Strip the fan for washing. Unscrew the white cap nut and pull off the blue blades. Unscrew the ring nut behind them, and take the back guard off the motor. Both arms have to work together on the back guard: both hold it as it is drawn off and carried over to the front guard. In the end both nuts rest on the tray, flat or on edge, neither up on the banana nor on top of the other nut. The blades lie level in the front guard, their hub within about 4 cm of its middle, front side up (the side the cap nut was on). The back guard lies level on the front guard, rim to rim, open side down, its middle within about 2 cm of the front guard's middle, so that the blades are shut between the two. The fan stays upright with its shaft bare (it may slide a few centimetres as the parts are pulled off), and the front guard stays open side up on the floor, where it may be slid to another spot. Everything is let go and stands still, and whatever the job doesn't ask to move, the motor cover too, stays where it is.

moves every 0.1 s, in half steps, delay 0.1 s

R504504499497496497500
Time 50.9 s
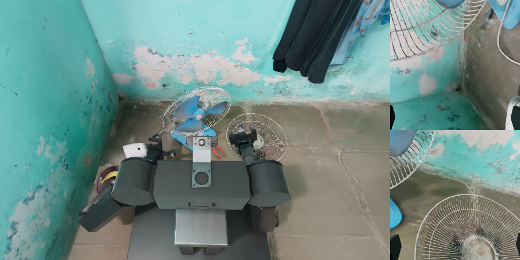C555 R567742422503536593595470508099e585738303 L450745404503537593500593463099e393719306

R507506496496494496500
R522514491488486489500
R533520486483480483500
R549520486483478478500
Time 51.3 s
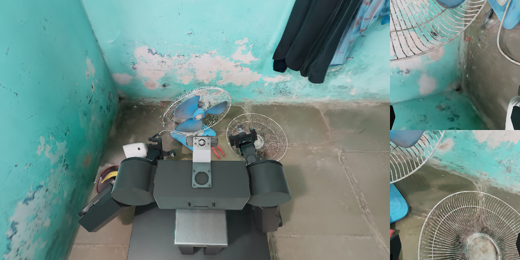C555 R568744420496542591592466520099e591735303 L450745404503537593500593463099e393719306

R546524486480476480500
R547530487480478480500
R550526490481478479500
R547526490479476479500
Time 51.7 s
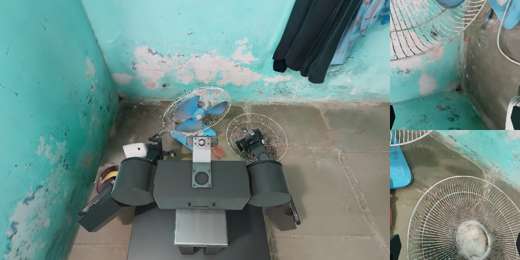C555 R575749417485555582582460542099e607727304 L450745404503537593500593463099e393719306

R547526490479476479500
R544528490479476479500
R542532487479476479500
R543530488479476479500
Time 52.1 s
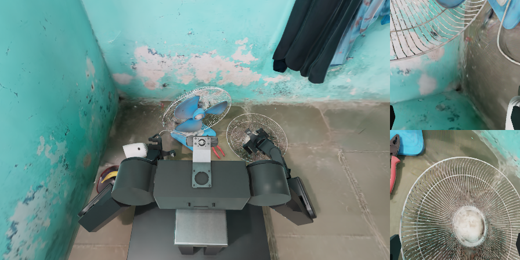C555 R581753414480567571568457560099e617718308 L450745404503537593500593463099e393719306

R545530487478476482500
R546530488478476482500
R549534486479476479500
R549538486479476479492
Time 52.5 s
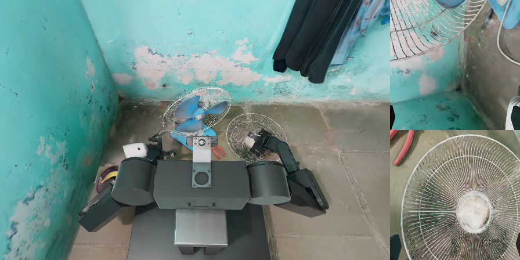C555 R589759411476580554547461579099e626708315 L450745404503537593500593463099e393719306

R553544485477476477492
R558548483477478477486
R559550482479478479490
R556552479477478480485
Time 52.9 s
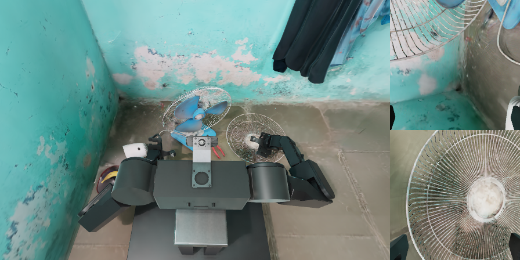C555 R597767408478590538524467591081e630702322 L450745404503537593500593463099e393719306

R558552478476478479490
R558550481479478479485
R559548479479478479490
R558546478477478480486
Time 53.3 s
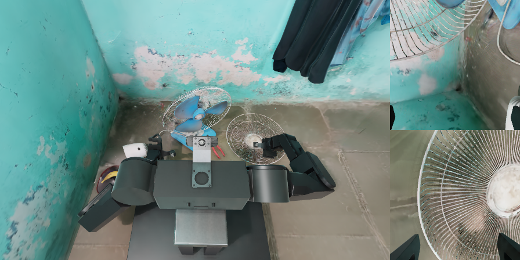C555 R605777404485597521503479598061e630697331 L450745404503537593500593463099e393719306

R552540480481482482491
R543530485485488484495
R535526485487488488491
R528522489489490491491
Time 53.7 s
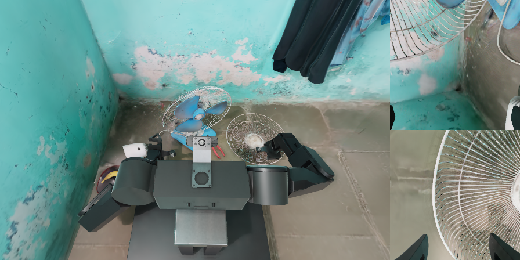C555 R612783401492599509489490599047e630694338 L450745404503537593500593463099e393719306

R526518490491492490495
R519518491492492491500
R513516494495494494500
R507514496496496496500
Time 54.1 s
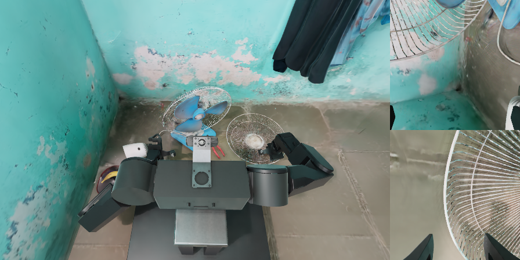C555 R616786399496600504484496599043e629693342 L450745404503537593500593463099e393719306

R510514496495494494500
R510514496495494494500
R507512499496494496500
R506508497
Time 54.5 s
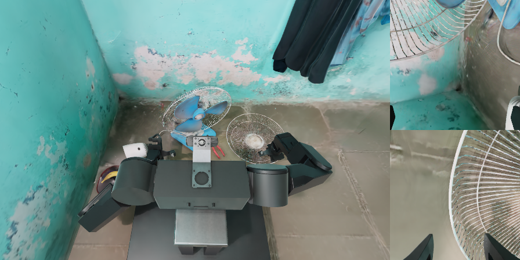C555 R618788399499600501481499598043e628693343 L450745404503537593500593463099e393719306

R504504499
hold
hold
hold
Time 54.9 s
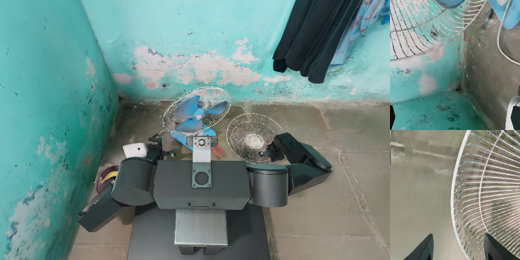C555 R618788398499600500480500598043e628692344 L450745404503537593500593463099e393719306

hold
hold
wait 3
R500514500
R500526500
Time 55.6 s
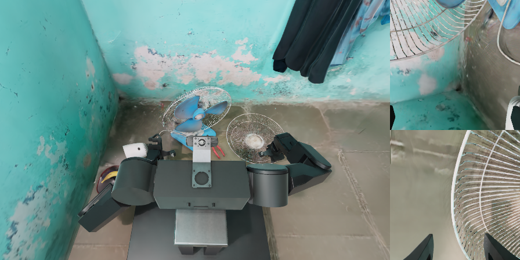C555 R618789399500600501480499598043e627693345 L450745404503537593500593463099e393719306

R500550492
R502566487497504500500
R504568478496504498500
R506564473
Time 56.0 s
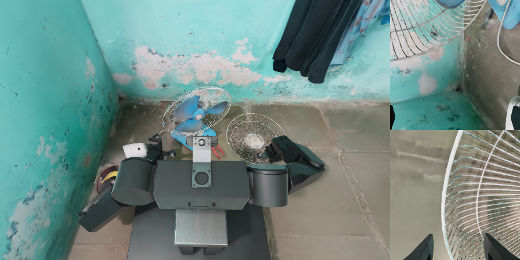C555 R617798401499600503480497598043e623697347 L450745404503537593500593463099e393719306

R511552461494502500500
R515542454494502500500
R517526444
R515518436
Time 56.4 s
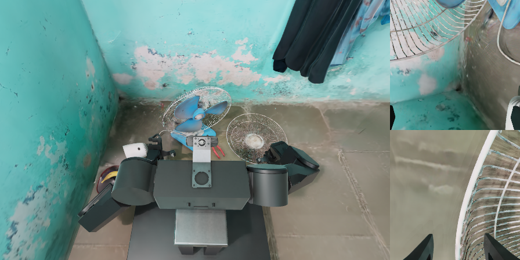C555 R618806395500600501480499598043e622700346 L450745404503537593500593463099e393719306

R514506426
R519498419
R516496440
R511498437
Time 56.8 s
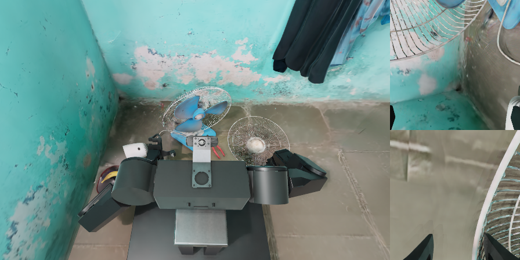C555 R622808382501600500480500598043e626700337 L450745404503537593500593463099e393719306

R506496435
R506498435
R517498426
R513496427
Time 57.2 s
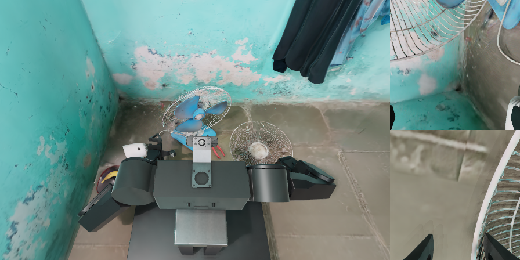C555 R623808372500600501480499598043e630698330 L450745404503537593500593463099e393719306

R509494435
R512496433
R507496442
R507494445
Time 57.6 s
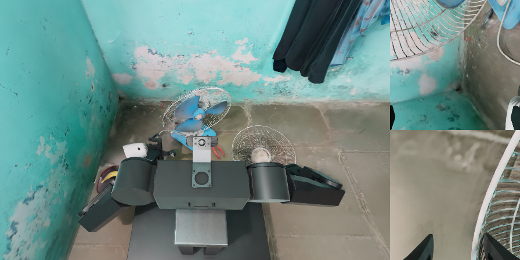C555 R625808362500600502480498598043e634696323 L450745404503537593500593463099e393719306

R507494454
R505494463
R505494469
R505494469
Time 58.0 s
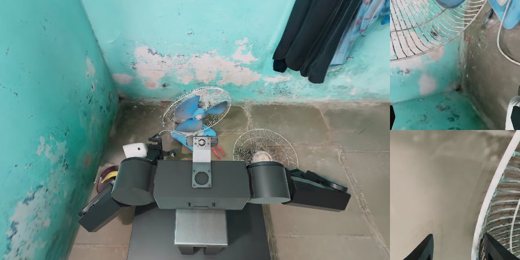C555 R626808356499600501480498598043e635694319 L450745404503537593500593463099e393719306

R506494468
R504494472
R504494478
R504494478
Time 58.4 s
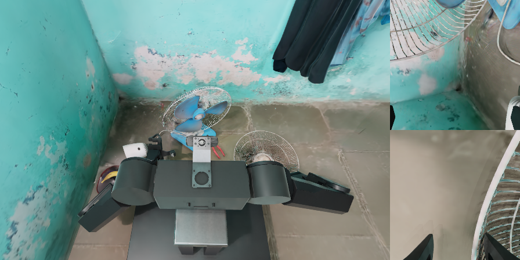C555 R627808352500600501480499598043e636693318 L450745404503537593500593463099e393719306

R504494475
R504494475
R502494482
R502494490
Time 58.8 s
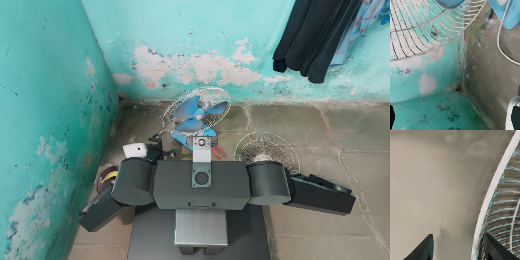C555 R628808350500600501480499598043e636692317 L450745404503537593500593463099e393719306

R499494493
R500494492
R500496492
R500498494
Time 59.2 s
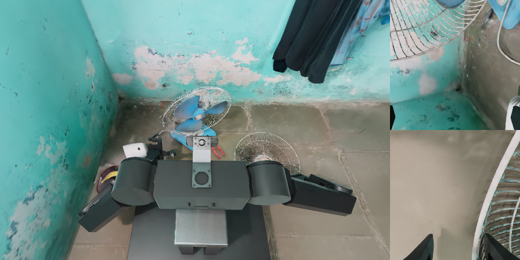C555 R628808349499600501480499598043e637692316 L450745404503537593500593463099e393719306

hold
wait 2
R500494503
R498488507
R498464515
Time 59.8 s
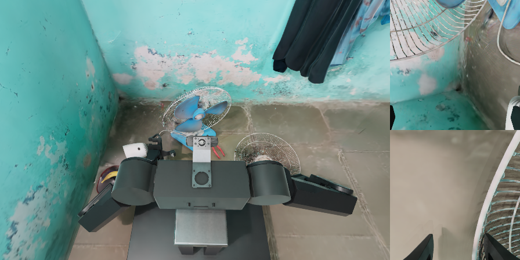C555 R627807349499600500480500598043e638690316 L450745404503537593500593463099e393719306

R497442524
R497428535503502503500
R492426539502506509500
R491434541505506509500
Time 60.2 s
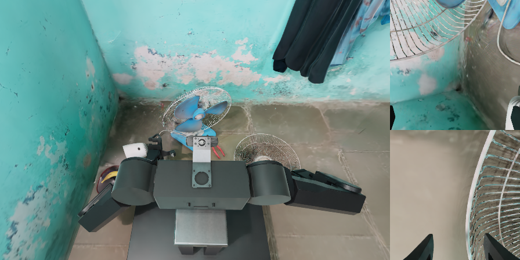C555 R627795350497600496484503599043e640683315 L450745404503537593500593463099e393719306

R486436550505512514500
R478434557500518521500
R487454552504512513500
R486466550505514514500
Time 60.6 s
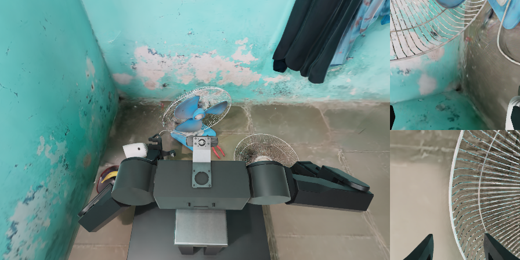C555 R623784357485599496493503600043e642677315 L450745404503537593500593463099e393719306

R471472539500522524500
R472470552500526524500
R479472554500528524500
R470478554500528527500
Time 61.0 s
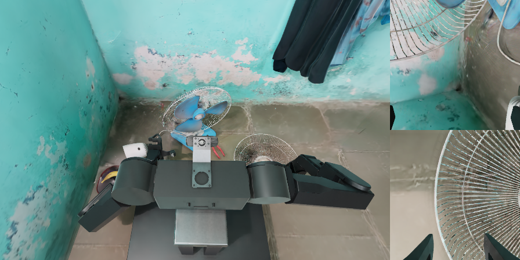C555 R616778362466594497509507599043e642677316 L450745404503537593500593463099e393719306

R469480546497528527500
R470478551497530527500
R473476551497530527500
R473478551499528525500
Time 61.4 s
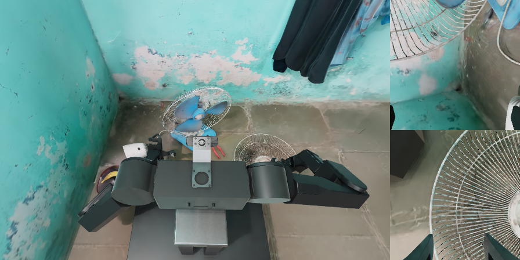C555 R608772368445584501526516595043e641680317 L450745404503537593500593463099e393719306

R472478547499528525500
R469478546497528527500 L504496502501504499500
R471480545496528525500 L507494502501508499500
R472480547496528525500 L514486504504518499500
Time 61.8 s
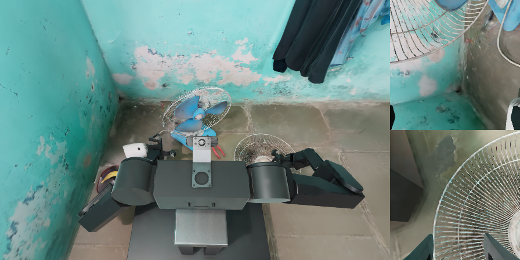C555 R600766375430571509539527588043e640683317 L452744404506537593500593463099e392718307

R471478545497528527500 L519478507506528497500
R471480542496528525500 L521472511507532499500
R468484536494526527500 L523466514510534496500
R466488531491524526500 L525468513510534496500
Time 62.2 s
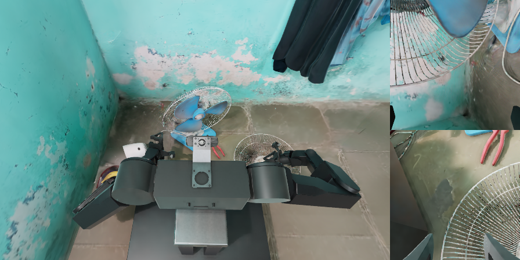C555 R593759383420555523548538579043e639685318 L458739405529531591496595469099e388714309

R464490532491526526500 L522472510507534499500
R463488528493526525500 L519476512507534499500
R459486523493524528500 L516476515510532499500
R447484518493520531500 L516482515507532499500
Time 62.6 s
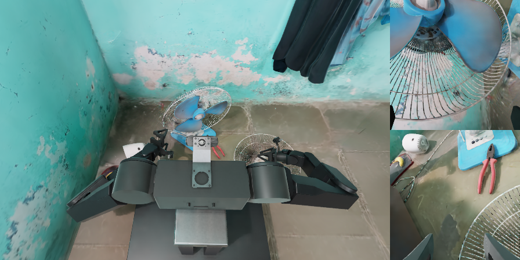C555 R588754391417540538555552565043e638688318 L465733406553524581492597477099e384709314

R446484524494520529500 L518484514507532499500
R445480522494520529500 L515482516507532499492
R446478524493522531500 L515484516507532499492
R435478523494520529500 L515484519507530499491
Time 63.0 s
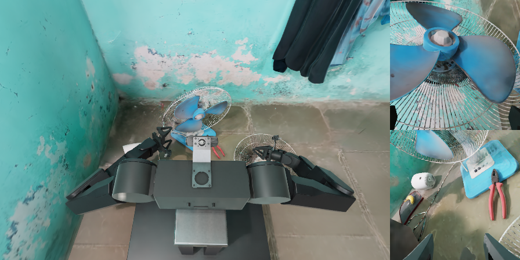C555 R581749397418525552554567552043e637692317 L471728407574517565491598485091e383706321

R425480524495520531500 L516486518507530499496
R415478522497516530500 L513488518507526499492
R412480522497512524500 L512492516504522499495
R416474526500514521500 L512492513504520499500
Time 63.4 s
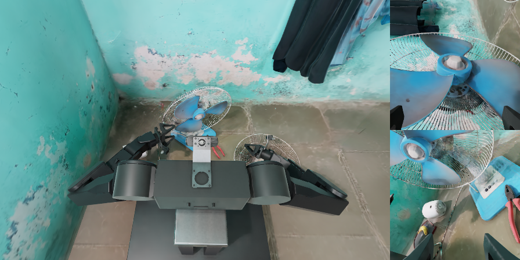C555 R568747402423514563548578541043e633699316 L475724408587514548489599491081e383705327

R418474528500514521500 L515490514506518497496
R415476522499512523500 L518490514504518496495
R417478524500514521500 L519492512502518496500
R440480516502508517500 L513496512501510499500
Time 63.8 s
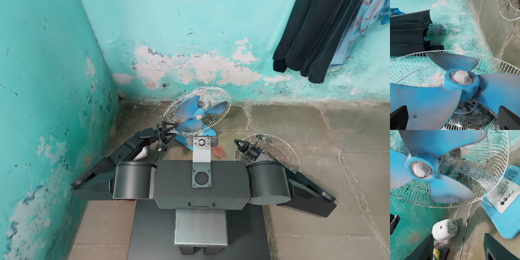C555 R554744407430507572542584534043e627707316 L478722409593511535490599496076e384704332

R440480516501508516500 L509496510501504499500
R438484526498514515500 L510498505501506499500
R418474525500512521500 L511498506501506499500
R434474519502508517500 L508496509
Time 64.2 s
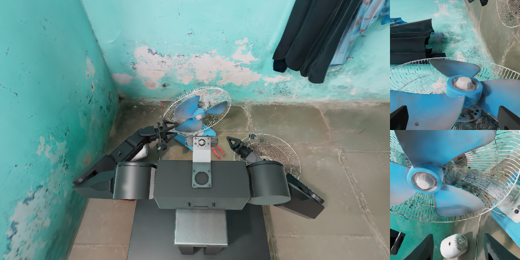C555 R543743410436501577536589528043e620716317 L479721409594510531490599497076e385704334

R442476522502508514500 L507498507
R439480528501514516500 L505500506
R420474531502514520500 L505500506
R435470523503508516500 L504500504
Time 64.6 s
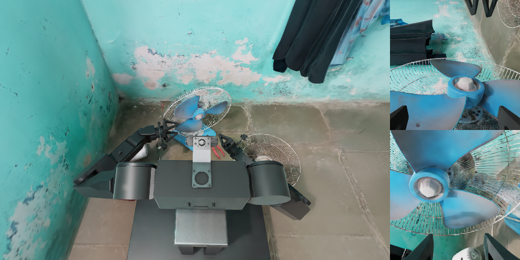C555 R532742414444497583529593523043e610724318 L479721410594510531490599497076e385705335

R443470527504510513500 L505500503
R440476532501514516500 L505500503
R422472532500512521500
R442478528502508514500
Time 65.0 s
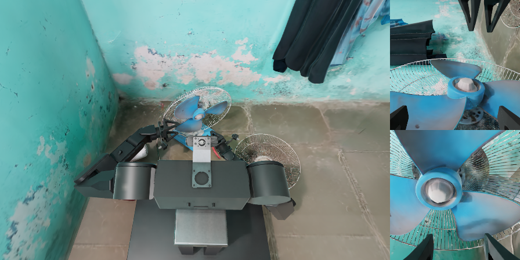C555 R523739417451493587522596520043e599731319 L479721410595510531491600497076e386705335

R466488531500508508505
R475500535498512507505
R470496535498510510500
R470492532500508508500
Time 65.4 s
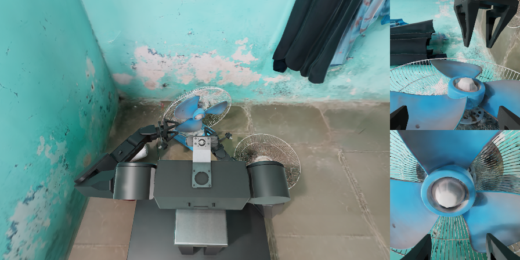C555 R514736421458489590514597518046e589735322 L480721410595510531491600497076e386705335

R484494530500508506500
R489498526498506504500
R492498521
R493498522500504503505
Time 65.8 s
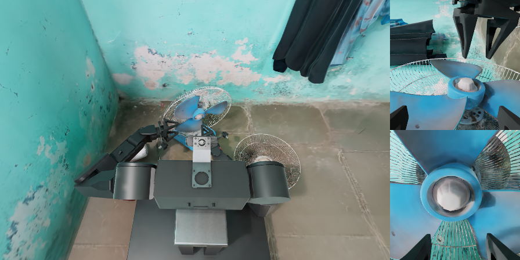C555 R512736423461489591511598517046e583737323 L480721410595510531491600497076e386705335

R493498525500506503505
R491496529500506506500
R491494526500506506500
R496498522
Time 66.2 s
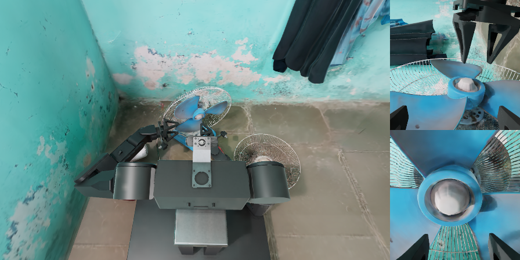C555 R511736426464488593509598516050e581738324 L480721410595510531491600497076e386705335

R495498515
R498498513
R498498513
R498496513
R496498514
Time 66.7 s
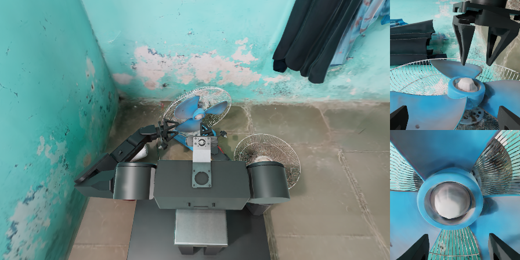C555 R511736427465488593508598516050e580738325 L480721410595510531491600497076e386705335

R497496511
R498500504
hold
hold
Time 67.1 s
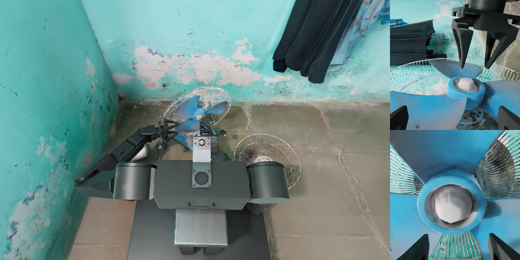C555 R510735428465488593508598516050e579738326 L480721410595510531491600497076e386705335

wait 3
R500494508500500500496
R501490516
R497482530501500499490
R494482535503500500493
R492484534
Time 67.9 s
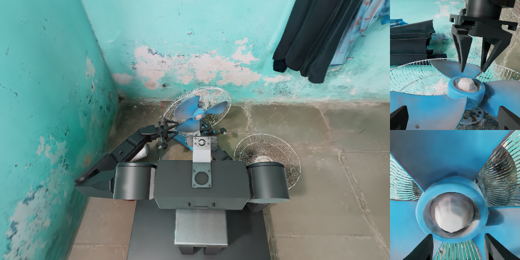C555 R510733433465488593509598516040e578738329 L480721410595510531491600497076e386705335

R495494521
R495498515
R495500515
R493496517
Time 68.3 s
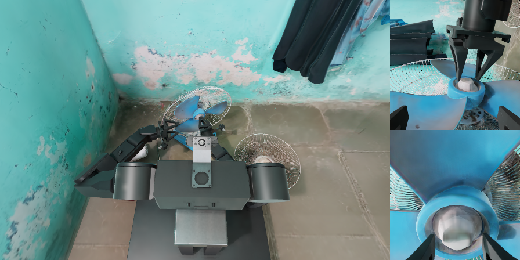C555 R509732436465488593509598517040e576737332 L480721410595510531491600497076e386705335

R496494517
R496496514
R495498512
R495498512
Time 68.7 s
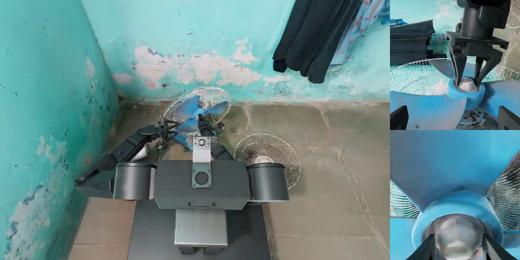C555 R508732438466487593509598517040e575737334 L480721410595510531491600497076e386705335

R495496510
R495496510
R497496508
R498496507
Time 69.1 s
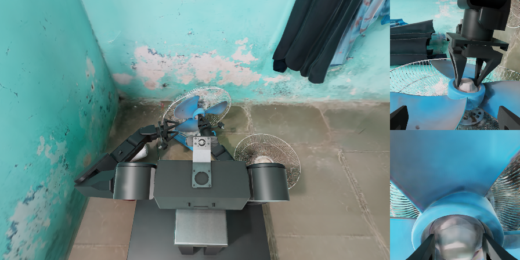C555 R508732439465487593509598517040e574737335 L480721410595510531491600497076e386705335

R498496507
R497496508
R498496507
R498496507
R498496507
R498496507
R498496507
R498496507
R498496507
R498496507500500500495
R498496507500500500495
R498496507500500500495
R498496507500500500506
R497496505
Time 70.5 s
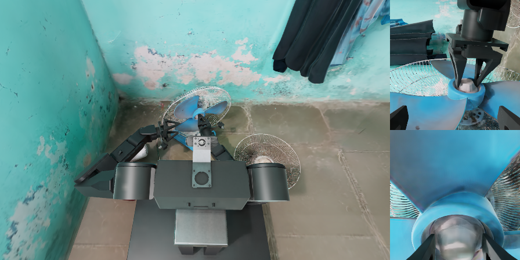C555 R508732439465487593509598517039e574737335 L480721410595510531491600497076e386705335

R498496504505502482500
R498496504513504464500
R501496501518504457500
R500496497518502454500
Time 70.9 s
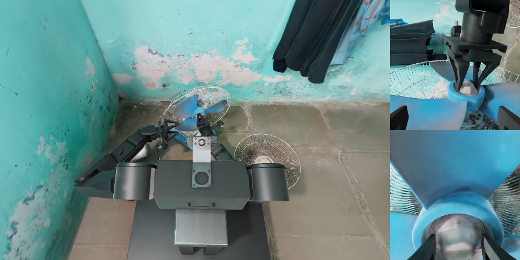C555 R508732440467488593529593523038e575736337 L480721410595510531491600497076e386705335

R500496497517502456506
R500496497517502456500
R500496497517504456506
R500496494517504456500
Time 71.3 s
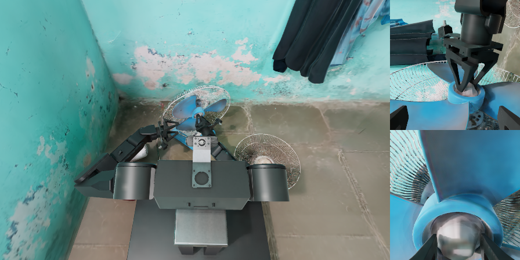C555 R507732440467488593558575531036e578734341 L480721410595510531491600497076e386705335

R500496494517502456505
R500496494517502456500
R500496494517502456500
R500496494518502457500
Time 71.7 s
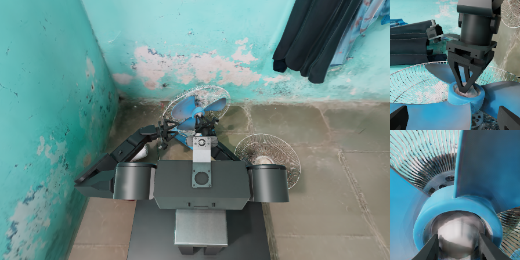C555 R507732440467488594580549535033e580731344 L480721410595510531491600497076e386705335

R502496496518502457505
R500498497517502456500
R500498497517502456500
R500498497517502456500
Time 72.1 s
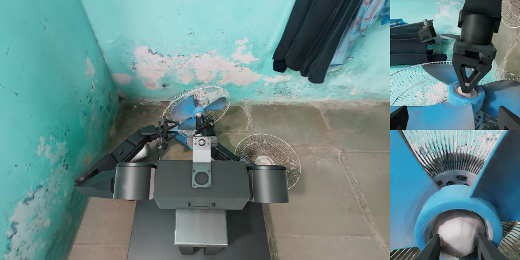C555 R507732440466488593592517535032e582729348 L480721410595510531491600497076e386705335

R500498497518502454500
R500498500517502456500
R500498500517502456500
R501498501518502454500
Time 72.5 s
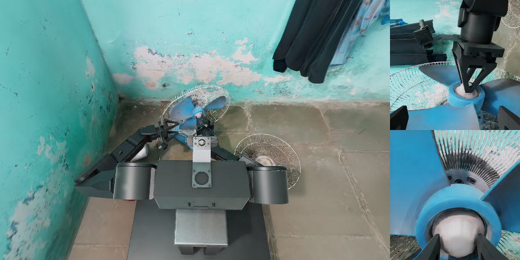C555 R507732440466488593593482532031e584726352 L480721410595510531491600497076e386705335

R501498501518502454505
R501498501517504456500
R503498503510502475500
R501498501503498492500
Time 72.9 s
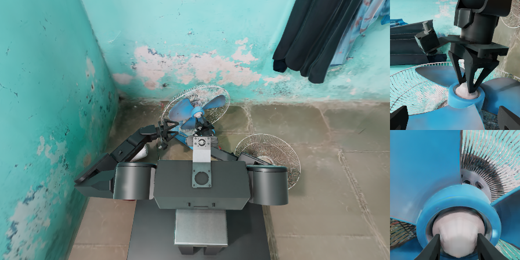C555 R507732439466488593586455525031e585723356 L480721410595510531491600497076e386705335

R504498502
R504496502
R504496502
R504498502
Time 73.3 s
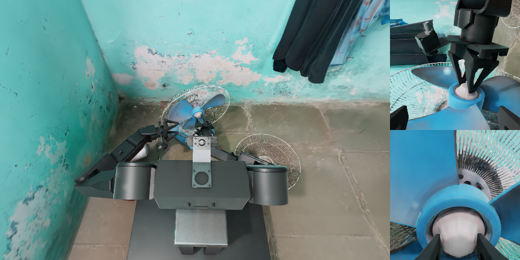C555 R507732439466488593585455526031e585723357 L480721410595510531491600497076e386705335

R504498502
R504496502
R504498502
R504498502
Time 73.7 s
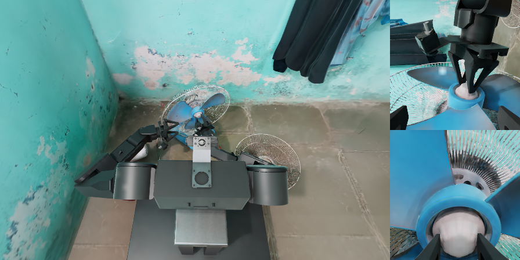C555 R507732439466488593585455526031e585723357 L480721410595510531491600497076e386705335

R504498502
R503498500
R504498502
R504498502
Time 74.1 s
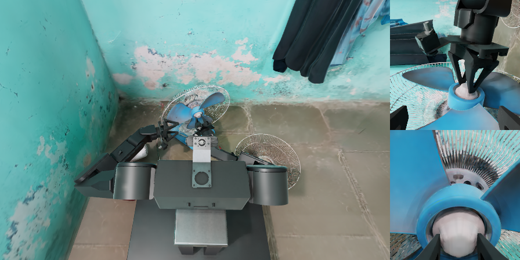C555 R507732439466488593585455526031e585723357 L480721410595510531491600497076e386705335

R504498502
R504498502501498499514
R503498503
R503498506
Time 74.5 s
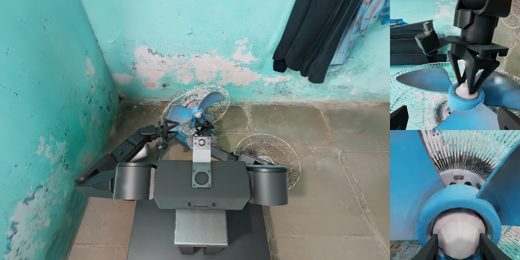C555 R506731440465487593585454526039e585722357 L480721410595510531491600497076e386705335

R504506504499500499494
R503508503499500499495
R503506503
R504506504
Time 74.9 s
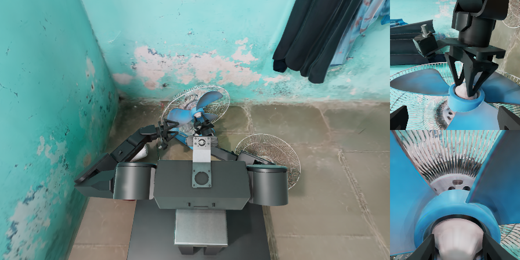C555 R506730441464487593585454526040e585722358 L480721410595510531491600497076e386705335

R504506504
R504506504
R503504503
R504506504
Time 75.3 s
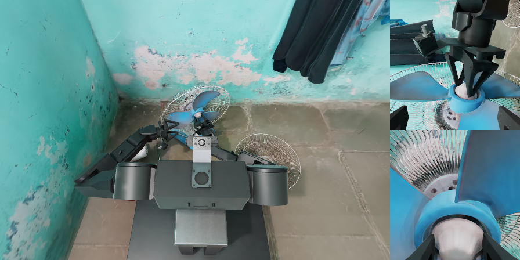C555 R506730441464487593585454526040e585722358 L480721410595510531491600497076e386705335

R503504503
R504504504
R504506504
R503504503
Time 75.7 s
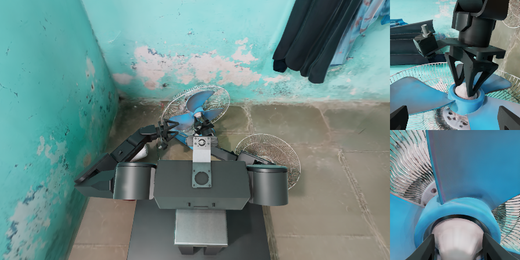C555 R506730441464487593585454526040e585722358 L480721410595510531491600497076e386705335

R504506504
R504506504
R504506504
R504506504
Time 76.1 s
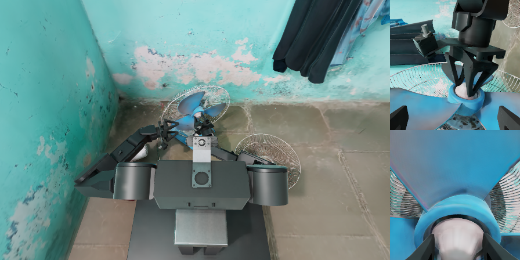C555 R506730441464487592585454526040e585722358 L480721410595510531491600497076e386705335

R504506504
R505506503499502499495
R505506503499502499495
R504506504499502499495
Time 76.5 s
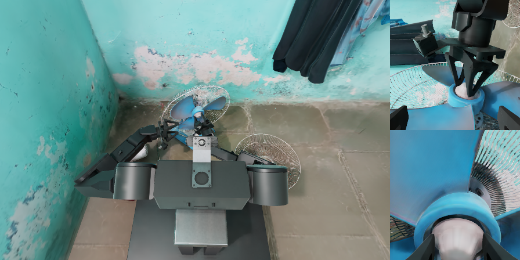C555 R506730441464487592585454526040e585722358 L480721410595510531491600497076e386705335

R504506504499502499506
R505506503
R507506505
R505506503
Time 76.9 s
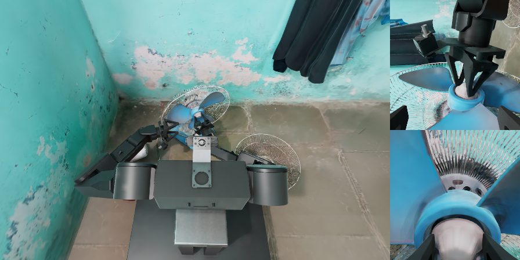C555 R506730441464487592585454526040e585722358 L480721410595510531491600497076e386705335

R505506503
R505506503
R505506503
R505506503
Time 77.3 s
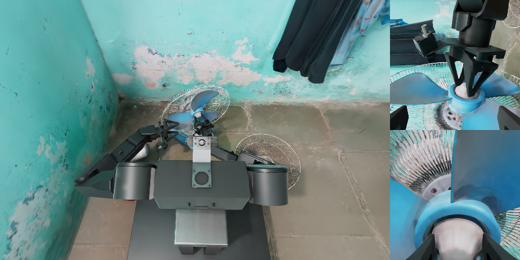C555 R506730441464487593585454526040e585722358 L480721410595510531491600497076e386705335

R505506503
R505506503
R505506503
R504506504
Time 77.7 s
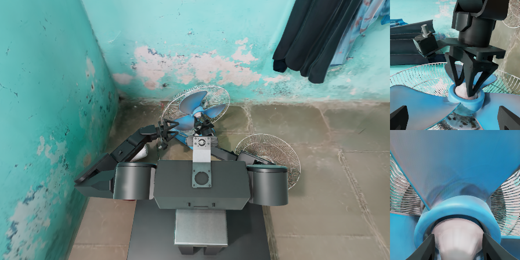C555 R506730441464487593585454526040e585722358 L480721410595510531491600497076e386705335

R504506504
R505506503
R505506503
R505506503
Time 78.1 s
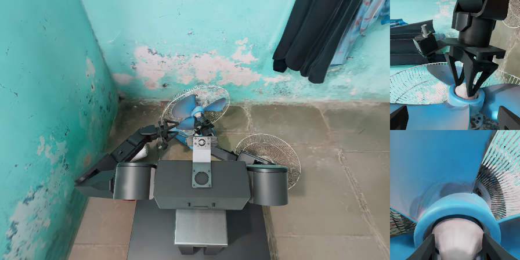C555 R506730441464487593585454526040e585722358 L480721410595510531491600497076e386705335

R505506503
R505506503
R505506503
R505506503
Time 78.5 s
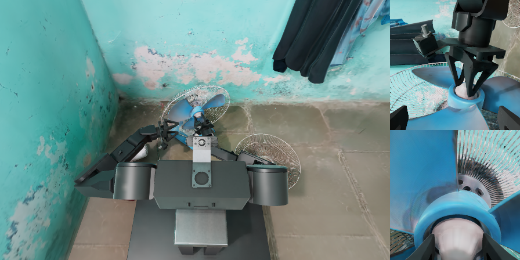C555 R506730441464487593585454526040e585722358 L480721410595510531491600497076e386705335

R505506503
R505506503
R505506503
R505506503
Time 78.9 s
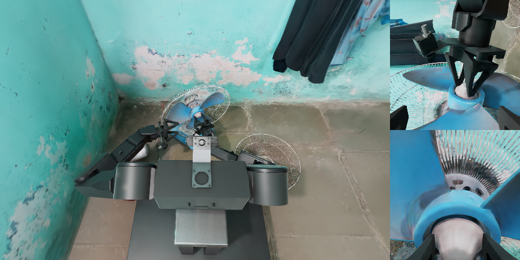C555 R506730441464487593585454526040e585722358 L480721410595510531491600497076e386705335

R505506503
R505506503
R505506503
R505506503
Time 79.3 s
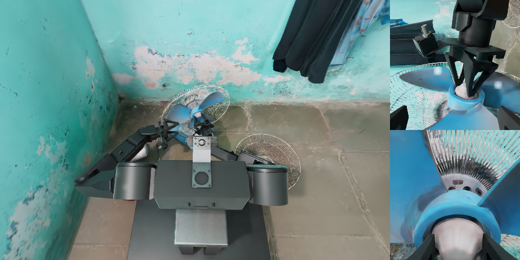C555 R506730441464487593585454526040e585722358 L480721410595510531491600497076e386705335

R504504502
R504504502
R500502497
R497500494
R498502491
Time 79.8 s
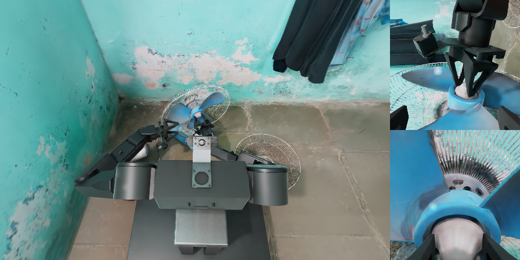C555 R506730441465488593584453526040e585722358 L480721410595510531491600497076e386705335

R498502486
R498502483
R498502480
R500500479501498501505
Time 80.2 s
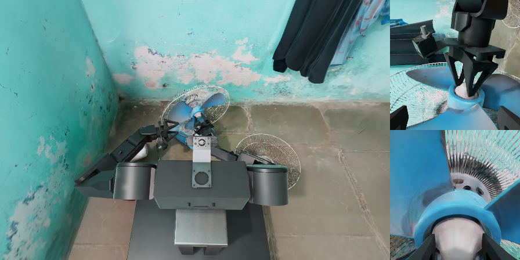C555 R506730440465488593585453525039e585722357 L480721410595510531491600497076e386705335

R501502477
R503502476500498503505
R503502473499498501505
R503500465501496501505
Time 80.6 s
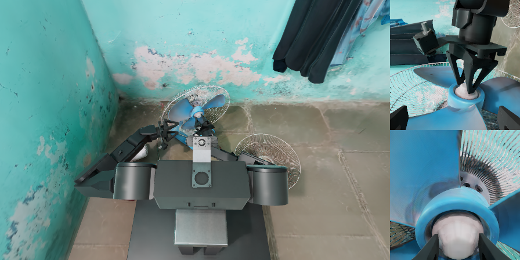C555 R507731439466489593585453525032e586722356 L480721410595510531491600497076e386705335

R504500459501496501505
R508500452496488504505
R504496445493478507505
R507490451491470511505
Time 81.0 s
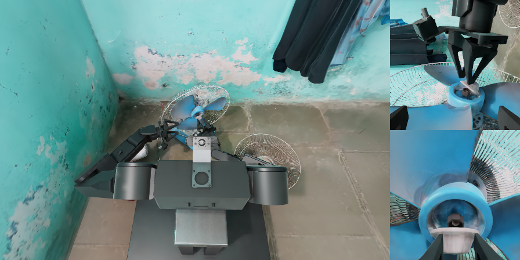C555 R510731434460490591583454531024e592721354 L480721410595510531491600497076e386705335

R504486459489464512505
R503478470490464509505
R507470481491466511505
R506460489492468512505
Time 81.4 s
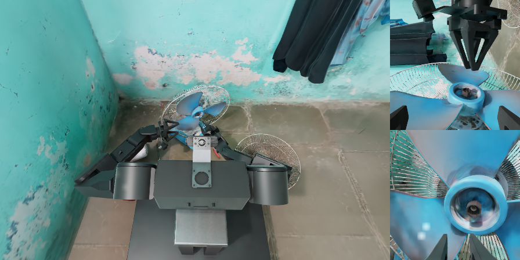C555 R510732428438496578574465557017e603715352 L480721410595510531491600497076e386705335

R505468488491466511505
R505472485492466509505
R509478489491468508505
R513486494491468508505
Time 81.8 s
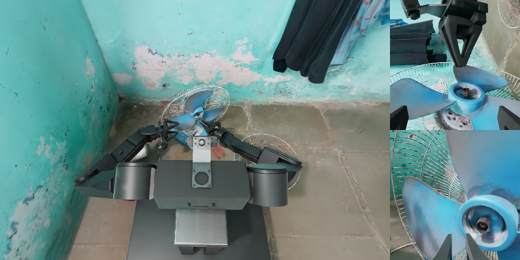C555 R509727425420496560559477578010e609707355 L480721410595510531491600497076e386705335

R516492497490470507505
R517496498488470505505
R514496495488468505505
R513502494486470505505 L517500507
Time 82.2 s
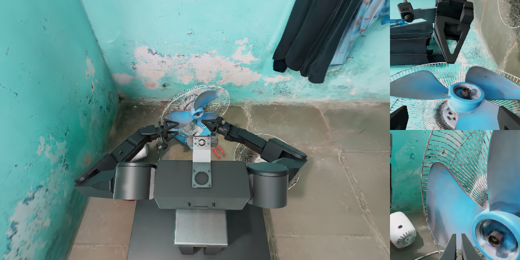C555 R510723424409494541541485590003e612700359 L480721410595510531491600497076e386705336

R513504494486470505505 L533500513
R510508493489474502505 L558498520501502499495
R507508499491480502500 L568500525500502497495
R498504491491478505500 L571502528499502499495
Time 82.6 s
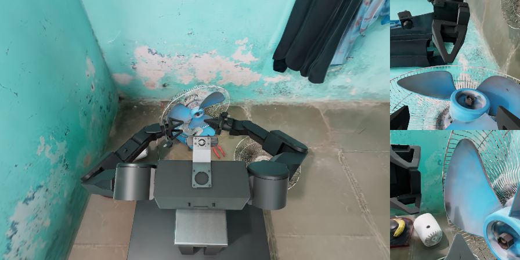C555 R514721423402493520520495598000e611694365 L489721414595509530492600498071e391709341

R491508490494486503500 L542504516
R492508494496492501500 L539504516500500500495
R494508487494488503500 L548508521
R491506490496490501500 L558504520
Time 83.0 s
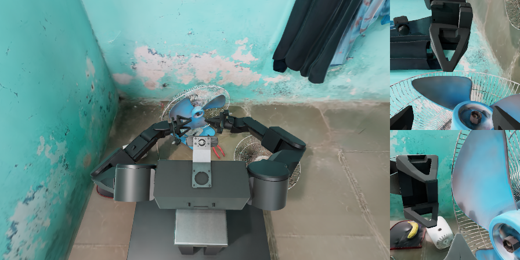C555 R515721423401491512512499599000e610693368 L499721418595509531491600497065e399712347

R489506491 L550502514
R491508487 L533510516
R491510487 L529512514
R491510487 L519506507
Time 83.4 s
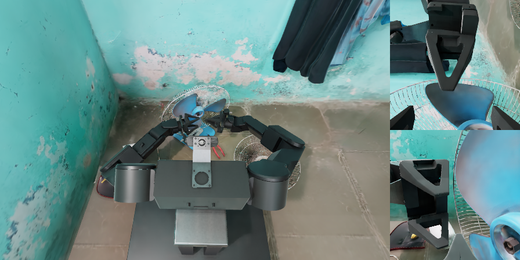C555 R515720424401491511511499599000e609692369 L507721420595508530492600497065e405715352

R489510485 L515506505
R491506487 L514508506
R493504490 L518506508
R496502493 L517504507
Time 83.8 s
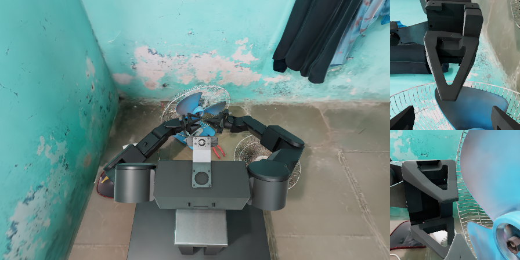C555 R514721423401491511511499599000e609692369 L511722421595508530492600497065e408716354

R496502493 L512504508
R495500494 L512506505
R497500494 L514506506
R496498496 L511506503
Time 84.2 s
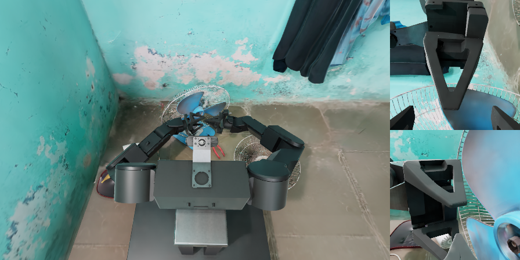C555 R514721423401491510510499599000e608692369 L513722422595508530492600497065e410716355

L504506502500500503495
L499506501500500503495
L499504501501500501490
L499502501500498500490
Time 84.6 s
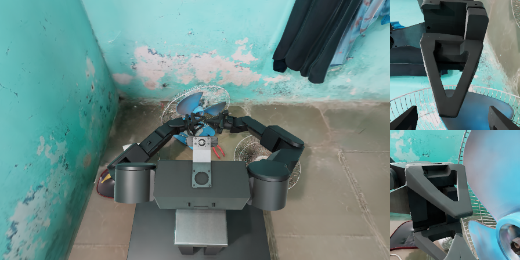C555 R513721422401491510510500600000e608692369 L514722422595509530492600497058e411716356

L499504501499498501494
hold
hold
hold
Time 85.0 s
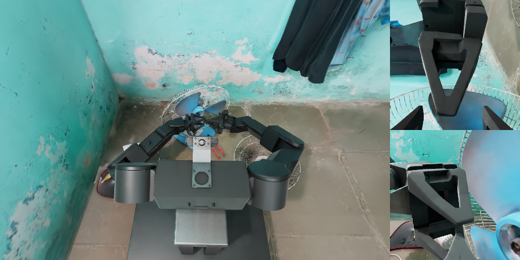C555 R513721422401491510510500600000e608692369 L514722423595509530491600497050e411716356

L500500500500500500495
L500500500500500500495
L500502500500500500490
L500500500500500500490
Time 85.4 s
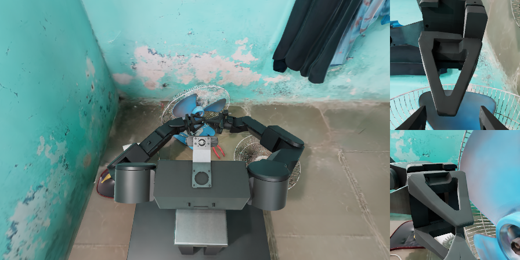C555 R513721422401491510510500600000e608692369 L514722423595509530491600497041e411716356

L500502500500500500490
L500500500500500500490
L500500500500500500490
L500500500500500500490
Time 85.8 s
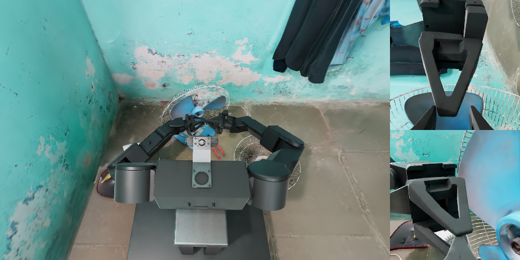C555 R513722422401491510510500600000e608693369 L514722423595509530492600497024e411716356

L500502500500500500490
R501496501 L499502501500500500490
R501496501 L500504500499500501490
L499504501499500501495
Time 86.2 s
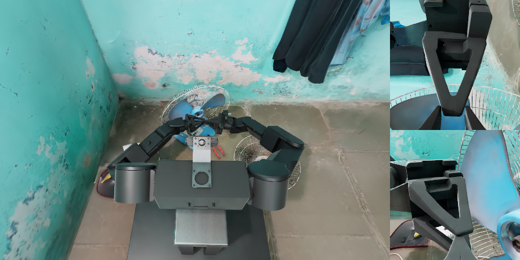C555 R513722422401491510510500600000e608693369 L514722423595508530492600498020e411716356

L500502500500500500495
L500504500500500500495
L500504500500500500505
L500504500
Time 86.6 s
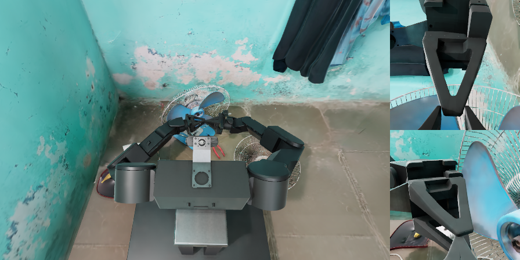C555 R513722422401491510510500599000e608693369 L514722423595508530492600498020e411716356

L499504501
hold
hold
hold
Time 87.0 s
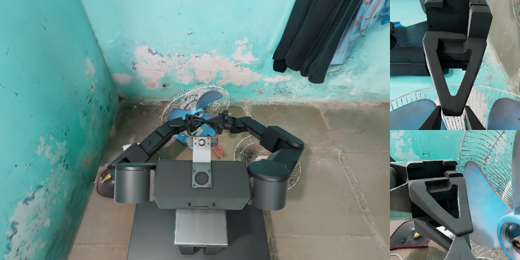C555 R513722422401491510510500600000e608693369 L514722423595508530492600498020e411716356

hold
hold
hold
hold
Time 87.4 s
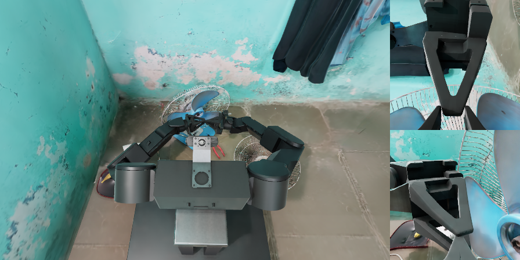C555 R513722422401491510510500600000e608693369 L514722423595508530492600498020e411716356

hold
hold
hold
hold
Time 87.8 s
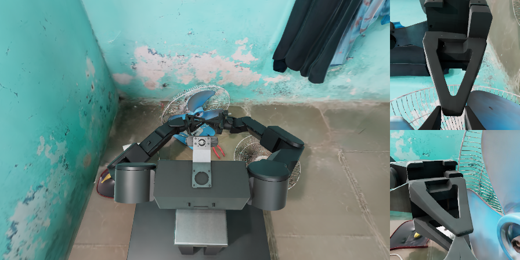C555 R513722422401491510510500600000e608693369 L514722423595508530492600498020e411716356

hold
hold
hold
hold
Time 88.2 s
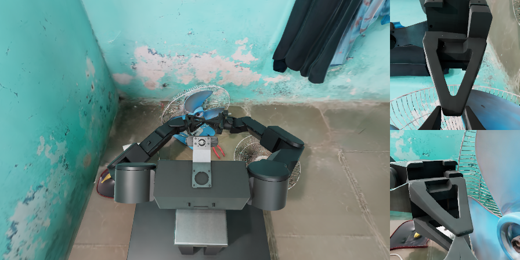C555 R513722422401491510510500599000e608693369 L514722423595508530492600498020e411716356

hold
hold
hold
hold
R500500500500500500490 L499502501499500501531
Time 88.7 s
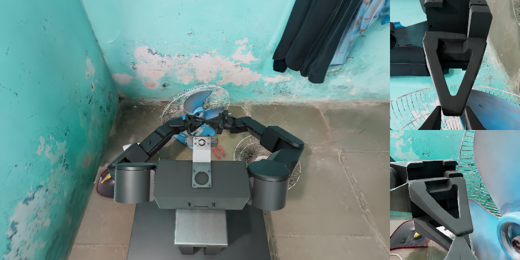C555 R513722422401491510510500599000e608693369 L514722423595508530492600498020e411716356

L500502500499500501531
L502494496501500499520
L506482489504502496500
L505484490
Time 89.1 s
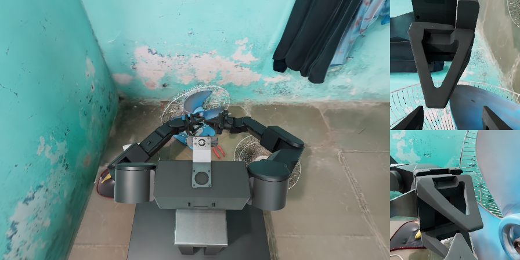C555 R513722421401491509509500600000e608693369 L513724424594511532490599496049e411716356

L505484490
L503488495
L491492492500502500506
L479496489500500500506
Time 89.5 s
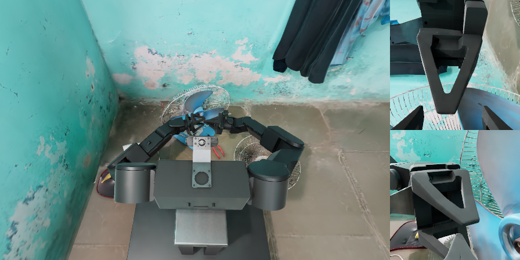C555 R513722421401491509509500600000e608693369 L514722423595509530491600498052e410716355

R508502500 L456498478500500503515
R517502501 L432506466497500505512
R543506497499504499514 L430516463492502518511
R572510497500508497512 L443520463489506526505
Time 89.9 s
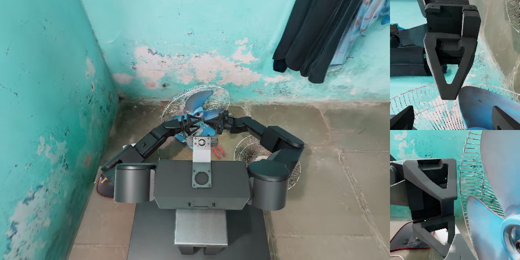C555 R515721421401490509509500600002e611692367 L505724417594516529485599494068e403713352

R588510494500516497540 L462508467492510524500
R581512489499520499537 L472508472492510524500
R569506481499516501524 L477502480494508524500
R568504483500518503540 L474504480494510524500
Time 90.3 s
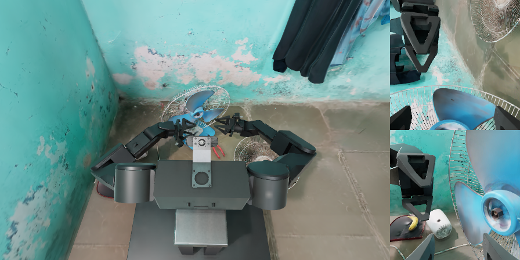C555 R531724420402492520520500598046e620691358 L499728411591535521467594488070e396707351

R573500486500520503539 L472508477493510525500
R566502484499516501525 L473508481494508524500
R550502487500512500519 L470508476491510526500
R536496492501510501514 L466514471490510533500
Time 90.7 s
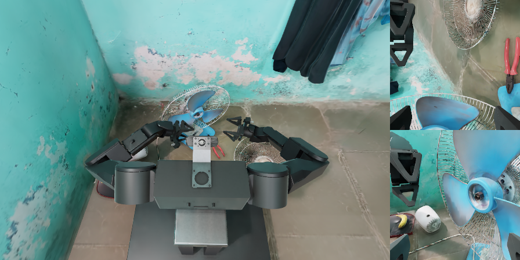C555 R543725418405492531531500595087e626690350 L495731407586549513453587484070e393701354

R519496494501506501508 L463514471491512535506
R510498496 L465514470490514533506
R501496499 L463516471489512536500
R501496499 L461518471489512536500
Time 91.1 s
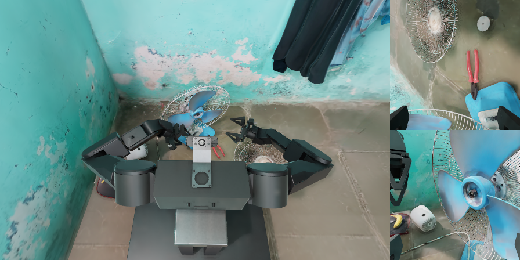C555 R546725417406491534534500594097e628689348 L488736399569572498429567480076e392693360

L465514473491512532500
L466514477493510531500
L474510483496508522500
L481506488496506517500
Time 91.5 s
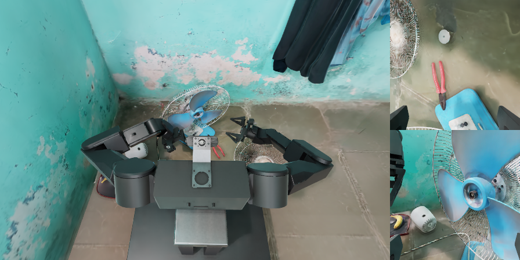C555 R546725417406491534534500594097e628689347 L482739393553584488415550482076e393687365

L482506489495506515500
L488504492496506514500
L488502495498504513500
L493502493498504510500
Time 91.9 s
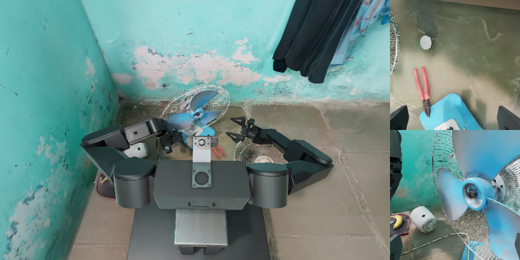C555 R546725417406491534534499594097e628689347 L478741391544588483411541482076e393684367

L500498494500504506500
L502498496500506506500
L499500496500506508500
L500500497500504506500
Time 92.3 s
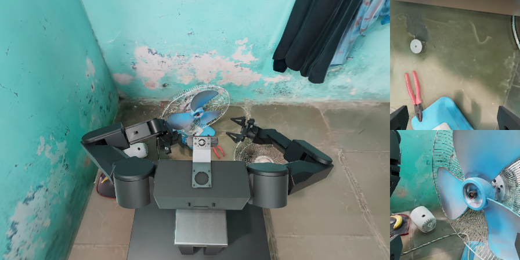C555 R546725417406491534534500594097e628689347 L476742389537591480408535483076e394682369

L506496500
L507496502
L507496502
L505496503
L505496503
L504496502
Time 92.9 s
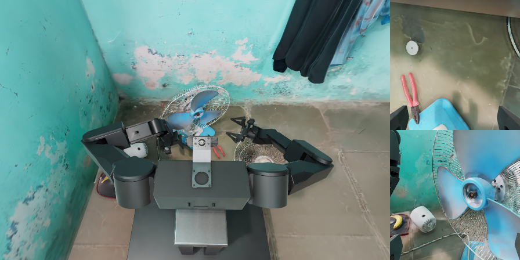C555 R546725417406491534534500594097e628689347 L476742389537591480407534484076e395682370

hold
hold
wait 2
L510506502503504500500
L518512502506508500500
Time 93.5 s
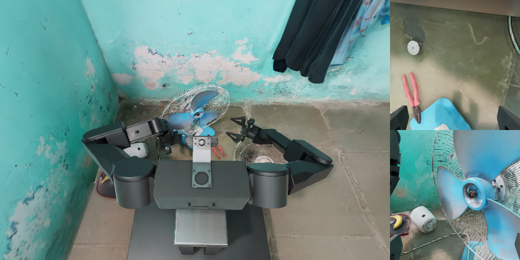C555 R546725417406491534534500594097e628689347 L477742389536591481407534485076e396682371

L541524501513516499500
L554536503518522500500
L540526497507514499500
L535530501508514500500
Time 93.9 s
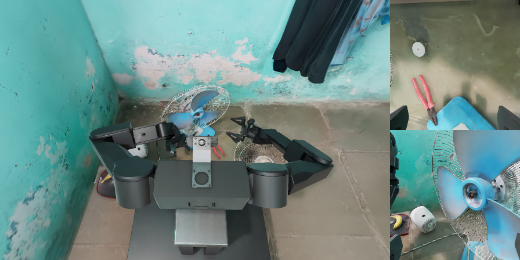C555 R546725417406491534534500594097e628689347 L486746388535592485407536501076e402684375

L542540514517516501500
L541538504511516503500
L545536503511518501500
L545542514517518501500
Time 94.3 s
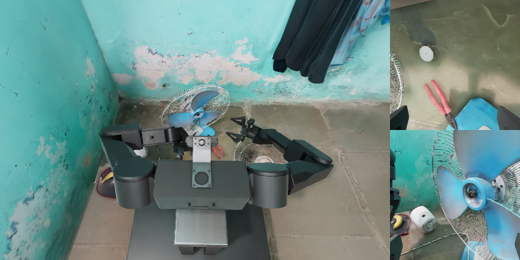C555 R546725417406491534534500594097e628689347 L496753389535593491409536520076e411687380

L536538511513512502500
L542536505513516502500
L545542511518518502500
L538540506513514502500
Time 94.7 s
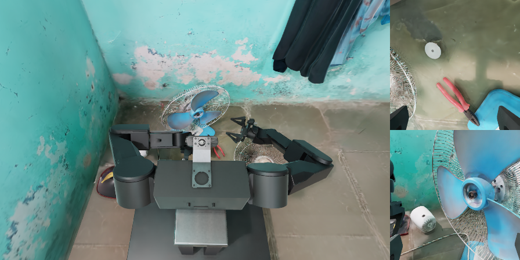C555 R546725417406491534534500594097e628689347 L506759390534594498413532537076e420689384

L538540506511514503500
L539550514517516504500
L538546506511514503500
L534550502508510503500
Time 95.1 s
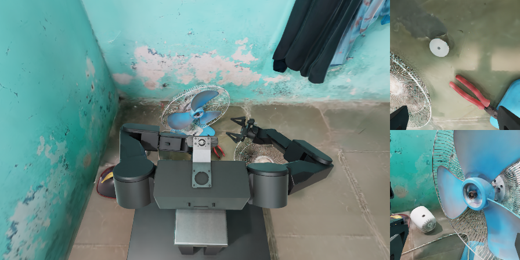C555 R546725417406491534534500594097e628689347 L517765390534594503419528551076e431692387

L531562505510510502500
L533572498508508503500
L532580488505506503500
L531582483504508504500
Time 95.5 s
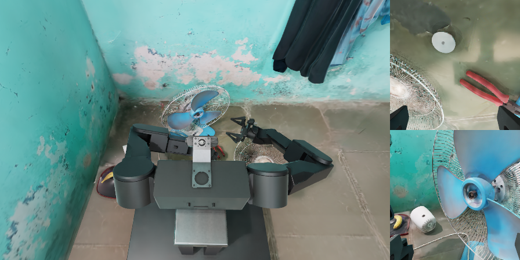C555 R546725417406491534534500594097e628689347 L526774391536593508424524561076e441696387

L528582489505506506500
L514560495
L510554493501502504495
L510552496503504503495
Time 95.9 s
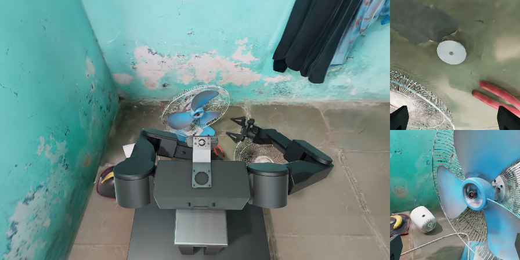C555 R546725417406491534534500594097e628689347 L532784390536593511428520566074e450701385

L512554492503502503500
L509550489
L505544490500500503500
L500536494
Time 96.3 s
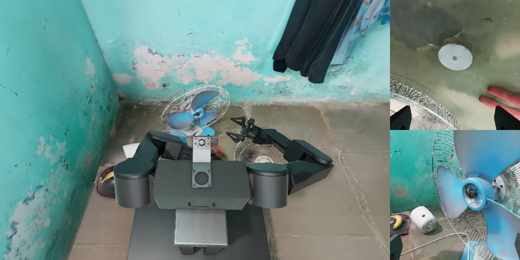C555 R546725417406491534534500594097e628689347 L536790389536592512430518569071e455703384

L497528494
L496526493500500503500
L498528491
L501530489
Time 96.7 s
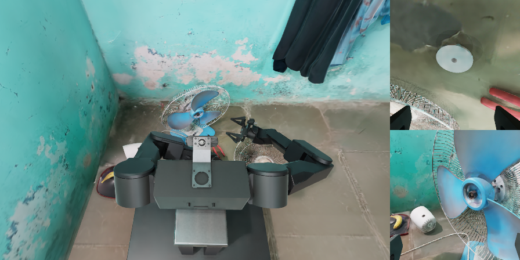C555 R546725417406491534534500594097e628689347 L537792390536592513431517570071e457704383

L501530489499500501500
L499528490
L493524493
L493520493
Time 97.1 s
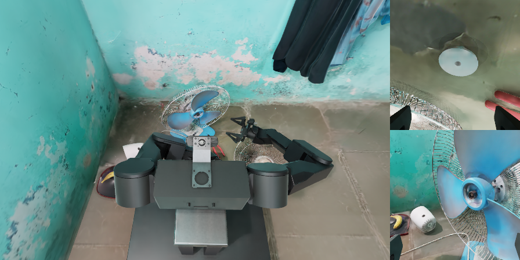C555 R546725417406491534534500594097e628689347 L538794389537592513432517571071e459705383

L493518493
L493516490
L493516490
L493518490
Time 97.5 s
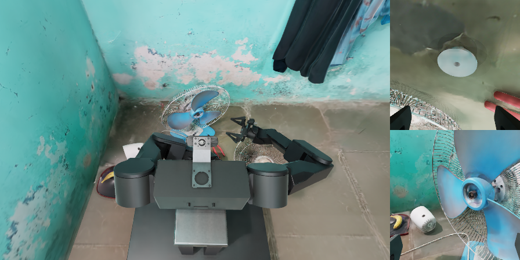C555 R546725417406491534534500594097e628689347 L538795389536592513432517571071e459706382

L493514493
L496506498
hold
hold
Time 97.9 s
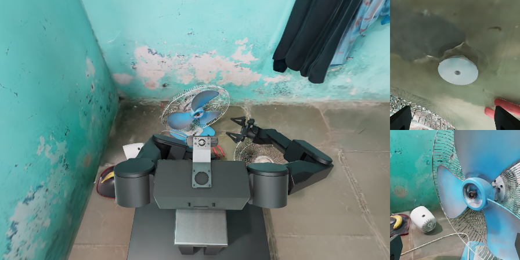C555 R546725417406491534534500594097e628689347 L537796388536593513431517570071e459707381

L501510501
L503520503
L507538502
L511546501
L507538502
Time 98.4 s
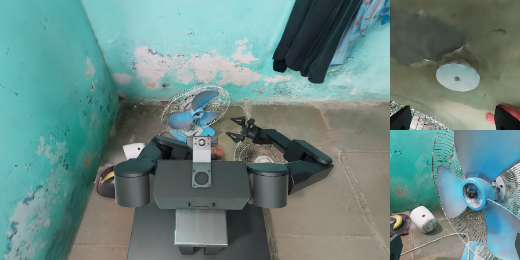C555 R546725417406491534534500594097e628689347 L539802388537592512431518571071e462709380

L503532506
L501528510
L500528506
L500518500
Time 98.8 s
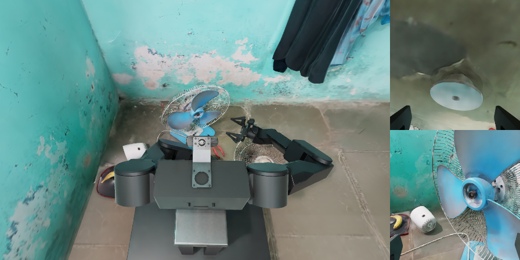C555 R546725417406491534534500594097e628689347 L540808389536592513431517570071e466711377

L501514499
L504512502
L504516502
L503516500
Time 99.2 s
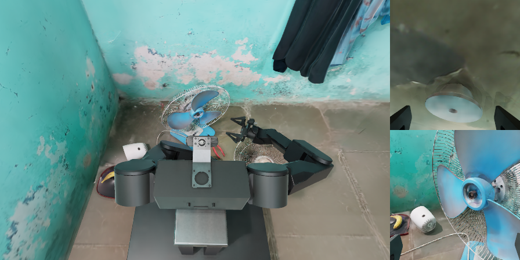C555 R546725417406491534534500594097e628689347 L540810389536592512431517570071e468713376

L500514500500500503495e505514488
L500512500501500501495e502514487
L504506499497496497489
L504500502499498499490
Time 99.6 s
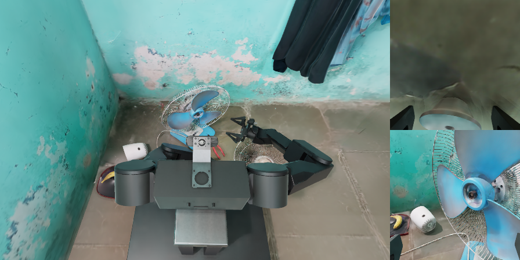C555 R546725417406491534534500594097e628689347 L540813389534593513431515571062e469714374

L506498500499498499495
L510496496
L510496496
L510496496
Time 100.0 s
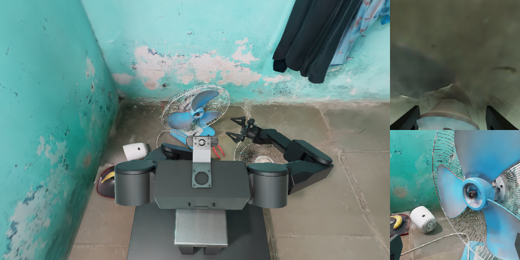C555 R546725417406491534534500594097e628689347 L540813390534593513431515571056e469714374

L506498497499500499494
L500500500499500499494
L499500501500498500489
L497500503500498500489
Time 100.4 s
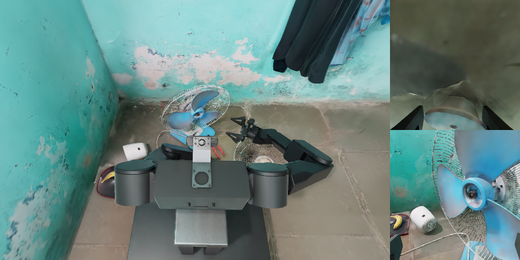C555 R546725417406491534534500594097e628689347 L541813389535593513432516571048e469714374

L497500500500500500489
L497500500500500500494
L497500500500500500494
L497500500500500500494
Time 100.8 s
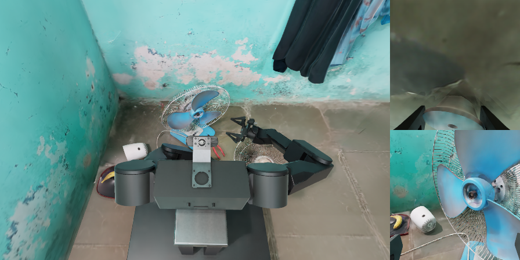C555 R546725417406491534534500594097e628689347 L541813389535593513431516571046e469714374

L497500500500500500505
hold
hold
L500490500
L499482499
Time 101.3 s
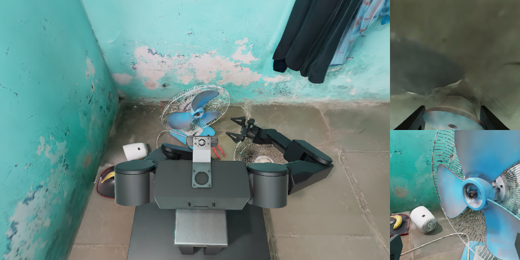C555 R546725417406491534534500594097e628689347 L541812389535593513431516571046e469714374

L493458501499500499500
L481440509499496501500
L470424524500490500500
L469418525500486497500
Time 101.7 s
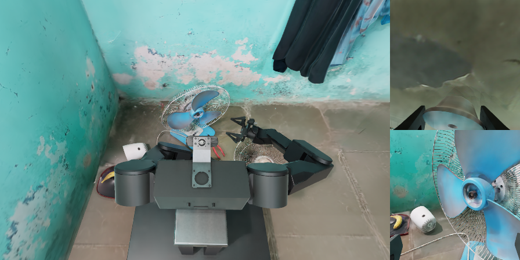C555 R546725417406491534534500594097e628689347 L538804388533594513427516566046e462713376

L471430513499488496500
L467436508497484497500
L460434512496480498500
L457428517497480497500
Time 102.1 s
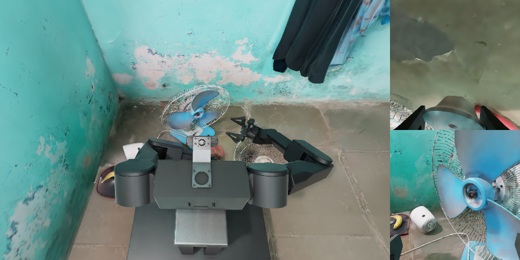C555 R546725417406491534534500594097e628689347 L530793388531594514419519555046e452710379

L472448520500488497500
L474448516500488497500
L462440515497480500500
L452428519497478500500
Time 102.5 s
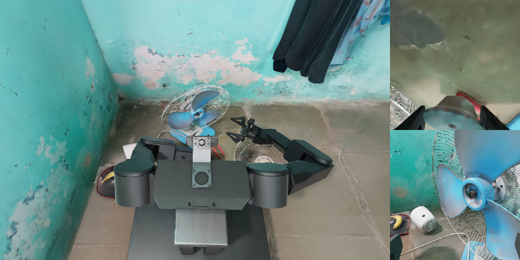C555 R546725417406491534534500594097e628689347 L524786389529595515413519545046e445708380

L469448522501486499500
L476446519502488496500
L461442513497480500500
L449432518497476500500
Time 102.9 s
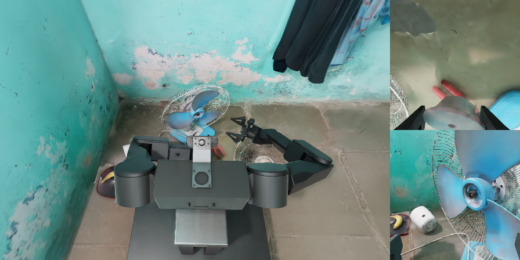C555 R546725417406491534534500594097e628689347 L516776391525595516407520530046e436706380

L471450518501486499500
L475448517502488496500
L460442515499482499500
L445432520499476499500
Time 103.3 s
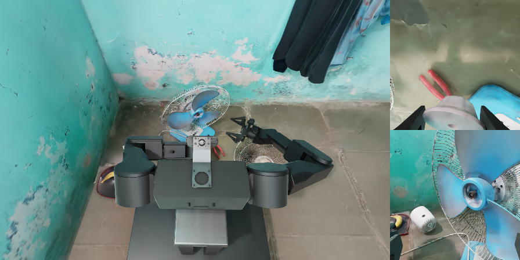C555 R546725417406491534534500594097e628689347 L508767392523596517403520516046e430704379

L466454517500486500500
L467460511501488499500
L446460505499480501500
L433456506499476499500
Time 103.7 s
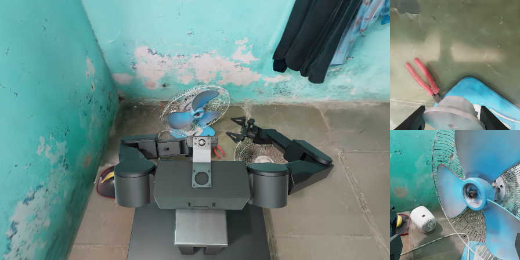C555 R546725417406491534534500594097e628689347 L501760393520596517402519505046e424703377

L431470498496476498500
L430484485494478500500
L426486486494478500500
L449488492497486500500
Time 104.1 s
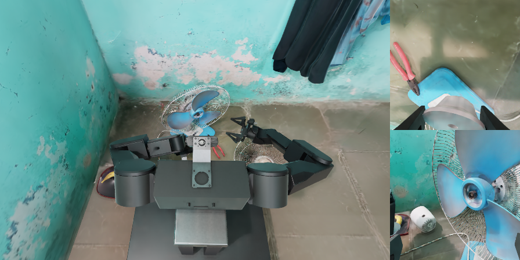C555 R546725417406491534534500594097e628689347 L486755392516597517403519485046e413703371

L449488494497486500500
L441486491497482500500
L415484492497474503500
L439484504501480504500e448448496
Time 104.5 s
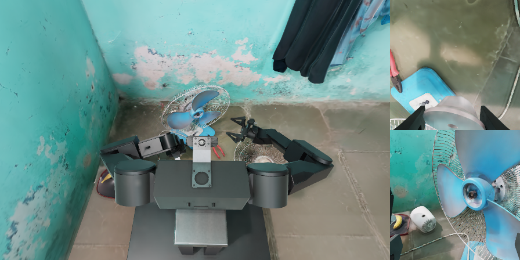C555 R546725417406491534534500594097e628689347 L477754388517598513405520475046e405701366

R497502500500502500500 L439476531508480506500e458456492
R493502501500506500500 L432474517500478503500
R490502498499506501500 L407482516501472507500
R490498495 L438492502497482503500
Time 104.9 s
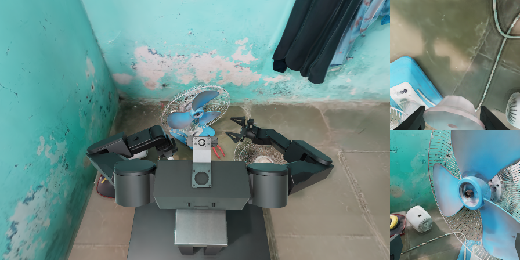C555 R546726417408491537538500593097e628690346 L464749388513598515410518461046e394694361

R486500499501510501500 L440498502498482504500
R479500503503518500500 L431492498496478504500
R468504488501516501500 L412492495494472505500e447462453
R474500489500508503500 L432494502497480505500e460458474
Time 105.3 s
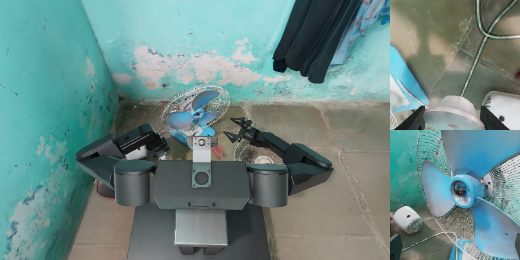C555 R544727419413493548549497587097e628692344 L453748386511599513415516449046e386690354

R472496493501510504500 L433494506500480506500
R470498503504520502500 L429490502498478504500
R455502492501520504500 L412486498496472504500e453438459
R457498485501508507500 L435494499496480504500e467440478
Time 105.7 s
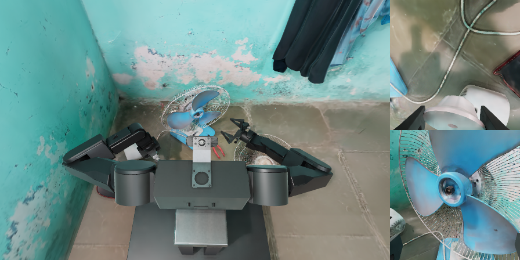C555 R541729419421493561561496579097e627696341 L442746384510599511424515437046e379683347

R457494490503510506500 L431494498498480510500
R463500504506524500500 L432488493497472505500
R454500490504518504500 L431490492497474505500
R435504491501518507500 L428496479494470505500e472442463
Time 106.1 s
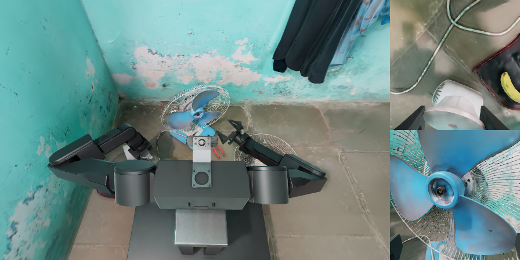C555 R536730419430492571571494570097e622704339 L431744382505599509433510426046e373674341

R437502511504530502500 L438498464493464504500e474438462
R420500515504530504500 L419498457491464511500
R416500514504524507500 L434494471494468508500
R435502515503516506500 L452498473494476505500
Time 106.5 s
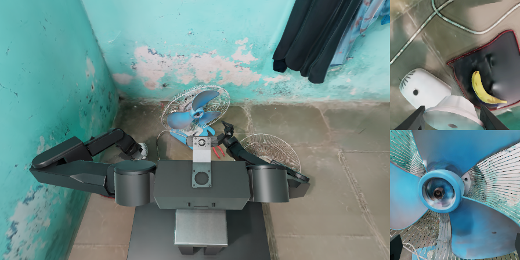C555 R524731423448489585585491552097e611716339 L421743376503600506453507412046e368665333

R454508517500514503500 L459506472493480504500
R468520518499516499500 L463504474493482504500
R468520515499514499500 L463504480494484505500
R465518509499510501500 L470502481496486504500
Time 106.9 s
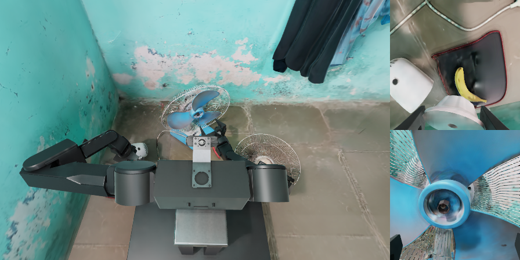C555 R518730426457487590590492542097e600724341 L417743372502600503463504407046e367660329

R474516507499508499500 L473504484496488504500
R478518506499506499500 L475504484496490504500
R483516502 L481504490497494503500
R481516503497502500500 L481502488497494503500
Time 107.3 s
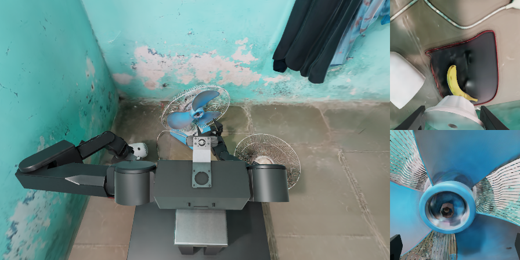C555 R515731428462487591592492538097e595727342 L414743370501600502467503406046e366658327

R481516503499504499500 L478502487497492503500
R476514506499506499500 L478502485497490503500
R476514503 L480502486497492503500
R482514500 L484504488497496503500
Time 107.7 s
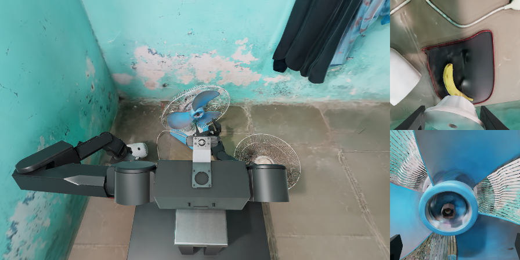C555 R513731429465486593594492534097e592728342 L412743369501600502472502404046e366657325

R490512498 L488504492
R492512500 L489504494
R492510500 L489502494
R492510500 L489502494
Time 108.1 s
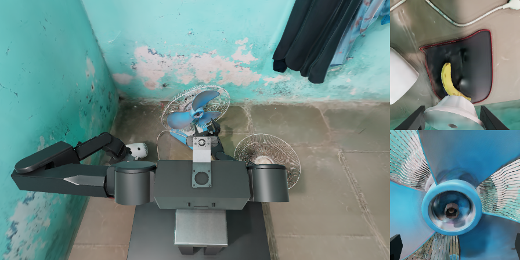C555 R513732429465487593594492534097e591728342 L412743368501600502472502404046e366656325

R492508500 L489502494
R493504498 L492502497
L494502500
L497502500
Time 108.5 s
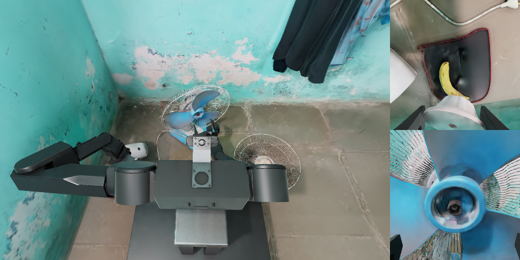C555 R512733429465487593594492534097e590728343 L411743368500600501472501404046e365656325

hold
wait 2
R497500505502502493500 L489512499499500501490
R495498512505502488500 L477524499500500503490
R489496523507502483500 L462542496501500507490
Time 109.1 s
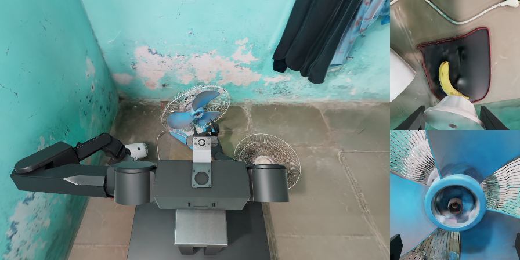C555 R511734429465489593593487534097e589728344 L409745368499600501472501404046e365656325

R490488533510504478500 L455552495501500507490
R489486536511502479500 L452554492498498507490
R488490532509502484500 L452554494498498507490
R493496531507502483500 L455556497500498506490
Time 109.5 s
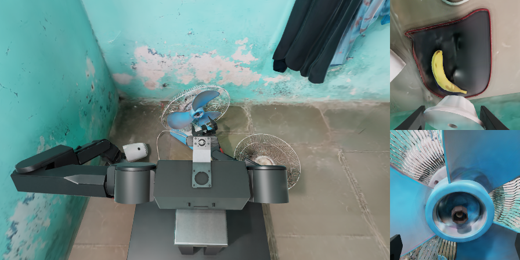C555 R509733434465488593591471531097e587727349 L399755367494600503472501404046e366658325

R490494531506502486500 L456558496500498506490
R497490524505502490500 L478542496
R496492522 L485546498500500503490
R494490524 L480554505503502503490
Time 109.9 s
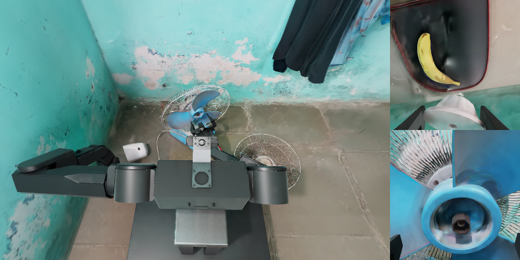C555 R507733438465489593589465529097e584725353 L389763367488599504473501404046e366660325

R493490531 L468564497500500503490
R496486525 L480546496
R502490520 L477544499498500504490
R503492516 L474554504501502504490
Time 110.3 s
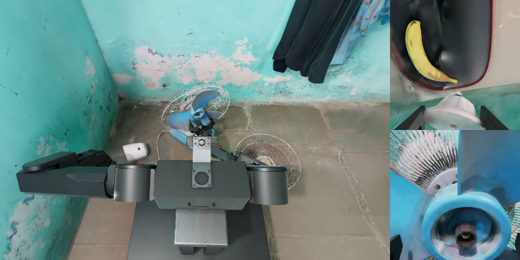C555 R505733441464489593588464530097e583725355 L381772366485599505472500404046e367664326

R503490519 L467566500501498504490
R502486517 L482548495
R505486514 L483548496500500503490
R508488512 L483560502501502501490
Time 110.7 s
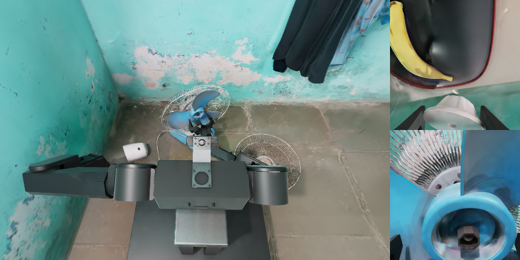C555 R504733442464489593588464530097e582724356 L374781366481598507473501404046e368669328

R508488512 L481568493499500501490
R508488512 L492574488
R507490507 L501574489
R504494504 L511566488
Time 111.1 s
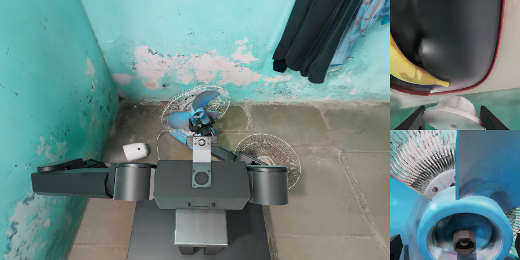C555 R505732443465488593589464529097e582724356 L369793364479598507473501404046e370676330

L515558489
L510548496
L513544496
L516538497
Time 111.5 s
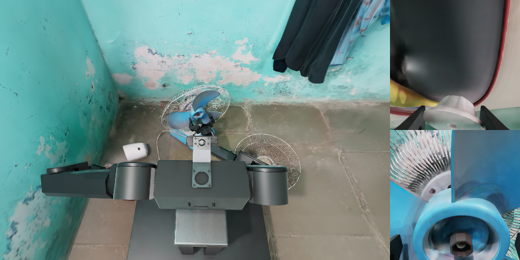C555 R505732443465488593589464529097e582724356 L369802362479598506474500404046e373684331

L518534500e514534498
L517530504e513532499
L521526505
L519522512
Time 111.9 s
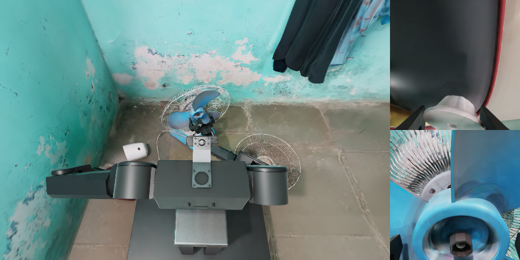C555 R505732443465488593589464529097e582724356 L369807360479598505473499404046e374688331

L518520511
L519522510
L521522508
R500500500500500500460 L521518508501500499519
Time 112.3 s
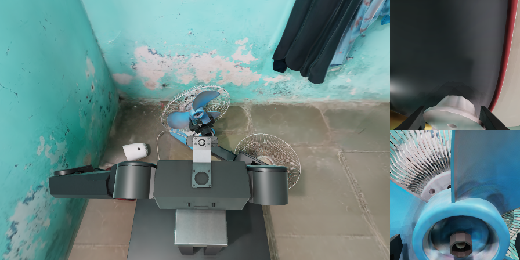C555 R505732443465488593589464529097e582724356 L368809361479598505473500404046e375690332

R500500500500500500460 L521512508501500499519
R500500500500500500460 L521510505500502497514
R499500499500500500460 L521510505
R499500499500500500460 L521508508
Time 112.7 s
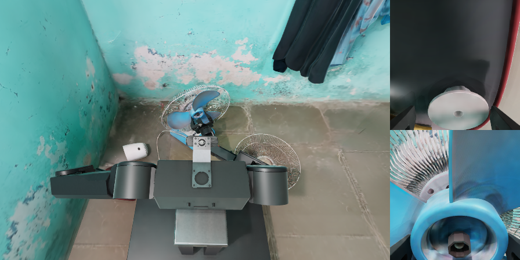C555 R506732443465488593589464528077e582724356 L368809361478597505473499404064e376691332

R499500499500500500460 L521508508
L518506508
L510504505
L504500504
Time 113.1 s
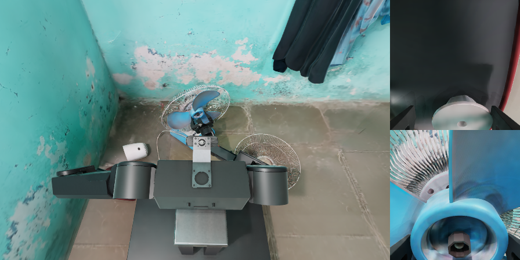C555 R506732443465488593589464528077e582724356 L370811361480598506473500404064e377691333

L504500504
L504500504
L504500504
L501500504
L501498504
hold
R500502494 L501492501
R502502490 L500484500
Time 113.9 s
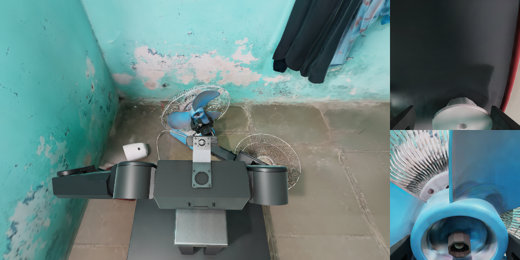C555 R506732443465488593589464528077e582724356 L371811361480598505473499404064e376691332

R507502478 L499456501501500499506
R509502465 L497428503501500499506
R509502468 L484440503
R510502467 L494440508
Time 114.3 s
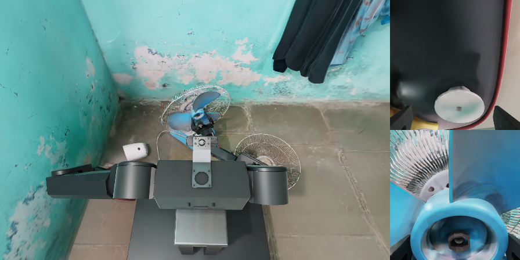C555 R507733440466489593589465528077e584725354 L371802361480598505472499404069e373685331

R509498468 L511432509
R512496462500498500490 L516418518
R514502455494498500490 L514414522504500496500
R515494454495496497490 L529420520502500493500
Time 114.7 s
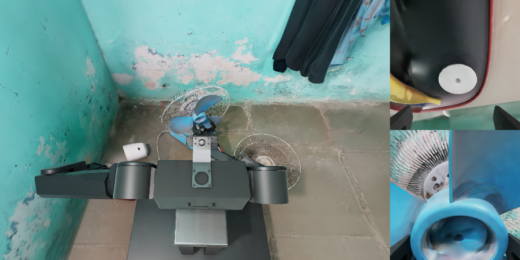C555 R509734434466492594589465529077e587726350 L374791361481598503474498404069e370677328

R514488453496496498490 L541424519502502493500
R507486469 L526450517
R516490473493500501490 L526450514503502495500
R528494472484504501490 L531440507
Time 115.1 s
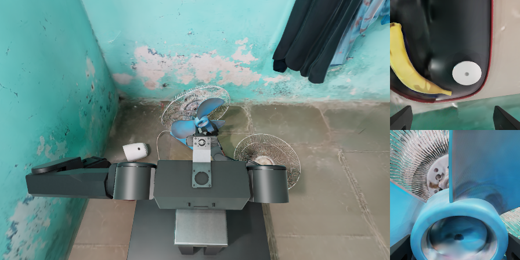C555 R512735429467499594588465531077e593726345 L381782362485599502473498404069e368670327

R542488466486504502490 L542426516503502495500
R527488473493502504490 L529446517503502495500
R538484485493506507490 L528448513503502495500
R556488490485510508490 L534440508500500494500
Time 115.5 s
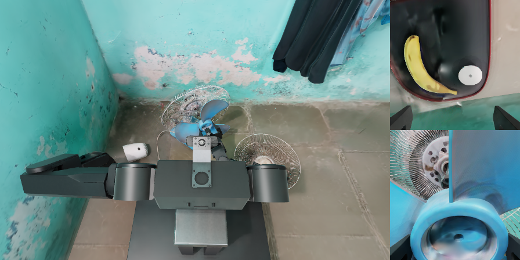C555 R518736424469509595590469532077e598724342 L389773363489599501473498404069e367665326

R573484488485514508490 L540426515503502495500
R553486490491510505490 L526446517
R543486488493506507490 L526448511502502496500
R556490488487510509490 L531440505499500496500
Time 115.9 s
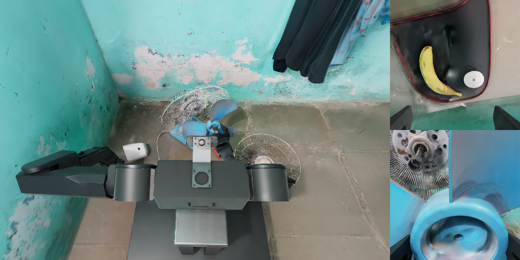C555 R528736422476518595593476528077e604722337 L396764364493600499473497404069e366662325

R574488487485514508490 L542428516504502496500
R551488492493510504490 L525448513
R549484491491508505490 L525452510503502495500
R562488488484512509490 L531442505
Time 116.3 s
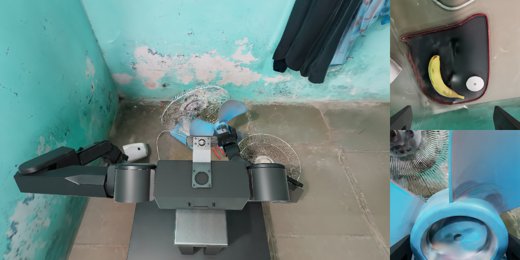C555 R539737421482529594596483523077e610720333 L404755365497600499473498404069e366660325

R576486489487514506490 L536434513504502496500
R576486489487514506490 L526450511503502495500
R572486487483514508490 L512464505
R572484487484514506490 L505472503
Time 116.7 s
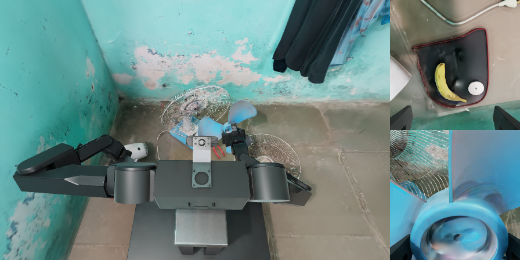C555 R554738418490543590598491515077e617716329 L411746367500600499473499404069e366659325

R574482490487514506490 L503480503
R573486488485514508490 L499486501
R573488488486512505490 L496488501
R573488488486514505490 L496488501
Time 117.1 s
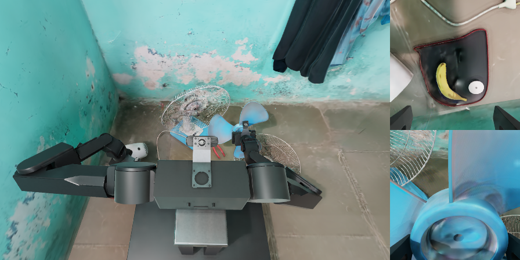C555 R568738416496555584600497506077e623710324 L411745367500600499473499404069e366658325

R576492489483516505490 L496490501
R564492491486512505490 L496490501
R563504492483514505490 L494492500
R566522490476518506490 L496494498
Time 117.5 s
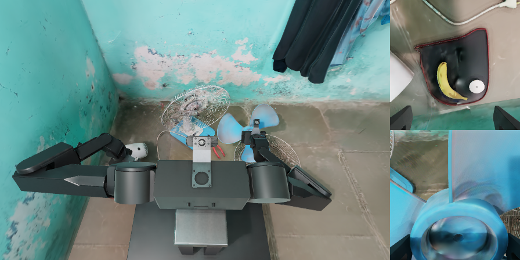C555 R580739413500567575600503497077e628706321 L411744367500600500473500404069e366658325

R547518496486512502490
R551528497484514501490
R554542489473518506490
R564552491469522504490
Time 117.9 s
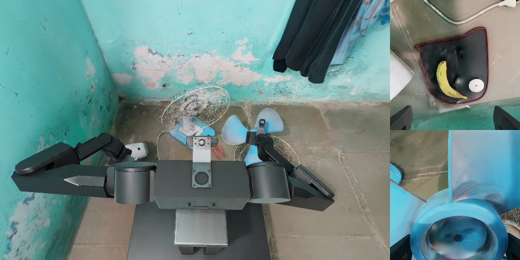C555 R587747410502579561599507487077e629704320 L411744367499600500473500404069e365657324

R568548495471522504490
R567544499473522506490
R568544501471522504490
R564546499470522505490
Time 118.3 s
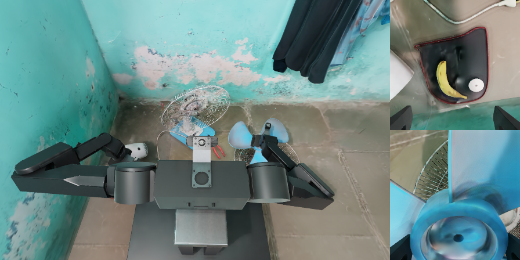C555 R597758406505592540596507472077e629704322 L411744367499600500473500404069e365657324

R564546499471522507490
R561550496471520507490
R560554495470522505490
R555556496470522505490
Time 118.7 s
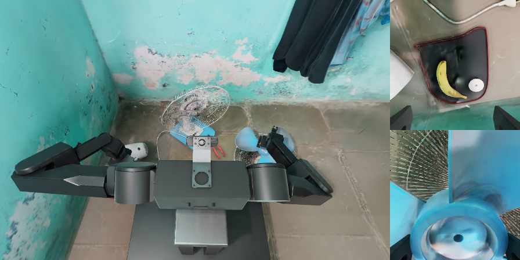C555 R606767404504598521592505461077e628703325 L411744367499600500473500404069e365657324

R548554497473518506490
R533540495481512503490
R523538496489508502490
R513536499493506501490
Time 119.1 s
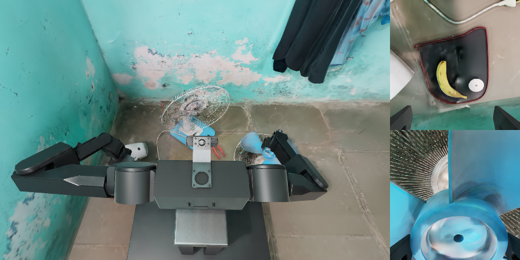C555 R614776403501600504587501451077e626704330 L411744367499600500473500404069e365657324

R508536500493506501490
R506530500496502501490
R510522502497504500490
R508514500e499494514
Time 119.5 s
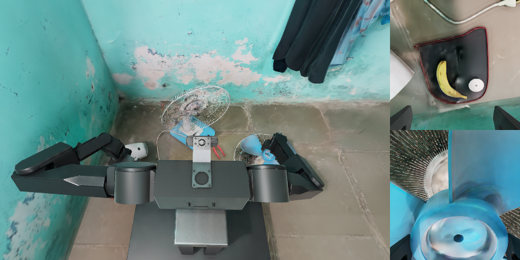C555 R616783402500600501586500449077e624706332 L411744367499600500473500404069e365657324

R504512504e499494514
R507510505
R513514502
R508514503
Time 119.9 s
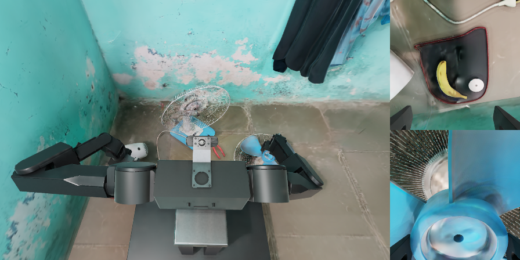C555 R616785402500600500586500449077e624706333 L411744367499600500473500404069e365657324

R503514503
R498506504
R501502504
R501500504
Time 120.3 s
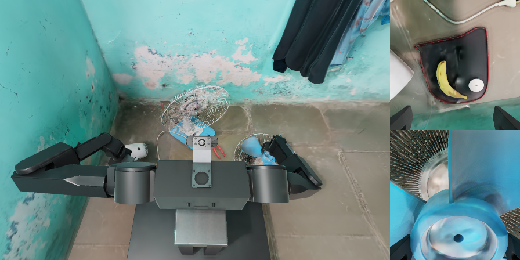C555 R616787402500600500586500448077e623707334 L411744367499600500473500404069e365657324

R501500504
R501498504
R501498504
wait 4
Re512476516
Re521452532
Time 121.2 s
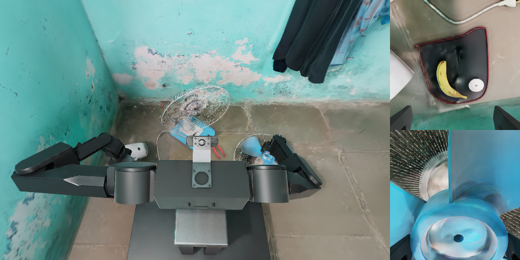C555 R615787403499600501585501448077e623706335 L411744367499600500473500404069e365657324

R517492498497496494490e528438540
R524488497e528430540
R511494501e520432546
R504498499e511432552
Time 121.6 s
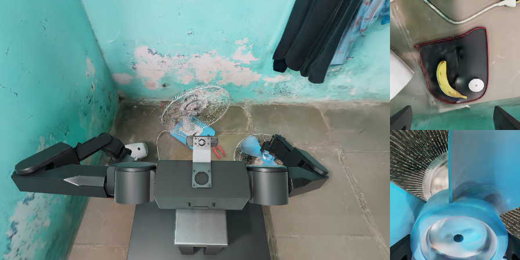C555 R614787404499600501586501449077e627697341 L411744367499600500473500404069e365657324

R510498496
R517496492
R512500492
hold
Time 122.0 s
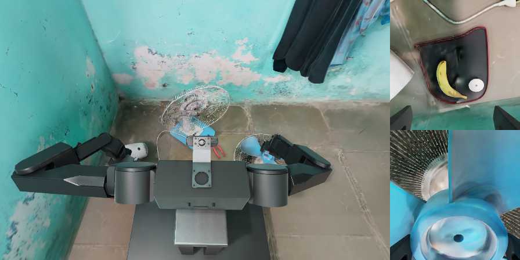C555 R616787403500600500586500449077e628692345 L411744367499600500473500404069e365657324

hold
R496502496
R502504493
R503502495
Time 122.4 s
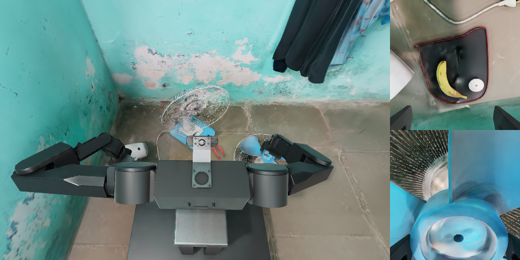C555 R615787403500600500586500449077e628690346 L411744367499600500473500404069e365657324

hold
hold
hold
hold
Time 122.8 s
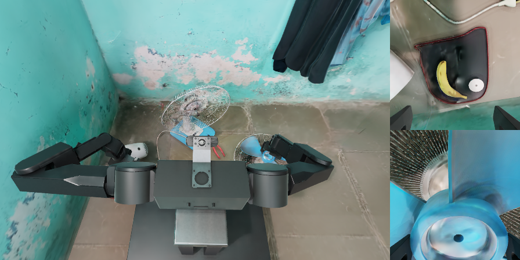C555 R615787403500600500586500449077e628690346 L411744367499600500473500404069e365657324

R500510500
R500520500
R499544499
R496566496
R491574490
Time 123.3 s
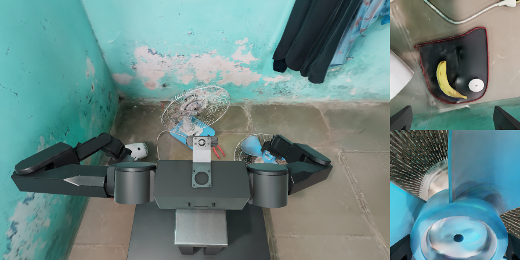C555 R616791406500600503586501449077e626692348 L411744367499600500473500404069e365657324

R494572481494502500490
R505560479493504498490
R508550485496504498490
R503540489
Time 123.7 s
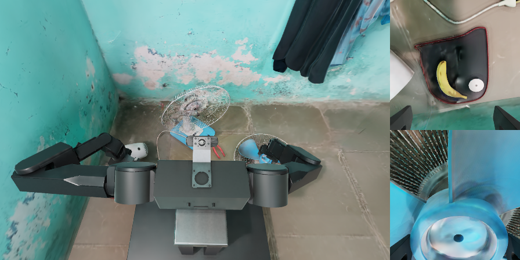C555 R615801405499600502586502449077e621698350 L411744367499600500473500404069e365657324

R499532484
R498524486
R498516489
R496514490496500498523
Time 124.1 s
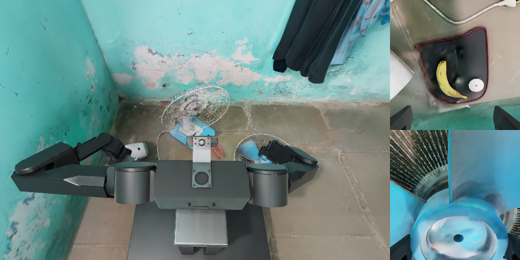C555 R616803404500600502586501448077e620699351 L411744367499600500473500404069e365657324

R496514490497500500523
R493514490497500500521
R495514488497500500505
R493512493
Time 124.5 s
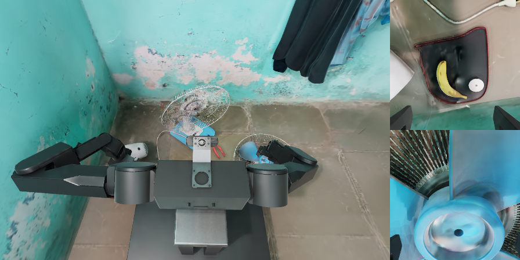C555 R615804404500600502586501448099e619700351 L411744367499600500473500404069e365657324

R498510491
R500504494
R500488497 L505498506504502496500
R500474500 L511496509506504492500
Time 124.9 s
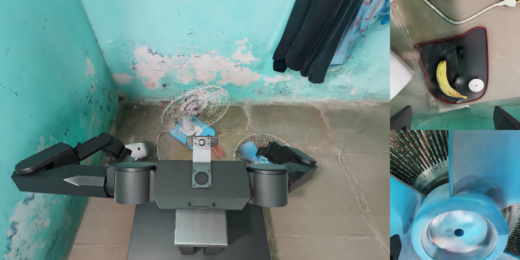C555 R615805403500600500585500448099e620700350 L412743368501600501472501404069e365657324

R493446504 L516490515510508491500
R497424505 L523488517515512487500
R497426511505498503500 L525490513513510488500
R476426521514498506500 L525490510513512488500
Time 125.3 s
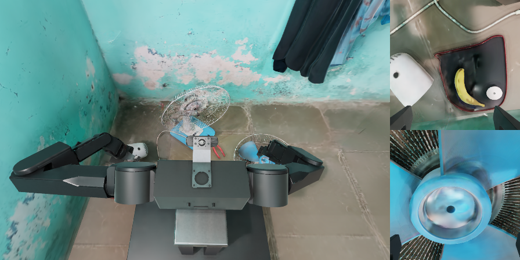C555 R616796401502600498585498448099e624695347 L415740373510599511468514406069e365655323

R456422523518498511500 L532492512515516484500
R457432517516496512500 L525492504509510486500
R454444514522498513500 L525494507511510488500
R441452509526502514500 L529492512515514484500
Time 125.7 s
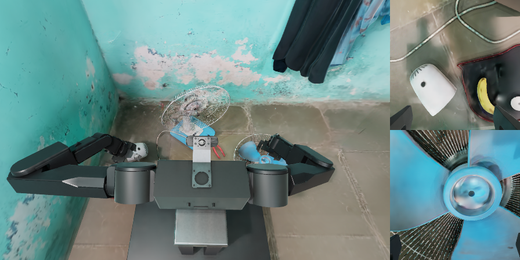C555 R610784405496599511585509447099e630691343 L421738377522595521461529412069e365654322

R443456502520500514500 L527494506511512485500
R440452508522498515494 L522496504511510488500
R440444514527500516494 L529494512515512484500
R449450506522500513500 L525496504511512488500
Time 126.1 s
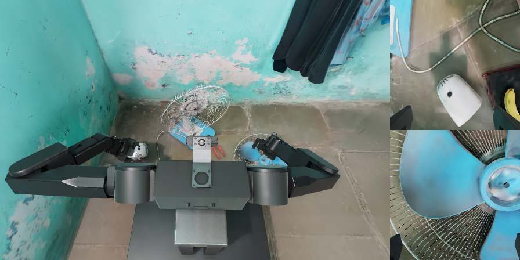C555 R599777407488595528582525449093e632691337 L428734382536588530458545421069e365653321

R446452505522500513500 L524496506511512488500
R440446511526500514500 L530494513515514484500
R446450505520498514500 L524498506511510488500
R446450505523500514494 L524500506509510486500
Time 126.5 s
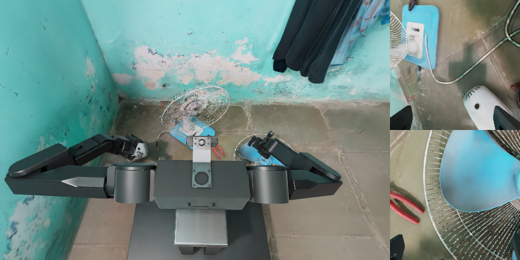C555 R588770407481589541579539452093e633693331 L433731386547580536457557430069e365653321

R444444512529502514494 L531498510514514482500
R445452504520498514500 L524504508509510486500
R440450505522498515500 L523508511509508486500
R436444512527500516500 L531504520514512482500
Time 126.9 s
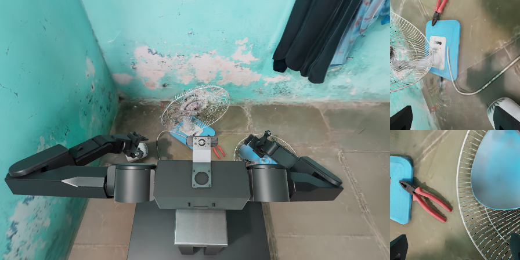C555 R581762410477579556575552458087e633695327 L438726389559569541458570442069e365654321

R435452505522498515500 L529512514508510485500
R429452505523498517495 L533512519509508486500
R430446509526502517495 L543510524514512482500
R436452504522500515500 L543512518509510484500
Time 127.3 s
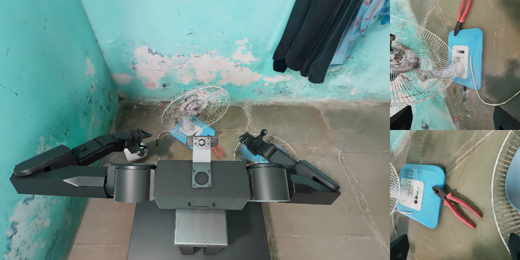C555 R571755412472567569569564466083e631699325 L446723394571556542462581456069e366659324

R430454506522498515500 L543516521508508485500
R433454512525500516500 L550512525512512484500
R433456512522498515500 L550512525511510485500
R431464513520500514500 L545508527511508485500
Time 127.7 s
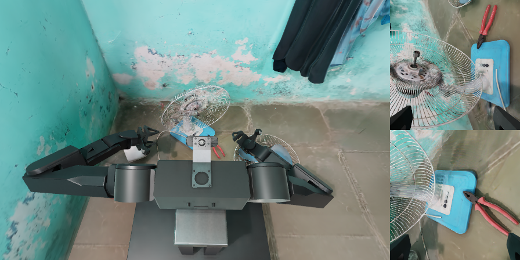C555 R560749413467555577563573475083e627705324 L454723398579546541467588465069e367667328

R431466522523500511500 L545504529514510485500
R420470518522498515500 L549506531514510482500
R424478520520500514500 L550502535514510482505
R431484524518502511500 L546504537514508485505
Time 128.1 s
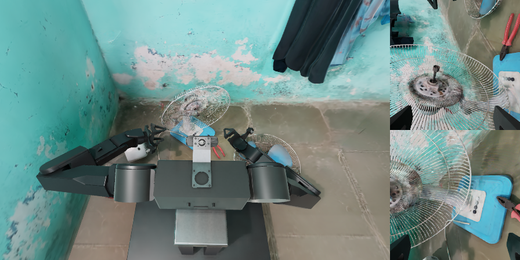C555 R545742418464536586556582489083e619714326 L465722402588531537476594478071e372678333

R430488527518502511500 L547500538515508484500e534566529
R456486523512500508500 L531504526509504489500e525548516
R458490522511500506500 L528504526506502489500
R449484527517502507500 L534512520509508489500
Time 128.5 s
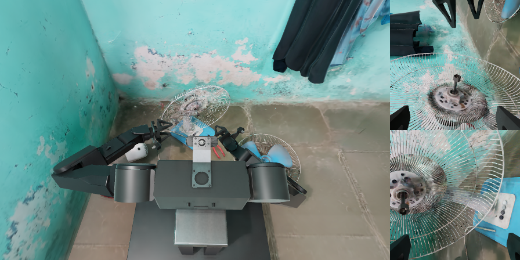C555 R535740421464525590551586497083e609722329 L471719407592520535483598489073e377687338

R428482530518502511500 L547510528511508485500
R448486520512500508500 L531510520505504490500
R458490522511500506500 L516508518503502497500
R454486530519502507500 L513504515504502496500
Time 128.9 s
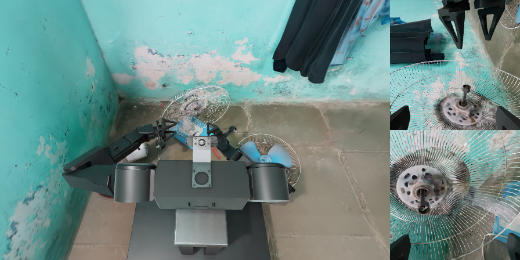C555 R524737425464513592546589506083e600727333 L477720410594512531489599495073e380693341

R434484532519502510500 L519504515504502496500
R451492520508500506500 L518508511
R469496522508500503491 L509506508
R480490529512502505491 L505508506
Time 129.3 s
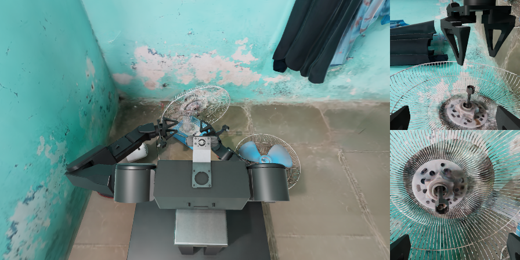C555 R515735429464501593541590515078e592730337 L478719411595510530490600497073e382694342

R474494531510502505500 L507508505
R473492524510500505500 L507508505
R482494519508500503500 L507508505
R488496516506502500500 L505506503
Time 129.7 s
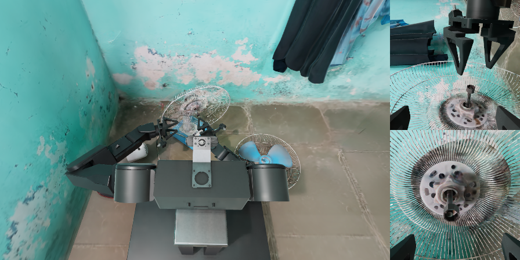C555 R510734433465494593537591520074e588731340 L479719412595510530491600497073e382694343

R489494512 L503504500
R488490513504500502500
R491488516507500502500
R490490519507500502500
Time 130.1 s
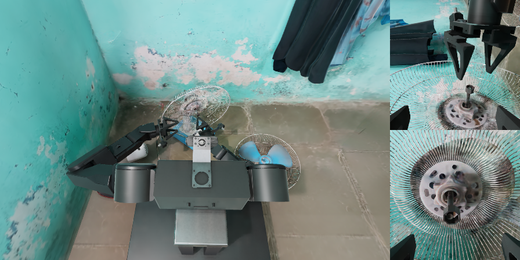C555 R509734435466491594537590522074e585731341 L479720412595510530491600497073e382694343

R492492518507500502500
R495494512
R497496508
R497492505
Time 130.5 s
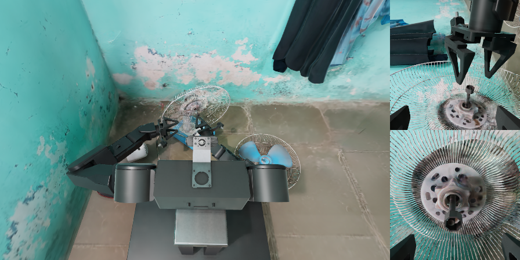C555 R508734437466489593536590524074e584731342 L479720412595510530491600497073e382695343

R497492505
R497490505
R497490505
R497492503
R499496501
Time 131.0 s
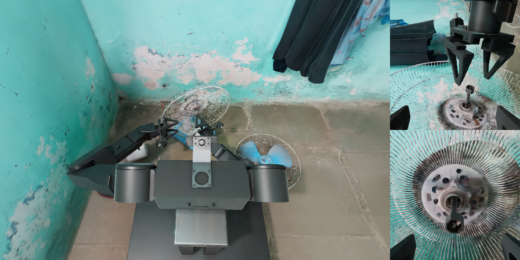C555 R508733437466488593536590525074e584731343 L479720412595510530491600497073e382695343

hold
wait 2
R495496510500498503493
R493494519498498507493
R491494541497500508490
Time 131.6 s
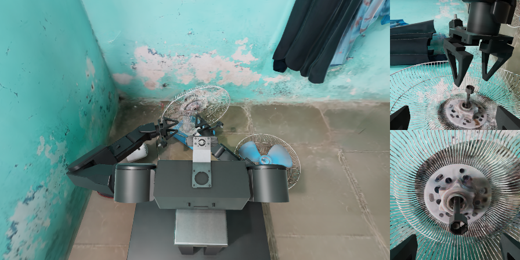C555 R507732438465487593534591525067e583730345 L479720412595510530491600497073e382695343

R490494552498500507494
R499496541
R505500539
R504504534
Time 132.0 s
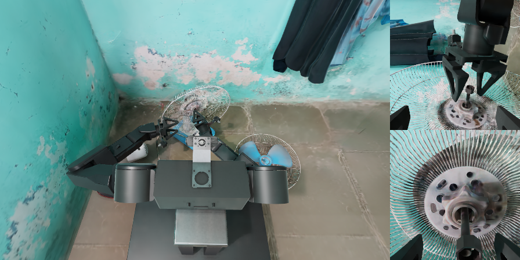C555 R503731445464486592531592526061e578729350 L479720412595510530491600497073e382695343

R499502535
R503494530
R506498524499502501495
R507502520499504501495
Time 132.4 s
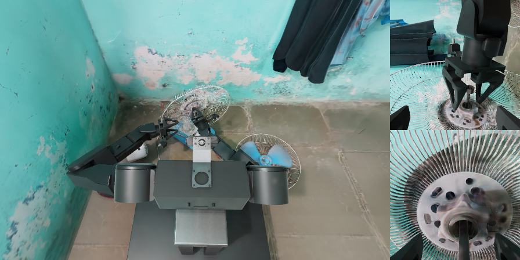C555 R501730450463487592531592526059e576728354 L479720412595510530491600497073e382695343

R507502520
R503498521
R508498517
R508498515
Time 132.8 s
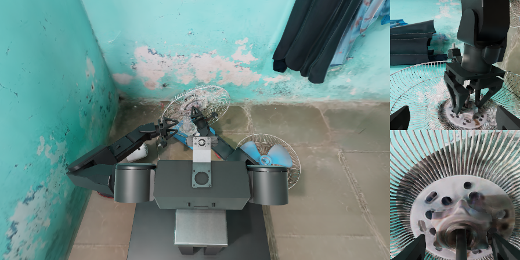C555 R500730453464487592531592525056e574727356 L479720412595510530491600497073e382695343

R509500513
R508500512
R511500509
R511500506
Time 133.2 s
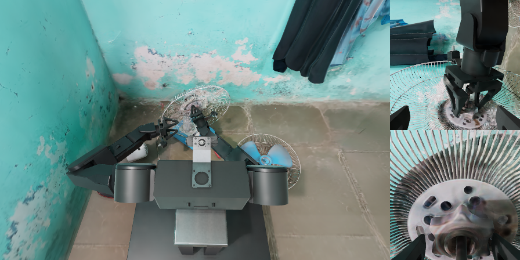C555 R500730454464487592531591525056e573726357 L479720412595510530491600497073e382695343

R510500505
R510500505499502501493
R510500505499502501493
R507500505499502501486
R505500503499500501486
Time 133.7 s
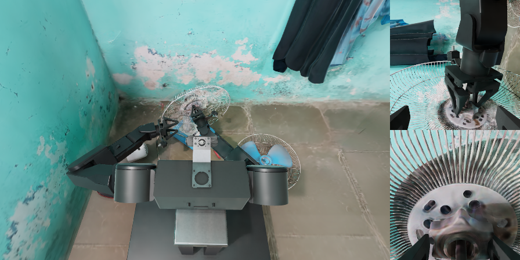C555 R501730454465487593531592525044e573726357 L479720412595510530491600497073e382695343

R503500500500500500486
R503498500500500500486
R503498500500500500493
R503498500500500500493
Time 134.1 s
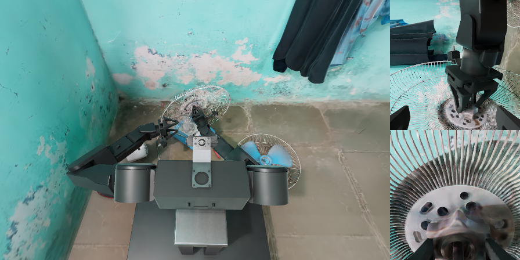C555 R501730455465487593531592524039e574726357 L479720412595510530491600497073e382695343

R503498500508502479493
R500498500515506460490
R500496500518506451490
R499494499520504450490
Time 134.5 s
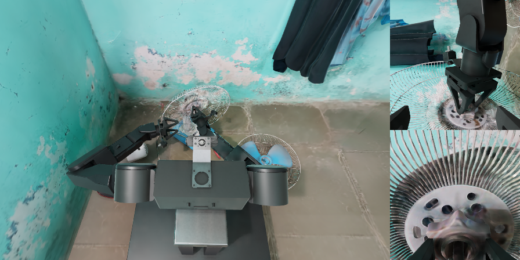C555 R501730455466488593551581529039e575725359 L479720412595510530491600497073e382695343

R499496499520504450490
R499496499520504453490
R499496499520502453490
R499496499520502450490
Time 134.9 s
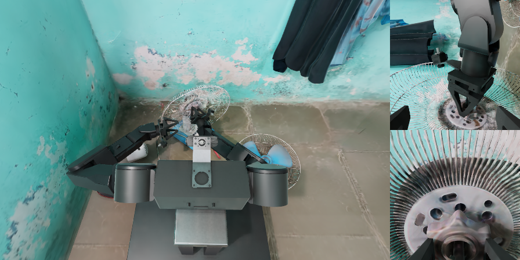C555 R501731455466487593577553536039e577721363 L479720412595510530491600497073e382695343

R500494497520504450490
R500494497518504451490
R497494497520504453490
R497494497521504452490
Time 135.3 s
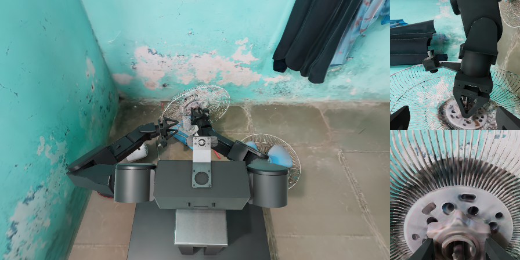C555 R501731455466488593592518536039e577716368 L479720412595510530491600497073e382695343

R497496497520502450490
R497496497520502450490
R497496497521504452490
R496496498521504452490
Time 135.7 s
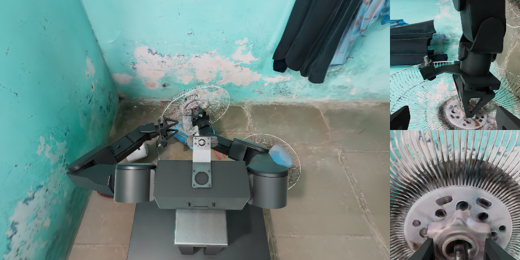C555 R501731455466488593593480531039e577711373 L479720412595510530491600497073e382695343

R494496500520502450490
R494496500520502450490
R496496498520502450490
R496496498521502449490
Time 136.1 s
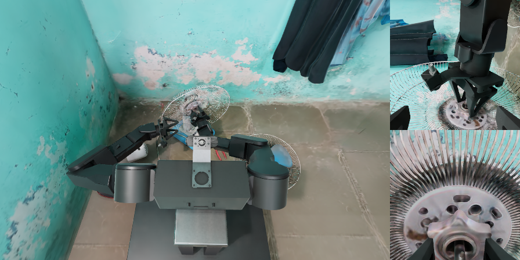C555 R501730455466489594583449524039e575706378 L479720412595510530491600497073e382695343

R496496498514498471490
R496496501506496492490
R497496503
R499496501
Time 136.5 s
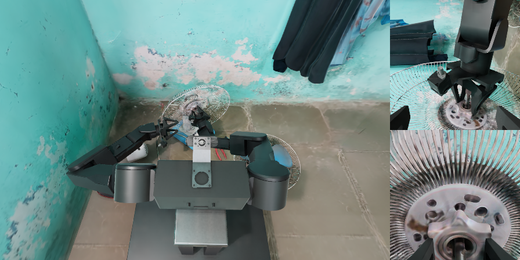C555 R501731454465488593573435519039e574702381 L479720412595510530491600497073e382695343

R499496501
R499496501
R499494501
R500494503
R500496503
R500496503
R500494503
R500496503
R499496501
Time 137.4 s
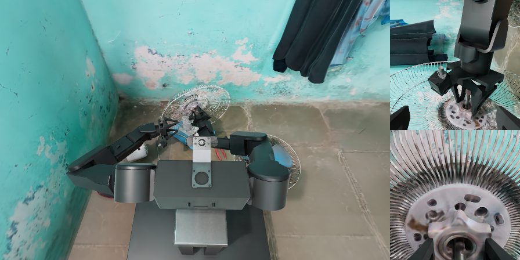C555 R501731454464488593573434519039e575702381 L479720412595510530491600497073e382695343

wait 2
R500498497
R502500493
R505504485
R507506475
R509508462
R511508458
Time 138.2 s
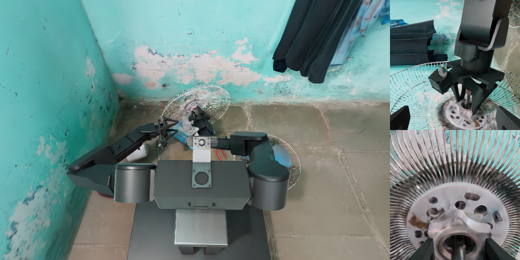C555 R502730452465486593572433518039e575701381 L479720412595510530491600497073e382695343

R509516465
R508516464
R506524465
R508526464494498500490
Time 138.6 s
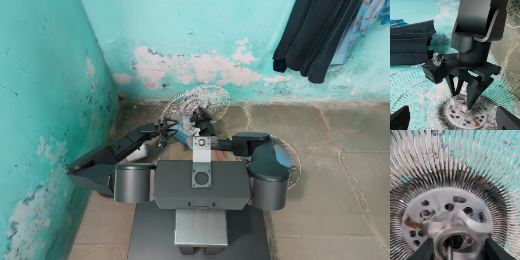C555 R503728450465484592573434517039e578701380 L479720412595510530491600497073e382695343

R509530465493500498490
R507530469494500500490
R503530468494498500490
R508532466493498501490
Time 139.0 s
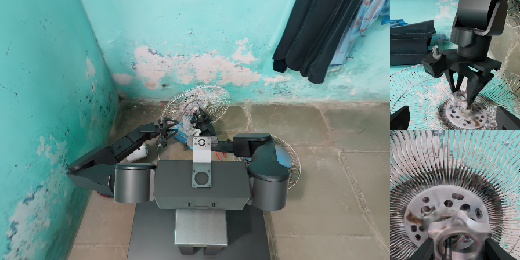C555 R504728448465484592573433516039e579701380 L479720412595510530491600497073e382695343

R508530466493498501490
R507530472492500500490
R503528476493498498490
R503526479
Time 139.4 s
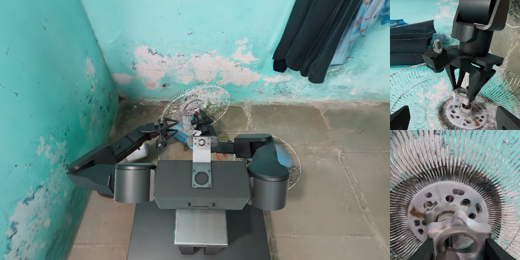C555 R505729446465485592573433517039e580702379 L479720412595510530491600497073e382695343

R504524480
R505524482
R504524480
R504522483
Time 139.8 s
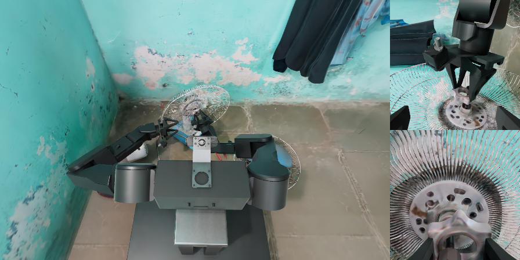C555 R505730445464486592573433518039e580702379 L479720412595510530491600497073e382695343

R501514489
R499504496
hold
hold
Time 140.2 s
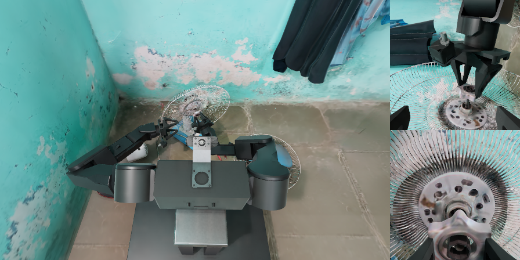C555 R505731443464487592572434519039e581703378 L479720412595510530491600497073e382695343

R502502496
R503502489
R510506478
R512508468
R512508462499496501490
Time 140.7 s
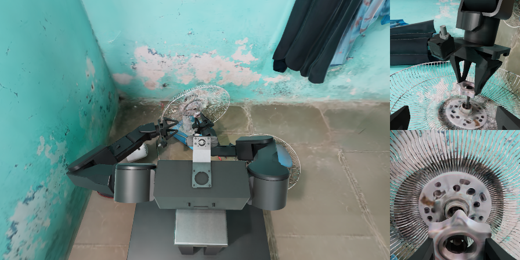C555 R507732440464486592572433518039e583703377 L479720412595510530491600497073e382695343

R511506461497490503490
R511500464494478503490
R512494468491470502490
R518484481493468504490
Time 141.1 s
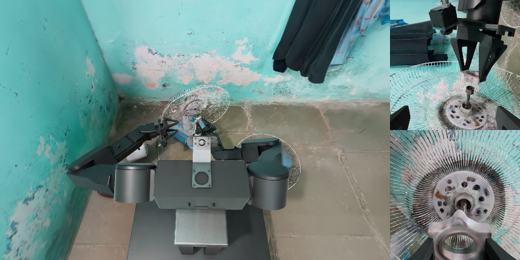C555 R508734432450490586569435532039e591701375 L479720412595510530491600497073e382695343

R512474489496468504490
R511464501498470504490
R510462502498468507490
R514466504497470505490
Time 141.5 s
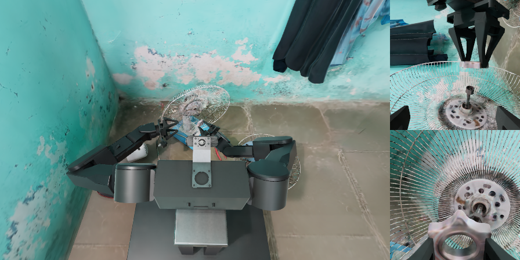C555 R509732427429492570559439553039e601694373 L479720412595510530491600497073e382695343

R515470505496470504490
R514468504498470504490
R514470506498470504490
R518480508497470503490
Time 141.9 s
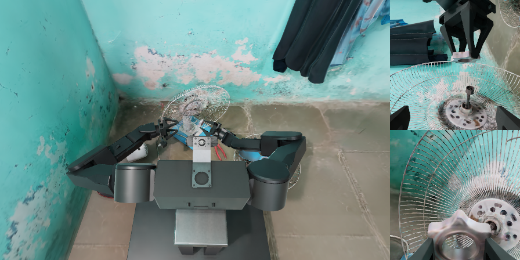C555 R509727423413492548544445571039e607686374 L479720412595510530491600497073e382695343

R523484514499474499490
R523490514496474498490 L518502505
R522488513497472500490 L538502509
R520490517499478499490 L562502512500500497495
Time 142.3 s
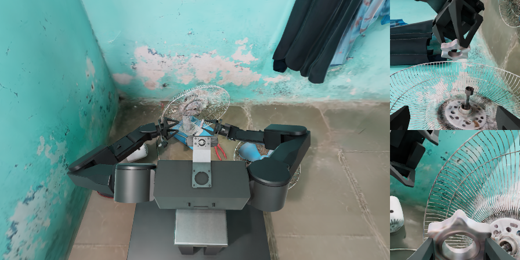C555 R511724419404490524526449582039e609679376 L482721413595510531491599497073e385697345

R516492518500484497490 L571500517501500499495
R509494513499484499490 L574502517
R508498515501490499490 L546498512
R502496517503494497490 L545500514
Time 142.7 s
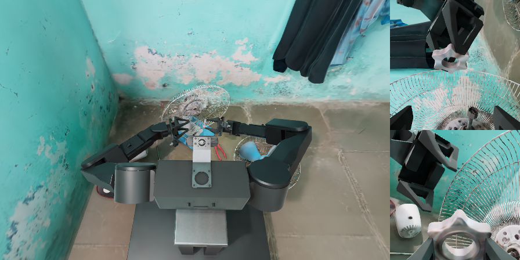C555 R514723420401491513516450585039e608675377 L496721415595508530492600497068e392702351

R497494511500492500490 L551506518
R497494511501494499490 L563502516
R498496515 L555498513
R498496513 L536504519
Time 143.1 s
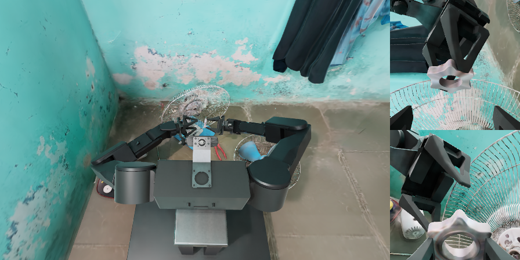C555 R514722419401491509512451586039e608674378 L506722417595509530492600497068e399706356

R498498513 L529504517
R498498513 L518502511
R498498513 L515500508501500501494
R495496510 L515502511501500501494
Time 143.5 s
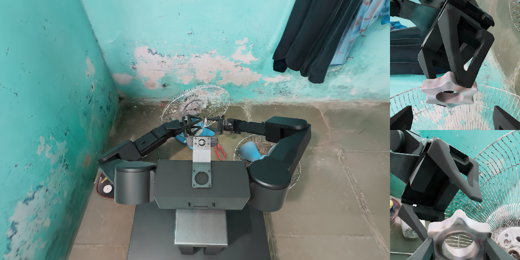C555 R514722420401491509512450586039e607674379 L510722419595509531492600497066e403708359

R497498505 L519500510
L518500508
L512500508
L512500508
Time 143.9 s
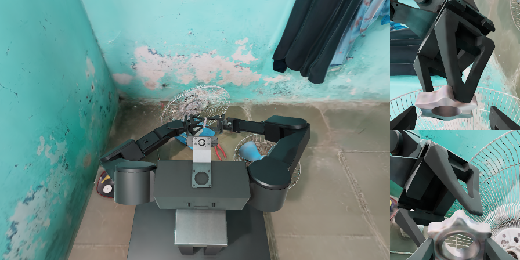C555 R514722421401492509512450586039e607674379 L513723420595509530492600497062e406708360

L515500508
L511498506
L505498506501500501488
L500500506501498501488
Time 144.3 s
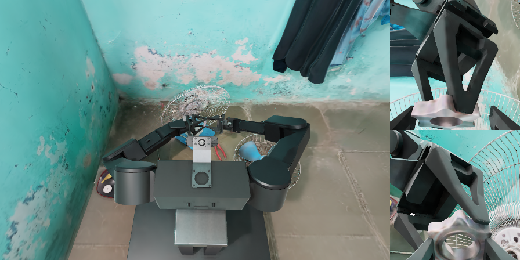C555 R514722421401492509512450586039e607674379 L515723421595509530492600497056e407709361

L500500506501500501494
L500500503
hold
hold
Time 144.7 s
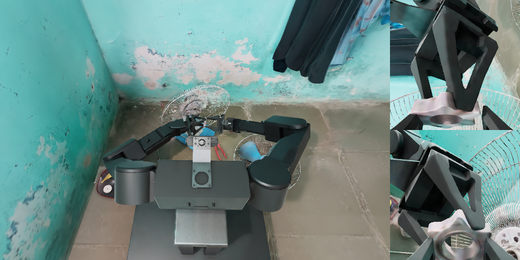C555 R514722421401492509512450586039e607674379 L515723421595509531492600497049e407709361

L500498500500500500460
L500498500500500500460
R499494499 L499502499499500501462
R499496499 L499504499499500501462
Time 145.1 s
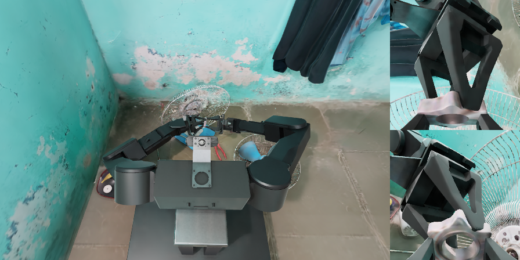C555 R514723421401492509512450586039e607674379 L515722422595509531492600498039e407708362

R499496499 L499502499500500500462
hold
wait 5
R499498499500498503522
R499498499500498503522
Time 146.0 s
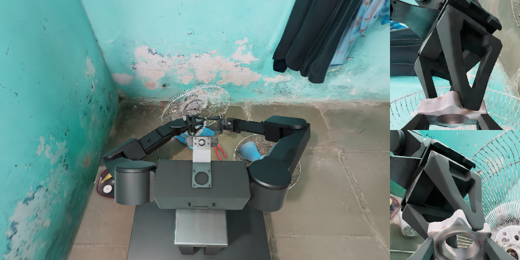C555 R514722421401491509512450586041e607674379 L515722422595509531492600498039e407708362

R499502501500500500515
hold
hold
hold
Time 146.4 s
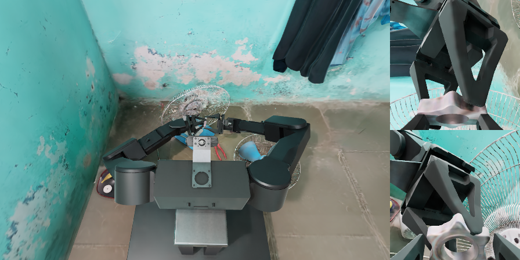C555 R514722420401491508512450586058e607674379 L515722421595509531492600498039e407708362

hold
R511504501
R520506501
R540504502502506496509 L490500498
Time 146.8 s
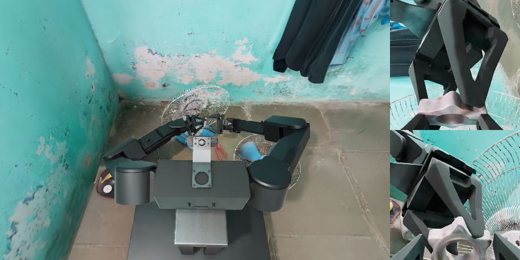C555 R514721420401490507511450586058e608673378 L515722421595509531492600498039e407708362

R555502502502508493509 L482498495
R554482500506514486508 L454496485
R533464500510518481500 L429496475497498503490
R508460488507508493500 L447498480
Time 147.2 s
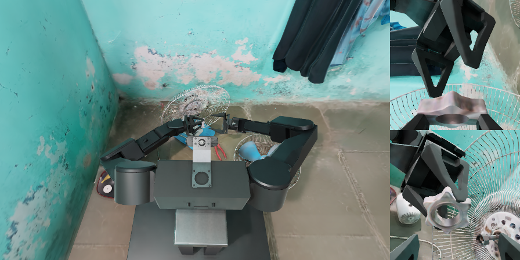C555 R522720422402500518514445583069e613670375 L508723420594510531490599497039e403706359

R499462484506506495500 L455492476496498504490
R500466492508514485500 L451490469493496504490
R506454492511514488500 L437492465493494507490
R505448493512512489500 L428500468488492511490
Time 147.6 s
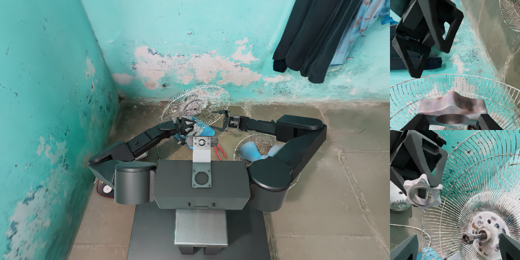C555 R522714422404507527517439578069e618665372 L498723416592517534485599492039e393701353

R500456492509512486500 L437494462487492509490
R501454489508512488500 L434492459488492511490
R502466490507508493500 L459494469493496507490
R501466489507508493500 L461492471493496507490
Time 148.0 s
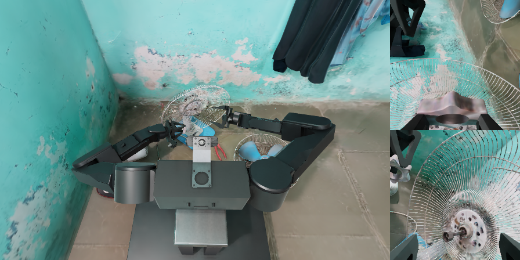C555 R522707423408514536518433572069e621659369 L485724411588528538478596483039e383694346

R503470495508514488500 L451496466487492509490
R503452492511514488500 L429498459486490515490
R502464490507506493500 L453496472492496509490
R501466489507506493500 L462492472493496507490
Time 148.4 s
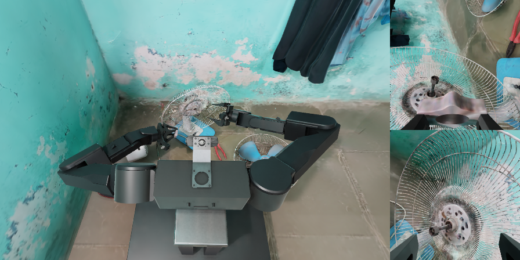C555 R521701423413520545518427566069e623656368 L474725407583538541471592473039e377686339

R506470497506514486500 L452494468487492509490
R502454493509514486500 L431498459485492513490
R499464493507506493500 L455496473492496509490
R496470493507506493500 L462496472491496508490
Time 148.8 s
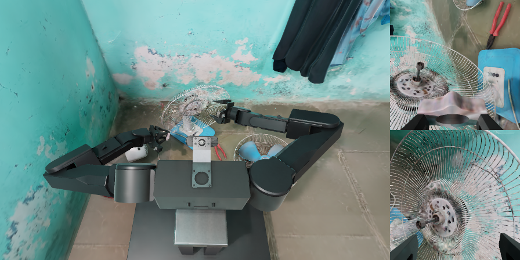C555 R521695424420525554517422561069e624652367 L463726402577548542466587463039e371677334

R503476503509514486500 L454498466487492509490
R494462500511512488500 L431500462486490515490
R493472495506506495500 L456498475492494509490
R483472499508506491500 L463500471490494509490
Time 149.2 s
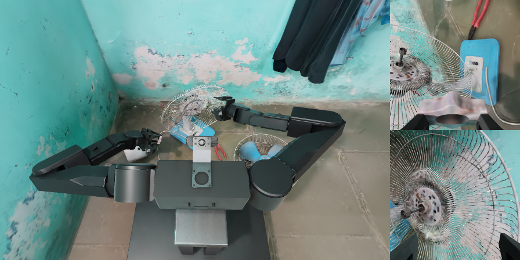C555 R523691426429529564516418555069e623649368 L453726397570557543463581455039e368668328

R485472511511514482500 L455504462482490513490
R480464507511508488500 L451502463486492515490
R480466510511512485500 L455504468485490516490
R486466518513520478500 L461514462478486517490
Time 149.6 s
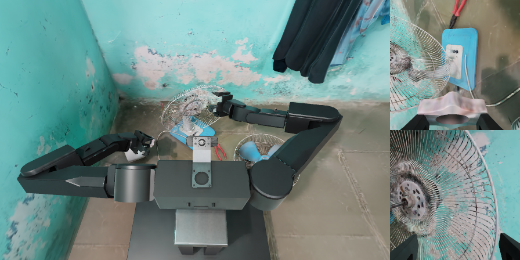C555 R523687431443533575511413547069e619645372 L444729392560568541460570442039e366661324

R475458517514516480496 L460512461478488520490
R476460516514516480500 L457510464477486523490
R484474509509510486500 L458508468479486521490
R487484506506504492500 L462504472483486520490
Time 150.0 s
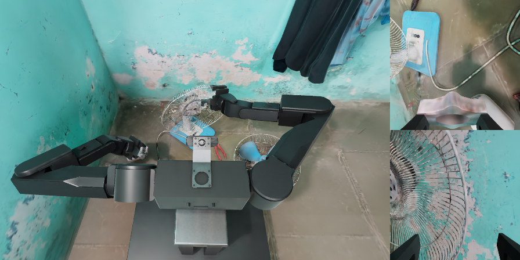C555 R519679435457533584505408539066e613641377 L435734384545583533457553426039e365658322

R501498504503504495500 L458506471482486522490
L459508469479486521490
R501504501 L456508475479484521490
R504504502 L453512478480484520490
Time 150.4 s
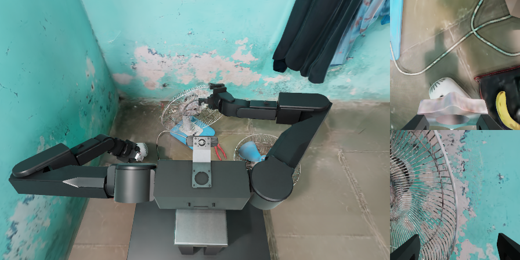C555 R518678435459532585503407536066e611640378 L426738376525594521460530414039e365656322

R503504500 L453514480480484520490
R504504502 L459514481482486519490
R503504500 L469510490488488513490
L478510490490490509490
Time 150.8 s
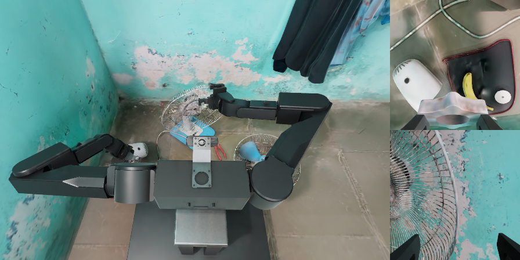C555 R518678435459532585503407536066e611639378 L416740371510599510466513407039e365656322

L485508492491492508490
L489506494491494505490
L493506498494496503490
L494506500494496503490
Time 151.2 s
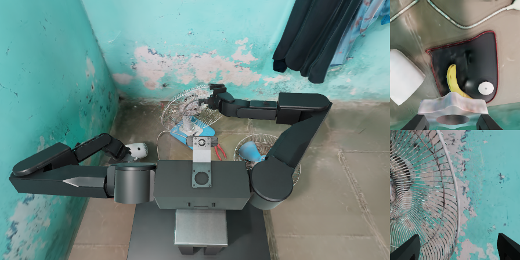C555 R518678435459532585503407536066e611639378 L413742369503600505469506405039e365656323

L499504499
L500506500497496503490
L496506498496496504490
L501506499
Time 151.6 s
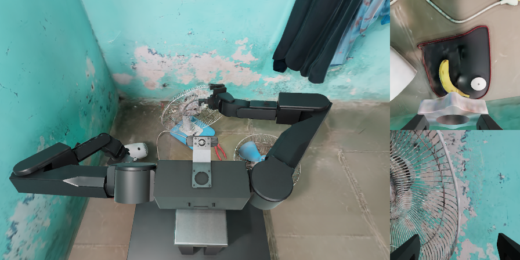C555 R518678435459532585503407536066e611639378 L410743367499600501472501404039e365656323

L504502504
L507500505
L505500503
L505500506
L504500504
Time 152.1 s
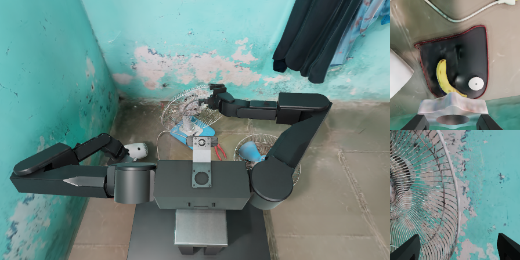C555 R518678435459532585503407536066e611639378 L410743367499600501472500404039e365657323

L504500504
hold
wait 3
Re509528498
Re516556494
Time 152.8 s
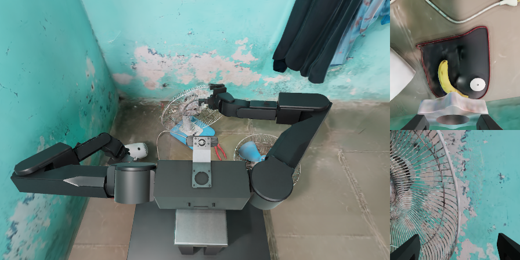C555 R518678435459533585500407536066e611642378 L410743368500600501472501404039e365657324

R500498503498502507500e519578491
R508504503e519580488
R507494505e515584487
R505496503e509592486
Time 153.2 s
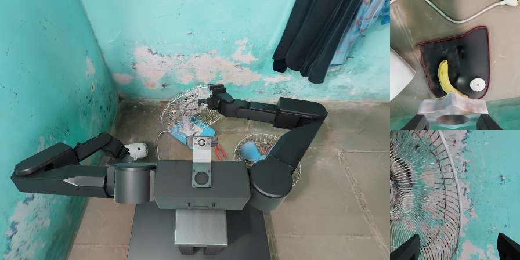C555 R518678435458532585503407536066e613653377 L410743368500600501472501404039e365657324

R505502503e504598486
R504502502e498600486
Re489602488
Re485602486
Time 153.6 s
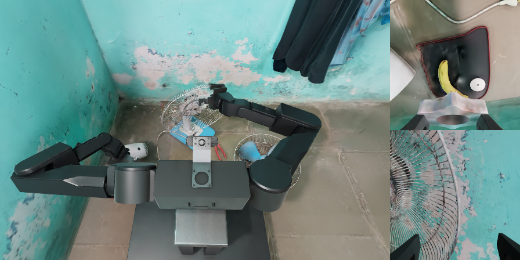C555 R518678435458532585503407536066e614667375 L410743368500600501472501404039e365657324

R507502502e483602483
R511504503e477600483
R508502503e471600483
R510504502e466598482
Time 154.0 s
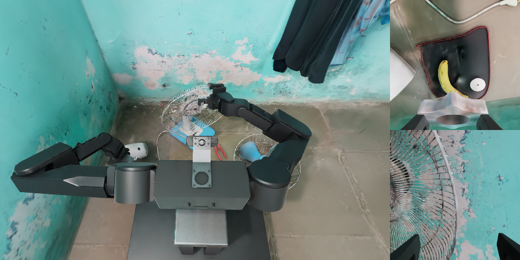C555 R518677435458532585503407536066e610681374 L410743368500600501472501404039e365657324

R510504502e460596482
R510506502e454594482
R508504503e447590483
R510504502e441586483
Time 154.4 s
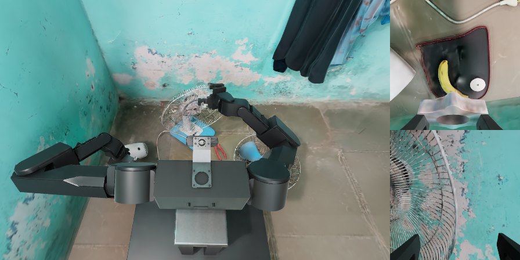C555 R517677435458531585503407536066e604693372 L410743368500600501472501404039e365657324

R510506502e451568485
R508506500
R508508500
R507504502
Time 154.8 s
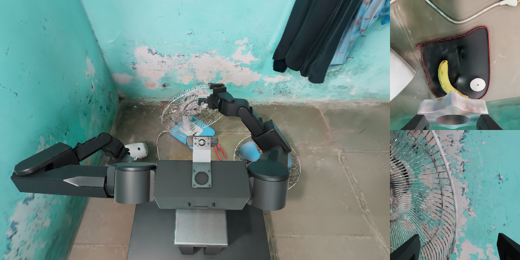C555 R519677436459532586503407536066e600700370 L410743368500600501472501404039e365657324

R501506499
hold
hold
hold
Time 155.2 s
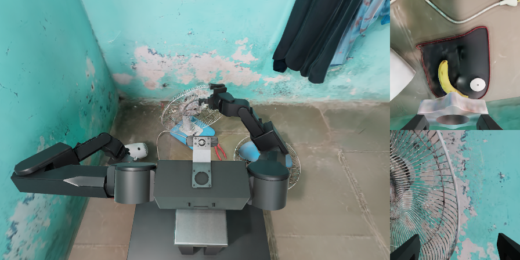C555 R519678436459532586504407537066e598702370 L411743368500600501472501404039e365657324

hold
hold
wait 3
L493516498500498503506
L487532498
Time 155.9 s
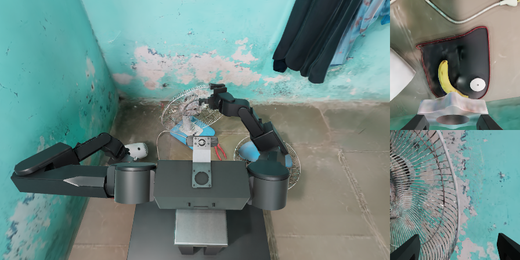C555 R519678436459532586504407537066e598703370 L410743368500600501472501404039e365657324

L478556493498500507500
L471572483498500510500
L472580477497498508500
L480550478494498505500
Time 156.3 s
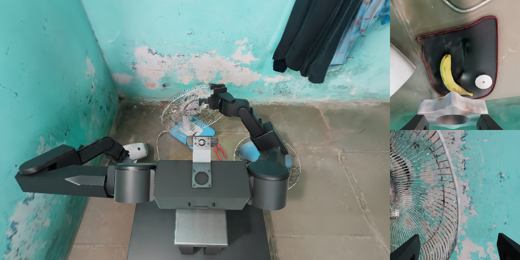C555 R519678436459532586504407537066e598703370 L406755369494600505472503404039e366662325

L478550482495500507500
L472562490500500508500
L470578478495498507500
L477558477495500507500
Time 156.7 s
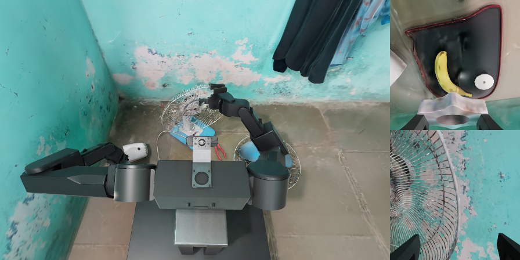C555 R519678436459532586504407537066e598703370 L401765369490599505472503404039e367667327

L474554480495498507500
L471564486500500508500
L469578477497498508500
L479558473494498505500
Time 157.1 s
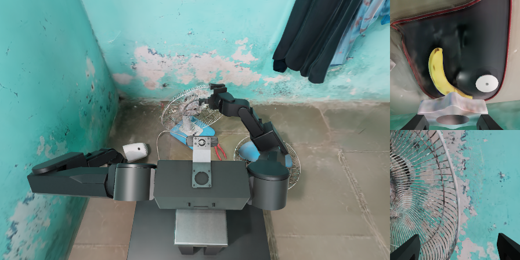C555 R519678436459532586504407537066e598703370 L397776369486599507472503404039e369673329

L474556477497498508500
L471566483500500508500
L472582472495500507500
L482554471494500505500
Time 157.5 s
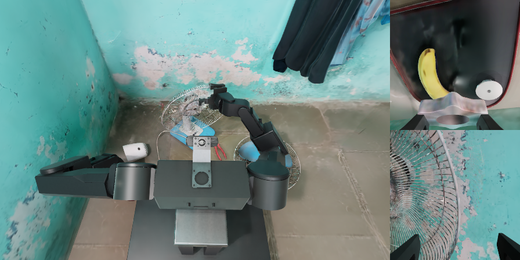C555 R519678436459532586504407537066e598703370 L393787369482598508472503404039e371679330

L485550471496498504500
L487562474
L491568463494500503500
L495570459493500504500
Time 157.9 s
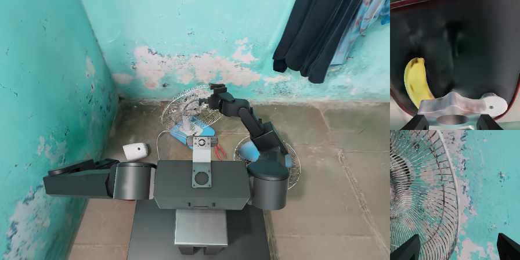C555 R519678436459532586504407537066e598703370 L392798367481598507473502404039e374686332

L490572468
L492568470
L492558467494500503500
L487536477
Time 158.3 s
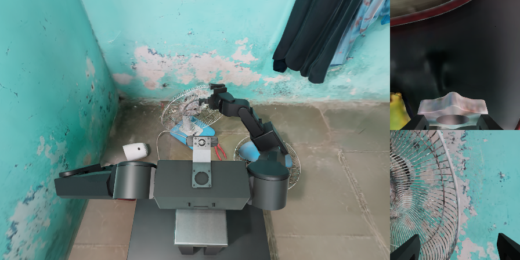C555 R519678436459532586504407537066e598703370 L392808365481598508473502404039e378694333

L487524479
L493514480496500501523e504512486
L495510480496500501523e501510486
L501508483499498499515
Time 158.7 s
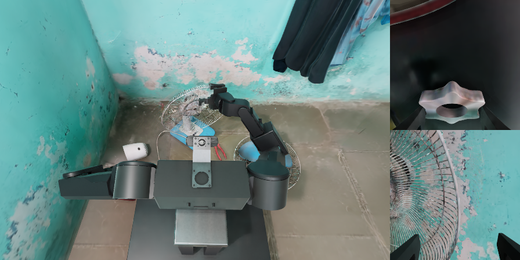C555 R519678436459532586504407537066e598703370 L391812364480598506473500404060e380697333

L498504489
L496504487
L495504486
L495502488
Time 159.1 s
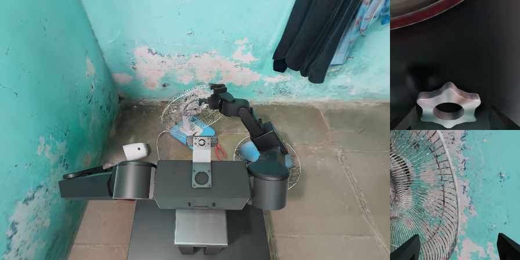C555 R519678436459532586504407537066e598703370 L391812363480598506473500404061e380697332

L497486497
L497472503
L501436510
L496402514
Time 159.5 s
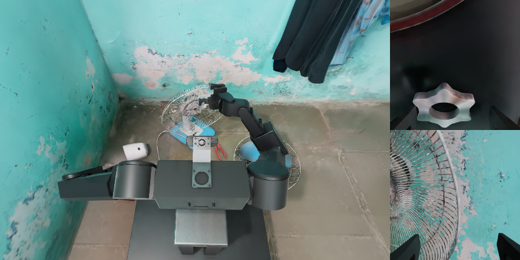C555 R519678436459532586504407537066e598703370 L392809362480598504474498403061e377694331

L502380523
L518376527503504495500
L544376531504506486500
L546374534506504486500
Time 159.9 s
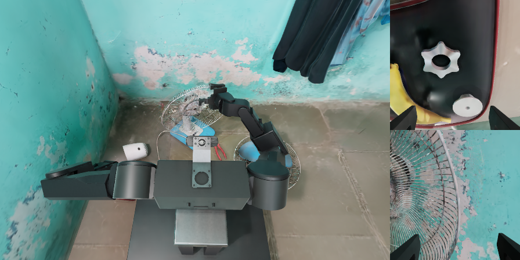C555 R519678436459532586504407537066e598703370 L393788362483598501474497403061e371681328

L545376527505504488500
L547378522502504487500
L547376522504504486500
L544376525505506488500
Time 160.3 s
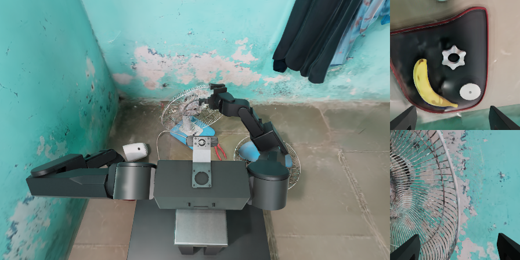C555 R519678436459532586504407537066e598703370 L403766364493600499475497403061e367669326

L536382519505504490500
L537390520505504490500
L525418513503504495500
L515444514506504497500
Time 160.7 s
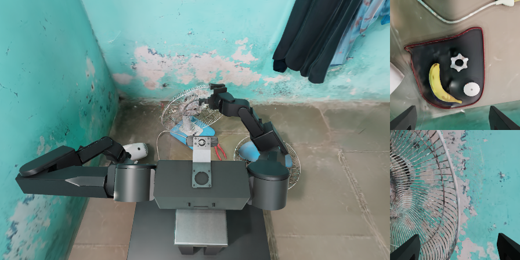C555 R519678436459532586504407537066e598703370 L410747367499600498474498403061e366661324

L505470503
L500480506
L497486505
L497486505
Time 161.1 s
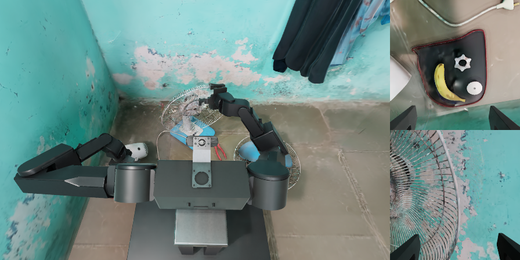C555 R519678436459532586504407537066e598703370 L411745367500600498473498404061e366660324

L498486504
L497486503
L499490501
L500494500
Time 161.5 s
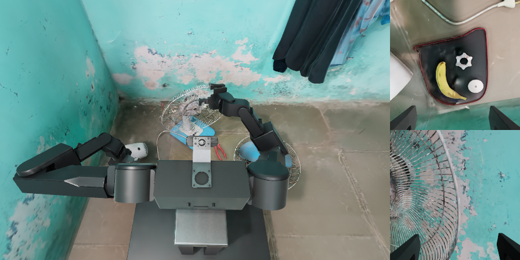C555 R519678436459532586504407537066e598703370 L411744367499600499473499404061e366659324

hold
hold
hold
hold
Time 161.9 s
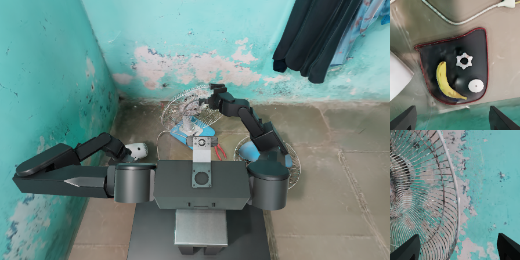C555 R519678436459532586504407537066e598703370 L411743367500600499473499404061e365658323

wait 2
L504492504503496497500
L509486510505494493500
L519468524511488485500
L529456533514482477500
L528446537517482477500
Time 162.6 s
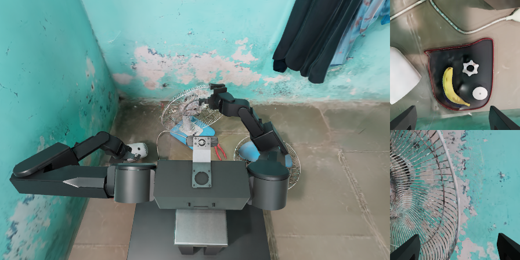C555 R519678436459532586504407537066e598703370 L415738371511599506482508402061e365655321

L530444540517480477500
L535442539518480476500
L535444539517480474500
L532444536516480475500
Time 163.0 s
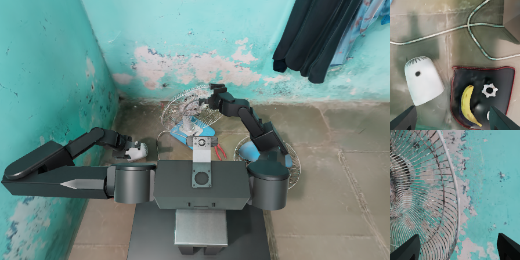C555 R519678436459532586504407537066e598703370 L423726380528594521501522402061e364650318

L532444539518480476500
L536444537517480474500
L538446536516480475500
L542456541515484478500
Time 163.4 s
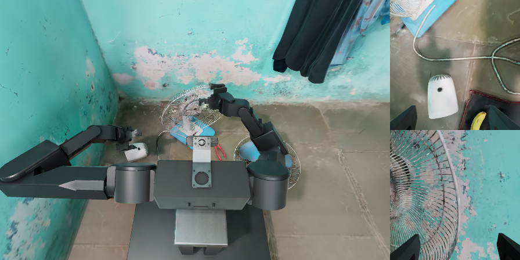C555 R519678436459532586504407537066e598703370 L430714389540583539523532408061e364647316

L546466542514486480500
L546476539510488481500
L560484540508492479500
L561484547511492479500
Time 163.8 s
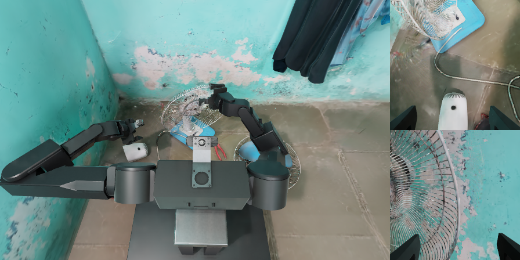C555 R519678436459532586504407537066e598703370 L436708397544574550538536414061e365652319

L567484550511492479500
L549490531506496486500
L551488533508496485500
L551486545509490484500
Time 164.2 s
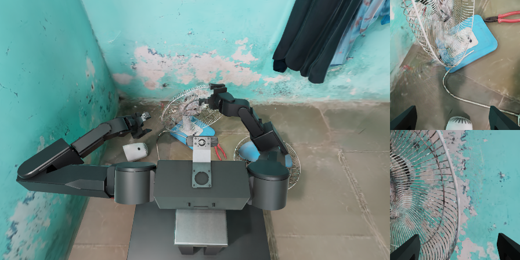C555 R519678436459532586504407537066e598703370 L444705406547566558547537420061e366662326

L569484553510490478500
L550492535508494485500
L541492531508496488500
L533492534506492489500
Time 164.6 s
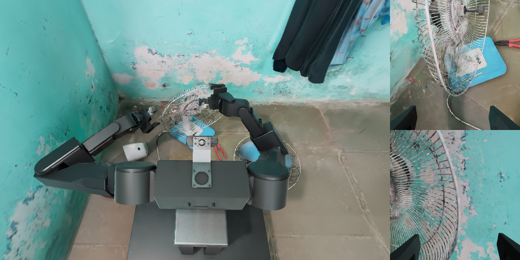C555 R519678436459532586504407537066e598703370 L453702413549558565556536426061e370672333

L543492534506494486500e528560534
L535494530505496488500e525552528
L523500525502494490500
L516514521497494494500
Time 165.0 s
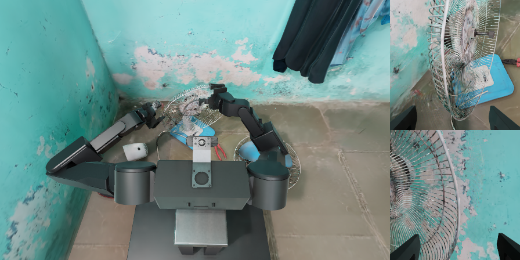C555 R519678436459532586504407537066e598703370 L459698419551550570561536430061e373678337

L512514513
L511512512499496496500
L511512515500496497500
L518512514499498496500
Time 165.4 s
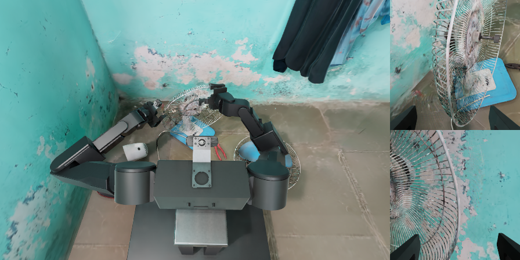C555 R519678436459532586504407537066e598703370 L461697420550549571563536431061e374681339

L516512515499496496500
L513510518500496494500
L512510513
L507512510
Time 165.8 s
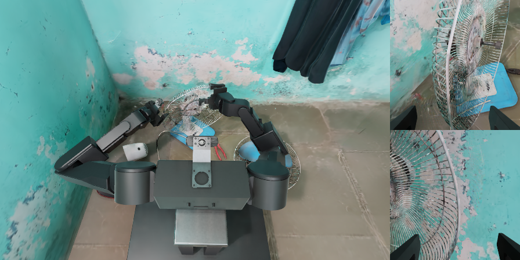C555 R519678436459532586504407537066e598703370 L463697422551547572565534432061e376683341

L504512507
L505512506
L505512506
L504510504
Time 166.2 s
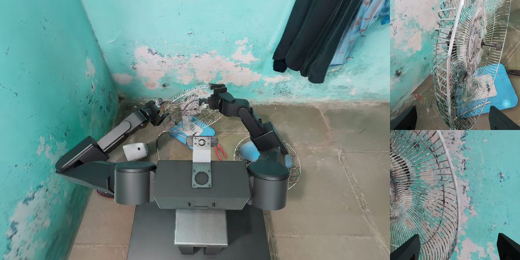C555 R519678436459532586504407537066e598703370 L463698423550547573565534433061e376684341

L501508501
L500506500
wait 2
R497502508 L504504504
R495504515 L507506510
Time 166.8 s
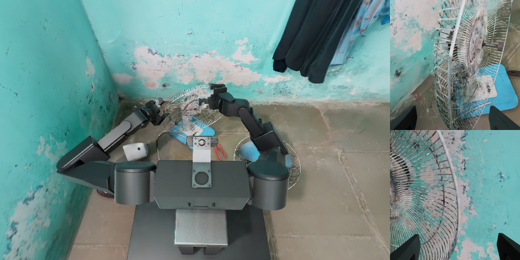C555 R519678436459532586503407536066e597703370 L463698423550547573566534433061e377685342

R490510533499504499500 L510512523499504501500
R486518550496506498500 L511512533
R482522551494504500500 L508506542500502500500
R488516546496506498500 L508506533
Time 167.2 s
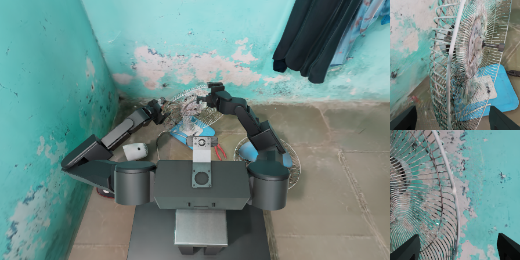C555 R516680442460532586505407536066e595703372 L465701428552548571564533431061e379687345

R492516539497506497500 L506506527
R494510527 L503502516
R496510522499500499488 L506500513500502500495
R496508522499502499488 L506500513501502501495
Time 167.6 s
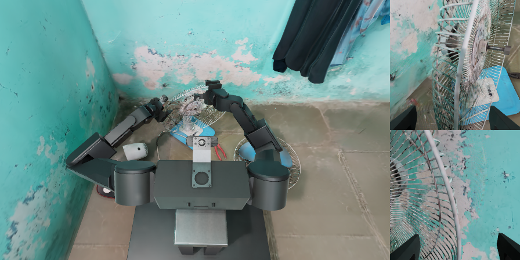C555 R514682446462532587505407537063e592702374 L466703431552548570564533430061e381688348

R497510524497504497495 L508500517503500500495
R493508522 L508502515
R496506522 L507502510
R499508523499502499496 L507498510500502500495
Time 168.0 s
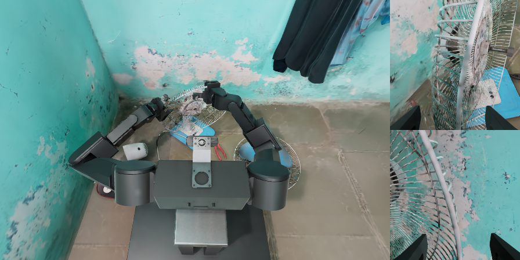C555 R513683449462532587505407537053e591702375 L468704434552548571564533430055e383689350

R497508521 L508498512500502500495
R498508515499502499460 L504496510501500499493
R499504511499502499460 L503496503500500500493
R501502510499500499465 L499498501501500501493
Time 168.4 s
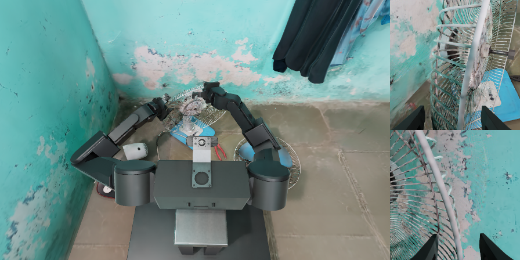C555 R513683450462532587505407537015e590702375 L469705435553548570563533430044e384690351

R501502510499500499485 L501496501501500501493
R501498510499502499495 L500496500500500500493
R501498510499502499495 L503494500500502500493
R502498509499500499495 L501494501501500501493
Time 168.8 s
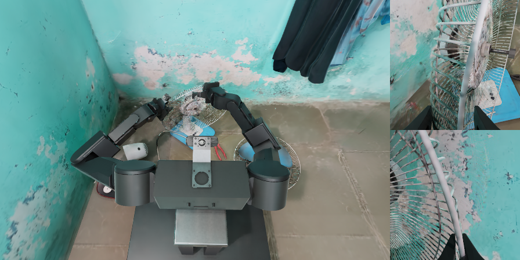C555 R513684450462533587505407537005e590702375 L469705436552548570563533430033e384690352

R501498507 L500496500500500500493
R501498507 L503500497500502500493
L503500497500502500493
L502502496500502500493
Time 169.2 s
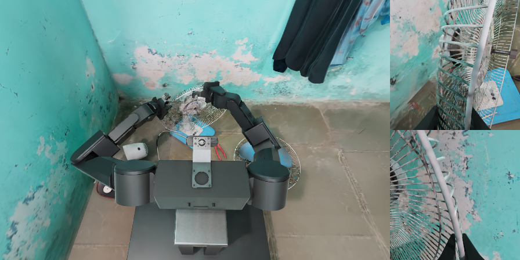C555 R513684451463534586504408538005e590701376 L468704436552547571564534431023e384689352

L502504496500500500493
L500504497500500500495
L502502496500502500495
L500500497500500500507
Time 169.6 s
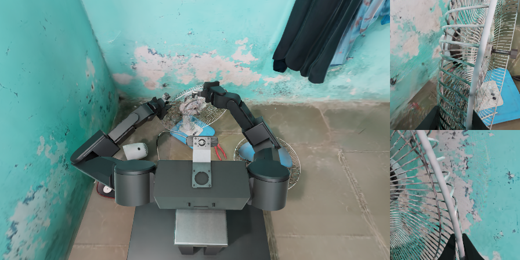C555 R513684451463534586504408538005e590701376 L468704436552547571564534431023e384689352

L500500497
hold
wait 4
R502498496 L503502492
R502500490 L505502488
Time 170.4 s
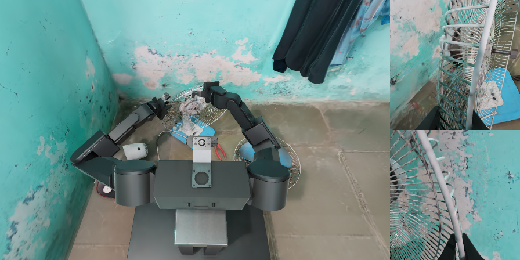C555 R513684451463534586504408538005e590701375 L468704436552547571564534431023e384689352

R507500478 L510504475
R512502465 L516504464
R512500454 L519506456
R513500448 L521508454
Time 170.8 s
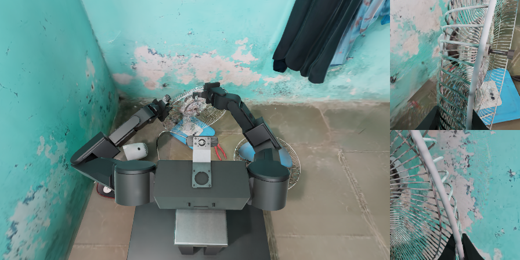C555 R514684449464534587505408539005e591702374 L470704433551547572565534432023e384691350

R513500448 L519508456
R513500448 L519506456
R513496451 L516500458
R511492450505498503496 L516494461
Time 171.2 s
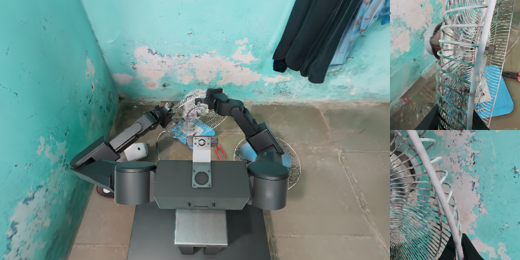C555 R517687441464536586504408540005e595705369 L473707424551549571564533431024e384693347

R515490451507498502496 L520494463
R520492450 L525496462
R541492453506500500496 L546500467503508497500
R563488457507504499496 L565500477506510497500
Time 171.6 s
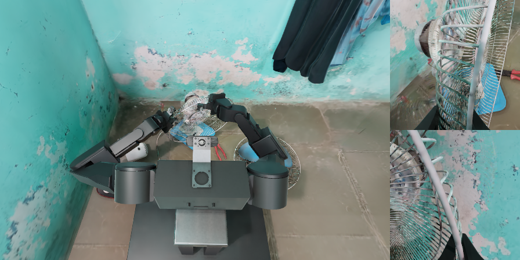C555 R521688433464535587504408539005e599708364 L476708417551548571563535431024e385695346

R551486470507504499496 L553498487503506495500
R552484475510504499496 L554496492503506495500
R561486472510504499496 L560496495507508496500
R568486471509506498496 L570500494505510493500
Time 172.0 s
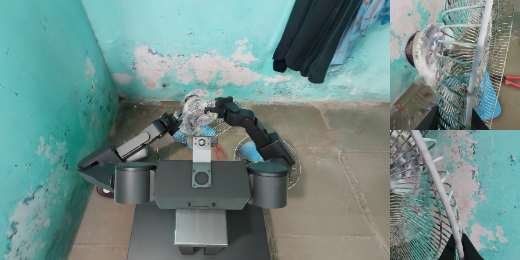C555 R529688430466533588505407536005e606708358 L485708415554546571562536430024e389700349

R568486471509508498496 L571502495503508495500e554544524
R571484471509508498495 L572500497504508496500e558544526
R565484471510506496495 L568500498503508495500
R563488471510504496495 L567506497503506495500
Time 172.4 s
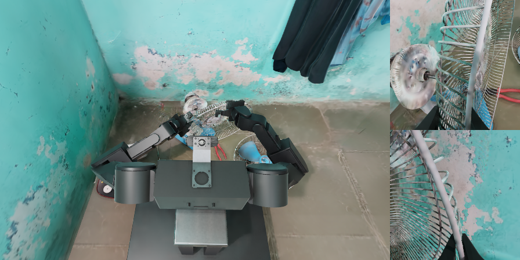C555 R544687426471530591505406533005e617705347 L499709414559542569558537428024e400708354

R567488470510506496495 L570506497504506496500
R563486471507506496495 L568506495502508496500
R563486471509506495495 L567506497503508497500
R567484470510506496495 L572502500506508497500
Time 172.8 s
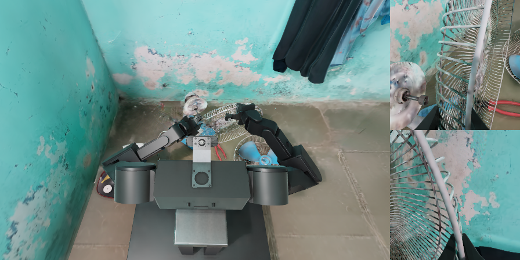C555 R555688422474528593505405530005e626702335 L510710412562539568556539427023e409713358

R563482471509508495495 L568506498503508497500
R562484477510508493495 L568508507503506497500
R566484481513508496495 L571506514506506497500
R562488482510508496495 L567508512504508499500
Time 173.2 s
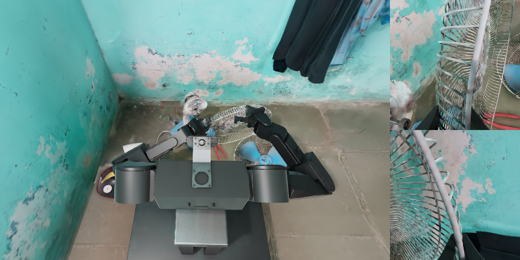C555 R568689419480525595505404526005e632698324 L523711412567535566554539425023e418717361

R557494489509506495495 L563514519504508499500
R560496495512506495495 L566516529507508499500e556508520
R560502498506508495495 L567518526506506500500e557510519
R558506499504508496495 L565522528504506499500
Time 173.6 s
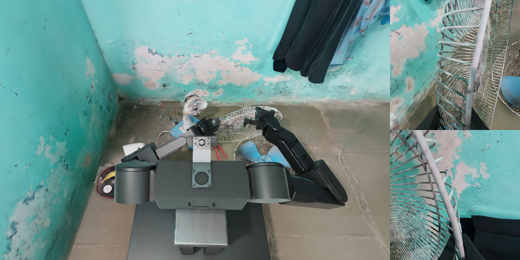C555 R579691418485521596504403522005e636694314 L535715414570533563550541424023e427719364

R561502499509508495495 L566520529506508497500
R558504499506508495495 L565520528506506500500
R559504500506508495495 L565520528506506500500
R562500501509508495495 L568518534507508499500
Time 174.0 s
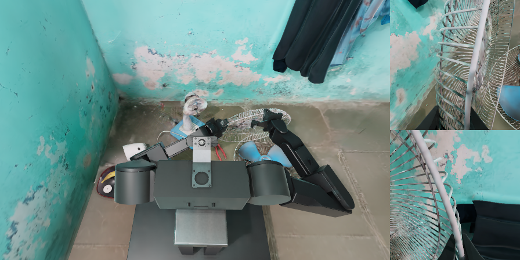C555 R590694419489518598504402519005e637692307 L545719418574528561548542423023e437720367

R558500499509508495495 L563516532506506500500
R558502502507508493495 L565518531506506500500
R561502502507508493495 L566518532506506500500
R558502502506508495495 L565514531507506502500
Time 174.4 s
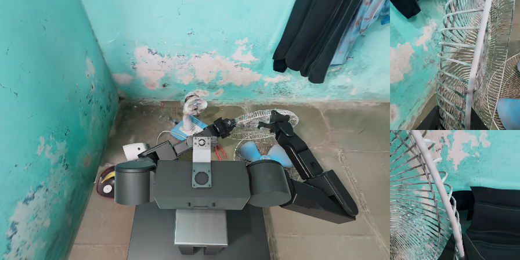C555 R601697419495514599503401514005e637691302 L557723422578524558544544422023e446719370

R549500501506506495495 L555514529506504500500
R541496501507504496495 L545510527506504500500
R535494501506504497495 L541506525
R530492500504504496495 L533504524504502502500
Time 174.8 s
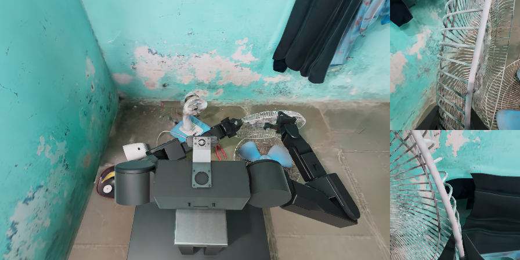C555 R609700420499512599502401512005e637691300 L566726424580522556542545421023e454717372

R524488500506504495495 L527502521
R518488500506502497495 L523500520504502502500
R517486498506502497495 L522498518
R516486499506502497495 L519496518
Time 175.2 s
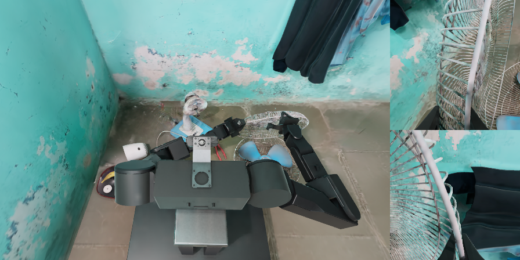C555 R613701420500511599501401511005e637691299 L570728426581521554541546421023e458716373

R516486499506502497495 L519498518504500502500
R516486499506502497495 L519496518
R513484499 L517496517
R507482499 L511494515
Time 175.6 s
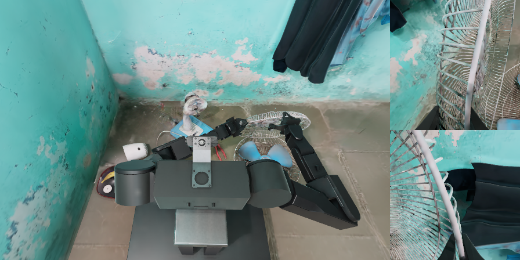C555 R615702420501511599501401511005e637692298 L572729426581521554541546421023e460715374

R504480499 L508492515e506482516
R503480497 L506490513e506482516
R501480499 L505490514
R499482499 L501494513
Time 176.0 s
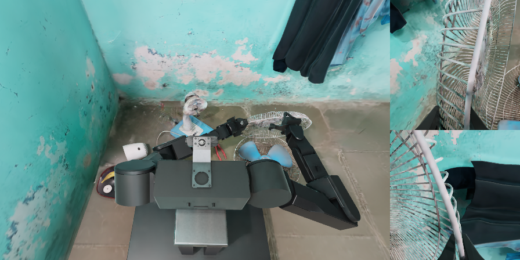C555 R616702420502510599501401510005e637691298 L573728427581521554540547422023e461714375

R497484500 L501494513
R496486498 L501496513
R494492500 L498500510
R494496500 L498504507
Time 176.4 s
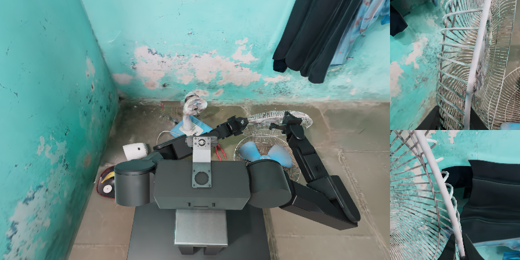C555 R616700420503509600500400509005e637691298 L574727427582520554540548422023e461713376

R494498500 L497504505
R494496500 L497504505
R494498500 L498504504
R494498500 L497504503
L499504501
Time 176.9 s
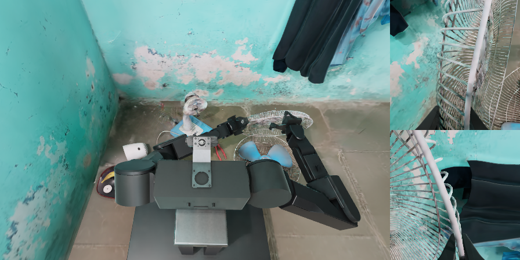C555 R616700420502509600500400509005e637691298 L573727428581520554540548422023e461713376

hold
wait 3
R500508494 L499508496503502500500
R501514489503502500495 L498514491
R502534472506502500495 L497530479507502502500
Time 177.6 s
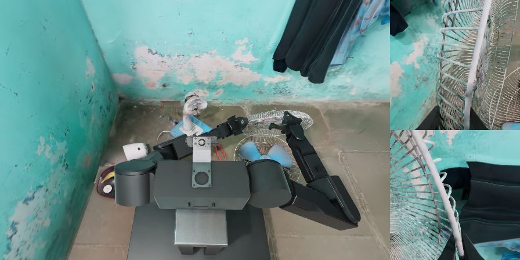C555 R615700419502507600500400507005e636693296 L574728428582519554540549422022e461714375

R502548460510502502495 L497540470510502502500
R504566453507504505495 L498558456507502502500
R506576452505504506495 L497566452508504503500
R510574454507504505495 L497558452510506502500
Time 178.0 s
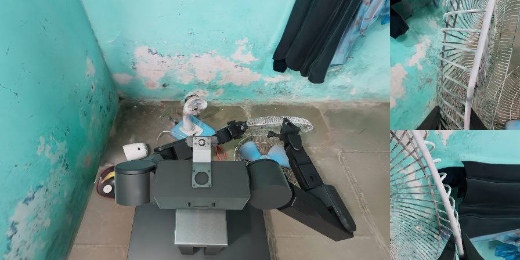C555 R614708411502497600500400497005e632698289 L573735424581515556540556427022e462716373

R511570455505504503495 L498552456510504502500
R512556468 L499542463505504503500
R513544478499504501495 L499534469501504501500
R510524491 L500514479503504500536
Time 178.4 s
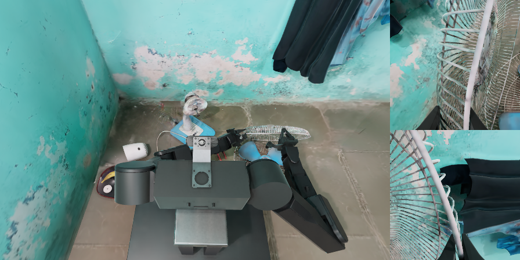C555 R614716405502493600502400493005e627703283 L573741419582514556538560430022e462719370

R510518496 L499508484500502500536
R511516498 L499508487500502500523
R510516499 L498506489499502499505
R510516499 L498508489
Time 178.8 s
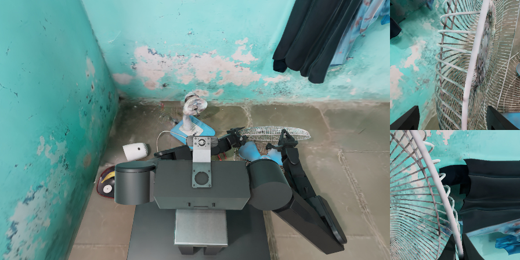C555 R614716404502492600501400492005e626704282 L573742418582513556538561430057e462720369

R510516499 L498506489
R507512499 L498506491
R501506499 L496502496
L496500498
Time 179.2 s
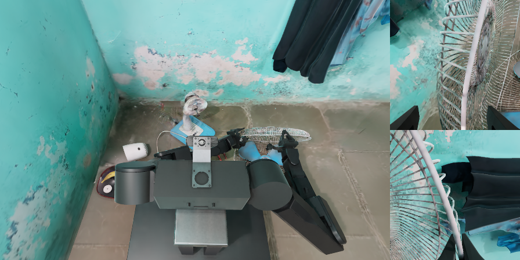C555 R615718404503493600501400493005e626704282 L573743417582513555538560429058e461720369

L490496495
L488492492
R500512479506500500495 L471478486
R499522460514500501495 L457468479
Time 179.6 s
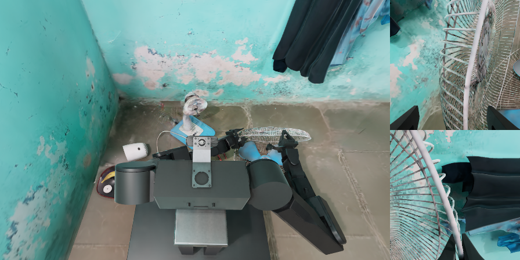C555 R615717403502490599501401490005e624705280 L570742416582514555537560429058e458721368

R504542445514504504495 L457460479
R512552441513506502495 L467458481
R515552441513504499495 L474452483
R514544444516504499495 L473454484
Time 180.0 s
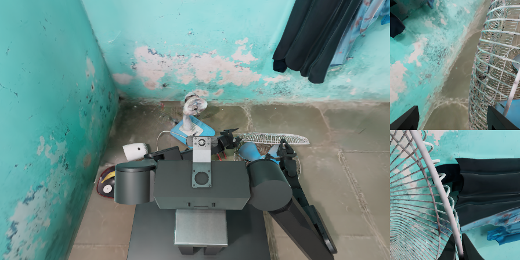C555 R613725391502477597502403477005e616711274 L562737413582515555536561429058e448721368

R514546447516504499495 L467452490
R514552450514504501495 L462448491
R514558453513506502495 L464444492
R511558455514506504495 L464440492
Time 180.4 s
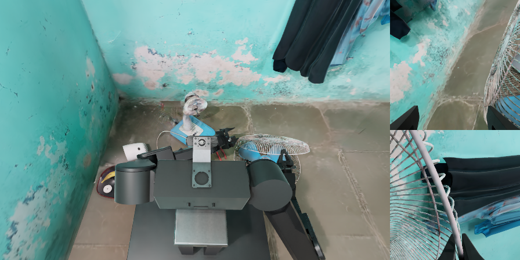C555 R614733380502464593501407464005e608717271 L555731410582515555536560429058e440720367

R506552465513502502495 L459434491
R506546473510502502495 L452428492
R506544476510502502495 L451422493504500496500
R505534485507502502495 L451418493506500495500
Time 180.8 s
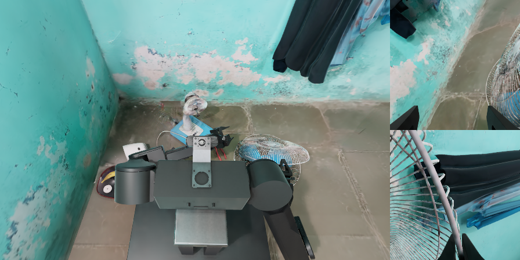C555 R615740372502454589501411454005e603721273 L546723407582516555536560428058e430718366

R502526496 L451416490506500495500
R503516497 L451422490
R503510497496502501514 L451420490504502496500
R501506499493502501506 L451420490504502496500
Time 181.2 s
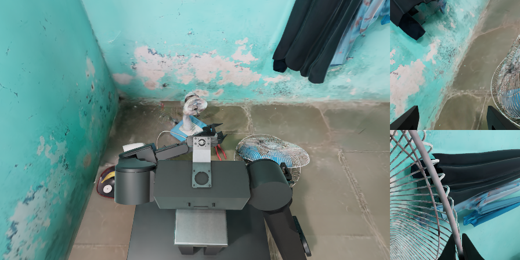C555 R615743371503453588500412453007e602723274 L536712403582516555537559428058e421714366

R499502496493498501500 L459428493507500496500
R500492492483498499525 L472442496506500497500
R501486489473498497526 L480454496
R504478483472496496539 L489464502504502496500
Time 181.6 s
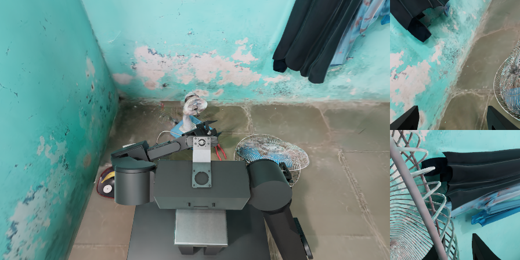C555 R614745372504463593501407463029e603720271 L530705402582516555537560429058e415711365

R503474492472496496526 L494474505
R499476496469496498535 L498482507
R495478494467496500524 L498482507
R493488493466494498526 L498482507
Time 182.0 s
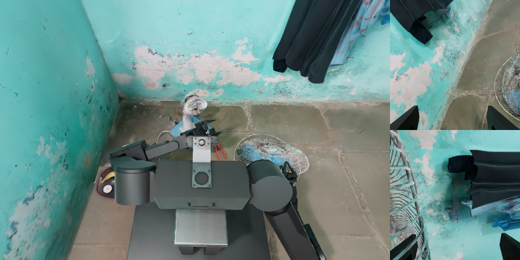C555 R616744369504490599500401490081e611707261 L529704401582515555537560429058e413710366

R490496495467494500516 L498482507
R493512495465496499510 L498486507
R493526495466496501500 L500492503
R493534493464496502500
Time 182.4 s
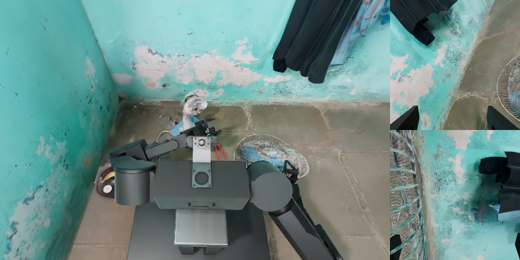C555 R615748368503515599500401515098e619697260 L529702402582514555537560429058e413709366

R493542493462496502500
R491542490463494501500
R488546487464496502500
R488558481472496501500
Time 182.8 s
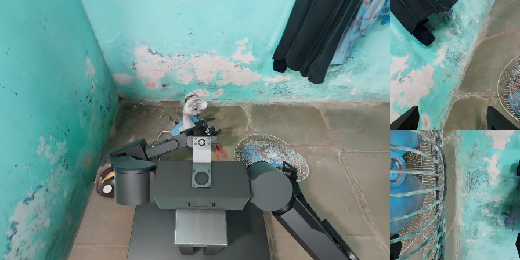C555 R617757367504540592501408540098e624692263 L529701402583513555537560429058e413709366

R489568475477496502500
R496560477483498502500
R506564476489500499500
R506572473489502499500
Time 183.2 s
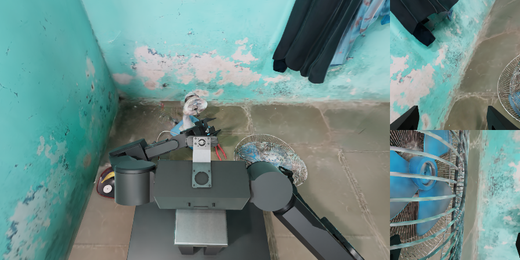C555 R614766364500547588499412547098e625693265 L529701402583513555537560429058e413709366

R504574472487504501500
R505574469492502500500
R504572472
R507566472496504501500
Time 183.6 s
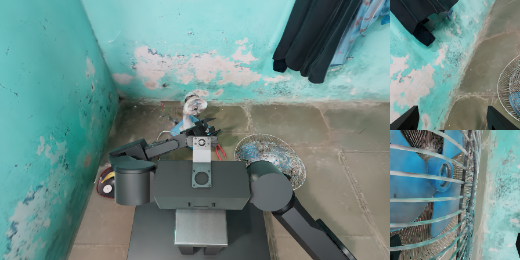C555 R614777361501549587500413549098e622698265 L529701402583513555537560429058e413709366

R506554468
R508548466493502498500
R503548465493502498500
R502538472493502501500
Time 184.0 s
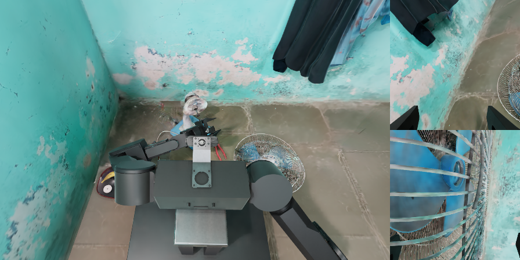C555 R615783358501548588500412548098e619702265 L529701402583513555537560429058e413709366

R500536476491502502500
R501530480493502501500
R500532479493502501500
R498532477493500501500
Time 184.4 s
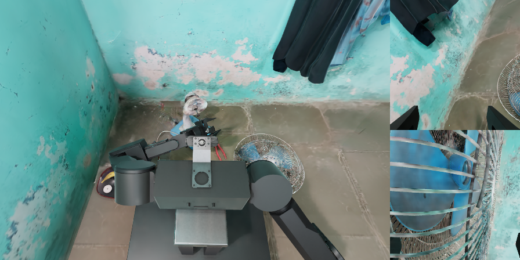C555 R615786357502549587500413549098e617704265 L529701402583513555537560429058e413709366

R498532477493500501500
R500532479493502501500
R500532479493502501500
R498526483493500501500
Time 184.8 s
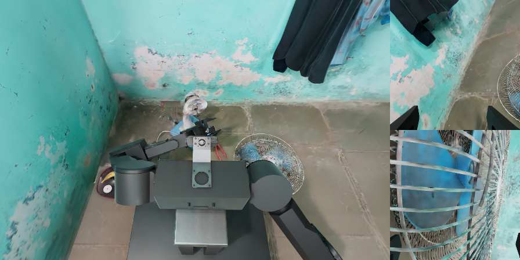C555 R615789355502549587501413549098e617705265 L529701402583513555537560429058e413709366

R499522484493500501500
R498518486494500500500
R499516487494500500500
R498516486494500500500
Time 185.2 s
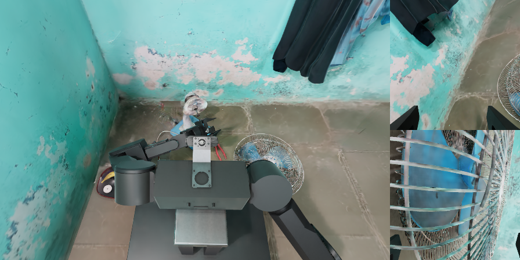C555 R615789355501549587500413549098e616706266 L529701402583513555537560429058e413709366

R499516487494502500500
R499512490
R499508493
R499504496
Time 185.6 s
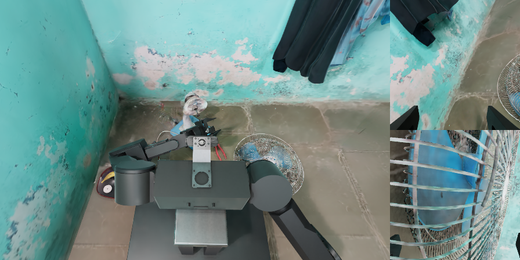C555 R615791354502551586500414551098e616706266 L529701402583513555537560429058e413709366

R500504497
hold
hold
R499506499493500501500
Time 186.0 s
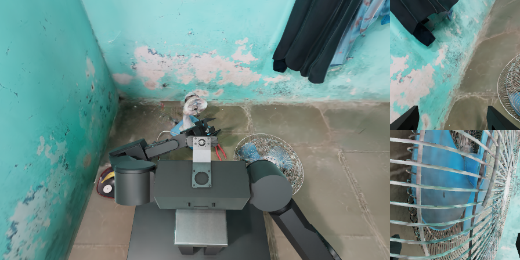C555 R615791353502551586500414551098e616706266 L529701402583513555537560429058e413709366

R501510499486500502500
R500506508480498502500
R500498521476496500500
R499484538484494501500
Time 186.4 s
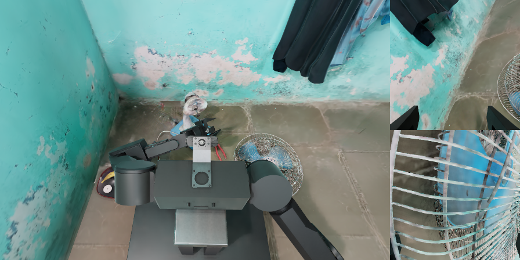C555 R616798350503567574503426567098e618704268 L529701402583513555537560429058e413709366

R497476551493494501500
R496476552497496500500
R496476555500496500500
R496478552
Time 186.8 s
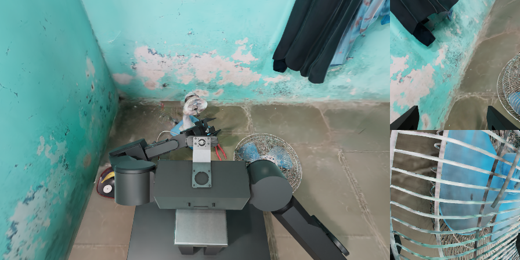C555 R615797356502573569502431573098e622703273 L529701402583513555537560429058e413709366

R497480551503498500500
R499482544
R499482544500498500500
R498486531
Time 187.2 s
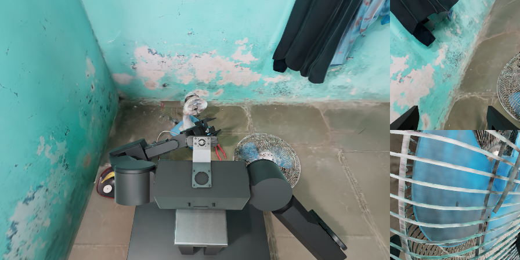C555 R615796362502574568502432574099e623705276 L529701402583513555537560429058e413709366

R497486524
R499490496
R498492477
R500492457
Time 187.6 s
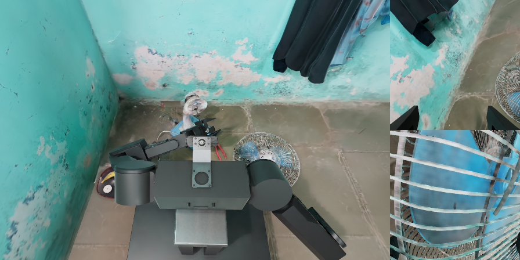C555 R615796363502573569502431573099e623704276 L529701402583513555537560429058e413709366

R500492446
R500476441
R504458445
R503462468
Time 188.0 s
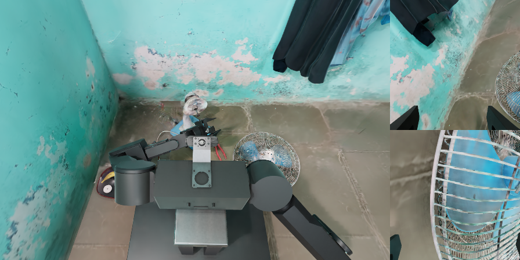C555 R614795352502574567502433574099e624700271 L529701402583513555537560429058e413709366

R503464473500498500481
R503460476503498500481
R503460465501496499491
R502472466
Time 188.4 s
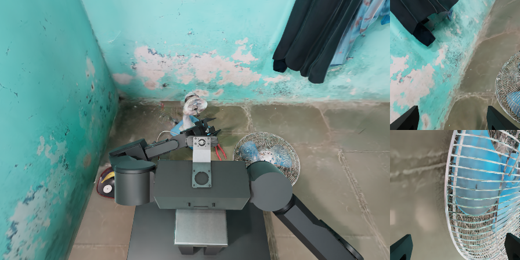C555 R615790342502575567501433575079e625693265 L529701402583513555537560429058e413709366

R500472482
R503476500
R503478500501500501491
R503478497503500500491
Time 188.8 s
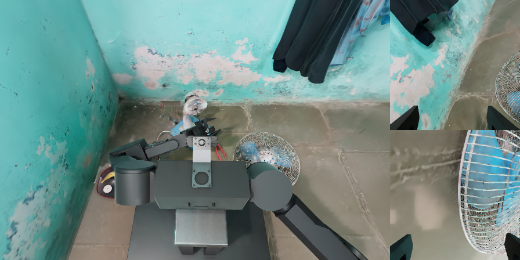C555 R614788338501575566502434575076e626689262 L529701402583513555537560429058e413709366

R503478492501498499494
R502482490
R503480497
R503478500
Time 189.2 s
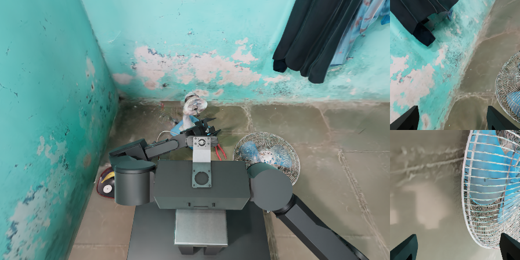C555 R614787335502575566502434575070e626687261 L529701402583513555537560429058e413709366

R503480500
R503484503
R502486509
R504486510
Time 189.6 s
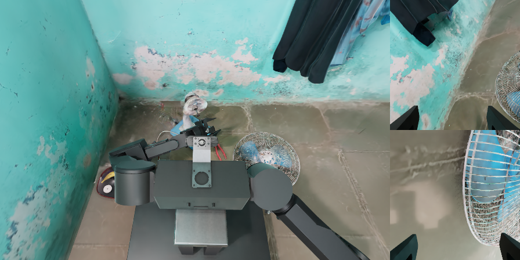C555 R614786334502575566502434575070e626685260 L529701402583513555537560429058e413709366

R502486511
R504486510
R501490507
R501496501
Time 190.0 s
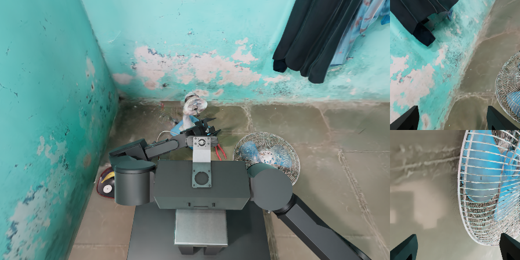C555 R615784335502574567501433574070e627685261 L529701402583513555537560429058e413709366

hold
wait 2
R499490511499502501500
R499482523498504504500
R496458552498510510500
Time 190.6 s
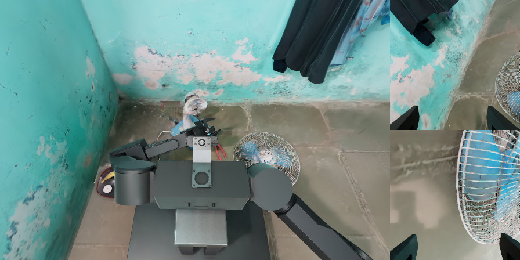C555 R615783336502575566503434575070e627684262 L529701402583513555537560429058e413709366

R497442572495516512500
R492422599499514514500
R490416608499516514500
R488412613502516514500
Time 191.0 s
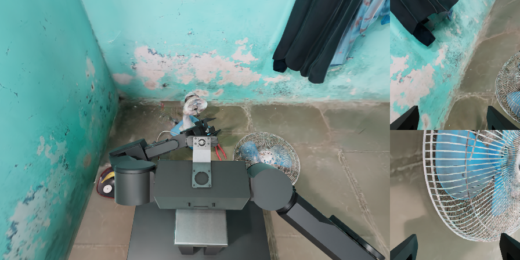C555 R615772349503581558523443579070e633680268 L529701402583513555537560429058e413709366

R488414610501516516500
R483436595499516514500
R478450587502514511500
R472468565499514511500
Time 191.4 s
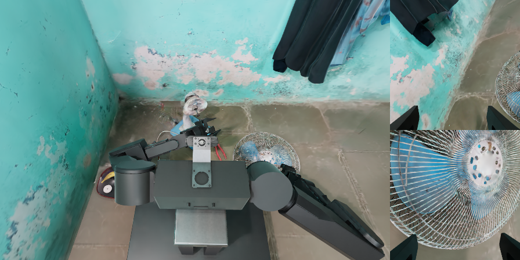C555 R613760365503583556537447576070e636681276 L529701402583513555537560429058e413709366

R461486556497514511500
R445500552493514517500
R439504555496516520500
R441512550495518518500
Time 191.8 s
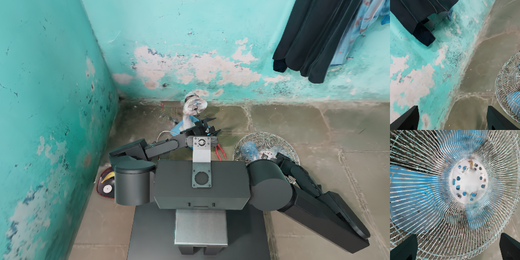C555 R605756378502585552552454572070e634692286 L529701402583513555537560429058e413709366

R441516550492518518500
R443516553492520518500
R445516555493520517500
R440518553492520518500
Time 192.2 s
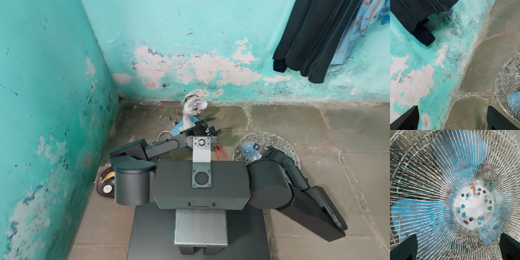C555 R596756386500588548564463568070e629704293 L529701402583513555537560429058e413709366

R439518552490518519500
R439516555493518519500
R439520555492520518500
R436522552492518518500
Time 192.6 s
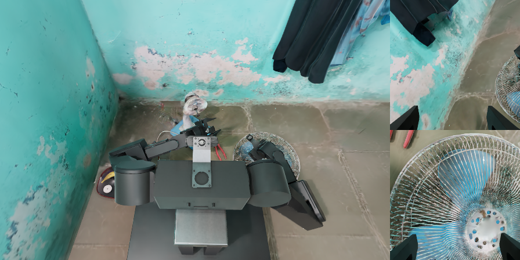C555 R584758397497590543578475558070e618717305 L529701402583513555537560429058e413709366

R436532549492514515500
R441542545492512512500
R441546542492510512500
R443552538492508509500e456526547
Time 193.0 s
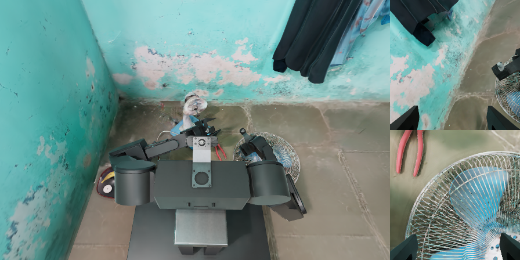C555 R574763406492591541585484551070e608726314 L529701402583513555537560429058e413709366

R447558537493506507500e459522547
R446562535493504507500
R459544523494504505500
R456542520494504505494
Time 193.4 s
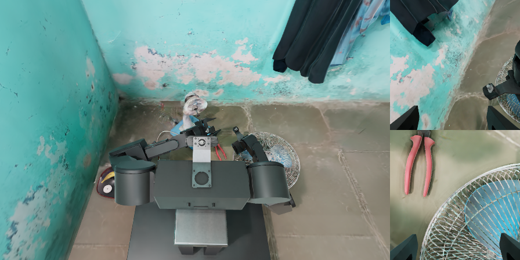C555 R565771412490592539587489547070e600730321 L529701402583513555537560429058e413709366

R454548530496506504494
R438558536494506508500
R451542523494502505500
R462544521493502504500
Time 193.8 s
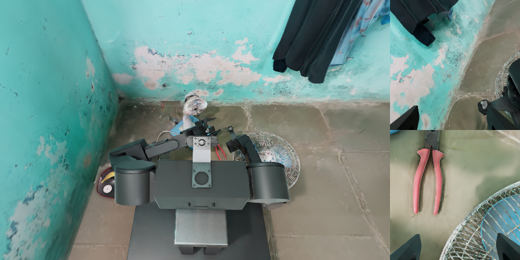C555 R558779417489592538590493543064e593733326 L529701402583513555537560429058e413709366

R457550530496506504500
R443556535494506505500
R445540520494500505500
R462536515493502504500
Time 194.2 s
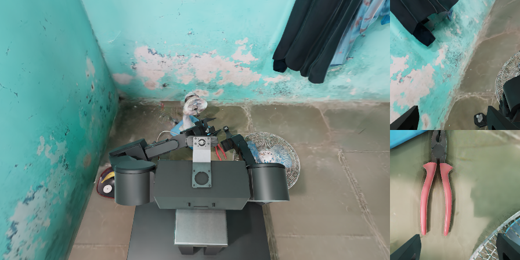C555 R552785422488592538592495540064e587734331 L529701402583513555537560429058e413709366

R469536520494504503500
R463534522
R457528517497500503500
R468526512
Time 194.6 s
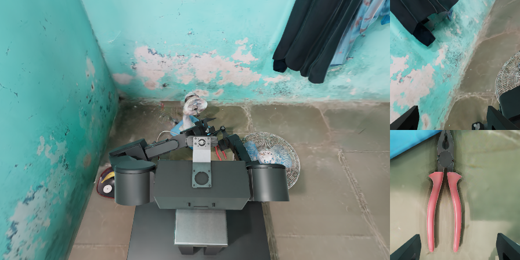C555 R547791426487592537593498537064e582734336 L529701402583513555537560429058e413709366

R475522509496500501500
R478514506
R477510507
R475512509499498501500
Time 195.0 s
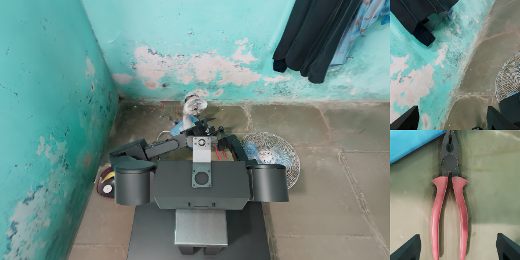C555 R546794427487592536593499536064e580734338 L529701402583513555537560429058e413709366

R474514510497500503500
R472512511
R474512510
R478508506
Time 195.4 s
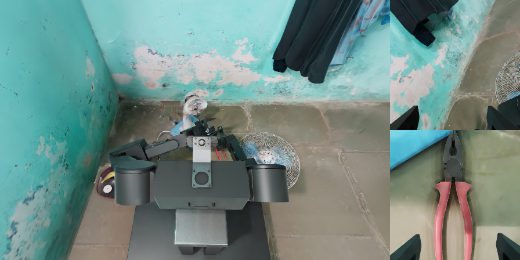C555 R544796429486592536594500535064e578734340 L529701402583513555537560429058e413709366

R483506502
R484504501
R484504501
R484504501
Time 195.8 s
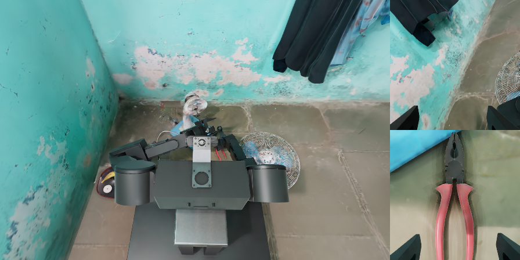C555 R544796428487593535594500535064e578734340 L529701402583513555537560429058e413709366

R487502504
R493500504
hold
hold
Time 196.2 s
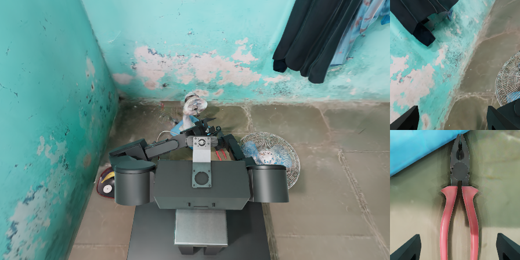C555 R542796429486593535593500536064e577734341 L529701402583513555537560429058e413709366

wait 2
R498508504
R497518508
R496538514499502499500
R496550520497504500500
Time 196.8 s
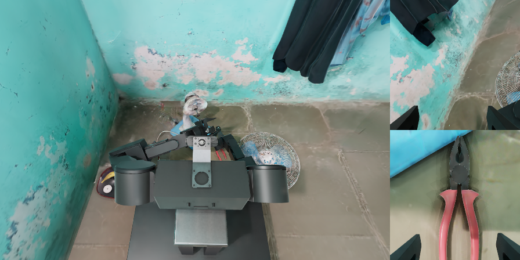C555 R542799431486592537593500536064e576733344 L529701402583513555537560429058e413709366

R497540508494504500500
R504538504496504498495
R504538507499502499495
R503536503
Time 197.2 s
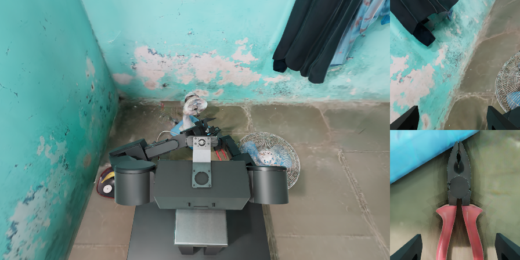C555 R541807434487592536594500534060e572731349 L529701402583513555537560429058e413709366

R500528503
R500526500
R501522499
R500518497
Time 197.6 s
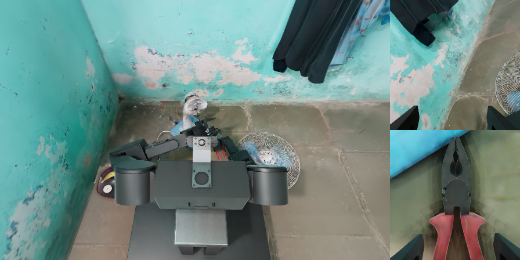C555 R541812435488593536594500533060e570729354 L529701402583513555537560429058e413709366

R500516500
R499516501
R500514500
R500512500
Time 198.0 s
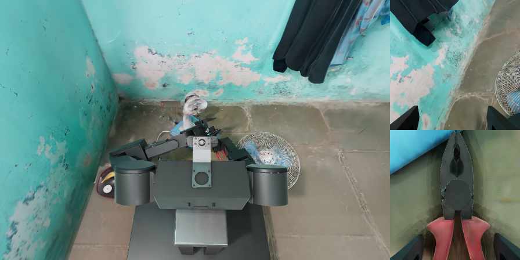C555 R540814436488593536594500533060e569727357 L529701402583513555537560429058e413709366

R501510499
R500508497497500500494
R499508493497500500494
R499508493499500501489
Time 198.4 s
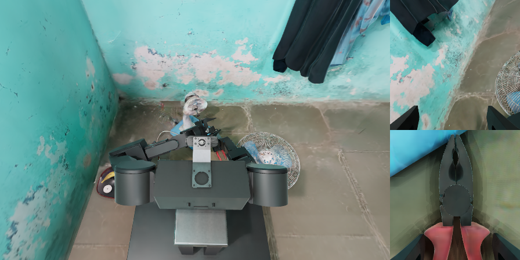C555 R540815437487593536594500534054e568726359 L529701402583513555537560429058e413709366

R500506492499500501492
R502508490
R502506493
R500504494
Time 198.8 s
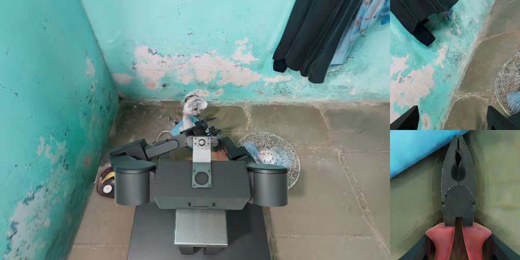C555 R540815437487592536594500534048e568726359 L529701402583513555537560429058e413709366

R502504496
R502504496499500499494
R502504496499500499494
R500504494500500500494
R499502496500500500488
R500502494500500500494
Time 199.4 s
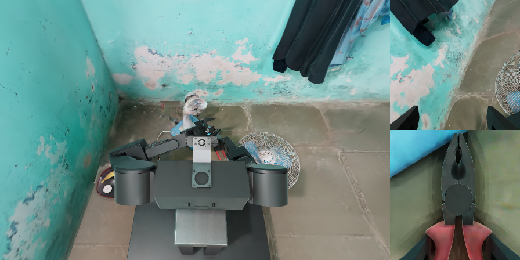C555 R540815437487593536594500534047e568726359 L529701402583513555537560429058e413709366

R499502496500500500494
R500502494500500500494
R500502494500500500504
R502502496
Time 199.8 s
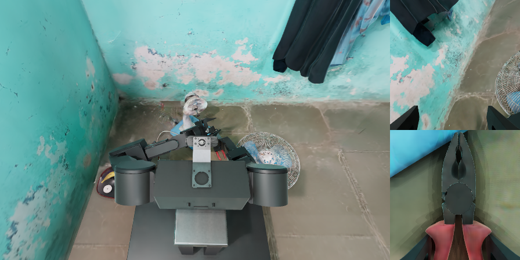C555 R540815436488593536594500533045e568726359 L529701402583513555537560429058e413709366

hold
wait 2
R502500496
R502498493
R502490490501500501504
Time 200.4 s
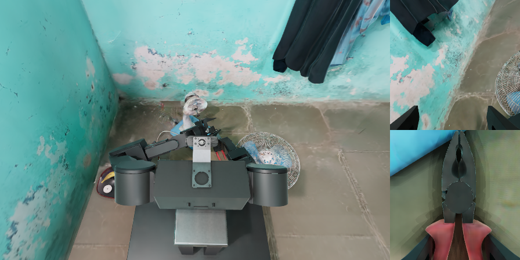C555 R540815435488593535594500534044e569728356 L529701402583513555537560429058e413709366

R505480490
R509464498505496503504
R511448512512492505500
R505438533518492505500
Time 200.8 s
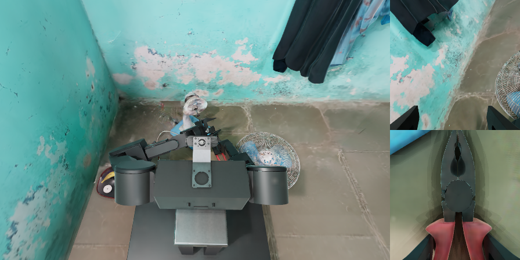C555 R540814429486593532593501537043e571731351 L529701402583513555537560429058e413709366

R493432552521490508500
R472436571525486510500
R469450573524486508500
R484462560515492502500
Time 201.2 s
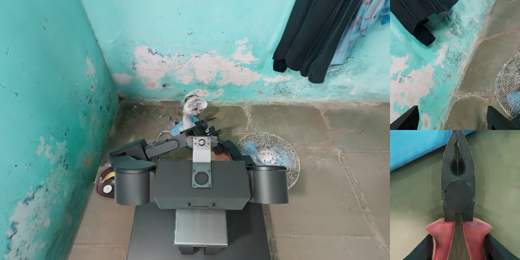C555 R536809432476588540588503547043e574731348 L529701402583513555537560429058e413709366

R492474551511494501500
R482482543511492503500
R485480540508494500500
R486480539507498499500
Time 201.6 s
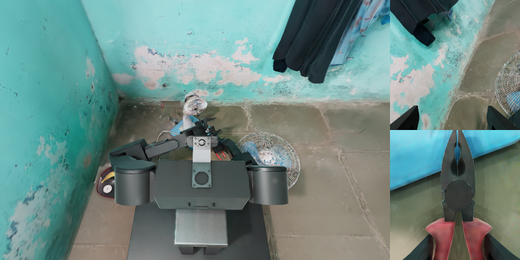C555 R536810434474587542587502550043e574729352 L529701402583513555537560429058e413709366

R486480539507498502500
R488480538507498502500
R494482538506500500500
R492486534506500500500
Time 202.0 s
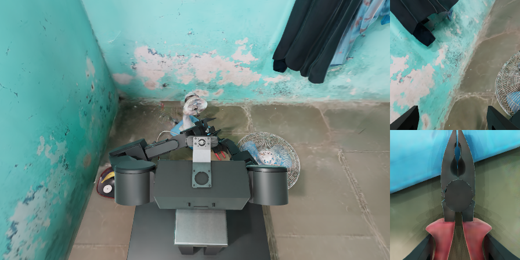C555 R535811435473586542586502551043e573728354 L529701402583513555537560429058e413709366

R491488529
R492490524
R495492521
R493492519
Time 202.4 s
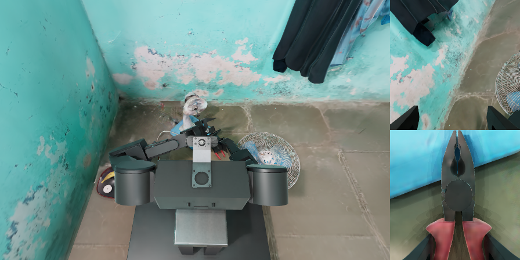C555 R535812437473586543586502551043e572727356 L529701402583513555537560429058e413709366

R493490517
R493488517
R495488518
R493486519
R495488518
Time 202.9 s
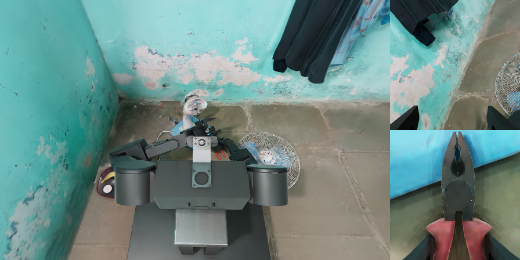C555 R535812437473586543586502551043e572727356 L529701402583513555537560429058e413709366

R493488517
R492488515
R492488512
R494488511
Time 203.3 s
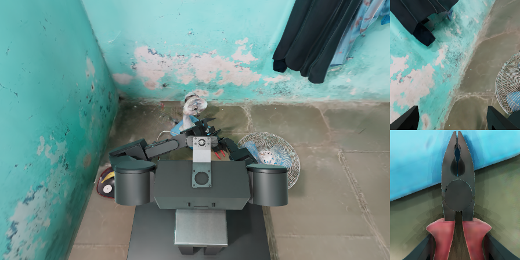C555 R534812437473586543586502551043e571726357 L529701402583513555537560429058e413709366

R497490511
R499490511
R498492510
R501494507
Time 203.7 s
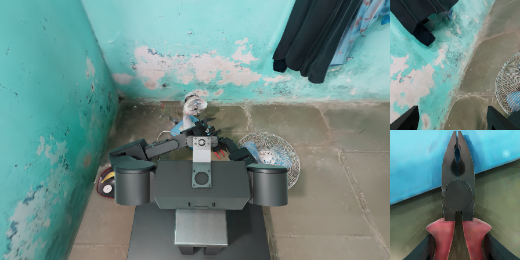C555 R534811438473586544586501551043e571726357 L529701402583513555537560429058e413709366

R500496503
hold
hold
R501498501500500500514
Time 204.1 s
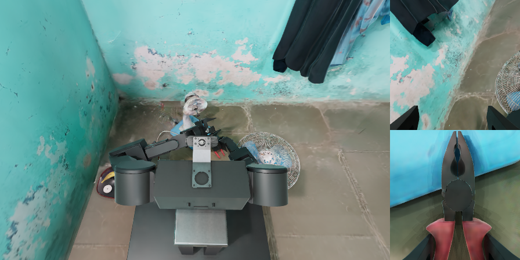C555 R534811439473586544586501551043e571726358 L529701402583513555537560429058e413709366

hold
R501498501501500499496
R502504496500502500491
R502508490
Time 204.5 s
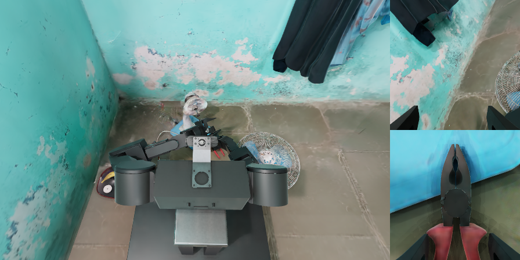C555 R534809440473585545586500551045e571726358 L529701402583513555537560429058e413709366

R503508492
R503508492
R502508493
R502508493499500499516
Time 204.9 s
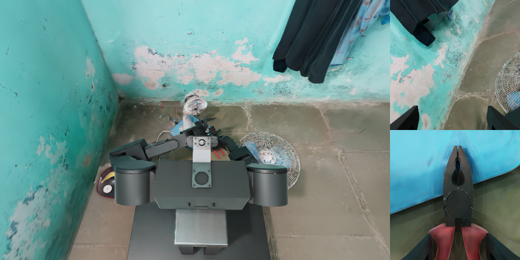C555 R534809440473585545586500551045e571726358 L529701402583513555537560429058e413709366

R502508493499500499516
R500506494497500500510
R502502496
R501502499
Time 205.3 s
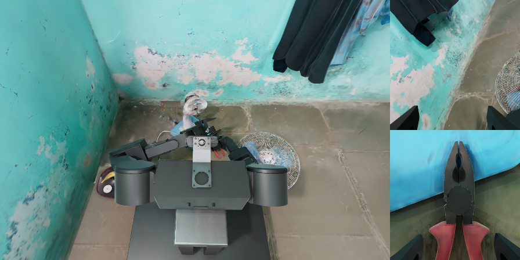C555 R534810439473585545586501551061e571726358 L529701402583513555537560429058e413709366

hold
hold
R503496497
R503488495
R506468492
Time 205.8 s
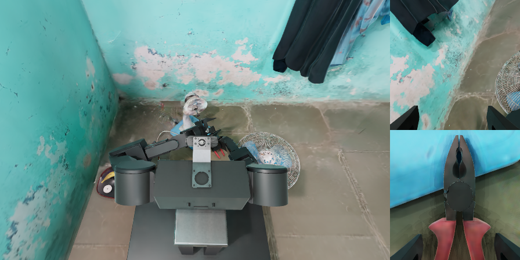C555 R533810438473586543586501552061e572727356 L529701402583513555537560429058e413709366

R513452494
R526430496510502502505
R526414493510500502505
R526398490511500503500
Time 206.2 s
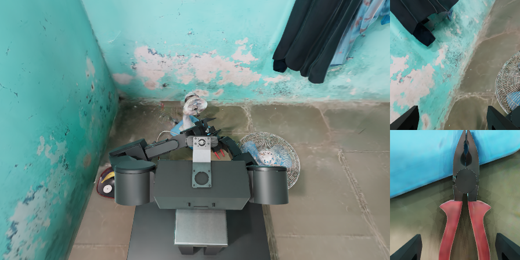C555 R535803433474587541586502551064e576731348 L529701402583513555537560429058e413709366

R530390489512500505500
R542384490517500507508
R550384487519500507507
R556386485521500505510
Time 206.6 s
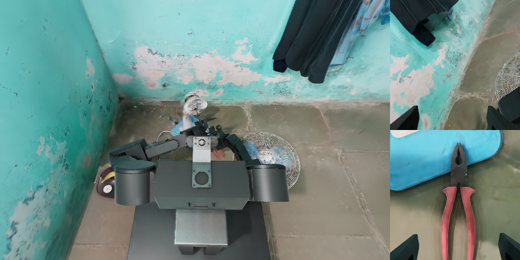C555 R542784428470584546586503551071e586733335 L529701402583513555537560429058e413709366

R556388482521500505507
R542412487518500505506
R530436492514500504500
R514464495507498502500
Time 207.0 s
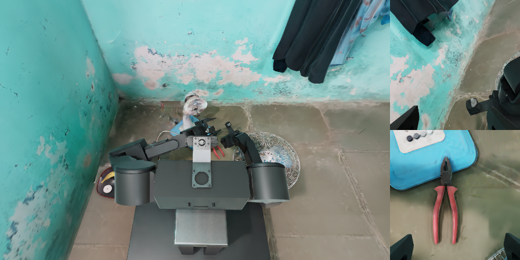C555 R550769425467578553586502551079e593732326 L529701402583513555537560429058e413709366

R510480499
R510488502
R510490502
R508490503
R507492502
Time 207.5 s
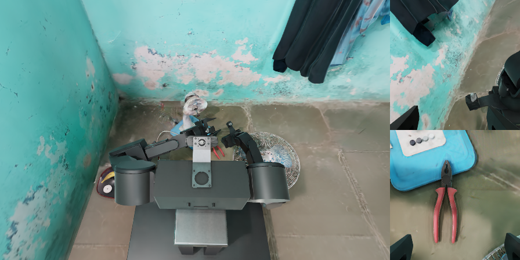C555 R551767424467577554586501551079e595732325 L529701402583513555537560429058e413709366

R503494500
R501496501
hold
hold
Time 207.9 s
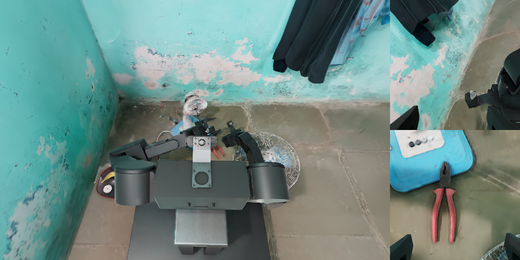C555 R551766425467577555586501551079e595732325 L529701402583513555537560429058e413709366

hold
hold
hold
hold
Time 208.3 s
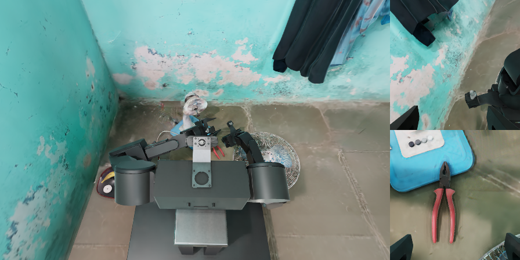C555 R551766425467577555586501551079e595732325 L529701402583513555537560429058e413709366

hold
hold
hold
hold
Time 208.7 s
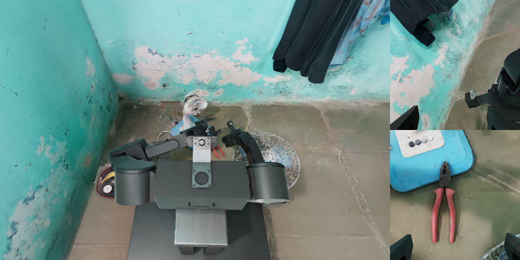C555 R551766425467577555586501551079e595732325 L529701402583513555537560429058e413709366

hold
hold
hold
hold
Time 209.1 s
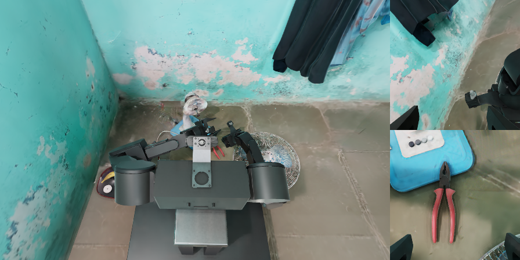C555 R551766425467577555586501551079e595732325 L529701402583513555537560429058e413709366

done
